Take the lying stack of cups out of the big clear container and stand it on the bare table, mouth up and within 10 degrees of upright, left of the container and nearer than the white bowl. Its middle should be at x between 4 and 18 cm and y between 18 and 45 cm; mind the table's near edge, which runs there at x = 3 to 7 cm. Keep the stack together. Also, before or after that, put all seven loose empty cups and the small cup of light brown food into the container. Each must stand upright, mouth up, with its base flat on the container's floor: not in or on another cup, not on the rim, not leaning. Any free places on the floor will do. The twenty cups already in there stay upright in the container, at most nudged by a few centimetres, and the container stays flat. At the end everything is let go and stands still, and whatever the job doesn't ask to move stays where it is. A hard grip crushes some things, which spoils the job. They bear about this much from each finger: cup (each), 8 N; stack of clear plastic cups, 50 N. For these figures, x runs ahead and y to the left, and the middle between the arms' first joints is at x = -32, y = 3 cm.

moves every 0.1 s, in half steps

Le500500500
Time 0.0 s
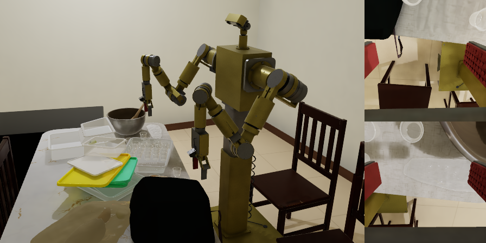C520 R449682791502600501467500594084e487651817 L522682592501600502466498594084e568652595

L497504501498494499500e500500500
L493508501496486498500e501500498
L489510499494480499500e502500496
L487512498492474498500e500500496
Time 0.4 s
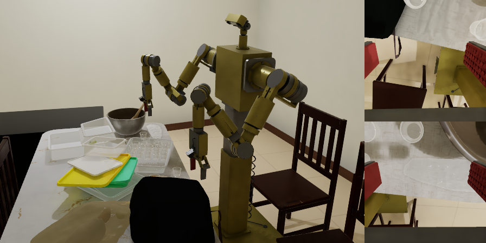C520 R449682791502600501467499594084e487651817 L520683592501600499455501589084e567651594

L486514498491470500500e500498496
L483516498491466500500e500498496
L483520498488462501500e501498494
L481520498486460502500e499498493
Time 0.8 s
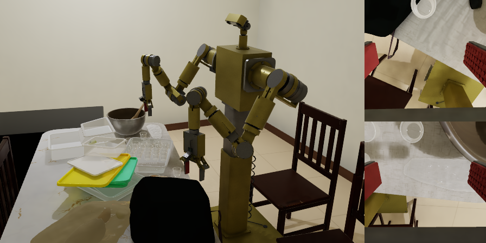C520 R449682791502600501467499594084e487651817 L516686592501600492432507573084e567651593

L481522498488460503500e499496493
L481524498487460505500e499496493
L482526496487458505500e500498496
L482526496486460506500e498498495
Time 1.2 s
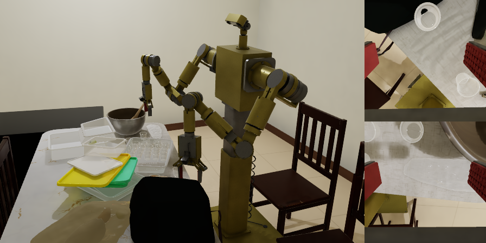C520 R449682791502600501467499594084e487651817 L511691591502598482412510546084e567650591

L484524497487460509500e501498494
L486524498487462509500e501498494
L486524498487466509500e500498496
L487524498489470508500e500498496
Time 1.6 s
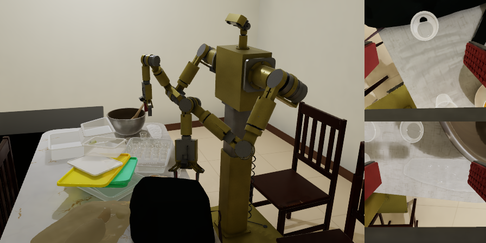C520 R449682791502600501467499594084e487651817 L508696590501596473402506519084e567649590

L490522497491474509500e500498496
L492518498491476509500e501500498
L494514499493482505500e500500500
L496512500496488505500e500500500
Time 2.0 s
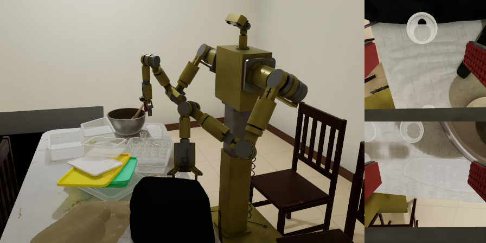C520 R449682791502600501467499594084e487651817 L506699590500595468400501502084e567649590

L498506499498492504500e501500498
Le501500498
hold
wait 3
L499512493500500500469
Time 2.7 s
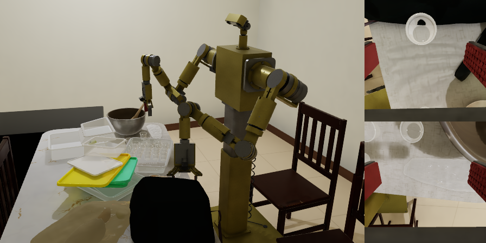C520 R449682791502600501467499594084e487651817 L506700589500595468400500500081e567649589

L500522487500500500469
L503518488498500499476
L502518492
L500524491500500500507
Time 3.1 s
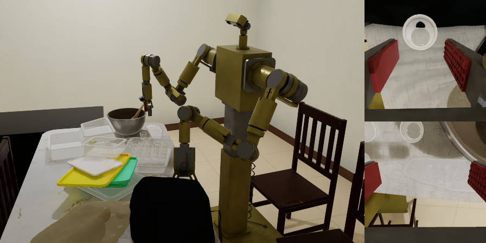C520 R449682791502600501467499594084e487651817 L506704587500595467400500500050e569650588

L501526489
L502520492
L502520492
L502524492
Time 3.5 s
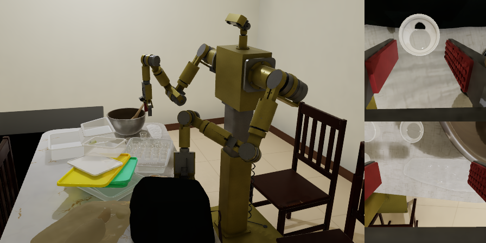C520 R449682791502600501467499594084e487651817 L506709586500595467400500500051e571651587

L502520492
L501510489
L502504483
L501502485500500500495
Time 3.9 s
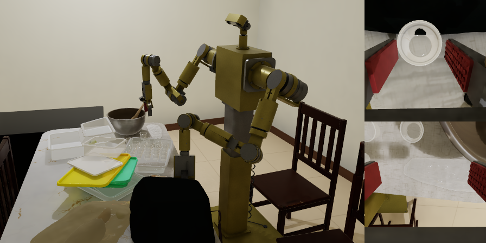C520 R449682791502600501467499594084e487651817 L506711583500594467400500500051e572651586

L502500487500500500495
L501500494500500500490
L499500497500500500494
hold
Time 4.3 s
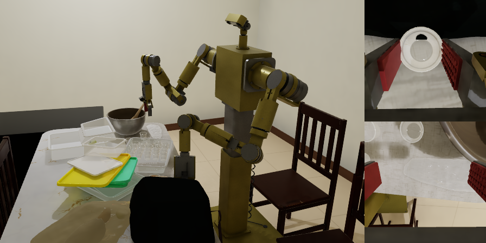C520 R449682791502600501467499594084e487651817 L506711582500594467400500500041e573651586

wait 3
L502500505
L501498512
L500496513
L498496513
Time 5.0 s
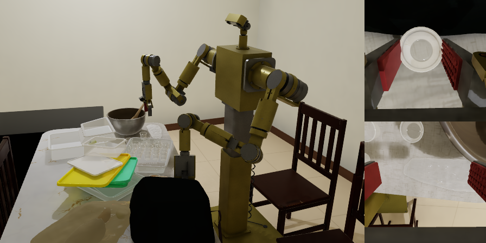C520 R449682791502600501467499594084e487651817 L506711583500595467400500500041e572651586

L497492510
L499486506
L500480509
L499476511
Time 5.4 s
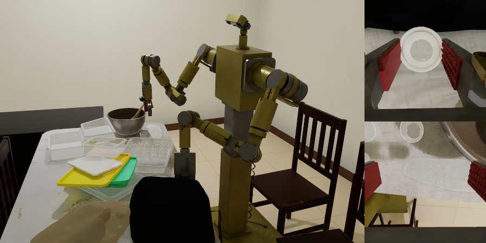C520 R449682791502600501467499594084e487651817 L506708585500594467400500500041e571651587

L499484506
L499484506
L498476508
L497472510
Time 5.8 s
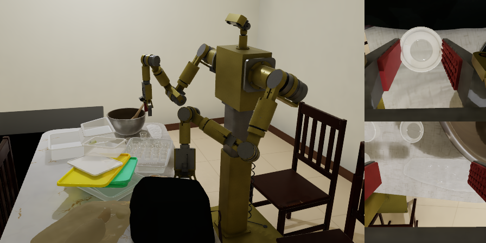C520 R449682791502600501467499594084e487651817 L506703587500594467400500500041e569650588

L498478508
L498478508
L500474509
L499474511
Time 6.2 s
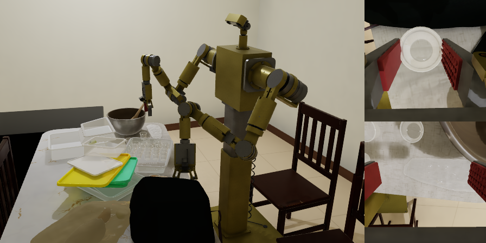C520 R449682791502600501467499594084e487651817 L506698588500594467400500500041e567648589

L497474510
L497476510
L497474510
L500474509
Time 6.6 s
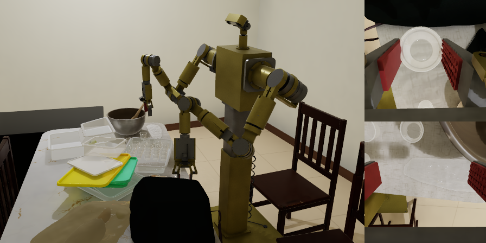C520 R449682791502600501467499594084e487651817 L506693590500594467400500500041e564647590

L499474511
L497472510
L498474508
L497486505
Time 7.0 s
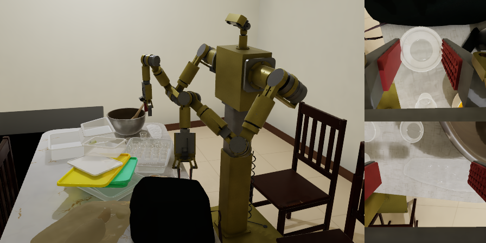C520 R449682791502600501467499594084e487651817 L506688592500594467400500500041e562645591

hold
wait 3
L499500502500502500500e500500500
L491502509503508499500e496498503
L482506518504514497500e492496507
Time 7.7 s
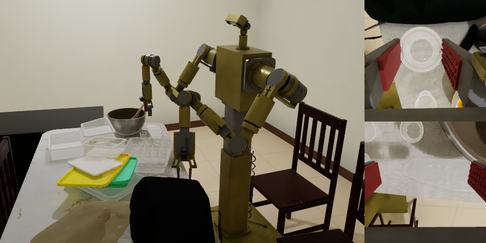C520 R449682791502600501467499594084e487651817 L505688594499595468400501504041e561645592

L473508529504522495500e486494511
L466508539506528496500e482490514
L459508549507534495500e480488515
L454510558507540495500e475486519
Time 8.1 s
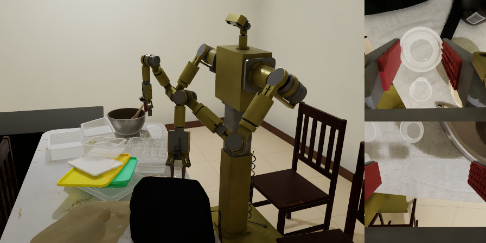C520 R449682791502600501467499594084e487651817 L497690603496596473404504527041e557643595

L451510565509544495500e474486521
L447508572509548495500e473482525
L445508578509550495500e469478527
L442506583509554495500e468476529
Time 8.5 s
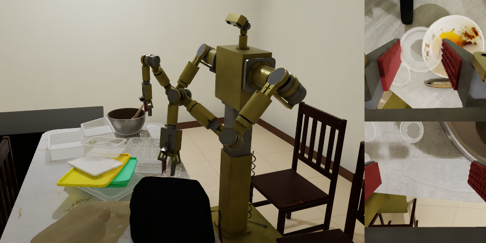C520 R449682791502600501467499594084e487651817 L486692618492598482420504560041e551639600

L442504588508556497500e467476531
L444502593509556500500e469474532
L448500595509558500500e471472533
L448498595506560501500e470470534
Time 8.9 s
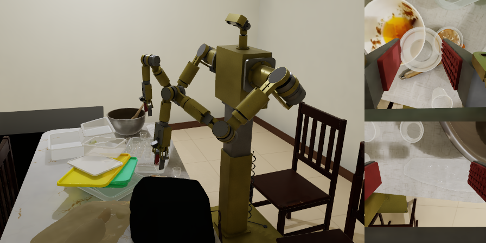C520 R449682791502600501467499594084e487651817 L474693638487599494454500589041e545633607

L450496594505560503500e472468535
L453492593506558505500e475470534
L456490592505556507500e475468533
L458490588503554508500e476466535
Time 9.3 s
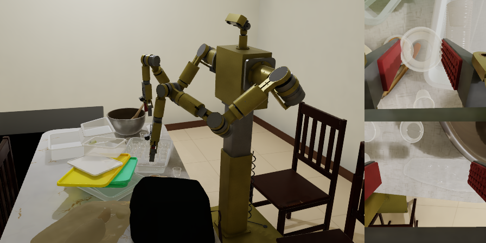C520 R449682791502600501467499594084e487651817 L464692658483598504497495600041e539627614

L462488584503552508500e478466536
L465486581502548510500e482468533
L466486575502544510500e483468532
L470486568500542509500e485470531
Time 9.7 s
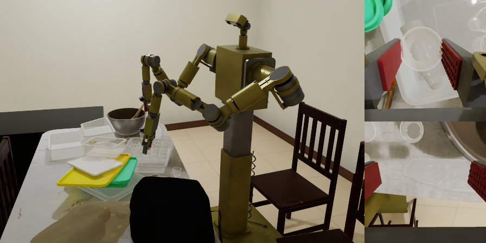C520 R449682791502600501467499594084e487651817 L456689674479597513532494594041e535620621

L473486560499538511500e488472530
L476486555499534511500e491476524
L478488545500530509500e491478522
L482488538500524509500e493482519
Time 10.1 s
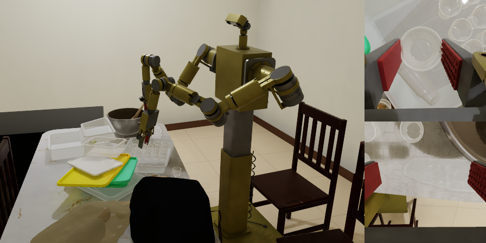C520 R449682791502600501467499594084e487651817 L451687685476595518555498584041e533615626

L486490529499518506500e495486515
L490494522498514504500e496488513
L496496513499508502500e498492508
L498498504e500498500
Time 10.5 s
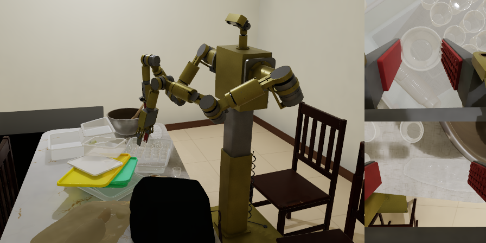C520 R449682791502600501467499594084e487651817 L450685689475595520561500579041e533613628

hold
hold
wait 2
L499512502
L499524502
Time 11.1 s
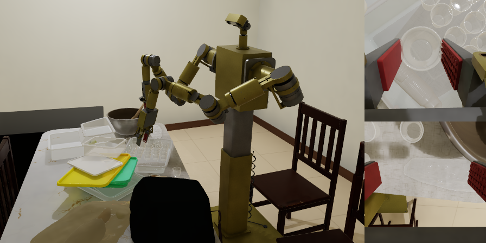C520 R449682791502600501467499594084e487651817 L449687689475595520562500579041e533614629

L500522500e509530509
L501522498e510532511
L503528504
L502530501
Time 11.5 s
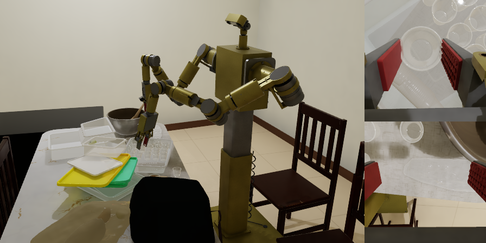C520 R449682791502600501467499594084e487651817 L449692689475595520562500579041e534618630

L502520501
L502520501
L500526500
L501530498e510524507
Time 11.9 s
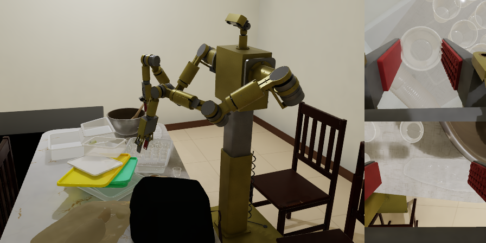C520 R449682791502600501467499594084e487651817 L449697689475595520562500579041e535620631

L501522498e508522506
L501522503
L500526500
L502528501
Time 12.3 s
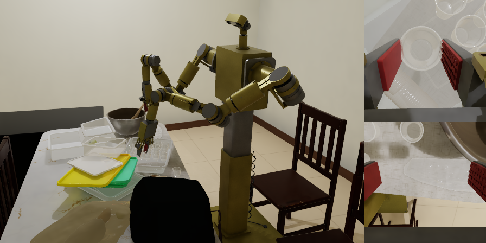C520 R449682791502600501467499594084e487651817 L449702689475595520562500579041e536623632

L502522501
L500522500
L501524498
L501522498e507518503
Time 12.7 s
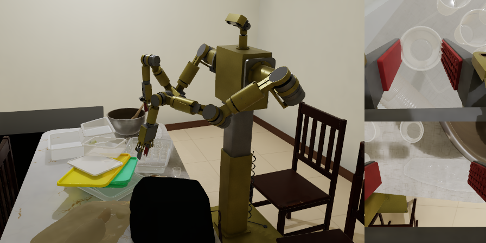C520 R449682791502600501467499594084e487651817 L449706689475595520562500579041e537625633

L500520500
L501520503
L500516500
L500512500
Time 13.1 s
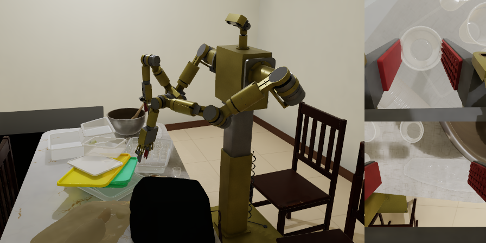C520 R449682791502600501467499594084e487651817 L449710689475595520562500579041e537626634

L501506498500500500513e504510500
L501502498500500500513e504510500
L502500501500500500510
hold
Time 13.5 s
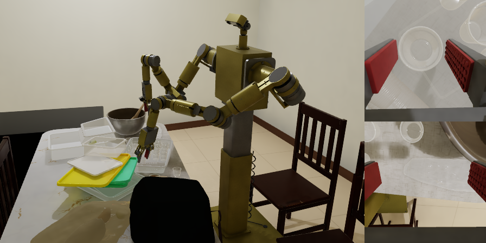C520 R449682791502600501467499594084e487651817 L449710689475595520562500579052e537627634

hold
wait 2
L501494498
L504486497
L504480495
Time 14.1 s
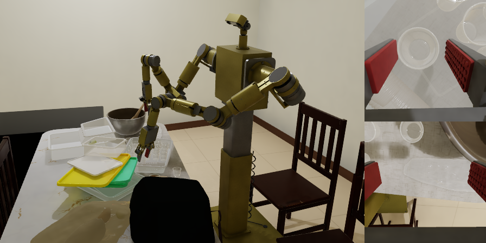C520 R449682791502600501467499594084e487651817 L450709689475595520562500578052e537627633

L504476495
L507474495
L507474495e505510489
L505476494
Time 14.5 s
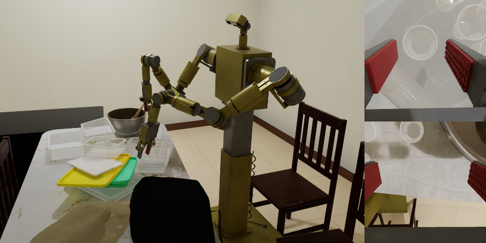C520 R449682791502600501467499594084e487651817 L451703688475595520562500578052e538627631

L503486499
hold
hold
hold
L503500499500496500500e502504496
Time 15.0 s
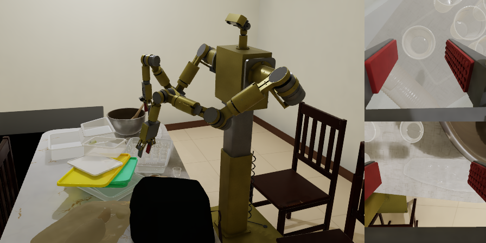C520 R449682791502600501467499594084e487651817 L451702688475595520562500579052e538628631

L507500495500488496500e502502496
L514500489499480493500e499498497
L521498484500470491500e498496495
L527496480499462488500e498494495
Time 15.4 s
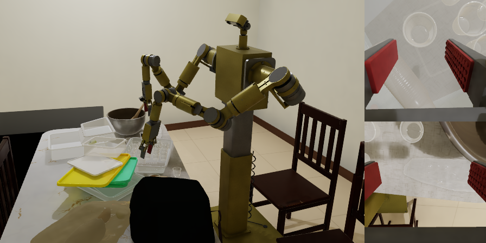C520 R449682791502600501467499594084e487651817 L455702685477596516546496589052e538627630

L530496474498458486500e496492500
L530494474495456487500e496490500
L530492474494454488500e496490500
L528492474495456491500e497492496
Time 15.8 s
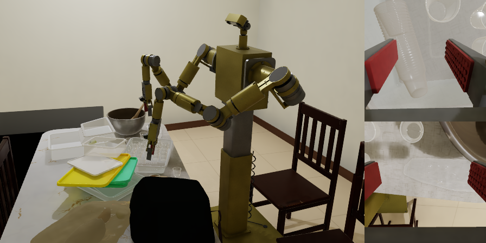C520 R449682791502600501467499594084e487651817 L462701679483598506513496599052e537625630

L526492475495460493500e498494495
L522492477494466495500e497494496
L517494484495474497500e499496497
L509496491498484499500e499498497
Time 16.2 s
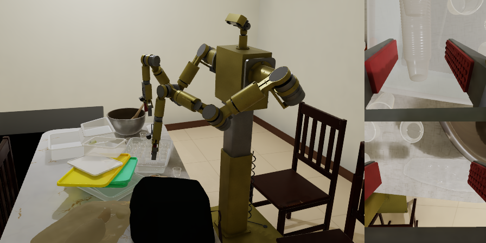C520 R449682791502600501467499594084e487651817 L466700676486599499490499600052e536624630

L502498496e499500497
hold
hold
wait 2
L498512499499500497500
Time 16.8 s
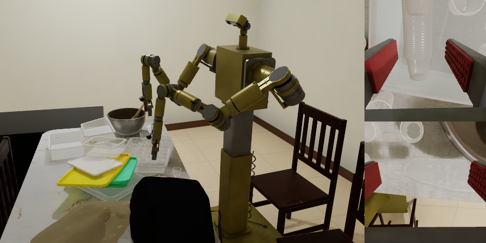C520 R449682791502600501467499594084e487651817 L466700675487599499488500599052e536624630

L496522498499502493500
L496526500
L497526501e507516519
L498526499e510522516
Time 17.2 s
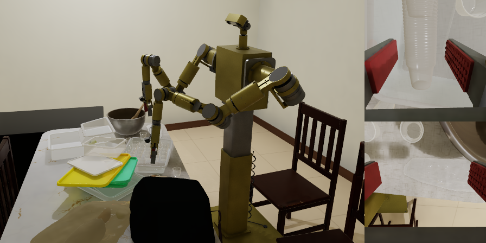C520 R449682791502600501467499594084e487651817 L465705674489599498489501599052e536624633

L501528503
L500528500
L498524499
L498522499
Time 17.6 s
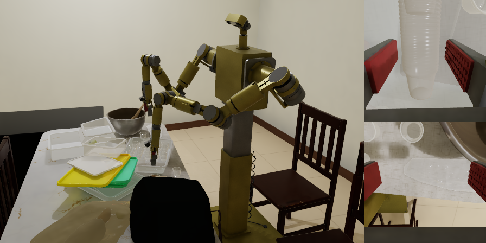C520 R449682791502600501467499594084e487651817 L465710674489599498489500599052e537626634

L498524499
L498520499
L498516499
L500512500500500500495
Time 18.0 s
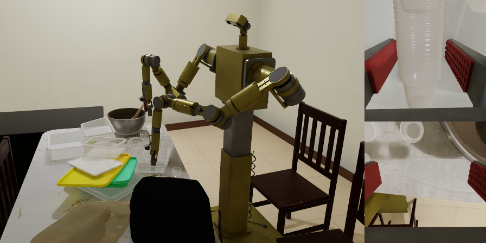C520 R449682791502600501467499594084e487651817 L464714674489599498489500599052e537626635

L500508500500500500495
L500504500500500500492
L500502500500500500491
L500500500500500500493
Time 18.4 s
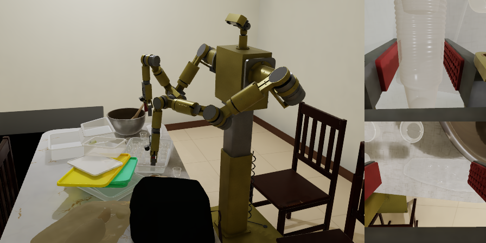C520 R449682791502600501467499594084e487651817 L464715674489599498489500599042e537626635

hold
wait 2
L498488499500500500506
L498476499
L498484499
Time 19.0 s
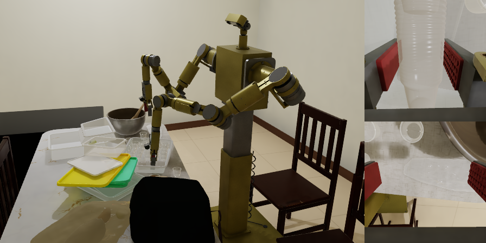C520 R449682791502600501467499594084e487651817 L464713674489599498489500599042e537625635

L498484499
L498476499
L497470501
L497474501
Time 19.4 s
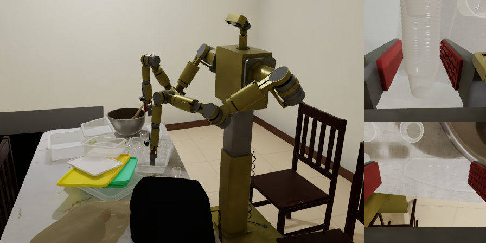C520 R449682791502600501467499594084e487651817 L464708675489599499489500599039e536624634

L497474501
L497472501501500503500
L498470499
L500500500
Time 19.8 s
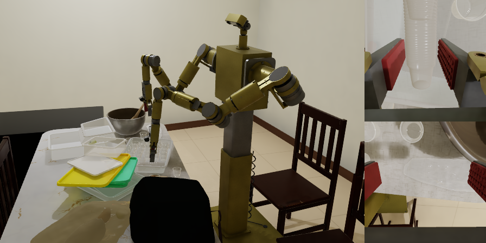C520 R449682791502600501467499594084e487651817 L463703675488599499490500599036e536623633

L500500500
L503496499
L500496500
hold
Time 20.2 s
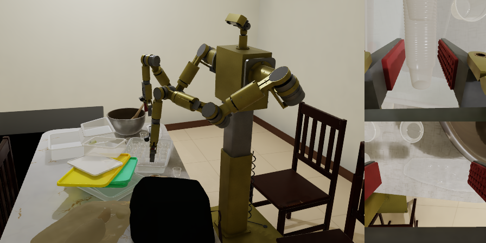C520 R449682791502600501467499594084e487651817 L464703675488599499490500599036e536623633

hold
L504510500499500497517
L511520501499500497517
L508514502501500498513
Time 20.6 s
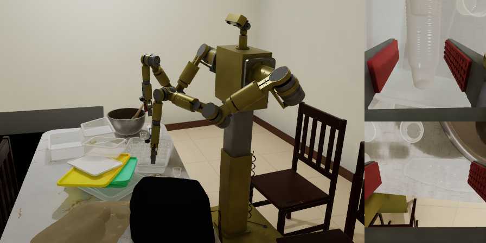C520 R449682791502600501467499594084e487651817 L465705674490599499489500599051e536624633

L504518502
L497524501e506514512
L497528501e506512512
L501528503
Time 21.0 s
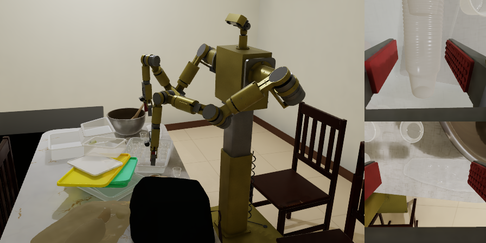C520 R449682791502600501467499594084e487651817 L464710674490599499489500599052e537625634

L500528500
L498516499
L498510499
L500514500
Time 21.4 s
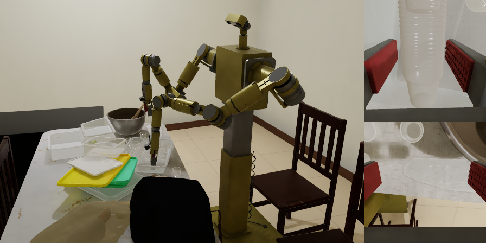C520 R449682791502600501467499594084e487651817 L464714674490599499489500599052e537626634

L500514500500500500495
L498510499500500500495
L500506500498500499492
L500502500498500499491
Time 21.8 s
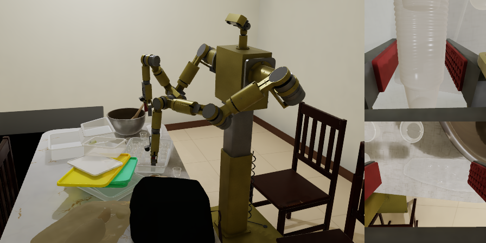C520 R449682791502600501467499594084e487651817 L464716674490600499489500599044e537625635

L498498499499500502492e502504501
Le504510500
hold
hold
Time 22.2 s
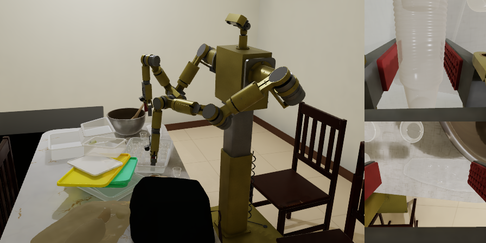C520 R449682791502600501467499594084e487651817 L464715675490599499489500599041e537625635

L500488500500500500507
L498476499
L498482499
L498482499
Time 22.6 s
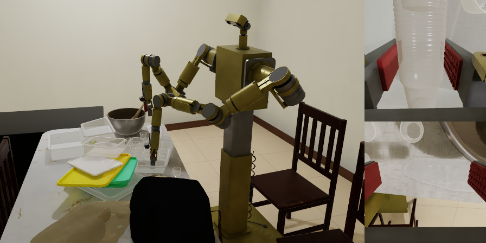C520 R449682791502600501467499594084e487651817 L464712675490599499489500599041e536624634

L497476501
L497472501
L497472501
L497472501
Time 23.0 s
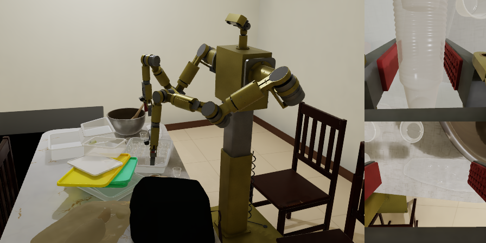C520 R449682791502600501467499594084e487651817 L464707675490599499489500599041e535622634

L497472501501500503500
L497472501500500504500e505516498
L496472498500500504500e506518501
L499482502
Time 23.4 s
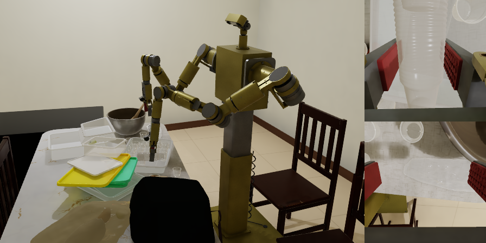C520 R449682791502600501467499594084e487651817 L463701674487599498489500599041e536624632

L500482500500502518500
L498476499498502532500
L506480496498502537500
L505478498498502537500e554586471
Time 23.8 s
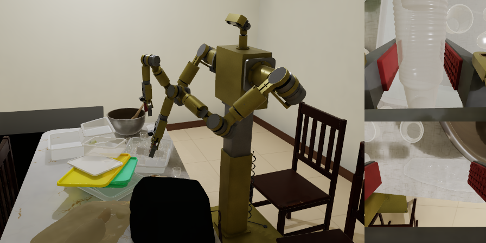C520 R449682791502600501467499594084e487651817 L462695674465594497490499600041e542636624

L508480497498504537500e561590485
L513482502500502538500
L517482497498502537500
L517482497499502535500
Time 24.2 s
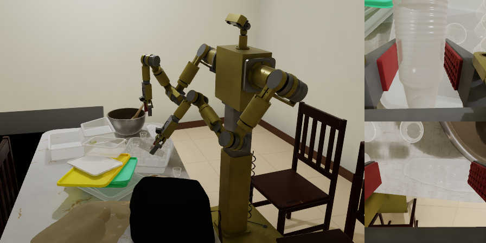C520 R449682791502600501467499594084e487651817 L464690674440580497493499600041e558654624

L521486499501500534500
L523488498501500536500e637592548
L526490497499502535500e644578543
L528492493500500533500
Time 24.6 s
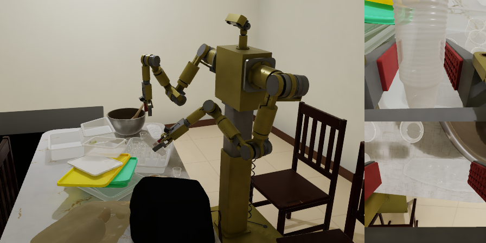C520 R449682791502600501467499594084e487651817 L467686674420560497495498600041e584671631

L526492492499500535500
L524490492498502537500e620530491
L527492491499500535500
L526492488497500534500
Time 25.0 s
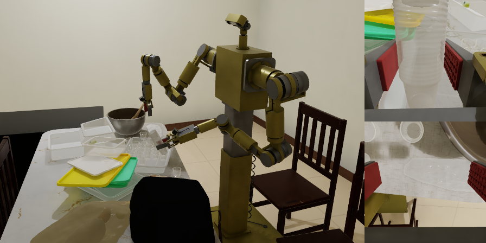C520 R449682791502600501467499594084e487651817 L471682674407535498497497600041e606677628

L525490490494502535500e591506486
L524490492496502536500e588502498
L525494490497500534500
L523490489494500535500
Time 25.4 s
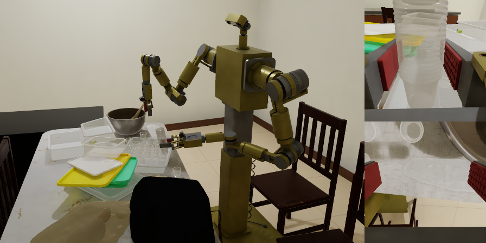C520 R449682791502600501467499594084e487651817 L476679673400509499499497600040e619677623

L521484493494502535500e511496472
L520482492495502538500e501496479
L512494493497500521500
L504498497496500505500
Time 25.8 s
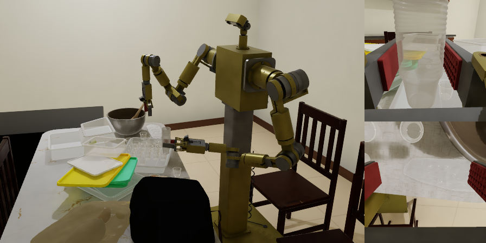C520 R449682791502600501467499594084e487651817 L479678672400490501501500600040e620677618

L502496496
L500494496
L500496496
L502496496
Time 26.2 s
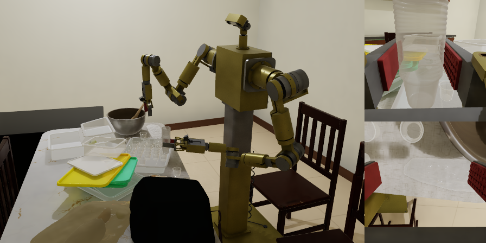C520 R449682791502600501467499594084e487651817 L479677672401490501501500600040e620677618

hold
hold
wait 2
L505512449503488499500e511498496
L525540323504460495500e543494485
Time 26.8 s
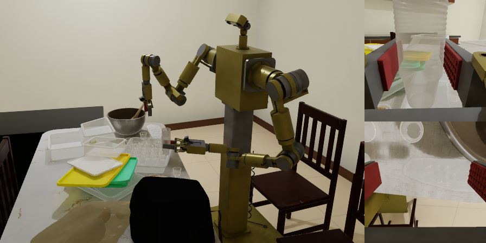C520 R449682791502600501467499594084e487651817 L480679661401490492492499600040e622676618

L568558197504432495500e576484472
L554538300502456496500e552488480
L584526298496456498500e555484478
L627514237494440504500e570476474
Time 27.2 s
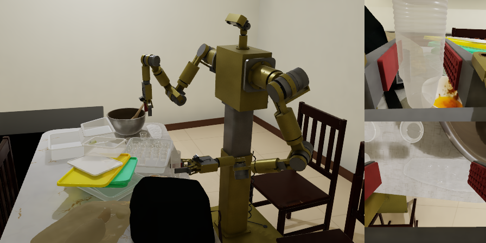C520 R449682791502600501467499594084e487651817 L497686609412491453453498588040e634674613

L611508301493454501500e554480479
L550502424497482501500e521492493
L511500487
hold
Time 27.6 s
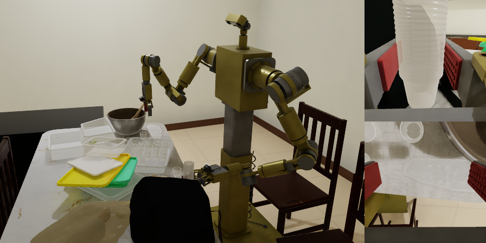C520 R449682791502600501467499594084e487651817 L507687591420489441441500581040e641671610

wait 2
L500512500
L500524500
L498518499
L498516499
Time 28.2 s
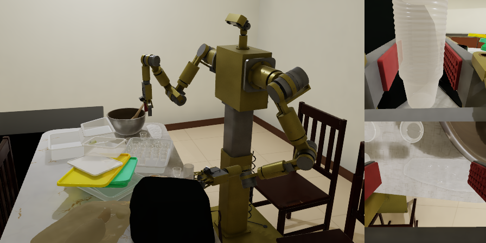C520 R449682791502600501467499594084e487651817 L507690591420490441441500581040e640672611

L500520500
L500520500
L500518500
L499510502
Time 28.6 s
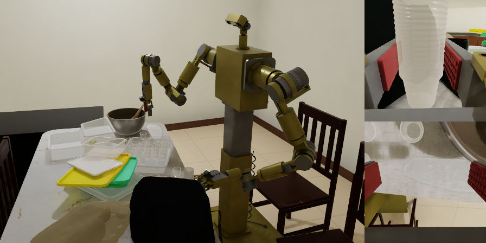C520 R449682791502600501467499594084e487651817 L507694591420490441441500581040e638672611

L499510502
L500514500
L500514500
L500512500
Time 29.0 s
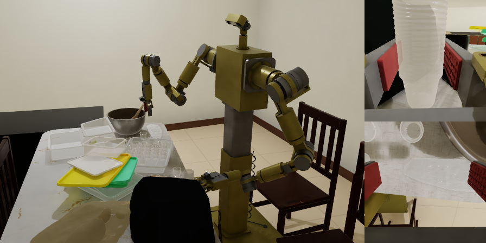C520 R449682791502600501467499594084e487651817 L507697592420490441441500581040e637673612

L500512500
L498510499
L498508499
L500508500
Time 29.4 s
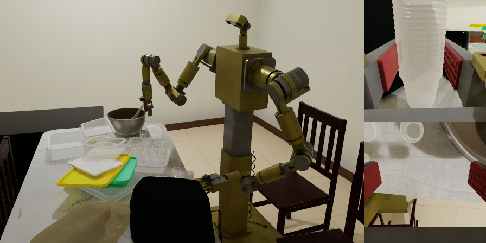C520 R449682791502600501467499594084e487651817 L507699591420490441441500581041e636673612

L500506500
L500506500
L500506500
L500506500
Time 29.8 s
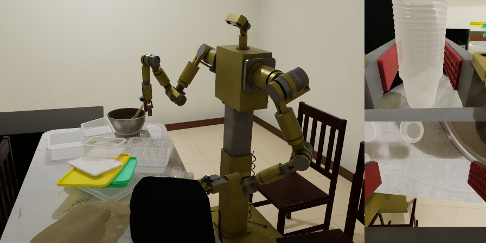C520 R449682791502600501467499594084e487651817 L507700591420490441441500581041e636673612

L500504500
hold
L500504500
L500504500
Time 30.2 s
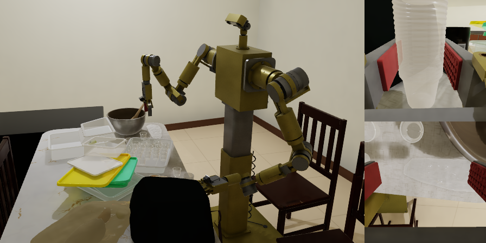C520 R449682791502600501467499594084e487651817 L507701591420490441441500581041e635673612

L500504500
L500504500
L501504498
L501504498
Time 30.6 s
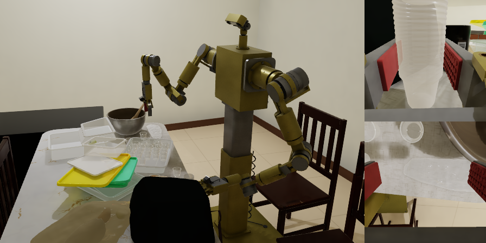C520 R449682791502600501467499594084e487651817 L507702591420490441441500581041e635673613

L500504500
L498504499
L498504499
hold
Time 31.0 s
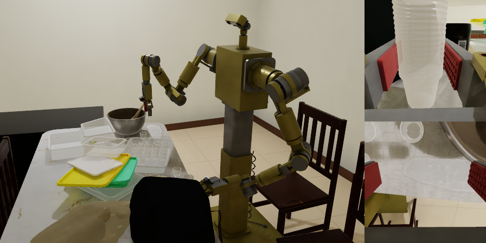C520 R449682791502600501467499594084e487651817 L507703591420490441441500581041e634673613

L500502500500500500525
L500500500500500500525
L500500500500500500520
L500500500500500500505
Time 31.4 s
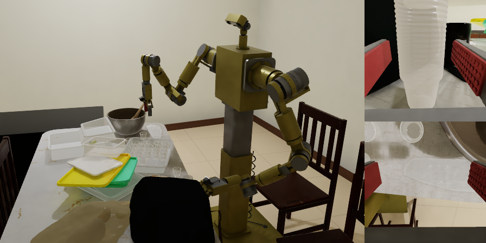C520 R449682791502600501467499594084e487651817 L507703591420490441441500581064e634673613

hold
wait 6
L510496507
L518492513
L521492517
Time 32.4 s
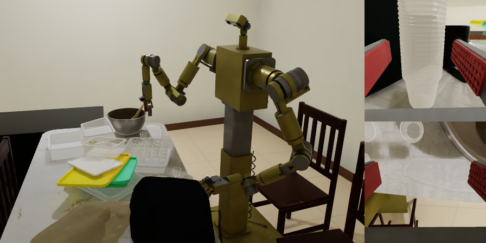C520 R449682791502600501467499594084e487651817 L509702593420489441441499580064e636673613

L523492518
L523492518
L520492514
L515492516
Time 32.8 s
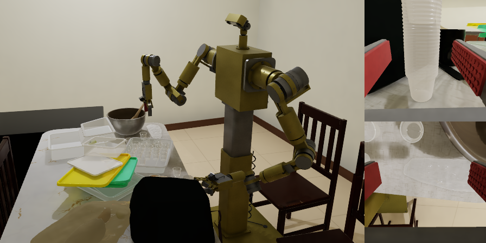C520 R449682791502600501467499594084e487651817 L513700596420489441441499580064e640672615

L512490521
L510490525
L510490525
L509494518
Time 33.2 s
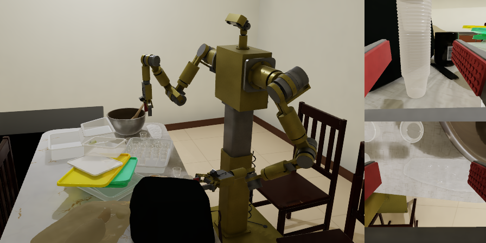C520 R449682791502600501467499594084e487651817 L515698601420489441441500581064e642672617

L496496513505498494500
L485498517509496486500
L482496520511494486500
L484496519511494490500
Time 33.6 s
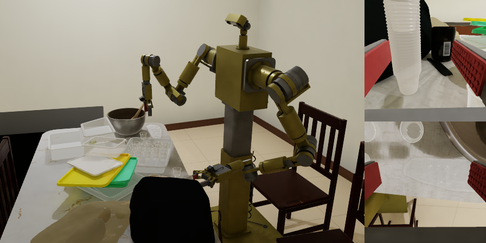C520 R449682791502600501467499594084e487651817 L513697604422499438438500578064e643673623

L483496516511496490500
L481498517513496486500
L482496520514494485500
L485496517512494488500
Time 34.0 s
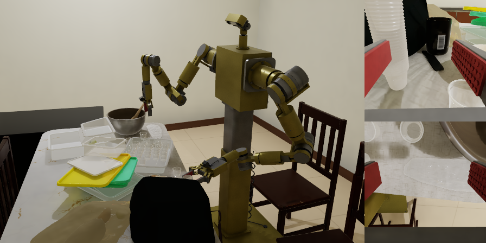C520 R449682791502600501467499594084e487651817 L509696608424513436435500576064e642673631

L483496516511496490500
L481498517513496486500
L482496520513494486500
L485496517512494488500
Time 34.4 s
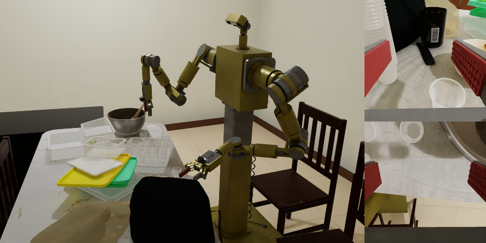C520 R449682791502600501467499594084e487651817 L505696612428526435433501574064e638674641

L483496516514494489500
L481496517515494487500e455506525
L480496519515494487500e446510516
L480494519511496490500
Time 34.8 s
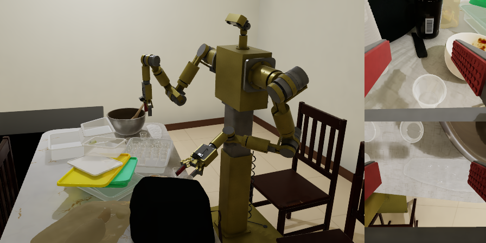C520 R449682791502600501467499594084e487651817 L502696616434539436430500572064e630675648

L481494517511496490500
L480496519514496489500e442504514
L479494521515494487500e429506504
L478492518511496490500
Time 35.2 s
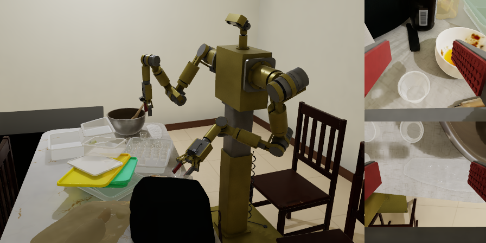C520 R449682791502600501467499594084e487651817 L498695619441551438428500569064e618675652

L478492518513496491500
L481498517514494489500e430496506
L477496520514494489500e421496493
L477490516511498490500
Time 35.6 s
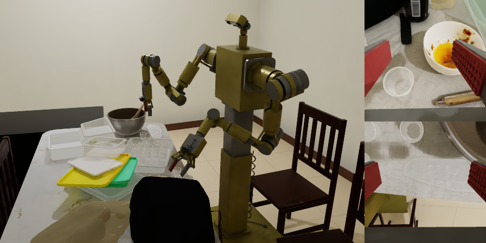C520 R449682791502600501467499594084e487651817 L494695623448562442425500567064e604674654

L481492517511496490500
L480498519514494489500e420490477
L475494519514496489500e410488461
L478490514511496492500
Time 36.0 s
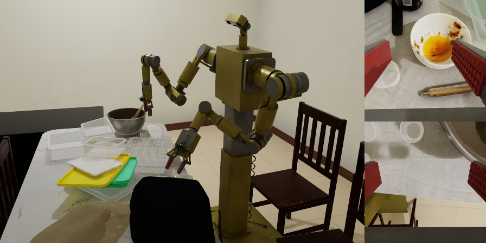C520 R449682791502600501467499594084e487651817 L491695628455572447423500564064e589671651

L479494516513496491500
L480498519515496487500e423476467
L476492517514494489500e419470461
L478492514511496492500
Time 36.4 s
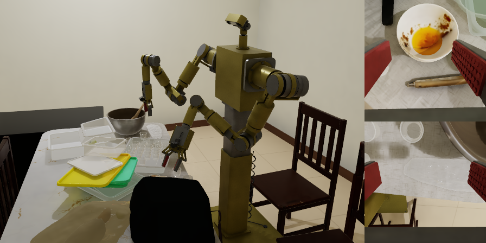C520 R449682791502600501467499594084e487651817 L487694632464581454421500561064e574665646

L478494514512496493500
L480498519516496490500e439466471
L478494518514496489500e436462467
L481494511511496490500
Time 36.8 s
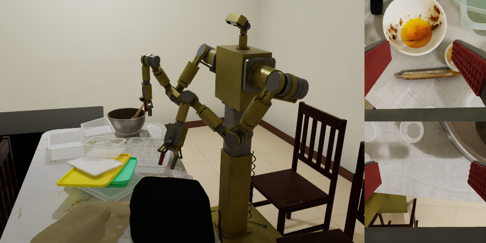C520 R449682791502600501467499594084e487651817 L483694636472588462419500559064e563659641

L481496513513496491500
L480498519516494490500e452462475
L478498518514494489500e453458473
L481496513511496492500
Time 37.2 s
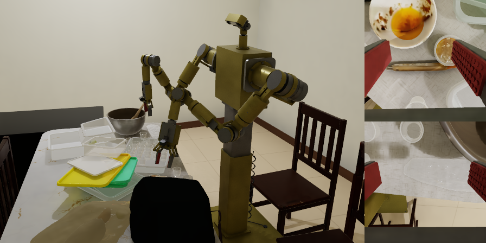C520 R449682791502600501467499594084e487651817 L479695639480593470417500556064e554651638

L483496512512496493500
L484500515512496493500e472470480
L485498513510496494500
L487498509510498494500
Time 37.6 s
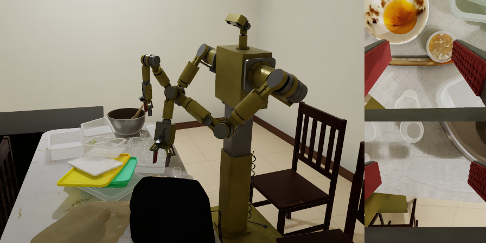C520 R449682791502600501467499594084e487651817 L477695642486596478415500553064e549645635

L489500510509498495500e478474476
L489500508509496495500e479474470
L494498499
L494498504504498497500
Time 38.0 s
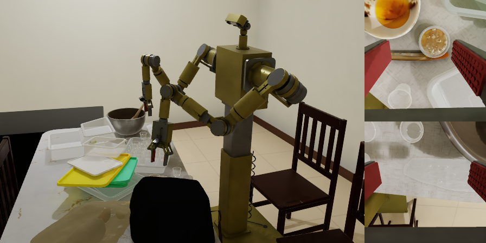C520 R449682791502600501467499594084e487651817 L475695644490598483414500552064e546641632

L492500507504500497500e485478475
L493498505505500498500e483476465
L494498499504498497500
L494500504
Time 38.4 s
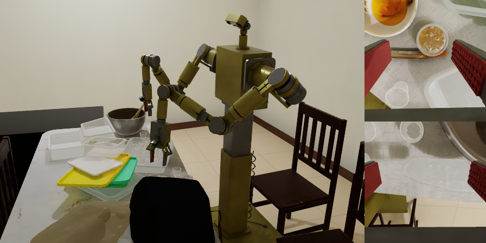C520 R449682791502600501467499594084e487651817 L474695645492599486414500551064e543637628

L494500504504498497500e487478476
L496500505e487474467
L495498497503500499500
L495500502
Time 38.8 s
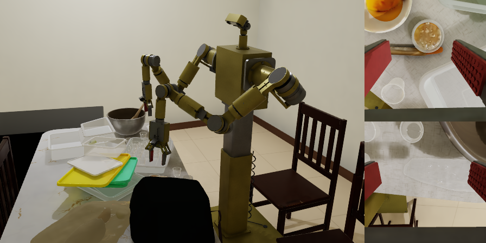C520 R449682791502600501467499594084e487651817 L473695647493599488414500551064e541633624

L496500503503498499500
L496500503e490478480
Le488476474
L495498496
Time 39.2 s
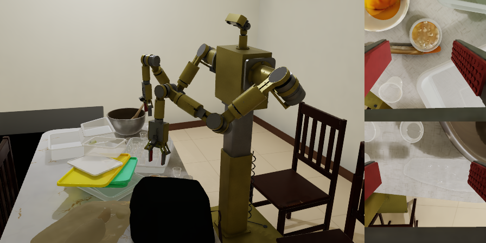C520 R449682791502600501467499594084e487651817 L472695647494599490413500550064e540630621

L496500503
L496500503
L496500503e493484492
L496500503e493482492
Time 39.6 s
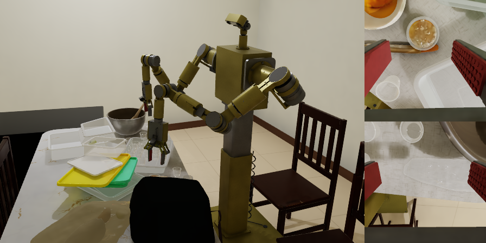C520 R449682791502600501467499594084e487651817 L471695648494599490413499550064e539629621

L496500500
hold
hold
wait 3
L499510497
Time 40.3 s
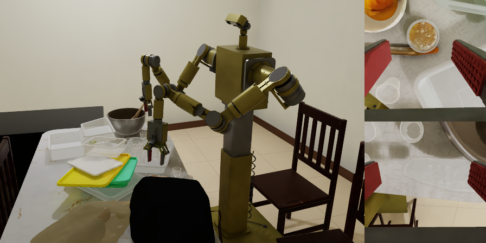C520 R449682791502600501467499594084e487651817 L471695648493599489413500550064e539628620

L495522496
L496528494
L498528495
L500526496
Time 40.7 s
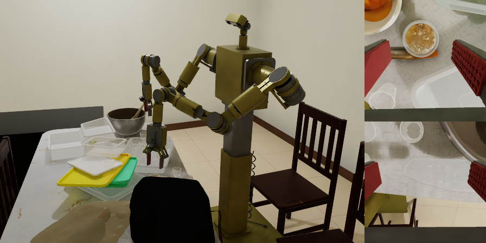C520 R449682791502600501467499594084e487651817 L470700647493599490413499550064e539630620

L499526497
L499528497
L499528497
L500528496
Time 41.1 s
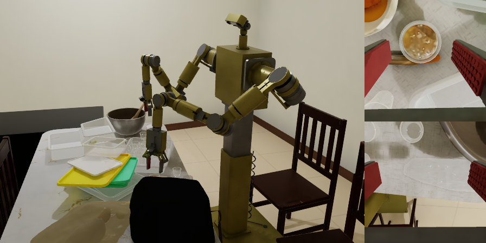C520 R449682791502600501467499594084e487651817 L469706647493599490413499550064e540631620

L500528496
L499524497
L499524497
L499524497
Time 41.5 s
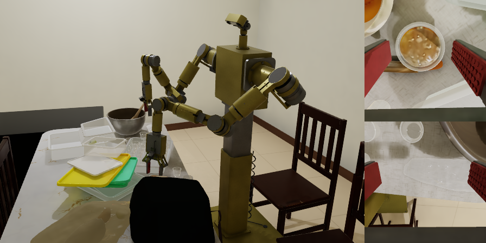C520 R449682791502600501467499594084e487651817 L469711646493599490413499550064e541633621

L499520497
L501516498
L500512500501500498495
L500510500501500498495
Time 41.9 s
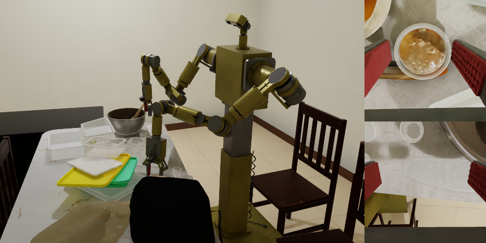C520 R449682791502600501467499594084e487651817 L469715645494599489413500549062e541634621

L500506500500500500490
L500502500500500500494
hold
hold
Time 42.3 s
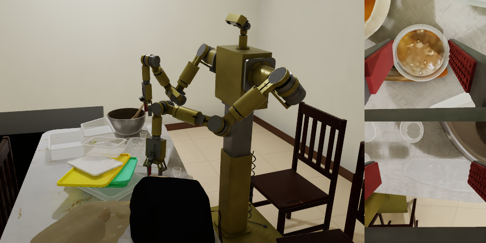C520 R449682791502600501467499594084e487651817 L469715645494599489413500549054e541634621

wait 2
L498498495
L495498491
L494496490
L493496488
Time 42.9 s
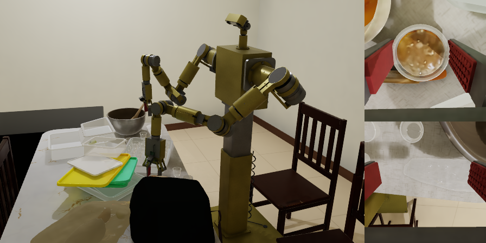C520 R449682791502600501467499594084e487651817 L468715644494599490413500550054e541633621

L495492491
L499488497
L500484500
L500478500
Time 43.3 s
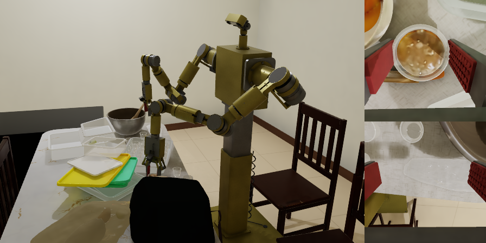C520 R449682791502600501467499594084e487651817 L468712643494599490413500550054e541632620

L498474499
L498472499
L498478499
L497476501
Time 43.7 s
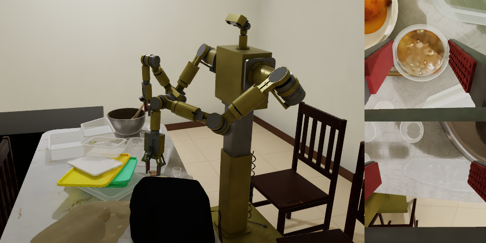C520 R449682791502600501467499594084e487651817 L468707643494599490413500550054e540630620

L500474500
L500470500
L500474500
L497474501
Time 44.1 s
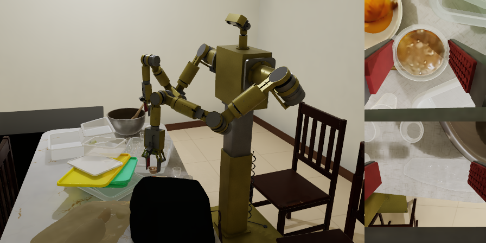C520 R449682791502600501467499594084e487651817 L468701643494599490413500550054e539628619

L497472501
L498470499
L500470500
L500482500
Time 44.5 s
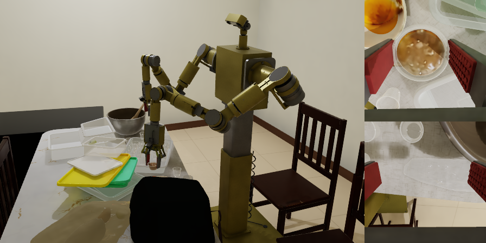C520 R449682791502600501467499594084e487651817 L468696643494599490413500550054e538626619

L498494499
hold
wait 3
L498500508500506500500e499500502
L499502526500520500500e498500508
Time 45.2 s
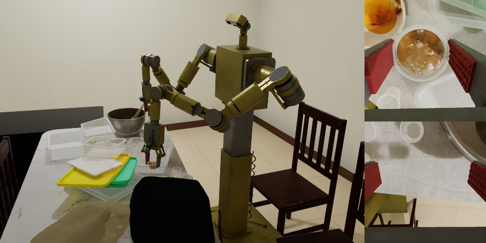C520 R449682791502600501467499594084e487651817 L467695644494599490415500553054e538625619

L501502549500536500500e498500514
L502502570500552500500e497498521
L504502584500562500500e494496526
L508504595500568500500e495494529
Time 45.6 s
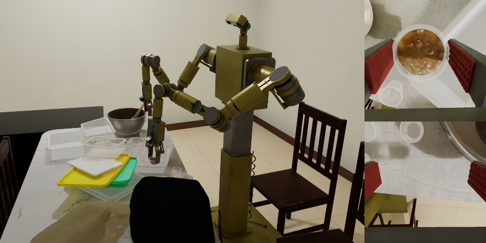C520 R449682791502600501467499594084e487651817 L468696659491599493444500583054e537625624

L513504597500572500500e494494531
L517502595500570500500e497494530
L517502588500564500500e497494530
L517502575500554500500e497496525
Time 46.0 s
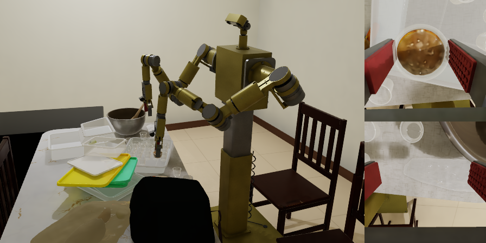C520 R449682791502600501467499594084e487651817 L471696678488599499491500600054e536624629

L517500557499542502500e498498517
L510500534499524502500e500500509
L503500512500508500500e500500504
hold
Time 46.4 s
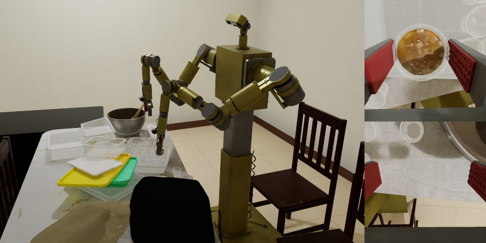C520 R449682791502600501467499594084e487651817 L473696684488599500506501600054e536623632

hold
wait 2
L500512500
L498524499
L498518499
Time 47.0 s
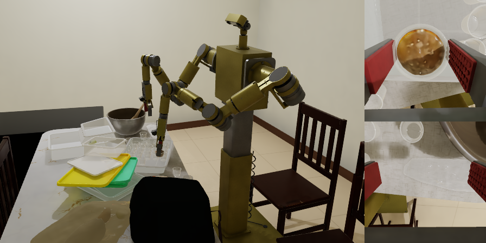C520 R449682791502600501467499594084e487651817 L473699684488599500506500600054e536625632

L499518497e515530516
L501526498e517538519
L505532504
L501518503
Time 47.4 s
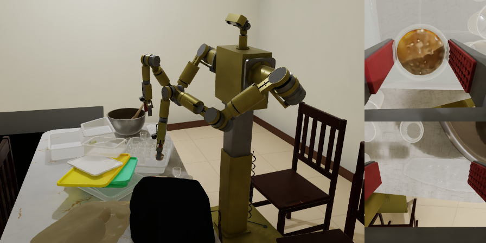C520 R449682791502600501467499594084e487651817 L472704684488599500506501600054e539630635

L500518500
L500524500
L501528498e513524511
L501528498e513524511
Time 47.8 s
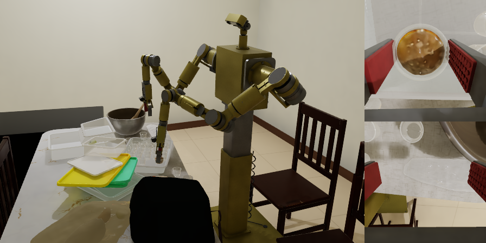C520 R449682791502600501467499594084e487651817 L472709684488599500506501600054e540632635

L503530504
L502518501
L503512499
L500514500
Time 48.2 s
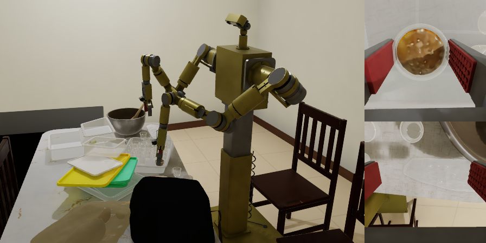C520 R449682791502600501467499594084e487651817 L472713684488599500506500600054e541634636

L500514500
L500512500
L500506500500500500512
L501502498500500500512
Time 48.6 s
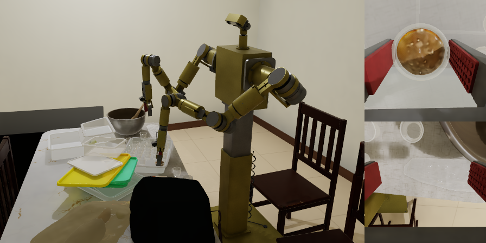C520 R449682791502600501467499594084e487651817 L472715684488599500506500600059e541634636

L501500498500500500510
hold
hold
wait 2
L502492501
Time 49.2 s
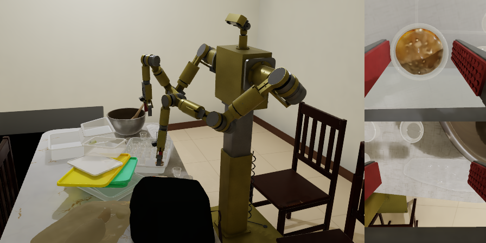C520 R449682791502600501467499594084e487651817 L472714685488599501506500600064e541634636

L502484501
L502478501
L503474499
L501482498
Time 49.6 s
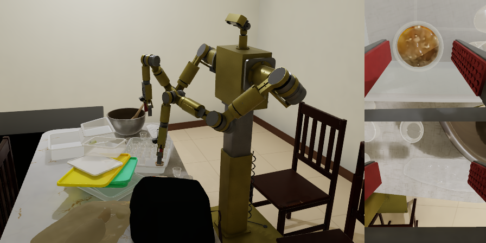C520 R449682791502600501467499594084e487651817 L473710685488599501507500600064e541633636

L500480500
L503474499
L502472501e501500503
L502478501e502502505
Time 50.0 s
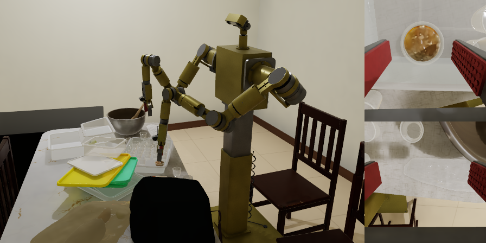C520 R449682791502600501467499594084e487651817 L473705684488599500506501600064e540632635

L502478501
L503474499
L502472501
L502472501
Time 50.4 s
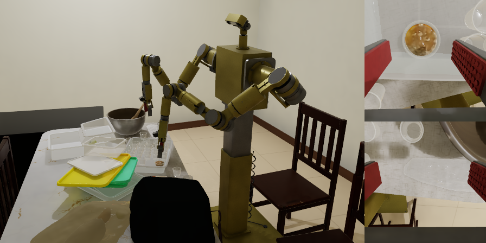C520 R449682791502600501467499594084e487651817 L474700684488599500506501600064e540631635

L500484500
L500496500
hold
hold
L503500495501502498500e501504494
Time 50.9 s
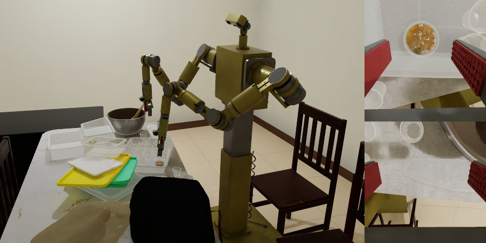C520 R449682791502600501467499594084e487651817 L474699684488599501507500600064e539631634

L510504478502508496500e506512478
L519508456503516495500e512522457
L527510431504524495500e517530437
L534508412504528495500e527536422
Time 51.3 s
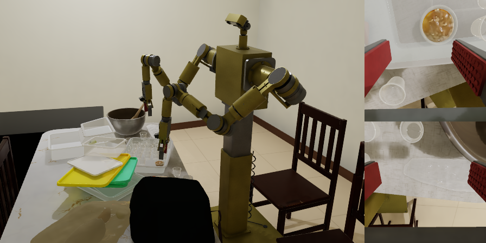C520 R449682791502600501467499594084e487651817 L479700674491600505522497598064e542635625

L541506396505532494500e533534414
L548500386504536495500e541532406
L553494377503538499500e549530402
L556488374501540503500e556524403
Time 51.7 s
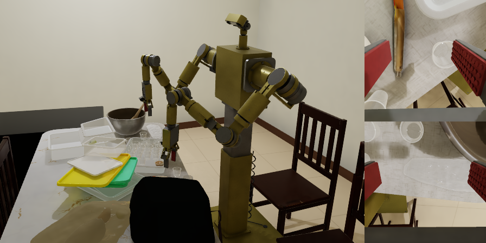C520 R449682791502600501467499594084e487651817 L489699650496599509549494587064e551642606

L557482377498540504500e558518408
L558478384498538504500e556510416
L555476395496534505500e555506427
L549478412494528504500e546502440
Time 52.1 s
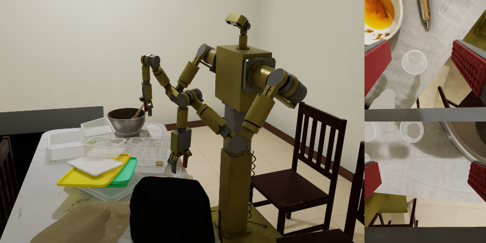C520 R449682791502600501467499594084e487651817 L501694627495600508572498570064e562644590

L537484438496520505500e537500456
L522490464496512503500e524500474
L510496485e509500491
hold
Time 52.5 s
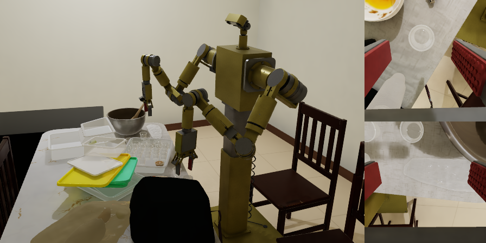C520 R449682791502600501467499594084e487651817 L505692620494600506577500564064e566644584

hold
hold
hold
L500512500500514500489
L497522501500526500489
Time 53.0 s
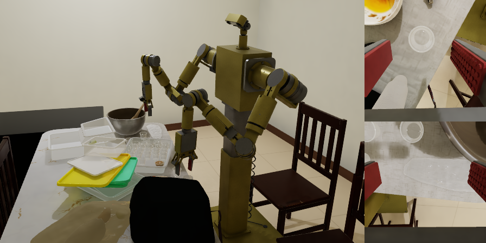C520 R449682791502600501467499594084e487651817 L505693620494600507581501558057e566644584

L498526499500520500491
L500528500500514500500
L500524500501510498500
L500522500
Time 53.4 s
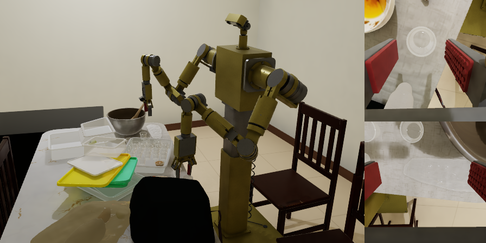C520 R449682791502600501467499594084e487651817 L504699621496600508587500550051e568645583

L499526502
L501528503
L499528502
L499528502
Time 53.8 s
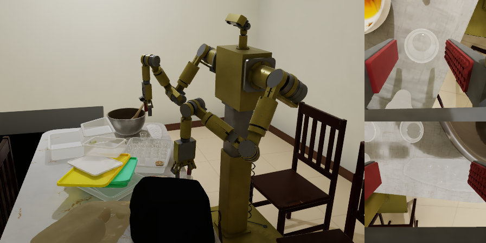C520 R449682791502600501467499594084e487651817 L504704621496600508587500550051e570646584

L501526503
L501526503
L500526500
L500522500
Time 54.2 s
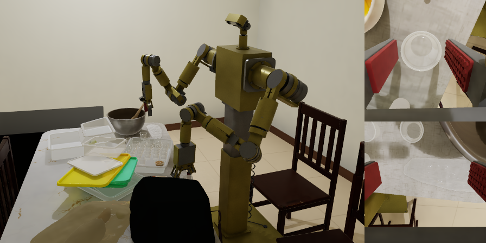C520 R449682791502600501467499594084e487651817 L504709621496600508587500550051e571648584

L500518500
L502512501500500500496
L500510500
L500506500500500500490
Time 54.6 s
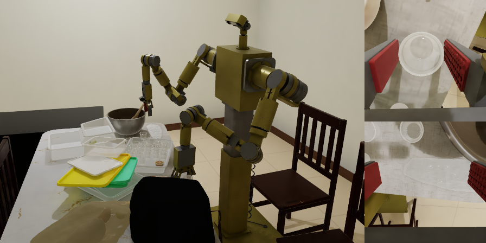C520 R449682791502600501467499594084e487651817 L504712621496600508587500550046e572649584

L500502500500500500493
hold
hold
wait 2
L501490498
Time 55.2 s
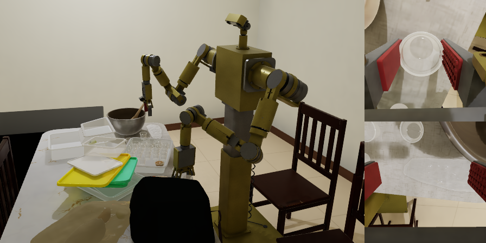C520 R449682791502600501467499594084e487651817 L504712622496600508587500550041e572649584

L503480499
L501474498
L499472497
L499470497
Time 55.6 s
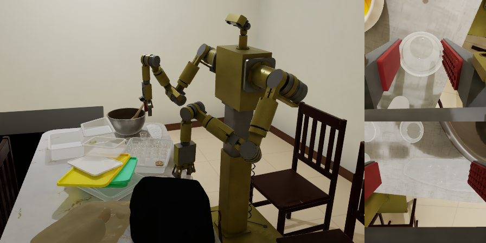C520 R449682791502600501467499594084e487651817 L504707621496600508587499550041e571647584

L500482500
L498484499
L501476498
L499470497
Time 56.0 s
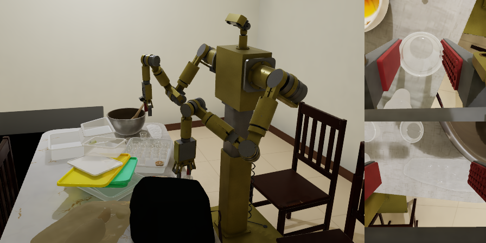C520 R449682791502600501467499594084e487651817 L505703621496600508587500550041e569646583

L499470497
L501480498
L501480498
L501474498
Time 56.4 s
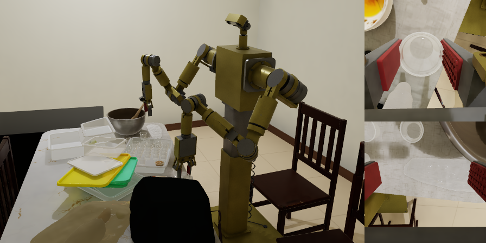C520 R449682791502600501467499594084e487651817 L505698620496600508587500550041e568644583

L499472497
L499472497
L499478497
L498490499
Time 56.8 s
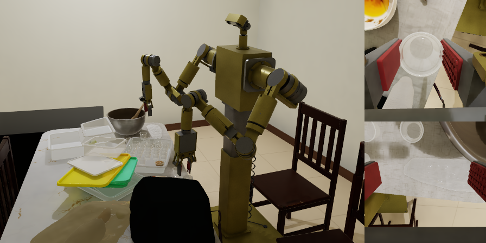C520 R449682791502600501467499594084e487651817 L505693620496600508587500550041e566642582

hold
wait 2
L495500506e496498505
L482502523503506499500e482496514
L468506543504512497500e468490525
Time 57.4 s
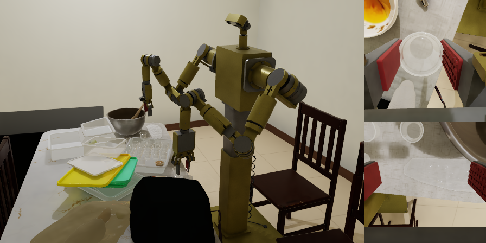C520 R449682791502600501467499594084e487651817 L503693623497600509588499547041e563641585

L454506562505516498500e454482536
L443504577505520498500e444474546
L438502588505524498500e435466557
L434498597505526498500e431458565
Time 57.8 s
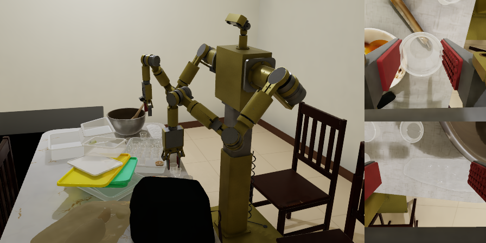C520 R449682791502600501467499594084e487651817 L491694640500599513594495533041e552635595

L434494599503526499500e432448572
L438492597500526500500e437442576
L441488589499526502500e443440577
L447484583496524503500e452438577
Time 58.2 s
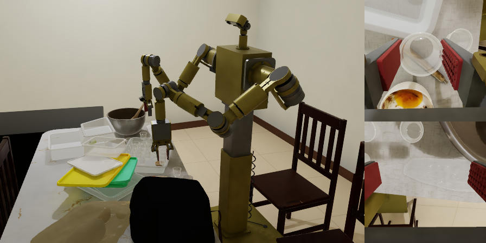C520 R449682791502600501467499594084e487651817 L478693659503599513599496514041e539624610

L453484571496522505500e461438572
L459484558495520506500e470444563
L468486543494514504500e478452554
L476486531496510503500e485462544
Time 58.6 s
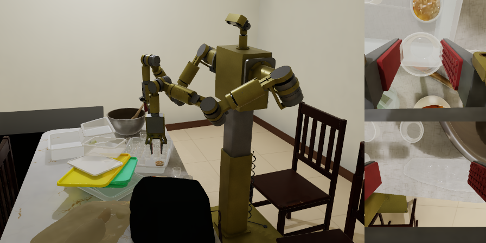C520 R449682791502600501467499594084e487651817 L470690670501600509600499501041e533613622

L485490517496506503500e493478523
L495496506e497492510
hold
hold
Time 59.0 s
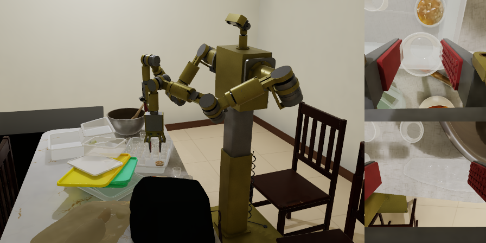C520 R449682791502600501467499594084e487651817 L469689672500600508600500499041e532611625

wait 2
L500512500
L497524501
L500520500
L502520501e508528511
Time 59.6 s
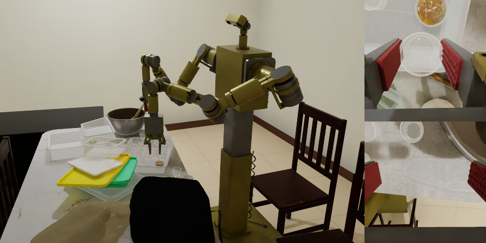C520 R449682791502600501467499594084e487651817 L468693671500600508600500499041e533612626

L500524500e509532513
L503530504
L502518501
L502518501
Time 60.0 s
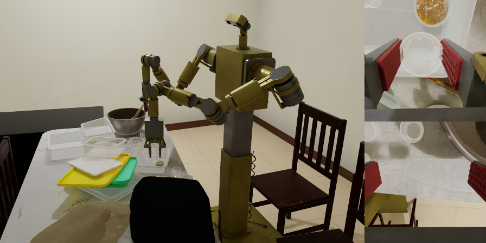C520 R449682791502600501467499594084e487651817 L468697672500600508600500499041e534617628

L500524500
L500530500
L500518500
L502518501
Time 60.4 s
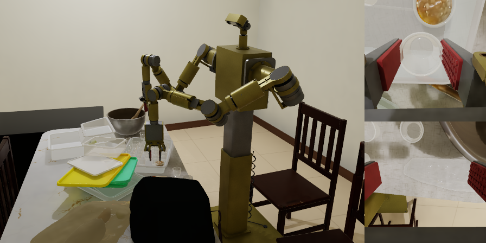C520 R449682791502600501467499594084e487651817 L468702672500600508600500499041e534619628

L500524500
L501528498
L503516499e505518507
L502518501e507518508
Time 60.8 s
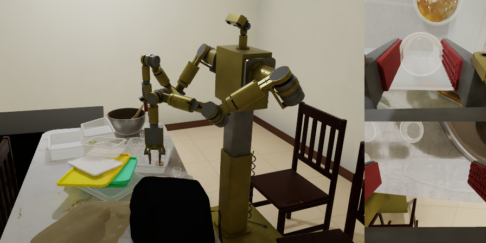C520 R449682791502600501467499594084e487651817 L468706671500600508600500499041e535621629

L501526503
L502518501
L502512501
L500514500
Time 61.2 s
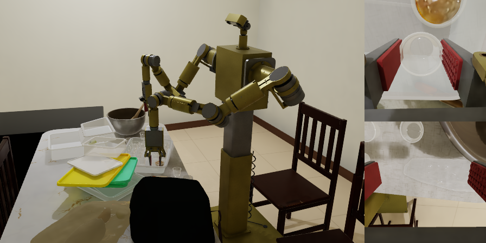C520 R449682791502600501467499594084e487651817 L468710672500600508600500499041e536623630

L500514500
L500512500
L500506500500500500512
L502502501500500500512
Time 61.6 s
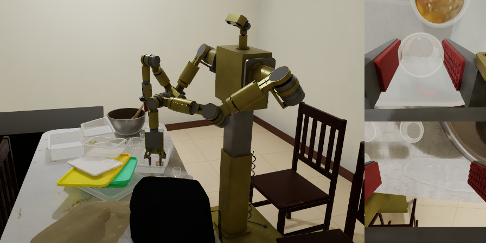C520 R449682791502600501467499594084e487651817 L468712672500600508600500499047e536623631

L500500500500500500509
hold
hold
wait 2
L500490500
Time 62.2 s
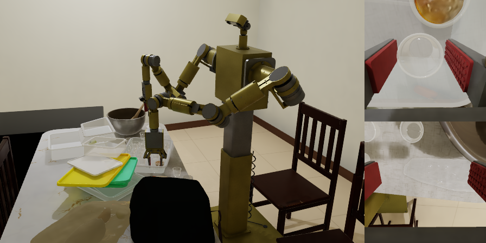C520 R449682791502600501467499594084e487651817 L468712672500600508600500499051e536623630

L501480498
L499474497
L499472497
L499472497
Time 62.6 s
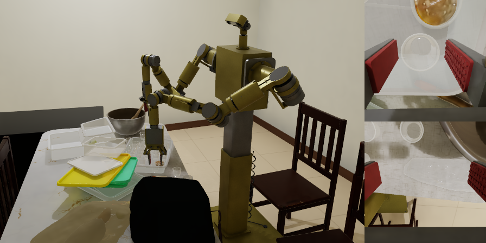C520 R449682791502600501467499594084e487651817 L469706672500600508600500499051e535622630

L499472497
L499472497
L499472497
L499472497
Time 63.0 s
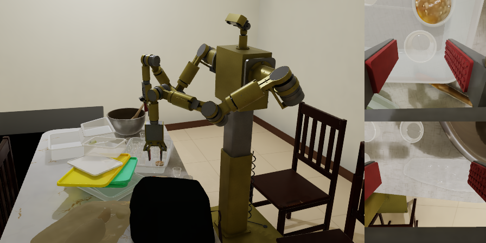C520 R449682791502600501467499594084e487651817 L469701671500600508600500499051e535620628

L498476499
L498488499
hold
hold
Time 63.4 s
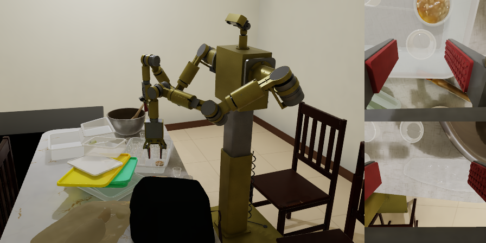C520 R449682791502600501467499594084e487651817 L468698671500600508600500499051e534619628

hold
L502500501e502504496
L509502500503494499500e505516489
L518504500503488499500e511530481
L529506496503484499500e518544476
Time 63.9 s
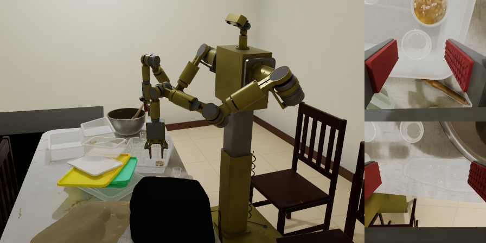C520 R449682791502600501467499594084e487651817 L471698671500600510600500505051e536623626

L537506493504480500500e526556468
L543506490506476501500e533564465
L549506486504472502500e540566464
L554504479504468502500e543566465
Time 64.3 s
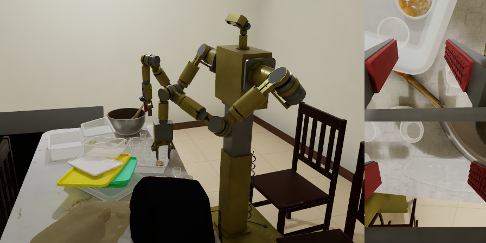C520 R449682791502600501467499594084e487651817 L480699668497599512597500525051e543635619

L557500474505468503500e550566464
L558498472505468503500e551560467
L556498471505470503500e550554471
L551496471505472503500e548546474
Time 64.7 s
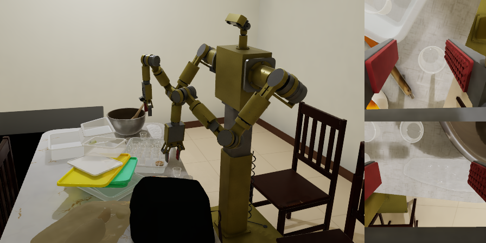C520 R449682791502600501467499594084e487651817 L492698663491599515588501547051e553647612

L544496472504476502500e541536480
L535496479504482502500e531526486
L521498488502490501500e520516492
L509500495e506506496
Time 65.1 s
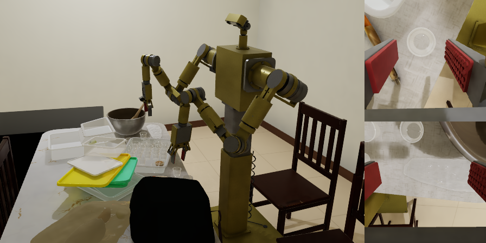C520 R449682791502600501467499594084e487651817 L497697659489598515582501557051e559652609

hold
hold
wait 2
L499508502500484500500
L499518502500470500500
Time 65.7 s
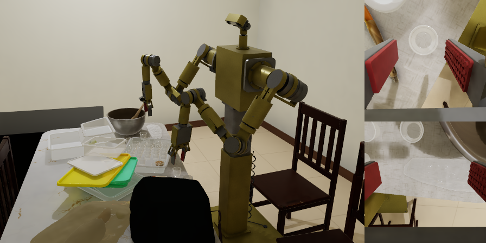C520 R449682791502600501467499594084e487651817 L497699658487598514577501564051e560653610

L503526504501478498500
L500528504501488498500
L498520504500492500500
L498520504
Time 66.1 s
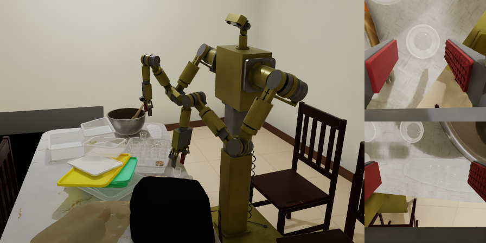C520 R449682791502600501467499594084e487651817 L497703659487598513570500571051e562656612

L498526504
L498528504
L498526504
L498526504
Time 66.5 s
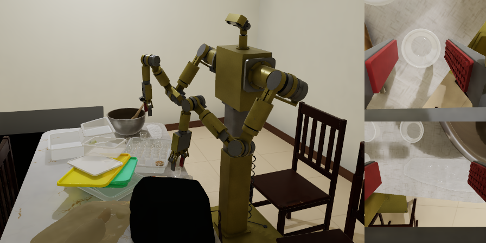C520 R449682791502600501467499594084e487651817 L496708660486598513570500571051e564658612

L499522502
L499518502
L499512502500502500496e507510512
L499510502e506510514
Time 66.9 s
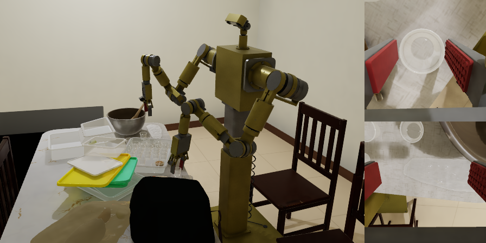C520 R449682791502600501467499594084e487651817 L496712660486598513571500570049e565659613

L498506504502500501490
L500502500500500500493
hold
hold
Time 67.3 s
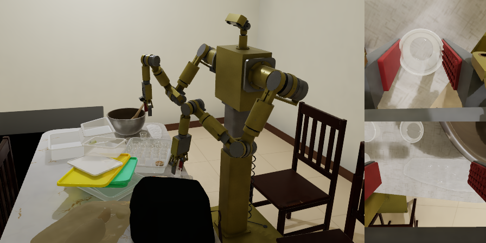C520 R449682791502600501467499594084e487651817 L496713660486598513571500571040e566659614

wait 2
L501490498
L504480497
L504474497
L502472496
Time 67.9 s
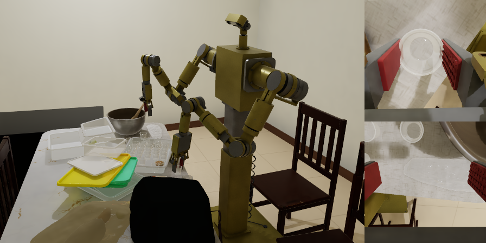C520 R449682791502600501467499594084e487651817 L497709660487598513571500570040e565659614

L502470496
L501482498
L501484498
L504476497
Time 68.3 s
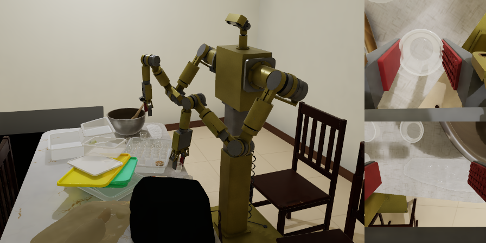C520 R449682791502600501467499594084e487651817 L498704659487598513571500570040e563658614

L504472497
L504472497
L501480498
L501480498
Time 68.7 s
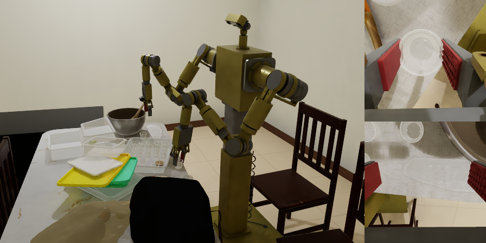C520 R449682791502600501467499594084e487651817 L498699658487598513571500570040e562656614

L504474497
L503470499
L501472498
L501480498e488486488
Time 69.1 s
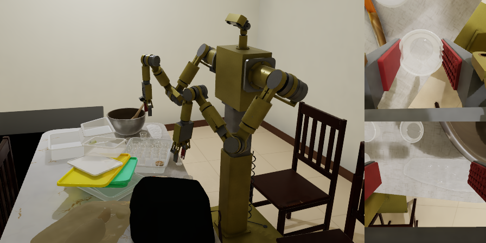C520 R449682791502600501467499594084e487651817 L499694658487598513571500570040e560654614

L501490498e494490486
L499498497
hold
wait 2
L496500505e497498501
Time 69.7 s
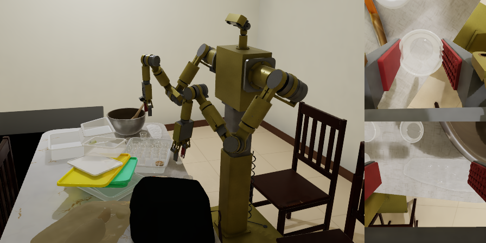C520 R449682791502600501467499594084e487651817 L499693658487598513571500570040e558653613

L485500517501496498500e487490505
L469500532501492498500e472478511
L453500546501492498500e463466518
L444502555502488496500e454456522
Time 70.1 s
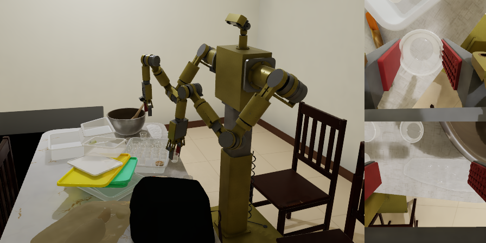C520 R449682791502600501467499594084e487651817 L491694665488598513566498575040e552647615

L437500556501484498500e448446524
L432500554499482497500e447438528
L431500551499480497500e449432533
L430496544498478499500e453430533
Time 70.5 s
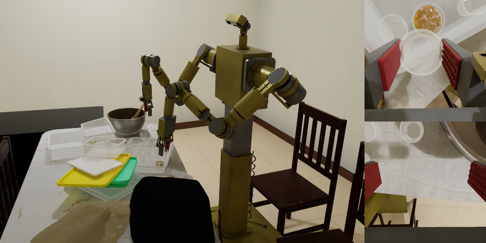C520 R449682791502600501467499594084e487651817 L477694677488599512554497584040e542635621

L431494533497476501500e458428533
L433492523496476503500e465432532
L439490515496478505500e473438529
L449490509497480505500e479448525
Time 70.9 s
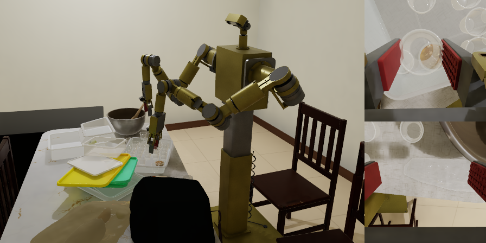C520 R449682791502600501467499594084e487651817 L464693682484598508539499592040e535622628

L461492503498484504500e487462518
L478494500499492502500e491476514
L491496500e497490505
hold
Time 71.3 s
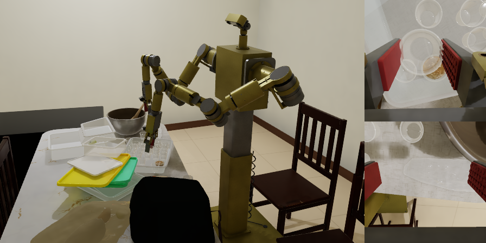C520 R449682791502600501467499594084e487651817 L460692682482598506534500594040e534617630

hold
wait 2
L500512500
L500524500
L502522501
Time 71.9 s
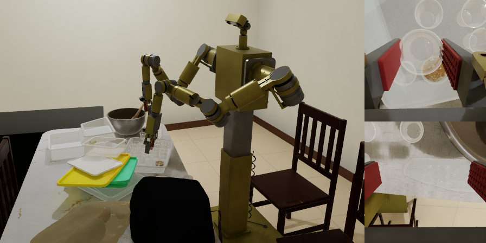C520 R449682791502600501467499594084e487651817 L459694682482598506534500594040e534619630

L502522501e509526518
L500526500e512532521
L503530504
L502520501
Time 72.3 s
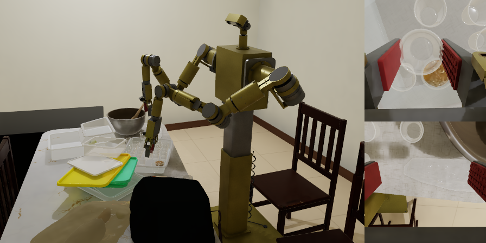C520 R449682791502600501467499594084e487651817 L459699682482598506534500594040e536623632

L500520500
L500526500
L502530501
L501522498e509518513
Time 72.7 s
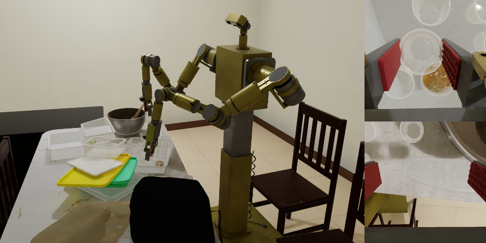C520 R449682791502600501467499594084e487651817 L459704682482598506534500594040e537625633

L501520498e508518515
L503526504
L502522501
L502520501
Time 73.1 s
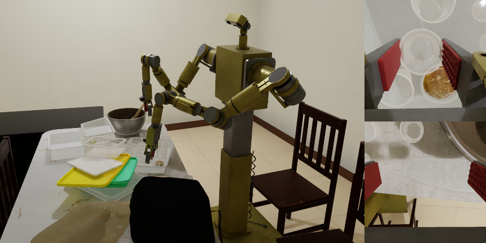C520 R449682791502600501467499594084e487651817 L459709682482598506533500594040e538628634

L500520500
L500516500
L500512500
L500506500500500500513
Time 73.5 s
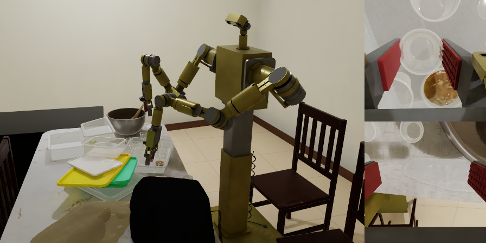C520 R449682791502600501467499594084e487651817 L459712682482598506533500594041e538629635

L500502500500500500513
L500500500500500500510
hold
hold
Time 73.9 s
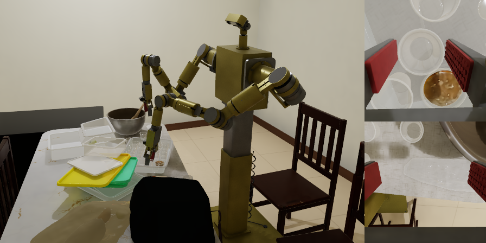C520 R449682791502600501467499594084e487651817 L459712682482598506533500594052e538629635

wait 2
L503492499
L504484497
L503478499
L504474500
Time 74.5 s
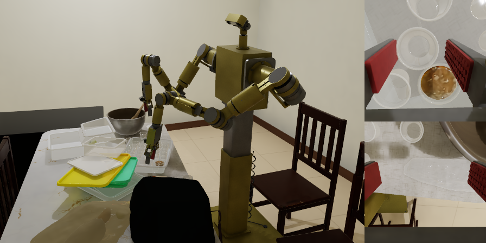C520 R449682791502600501467499594084e487651817 L460709683482598507534500594052e538629634

L503478499
L503478499
L505474498
L504472497
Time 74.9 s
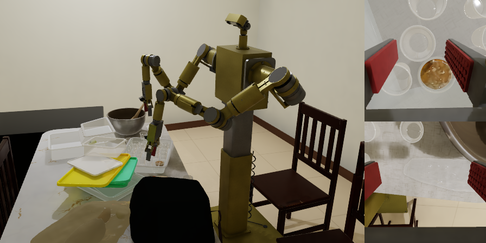C520 R449682791502600501467499594084e487651817 L461703682482598507534500594052e538628633

L504476497
L501488498e502502505
L500496500e503504508
hold
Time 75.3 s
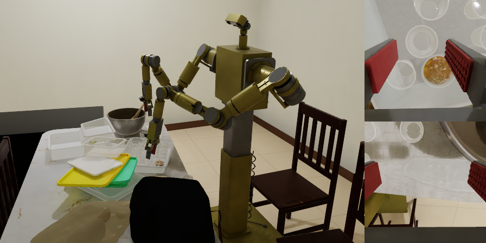C520 R449682791502600501467499594084e487651817 L461701681482598506533500594052e538628632

hold
hold
L504500495e501500498
L517498484500498496500e504508487
L532494466501498494500e509518471
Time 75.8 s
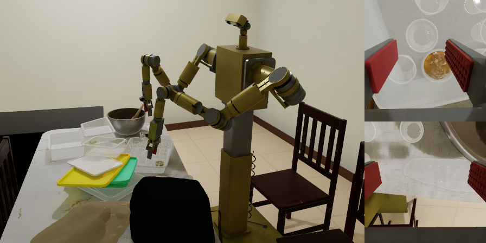C520 R449682791502600501467499594084e487651817 L464700679483598507534499594052e539630630

L544490450501500494500e517530455
L554490433502500492500e523536442
L565486420502498492500e529538434
L572482410499498493500e535538432
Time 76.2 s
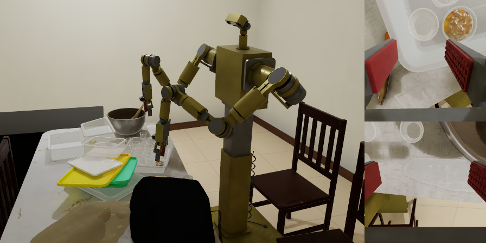C520 R449682791502600501467499594084e487651817 L476697665489599507533497594052e544637619

L576478406496500494500e537536431
L576478406496500494500e540532435
L572478410495500496500e539528441
L561482423e535522450
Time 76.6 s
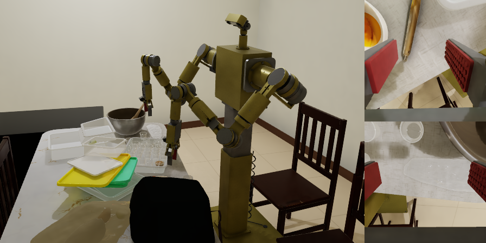C520 R449682791502600501467499594084e487651817 L492692646493600504533499594052e551643607

L548486441496502500500e530516461
L529492463e517508479
L511496487e506502492
hold
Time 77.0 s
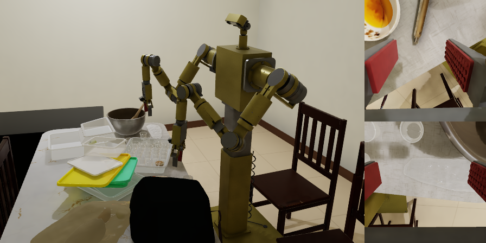C520 R449682791502600501467499594084e487651817 L497691640493600502534500594052e555645602

hold
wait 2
R495502493e496498498
R482506473498508499500e488490497
R469512449499516497500e479478492
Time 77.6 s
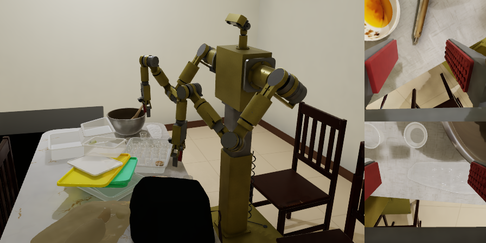C520 R447683786502600500471501596084e485650816 L497691640493600502534500594052e555645602

R460518432500522496500e469468490
R451524421498530495500e464460487
R448530419498536495500e462454486
R448536424501542494500e462448486
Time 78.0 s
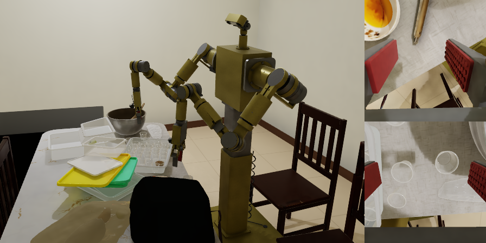C520 R436689769506600497496503600084e478641814 L497691640493600502534500594052e555645602

R449538435503546495500e462446486
R448536451503548495500e467446486
R450534465504546497500e472450489
R455530478503540499500e478458491
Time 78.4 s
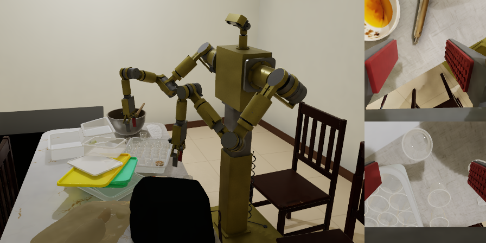C520 R426697759508600496531501595084e472631811 L497691640493600502534500594052e555645602

R463522489503532499500e483468494
R479512499503520499500e491480496
R491502500502508501500e497494501
hold
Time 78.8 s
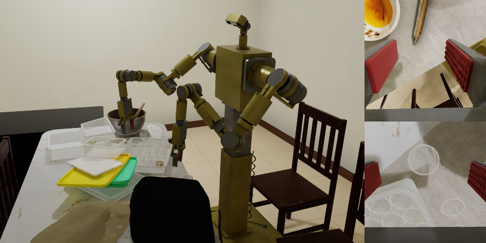C520 R422700758508600497542500591084e470627810 L497691640493600502534500594052e555645602

hold
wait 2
R501508498500516500469
R503518499500532500469
R503524499498522499476
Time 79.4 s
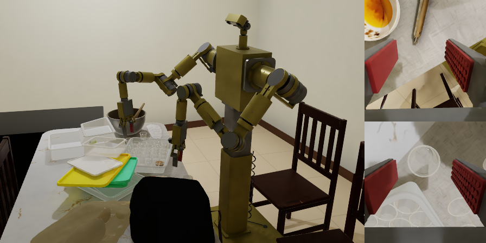C520 R422702758507600496554500584052e471629811 L497691640493600502534500594052e555645602

R503528499498508499500
R503526499500506500507
R503526499
R503528499
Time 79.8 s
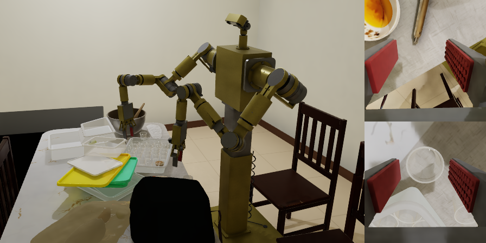C520 R422707758507600495558500582051e472631811 L497691640493600502534500594052e555645602

R503522499
R503518499
R503518499
R502514501500500500495
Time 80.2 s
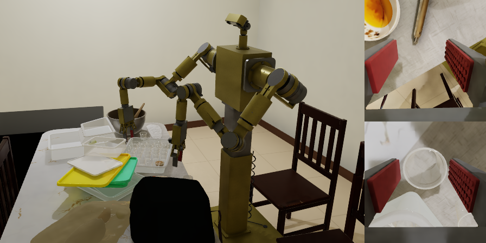C520 R422711757507600494558500582051e473633811 L497691640493600502534500594052e555645602

R502512501500500500495
R500506500500500500490
R500502500500500500494
hold
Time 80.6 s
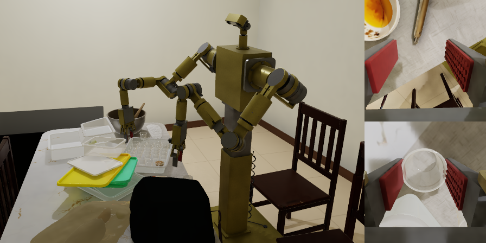C520 R423712758507600495558500581041e473633811 L497691640493600502534500594052e555645602

hold
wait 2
R500488500
R499478502
R497472501
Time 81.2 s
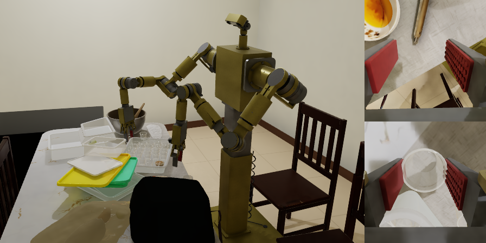C520 R423710757507600495557500582041e473633811 L497691640493600502534500594052e555645602

R497472501
R496470500
R497476501
R497476501
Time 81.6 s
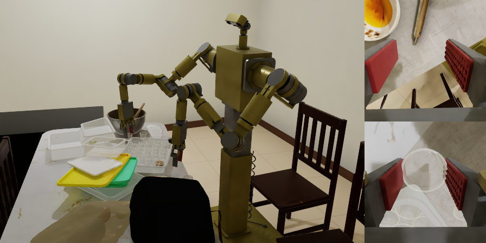C520 R422704758507600495557500582041e472630811 L497691640493600502534500594052e555645602

R497474501
R497470501
R497470501
R497474501
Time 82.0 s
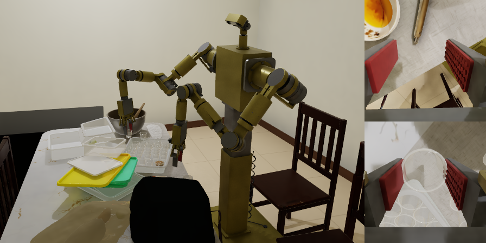C520 R422698758507600495557500582041e470628811 L497691640493600502534500594052e555645602

R497474501
R497474501
R497472501
R497470501
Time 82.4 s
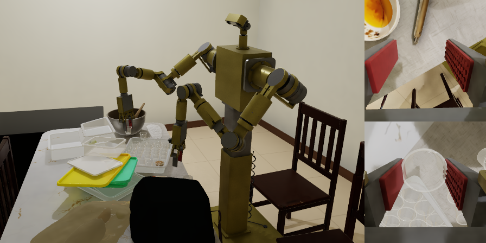C520 R422693758507600495557500582041e469626811 L497691640493600502534500594052e555645602

R497474501
R497486501
hold
hold
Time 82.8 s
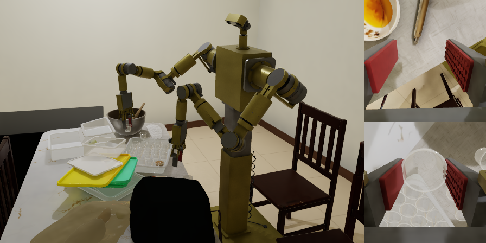C520 R421690758507600495557500582041e469624810 L497691640493600502534500594052e555645602

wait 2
R502502496e500500496
R509504482500504500500e501500489
R516508463503510499500e501500479
R523510447503514499500e504498469
R532512433500518500500e506502465
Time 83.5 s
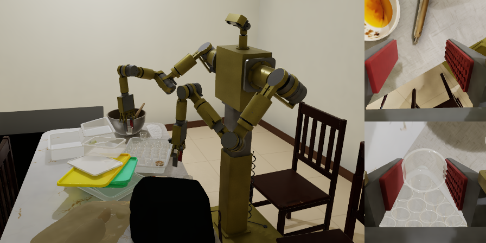C520 R425692750507600495565499576041e469624805 L497691640493600502534500594052e555645602

R539514423500520500500e508502460
R546516413503522499500e511500450
R553514408503524499500e512498443
R559512404500526500500e515498445
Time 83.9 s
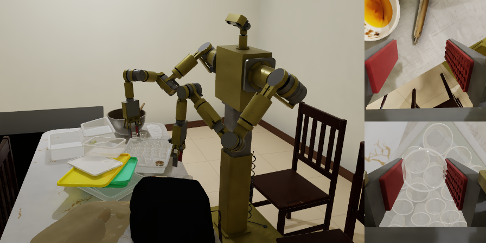C520 R435695732506600495578498562041e472624796 L497691640493600502534500594052e555645602

R562510403500526500500e517498446
R566508403500526500500e519494442
R569508407500526500500e521496443
R566506414499524502500e521494448
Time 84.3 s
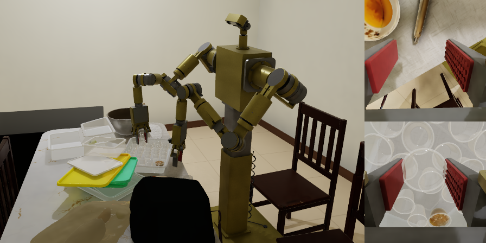C520 R448696712505600494590499544041e476624784 L497691640493600502534500594052e555645602

R564502422499522502500e521494452
R560500431499520502500e521492457
R554500439499518502500e518494462
R545498453498514499500e517494470
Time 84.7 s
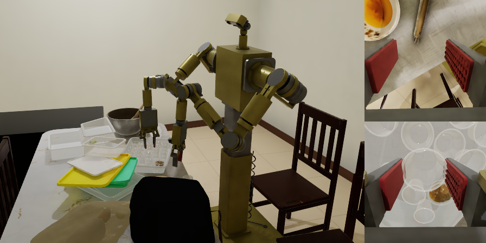C520 R460696698503600492596500530041e479622776 L497691640493600502534500594052e555645602

R533498465498510499500e512496479
R518500480499506502500e506498487
R508500493e503500495
hold
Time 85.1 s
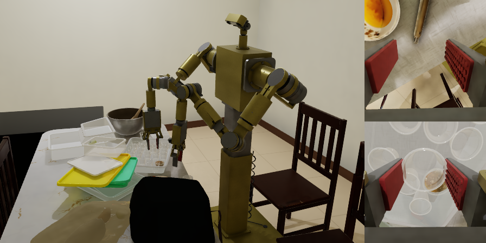C520 R463696695502600492597500526041e481622774 L497691640493600502534500594052e555645602

hold
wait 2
R498512499
R498524499
R498520499
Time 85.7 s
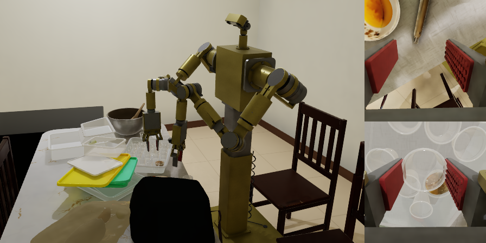C520 R463699695502600492597500526041e481623774 L497691640493600502534500594052e555645602

R500520500
R500526500e516522494
R500530500e519526493
R504522497
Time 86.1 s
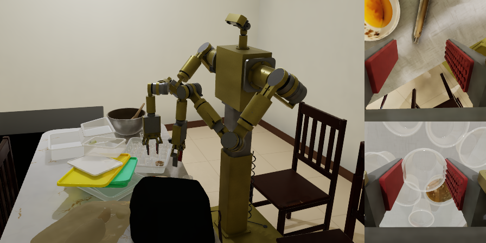C520 R463704695502600492597500526041e484627773 L497691640493600502534500594052e555645602

R503520499
R502524501
R502522501
R500518500
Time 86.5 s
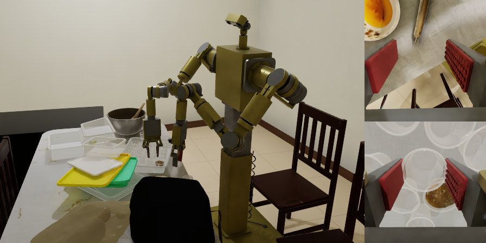C520 R463709694502600491597500526041e485629773 L497691640493600502534500594052e555645602

R500520500
R499516502
R500512500e512512494
R500506500500500500512e512510494
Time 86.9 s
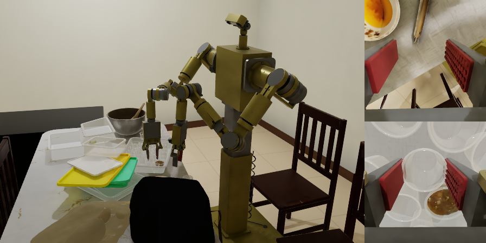C520 R463712694501600492597501526042e486630773 L497691640493600502534500594052e555645602

R504502500501500498512
R500500500501500498510
hold
hold
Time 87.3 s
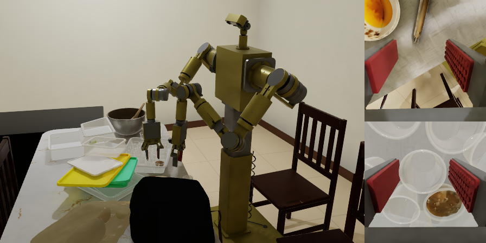C520 R463712695502600492597500526051e486630772 L497691640493600502534500594052e555645602

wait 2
R500492500
R501484503
R499476502
R500472500
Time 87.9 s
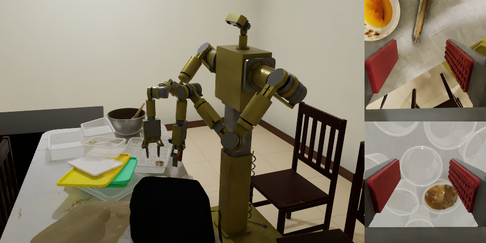C520 R463708694502600492596500526051e486629772 L497691640493600502534500594052e555645602

R499480502
R499480502
R499474502
R497472501
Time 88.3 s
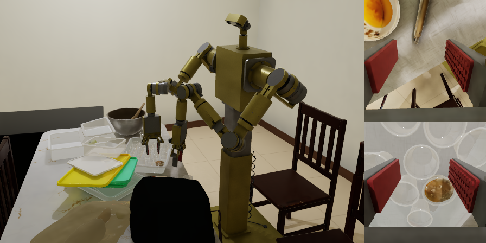C520 R463703695502600492596500526051e485628772 L497691640493600502534500594052e555645602

R497474501
R500486500
hold
hold
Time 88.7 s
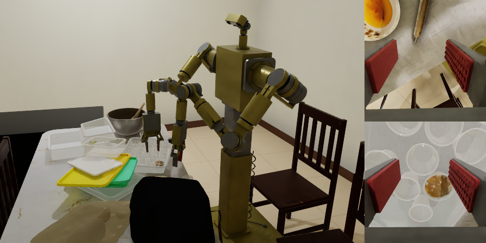C520 R463700695502600492596500526051e484627773 L497691640493600502534500594052e555645602

hold
R500502504e498506508
R499504515495500496500e493518523
R500508533493500492500e486530547
R496512554492502489500e483540567
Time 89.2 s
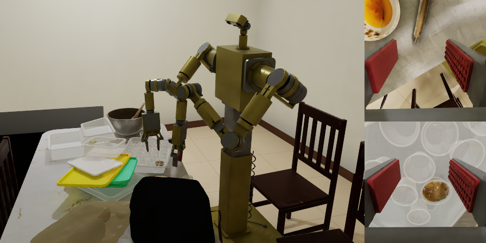C520 R463701700506599488597497526051e482631780 L497691640493600502534500594052e555645602

R495512571489502486500e484548583
R494508586486502487500e487552600
R493502603486502491500e491552616
R491494616487500494500e498546623
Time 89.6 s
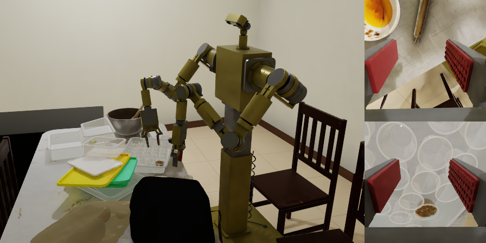C520 R462702718514597478596492526052e480641801 L497691640493600502534500594052e555645602

R492488623490498497500e505536624
R497484627491498500500e511528625
R502480625493496505500e516518623
R505476618496494509500e519508613
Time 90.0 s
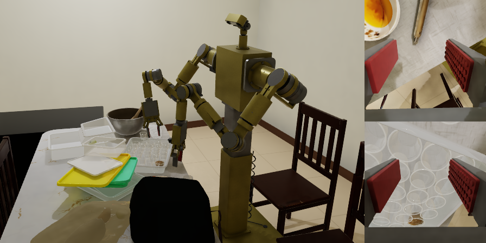C520 R462697744513595473595495530052e482647826 L497691640493600502534500594052e555645602

R510474605497492507500e519500598
R511478587499494506500e517496579
R508484566501496507500e514494558
R506490538e509496533
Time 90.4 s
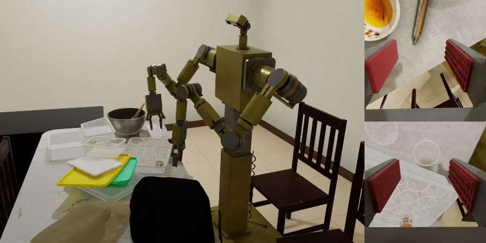C520 R464693760510596472594500534052e486647841 L497691640493600502534500594052e555645602

R502496514e503498512
hold
hold
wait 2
R502512496
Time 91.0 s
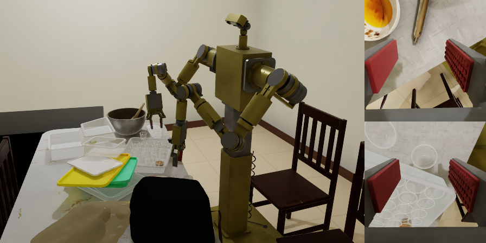C520 R464693761510596472594500534052e486647843 L497691640493600502534500594052e555645602

R503522493
R503518493
R503520493
R502526492
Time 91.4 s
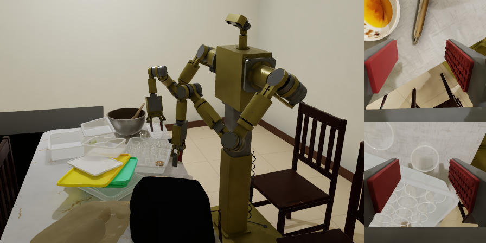C520 R465698760510596473594500533052e488648842 L497691640493600502534500594052e555645602

R503528493
R503518495
R503520495
R503526493
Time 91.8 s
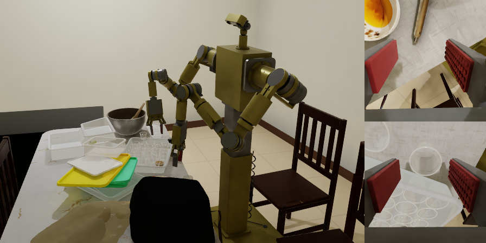C520 R465702758510596472594500533052e489650842 L497691640493600502534500594052e555645602

R505528494
R504518495
R503518495
R503524493
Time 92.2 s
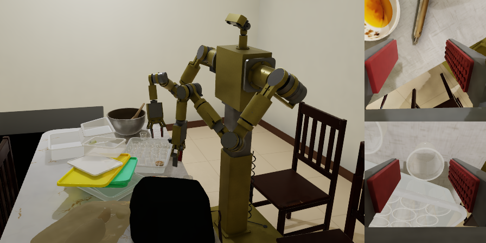C520 R466707757510596472594500533052e491652842 L497691640493600502534500594052e555645602

R504522495
R502518496
R502518496
R502516496500498500495
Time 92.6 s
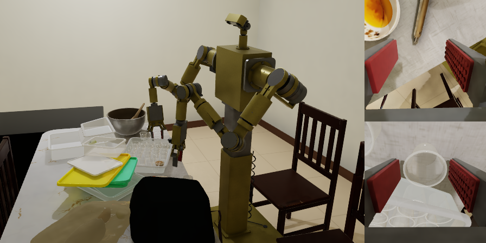C520 R466711756510596473594500534051e492653841 L497691640493600502534500594052e555645602

R502512496500498500495
R501506498500500500489
R500502500500500500494
hold
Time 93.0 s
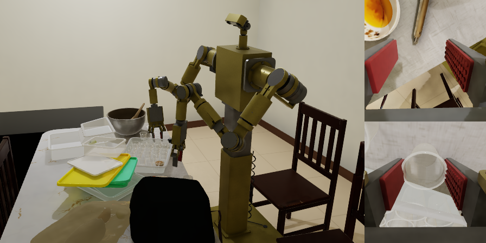C520 R466712756510596473594500534040e492654841 L497691640493600502534500594052e555645602

hold
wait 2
R499488502
R499478506
R497472507e484482510
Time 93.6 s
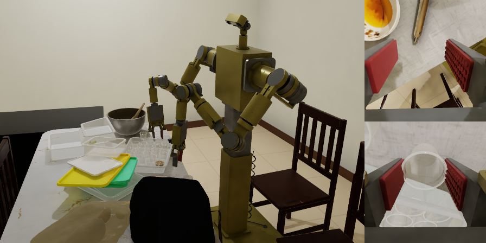C520 R466709756510596472594500535040e492653841 L497691640493600502534500594052e555645602

R497472507e484482510
R496472509
R497478507
R495478506
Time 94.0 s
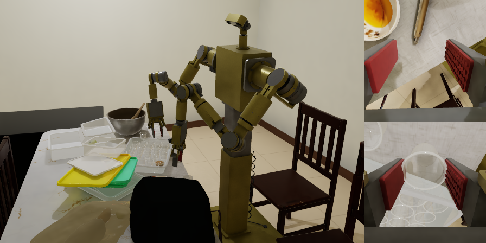C520 R466704758510596472594500535040e489650843 L497691640493600502534500594052e555645602

R497474507
R497472507
R497474507
R497476507
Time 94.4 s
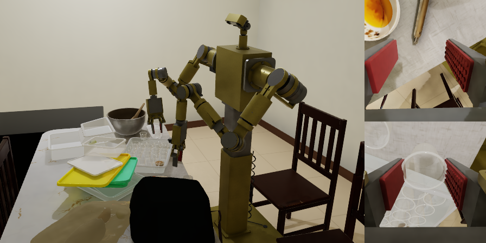C520 R465699759510596473594500535040e487648843 L497691640493600502534500594052e555645602

R497476507
R495472506
R497472507
R497472507
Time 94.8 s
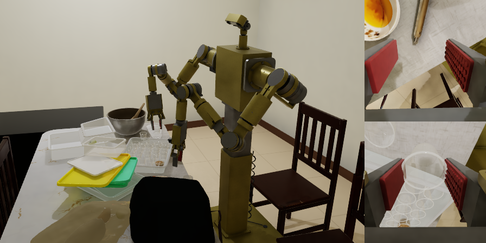C520 R465693761510596473594500535040e485645844 L497691640493600502534500594052e555645602

R497476507
R496486503
R497496501
hold
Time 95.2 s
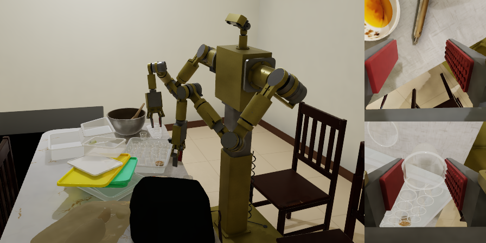C520 R464691761510596472594500535040e484644843 L497691640493600502534500594052e555645602

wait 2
R499502493e498500495
R495504473499506497500e493502481
R490508446497512492500e489502463
R487512421496514489500e482500445
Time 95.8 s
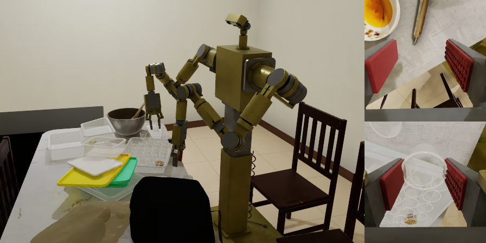C520 R463692754512595471596497529040e482644838 L497691640493600502534500594052e555645602

R484514399496516489500e479498428
R484514381496518489500e477492414
R486512367496520489500e476484402
R488510359500520491500e479474392
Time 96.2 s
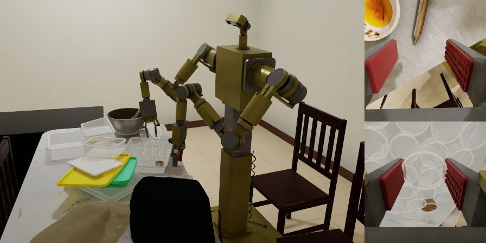C520 R459695728515593467598489514040e478641820 L497691640493600502534500594052e555645602

R490508355502520492500e481464382
R493502357504520495500e487456380
R495500362504518500500e493446381
R494494370505518504500e501442387
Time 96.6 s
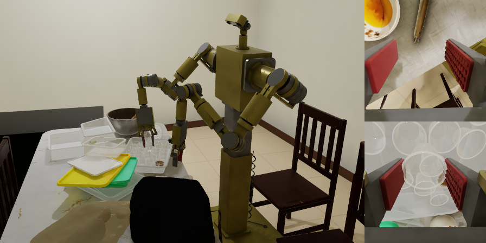C520 R457696699512594467599487498040e476632796 L497691640493600502534500594052e555645602

R491490385505518507500e507438393
R490486395506516510500e515436400
R489484413506514512500e518438411
R489480426503512512500e521444428
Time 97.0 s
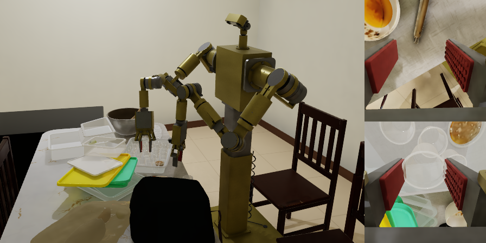C520 R455694679502595470599494486040e478620776 L497691640493600502534500594052e555645602

R487480443503510512500e519454442
R490484462502506510500e515464459
R495488478500504504500e511480477
R497496492e505492489
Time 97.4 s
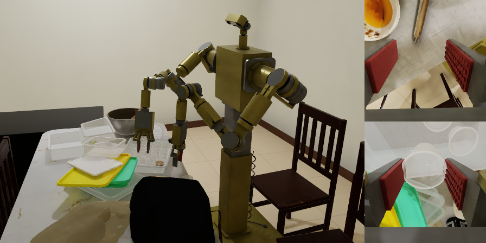C520 R453691672495596471598500481040e481614769 L497691640493600502534500594052e555645602

hold
hold
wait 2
R501512498
R499524497
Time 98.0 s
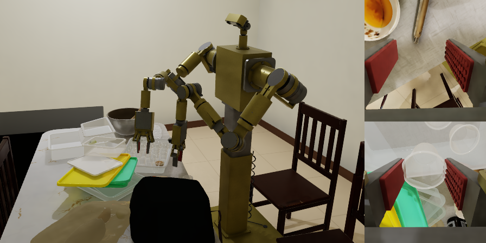C520 R452693671495596471598499481040e482614768 L497691640493600502534500594052e555645602

R499520497
R501520498e516522490
R500526500e518528491
R505530498
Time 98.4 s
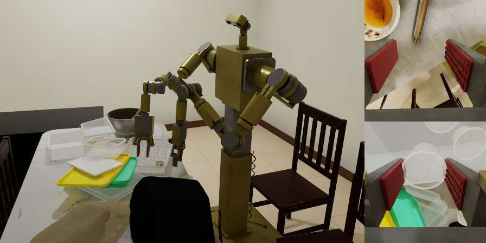C520 R452698671495596471598500481041e484618767 L497691640493600502534500594052e555645602

R502520501
R500520500
R500526500
R500528500
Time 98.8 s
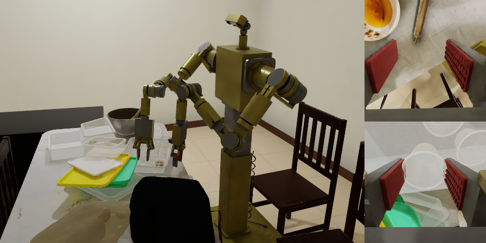C520 R452702671495596471598499480041e485620767 L497691640493600502534500594052e555645602

R500520500
R502520501e512514494
R502526501e514518494
R503522499
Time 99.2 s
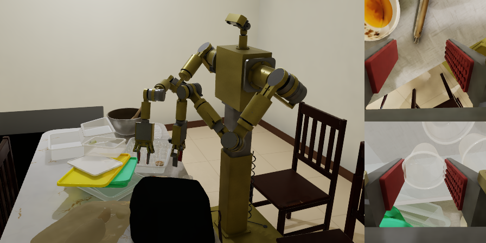C520 R452707671495596471598500481041e487622766 L497691640493600502534500594052e555645602

R500518500
R500518500
R500516500
R500512500
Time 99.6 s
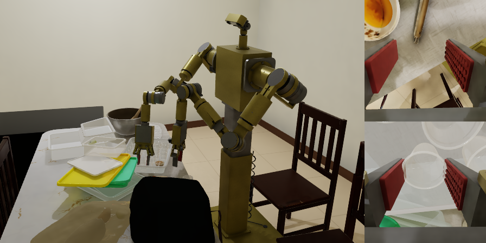C520 R452710671495596471598500480041e488623766 L497691640493600502534500594052e555645602

R500506500502500501512
R502502501502500501512
R499500502500500500509e502506501
hold
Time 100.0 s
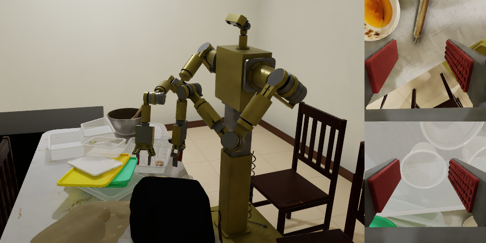C520 R452711671494596471598500481051e488622766 L497691640493600502534500594052e555645602

hold
hold
hold
R499490502
R500482504
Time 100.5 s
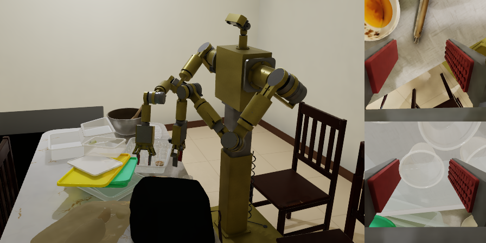C520 R453710671495596471598500481051e487623766 L497691640493600502534500594052e555645602

R501476507
R500474509
R500474509
R500472509
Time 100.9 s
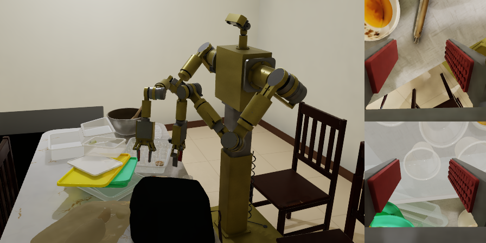C520 R453704673495596471598500481051e485623769 L497691640493600502534500594052e555645602

R500472509
R500474509
R501474507
R500478504
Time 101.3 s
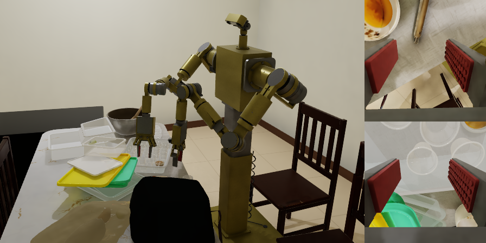C520 R453699674495596471598500481051e484623770 L497691640493600502534500594052e555645602

R499488502
hold
hold
hold
R499502506e497506505
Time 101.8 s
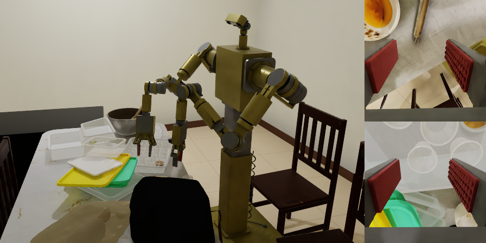C520 R453698675495596471598500481051e483623772 L497691640493600502534500594052e555645602

R498506523499500497500e492516521
R494510548501498494500e487528540
R491514573502498492500e483540558
R491514593500498491500e482550578
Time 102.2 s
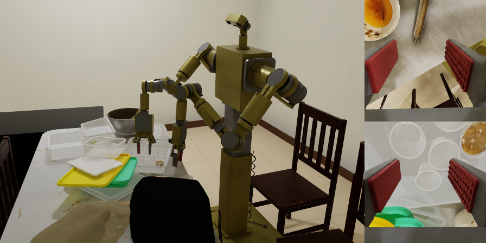C520 R452700686499596472598496482051e480629781 L497691640493600502534500594052e555645602

R487512616500498491500e485556595
R482508634501498494500e489554606
R482504649502498496500e495552613
R484498659503496499500e501546618
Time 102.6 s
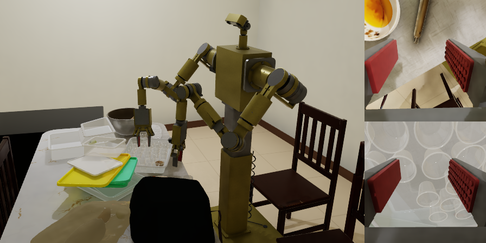C520 R449700715504596472599492485051e479640803 L497691640493600502534500594052e555645602

R488492663504496502500e507536619
R491488662506496505500e512528614
R495486653508494506500e516518605
R499482637507494508500e516512592
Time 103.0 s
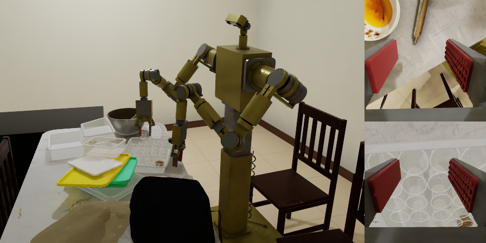C520 R448697748502597477599496489051e481645825 L497691640493600502534500594052e555645602

R501482614507496508500e516506577
R501486585508496506500e512502554
R503492550505498504500e507500532
R502496519e504500515
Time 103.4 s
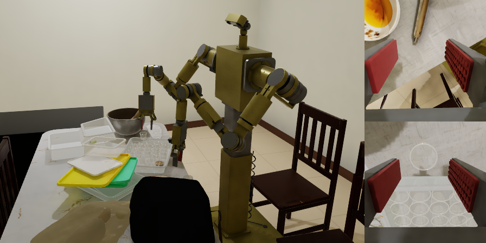C520 R449695763498598481600500491051e483646835 L497691640493600502534500594052e555645602

R500500504
hold
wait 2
R499512497
R496522494
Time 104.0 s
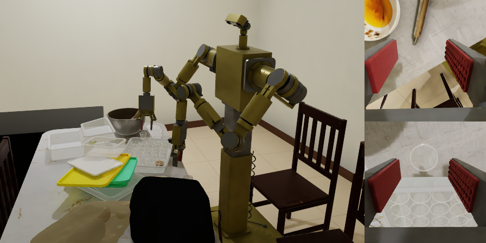C520 R448696763498598481600500491051e484646836 L497691640493600502534500594052e555645602

R498516495
R500518496
R500526496
R502528496
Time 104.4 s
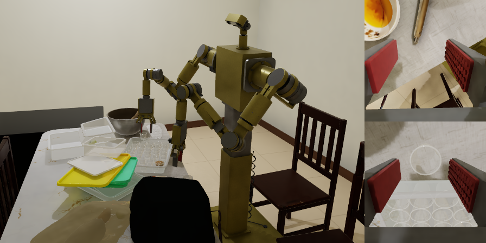C520 R448701762498598481600500491051e485648836 L497691640493600502534500594052e555645602

R501516498
R500518496
R500524496
R502528496
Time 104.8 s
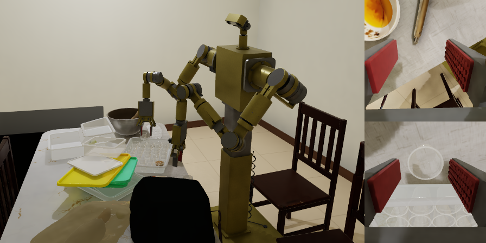C520 R448705761498598481600500491051e486649836 L497691640493600502534500594052e555645602

R500528496
R500528496
R502522496
R502518496
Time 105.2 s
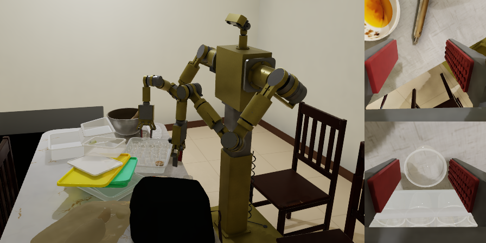C520 R448710760498598481600500491051e488651836 L497691640493600502534500594052e555645602

R499514497500500500495
R501512498500500500495
R501506498500498500490
R500502500500498500494
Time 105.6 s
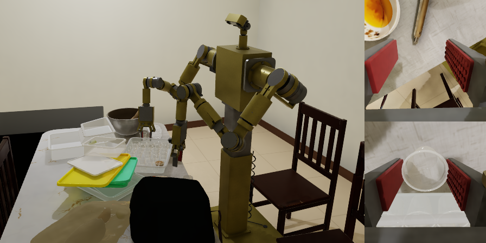C520 R448712760498598481600500491042e488651836 L497691640493600502534500594052e555645602

hold
hold
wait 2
R501488503
R501476503
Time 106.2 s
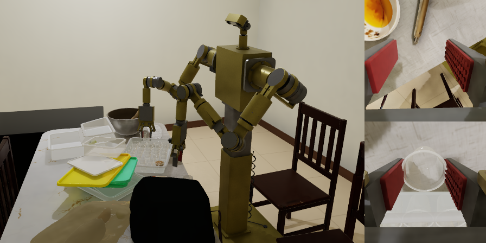C520 R448711760498598481600500492040e488651836 L497691640493600502534500594052e555645602

R498472504
R499472506
R499472506
R498476504
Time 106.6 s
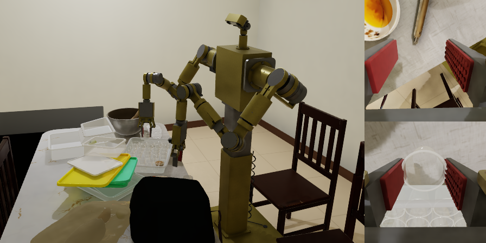C520 R448705761498598481600500492040e486649836 L497691640493600502534500594052e555645602

R499476502
R500474504
R499472506
R499472506
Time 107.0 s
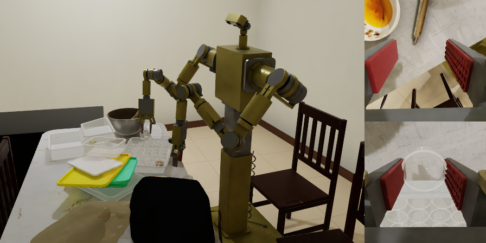C520 R449700762498598481600500492040e485647836 L497691640493600502534500594052e555645602

R500476504
R500474504
R500472504
R498472504
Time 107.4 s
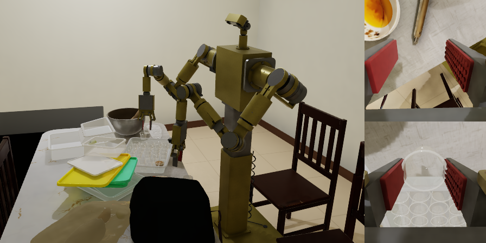C520 R449694763498598481600500492040e483645836 L497691640493600502534500594052e555645602

R498472504
R500474504
R499486502
hold
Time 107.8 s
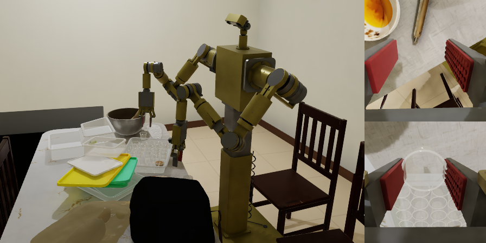C520 R449690763498598481600500492040e481644835 L497691640493600502534500594052e555645602

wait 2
R500502496e498500495
R495504478499502497500e494498484
R492510452496500494500e487494467
R489512430495498493500e483488452
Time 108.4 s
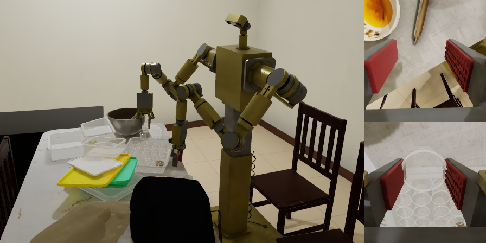C520 R447692757501598479600498491040e480643830 L497691640493600502534500594052e555645602

R488514414496500494500e478484439
R486514400497500492500e476476426
R487512389497498492500e476468415
R487510383498498495500e479462410
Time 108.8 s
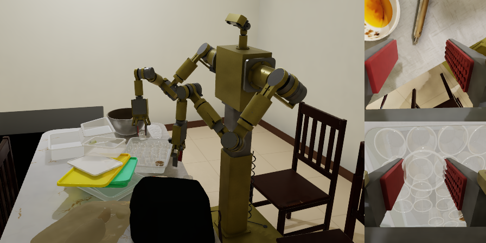C520 R444695736506597477599492491040e475637815 L497691640493600502534500594052e555645602

R487508383e482456409
R485504388500496500500e486450409
R485500397e492444410
R485498406503500504500e497442414
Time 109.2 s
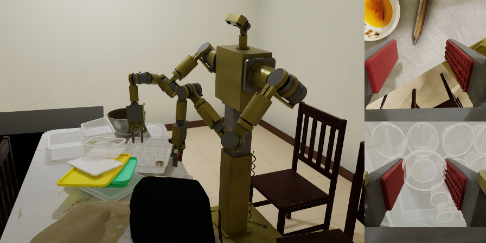C520 R440696713506597477599492493040e473627796 L497691640493600502534500594052e555645602

R484494419504500506500e501442419
R482492431505500509500e506444427
R482490445505500509500e507448439
R485490457503500508500e508456451
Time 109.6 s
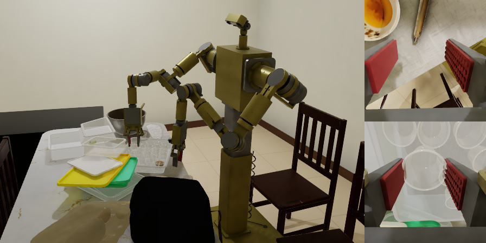C520 R437695699501598480600498492040e474616782 L497691640493600502534500594052e555645602

R485490471502500505500e508468464
R492494485e507482477
R499496493e502494492
hold
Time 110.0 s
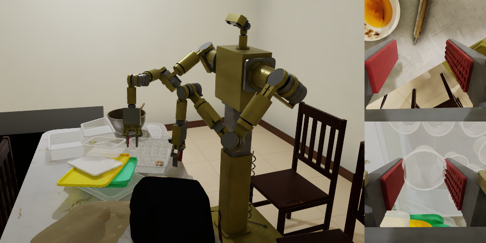C520 R436694697499598481600499492040e475612778 L497691640493600502534500594052e555645602

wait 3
R498512499
R496524498
R499518497
R501518498
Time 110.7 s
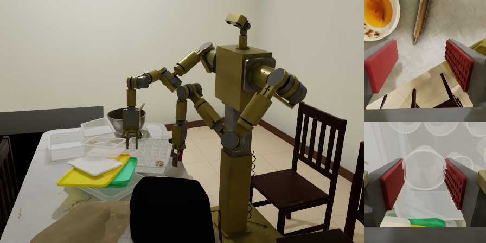C520 R435697696499598481600499492040e475613777 L497691640493600502534500594052e555645602

R500524500
R502528501
R502518501
R500518500
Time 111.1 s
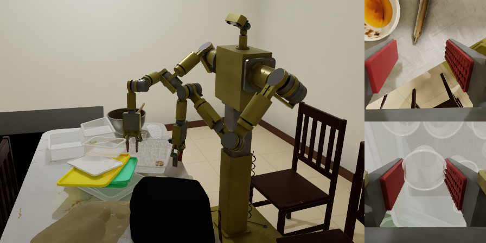C520 R435702696499598481600499492040e476615777 L497691640493600502534500594052e555645602

R500524500e509518495
R502528501e511522496
R503528499
R502528501
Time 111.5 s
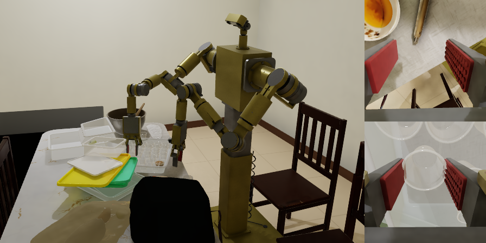C520 R435707696499598481600499492040e478617776 L497691640493600502534500594052e555645602

R502522501
R500518500
R500514500
R502510501
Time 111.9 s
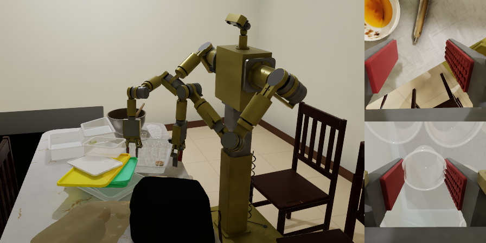C520 R435711696499598481600499492040e479618775 L497691640493600502534500594052e555645602

R500506500501500503513
R500502500501500503513
R500500500500500500510
R500500500
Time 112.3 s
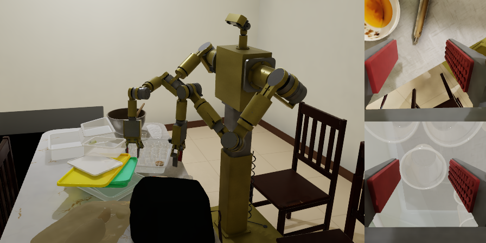C520 R435711696498598481600500492051e479619775 L497691640493600502534500594052e555645602

hold
hold
hold
R502492501
R501482503
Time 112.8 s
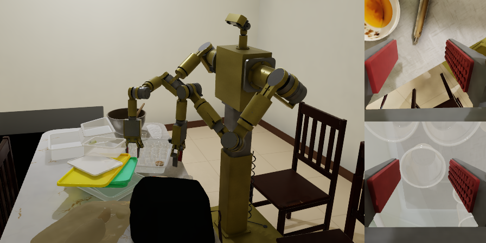C520 R435710696498598481600500493051e479619775 L497691640493600502534500594052e555645602

R500476504
R499474506
R497478505
R498478504
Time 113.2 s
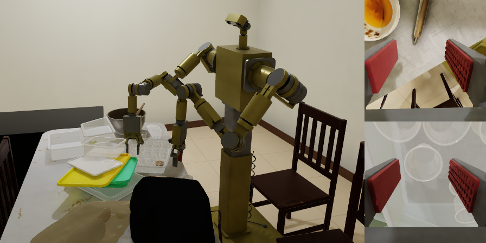C520 R435705697498598481600500493051e477619778 L497691640493600502534500594052e555645602

R500474504
R500472504
R499472506
R498482504
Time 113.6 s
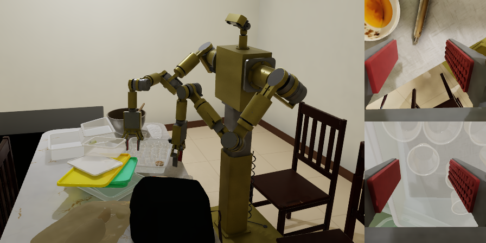C520 R435700698498598481600500493051e476618779 L497691640493600502534500594052e555645602

R498482504
R502476505
R500472504
R500472504
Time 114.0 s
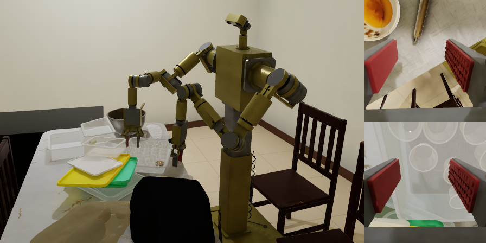C520 R436695699498598481600500493051e475617780 L497691640493600502534500594052e555645602

R498480504
R499492502
hold
hold
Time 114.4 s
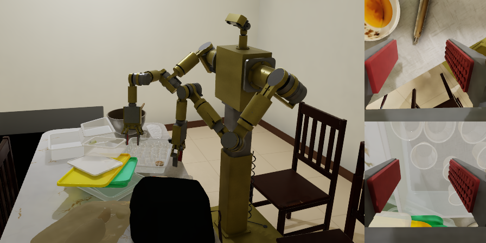C520 R435693699498598481600500493051e474616781 L497691640493600502534500594052e555645602

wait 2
R499500502e500500500
R499502506501504498500e499502502
R501504512503510499500e499506506
R503504517503514499500e499512511
R501508525503516499500e499518515
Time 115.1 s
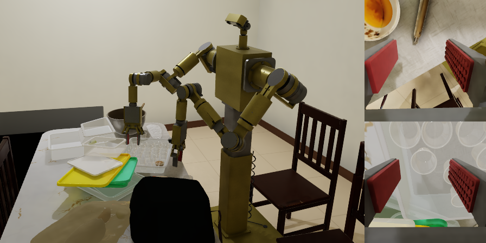C520 R436694702498598483599499484051e474618783 L497691640493600502534500594052e555645602

R501510529504520497500e498520517
R502510537505524498500e499520520
R502510541505528498500e499524524
R502512546507532499500e500528527
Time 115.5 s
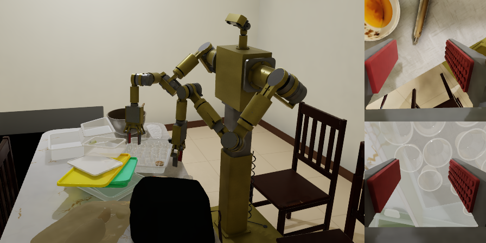C520 R436696710496599487594499465051e474623787 L497691640493600502534500594052e555645602

R503512548506536501500e502530528
R503510553506538501500e502532532
R504510557506538501500e503532535
R503508559505540503500e504534538
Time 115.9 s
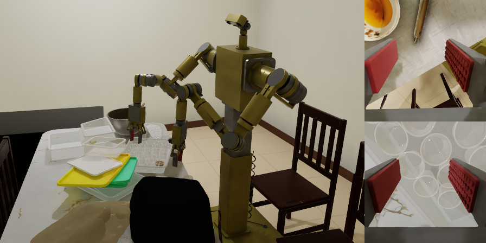C520 R437697721493600493579502439051e474629793 L497691640493600502534500594052e555645602

R505508564505544504500e505536540
R506508567504546506500e506534543
R507506568504546506500e507534541
R506504570502546505500e510532540
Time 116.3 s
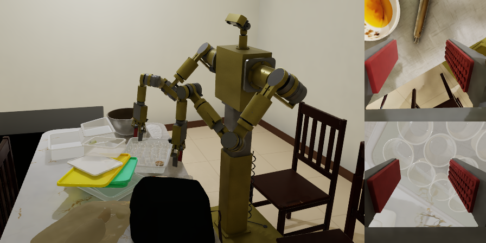C520 R438698735487599500553506415051e476636802 L497691640493600502534500594052e555645602

R506502570501546507500e511530541
R508500571503546508500e511528541
R511498570500546509500e512526539
R512496568499546511500e514526540
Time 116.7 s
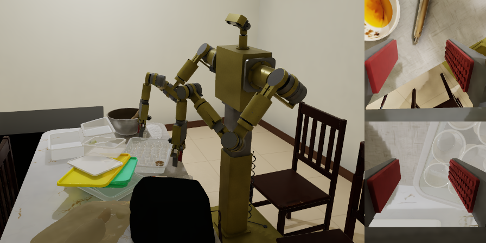C520 R440698750482598506519509402051e478642810 L497691640493600502534500594052e555645602

R510494567499546511500e513524537
R511494565497544510500e514522536
R513492562497540510500e514520536
R512492559497538510500e513516533
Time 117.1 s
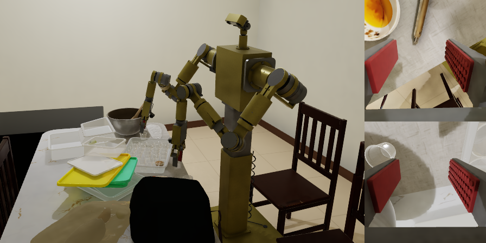C520 R443696763477597511485507401051e481646817 L497691640493600502534500594052e555645602

R512492554497536510500e511514532
R512492550496534509500e513514528
R511492545496530509500e512512526
R510492540497526507500e509510522
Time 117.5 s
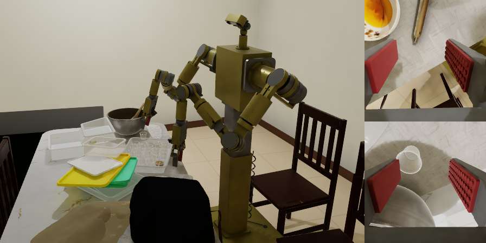C520 R445694774473595514461503408051e483649823 L497691640493600502534500594052e555645602

R509492533497522505500e507506517
R508494526497516505500e506506514
R504496520498512504500e506504512
R503498512499506502500e502502505
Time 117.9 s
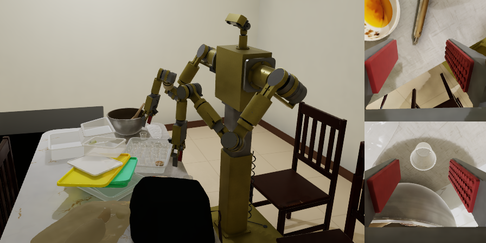C520 R446693778472595516451500413051e485650826 L497691640493600502534500594052e555645602

R501500503e501500503
R500500500
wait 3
R496510503
R490522506
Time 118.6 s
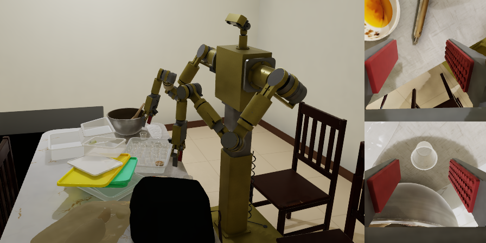C520 R446694779472595515450499413051e485650827 L497691640493600502534500594052e555645602

R493520505
R493518505
R491524505
R492528507e516516503
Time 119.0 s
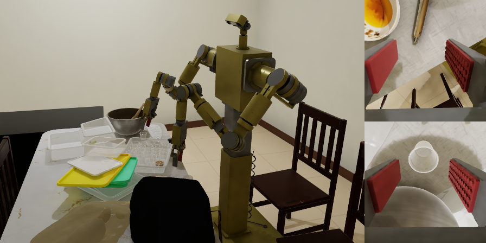C520 R444699780472595516450500413052e486651830 L497691640493600502534500594052e555645602

R496520505e515516496
R496520503
R494524504
R493526505
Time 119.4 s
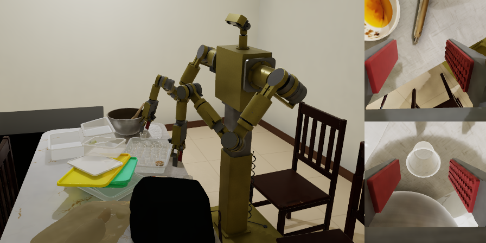C520 R443704780472595515450499413052e489654831 L497691640493600502534500594052e555645602

R496518505
R495520506
R493524505
R496520505
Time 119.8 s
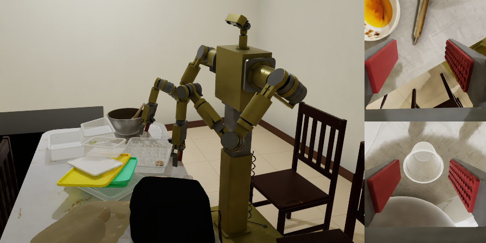C520 R441708781472595516450499413052e490654832 L497691640493600502534500594052e555645602

R496518505
R494518504
R496514505502500501495
R496510503502500501495
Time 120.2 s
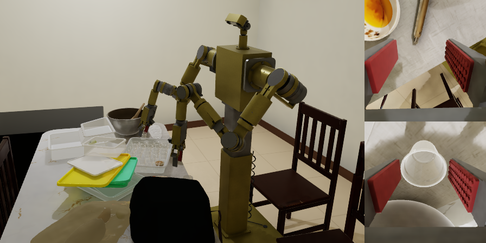C520 R440711782471595516450500413049e491655833 L497691640493600502534500594052e555645602

R499506502500500500490
R500502500500500500494
Re505506494
hold
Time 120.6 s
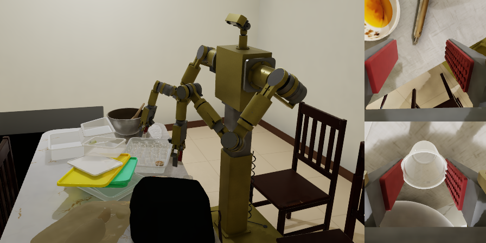C520 R440712782471594516450500413040e491655833 L497691640493600502534500594052e555645602

hold
hold
R503490499
R505482498
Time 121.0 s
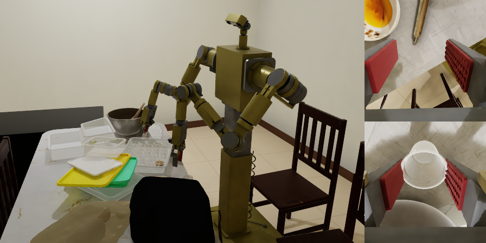C520 R440711783471594517450500413040e491655833 L497691640493600502534500594052e555645602

R507476495
R508474493
R505476494
R507476495
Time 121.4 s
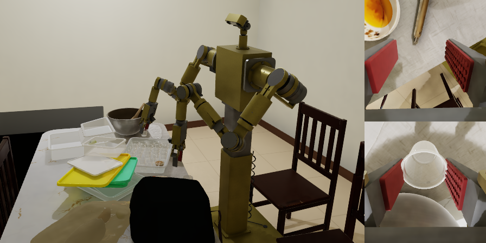C520 R442706782471594517450500413040e490655831 L497691640493600502534500594052e555645602

R507474495
R507472495
R507472495
R504484495
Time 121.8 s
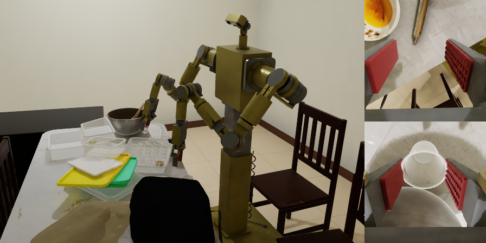C520 R443700781471594517450500413040e489654828 L497691640493600502534500594052e555645602

R504484495
R507478495
R508474493
R508472493
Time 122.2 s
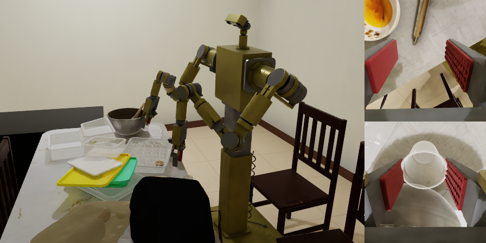C520 R445696780471594517450500413040e488653826 L497691640493600502534500594052e555645602

R504482495e503506479
R504484495e505506480
R509478495
R508472493
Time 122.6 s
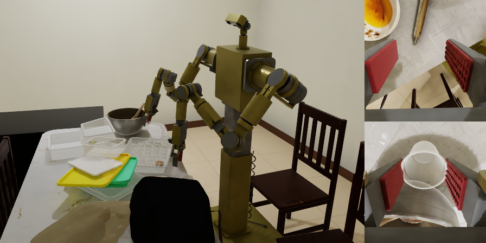C520 R446691779471594517450500413040e487653823 L497691640493600502534500594052e555645602

R506472492
R504484495
R501494498
hold
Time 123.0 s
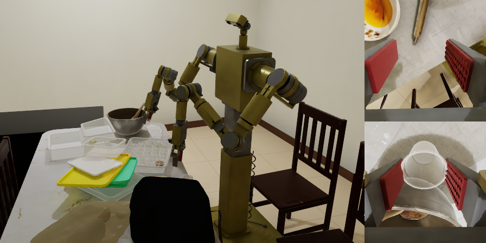C520 R447688779471594517450500413040e486652820 L497691640493600502534500594052e555645602

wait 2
R500502491499498497500e500500496
R496506471499492497500e496496485
R490512442499484497500e493492472
R487518416498478495500e490486457
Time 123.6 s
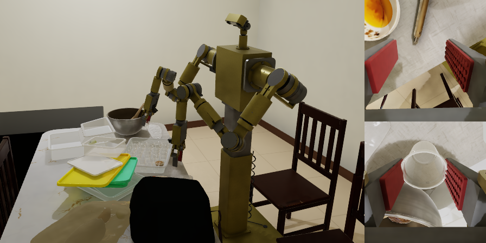C520 R445690770472595513458500409040e485651816 L497691640493600502534500594052e555645602

R485518393498472495500e487480445
R486518373498466495500e485474435
R487520361498460495500e485468426
R489516353498458495500e486462422
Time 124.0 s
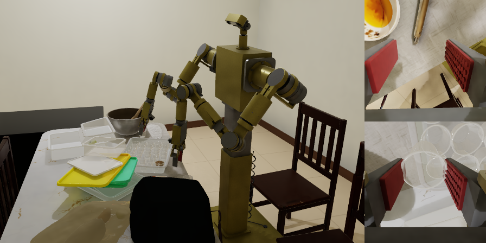C520 R442695743474596505484500401040e482645802 L497691640493600502534500594052e555645602

R491512349497458496500e489454417
R492508350496458498500e492450419
R495504358498458499500e495444418
R495500367499460502500e501442420
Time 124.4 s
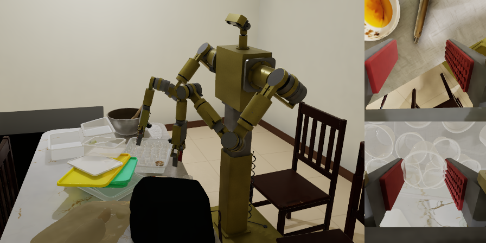C520 R441697711476597495516499401040e481635786 L497691640493600502534500594052e555645602

R495494376499464506500e504442427
R495490391499468506500e508444433
R492488405499470506500e510448443
R492488421498476508500e510454452
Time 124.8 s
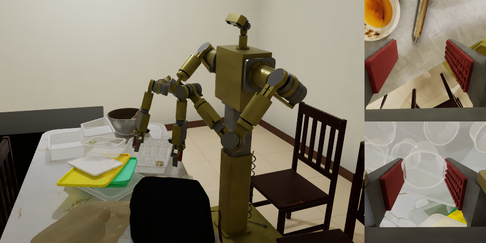C520 R439696689473596488538499408040e482623772 L497691640493600502534500594052e555645602

R492486438498482508500e509462462
R494488457500486504500e509472471
R497492474501492503500e506482483
R501496489e503494495
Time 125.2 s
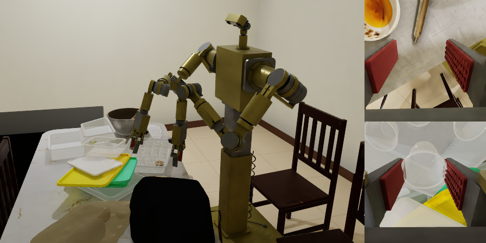C520 R438694681471595485546500411040e484618767 L497691640493600502534500594052e555645602

hold
hold
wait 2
R498512499
R498524499
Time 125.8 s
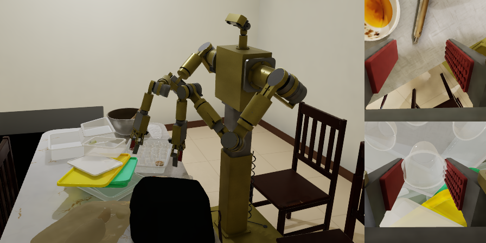C520 R438695681471595485546500411040e485618766 L497691640493600502534500594052e555645602

R500518500
R500518500e515526496
R500524500e520532496
R505532498
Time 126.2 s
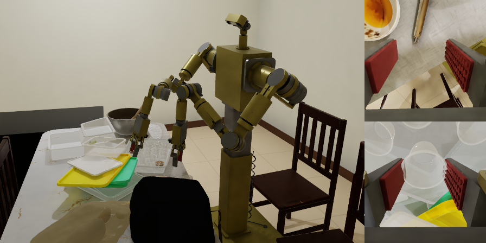C520 R438700681471595485546500411040e487622766 L497691640493600502534500594052e555645602

R503530499
R502528501
R502528501
R500528500
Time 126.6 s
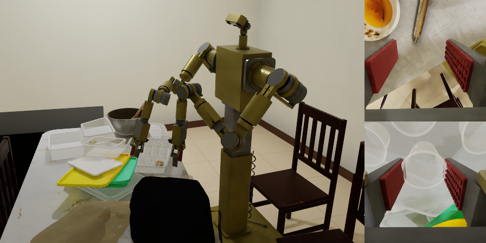C520 R438706681471595485546500411040e488624765 L497691640493600502534500594052e555645602

R500528500
R499522502
R501518503
R502514501
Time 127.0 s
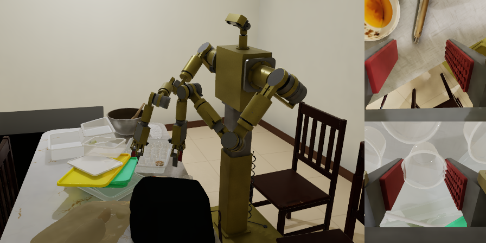C520 R438710681471595485546500411040e489625765 L497691640493600502534500594052e555645602

R500510500
R500506500500500500513
R500502500500500500513
R500500500500500500510
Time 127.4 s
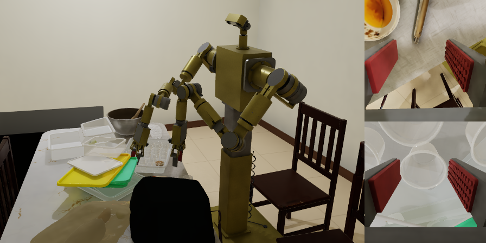C520 R438711681471595485546500411051e489625765 L497691640493600502534500594052e555645602

hold
hold
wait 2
R504490502
R505480503
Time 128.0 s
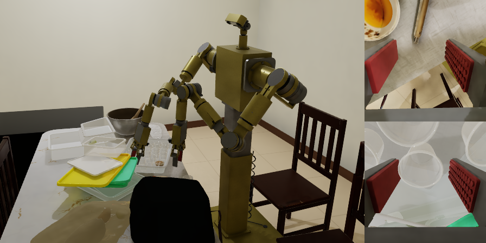C520 R439710681471595485547500412052e489625766 L497691640493600502534500594052e555645602

R507474503e505518507
R506474505e506520505
R513476502
R508482502
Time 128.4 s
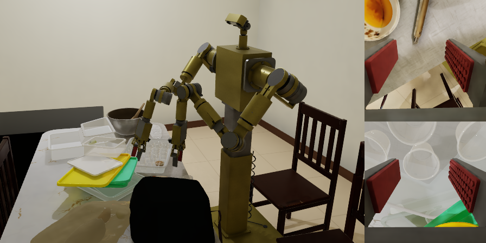C520 R440704681471595485547500412052e489627767 L497691640493600502534500594052e555645602

R506480501
R506476505
R507472503
R507474503
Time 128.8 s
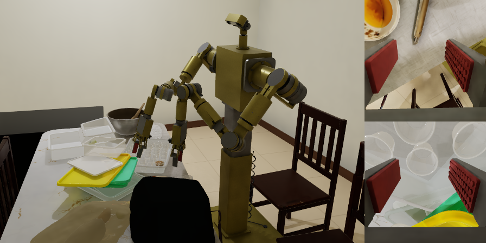C520 R442700682471595485547500412052e488627767 L497691640493600502534500594052e555645602

R507474503
R507474503
R507474503
R507474503
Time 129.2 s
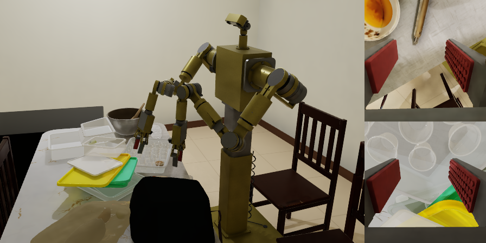C520 R444694683471595485547500412052e488627768 L497691640493600502534500594052e555645602

R507472503
R507472503
R504484502
hold
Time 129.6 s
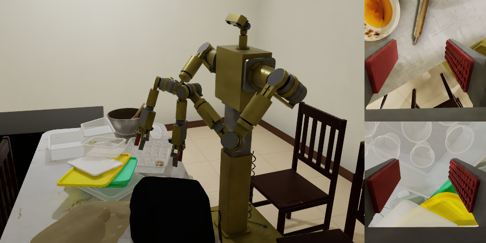C520 R445690684471595485547500412052e487626768 L497691640493600502534500594052e555645602

hold
hold
hold
hold
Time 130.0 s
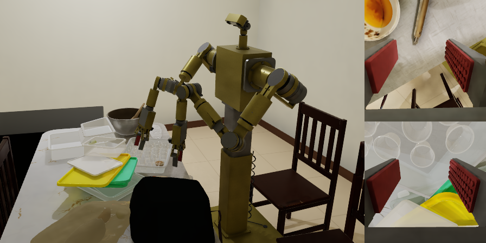C520 R445690684471595485547500412052e487626768 L497691640493600502534500594052e555645602

hold
hold
hold
hold
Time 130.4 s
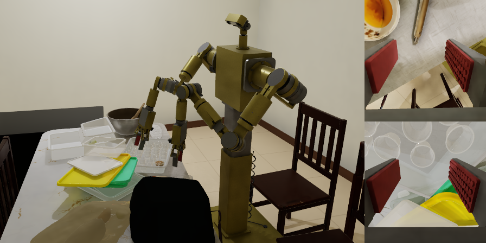C520 R445690684471595485547500412052e487626768 L497691640493600502534500594052e555645602

hold
hold
hold
hold
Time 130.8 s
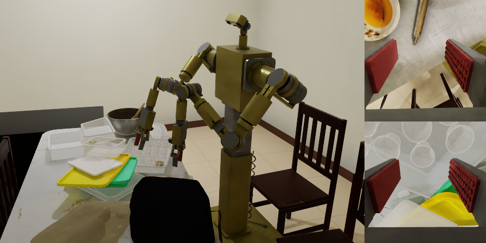C520 R445690684471595485547500412052e487626768 L497691640493600502534500594052e555645602

done
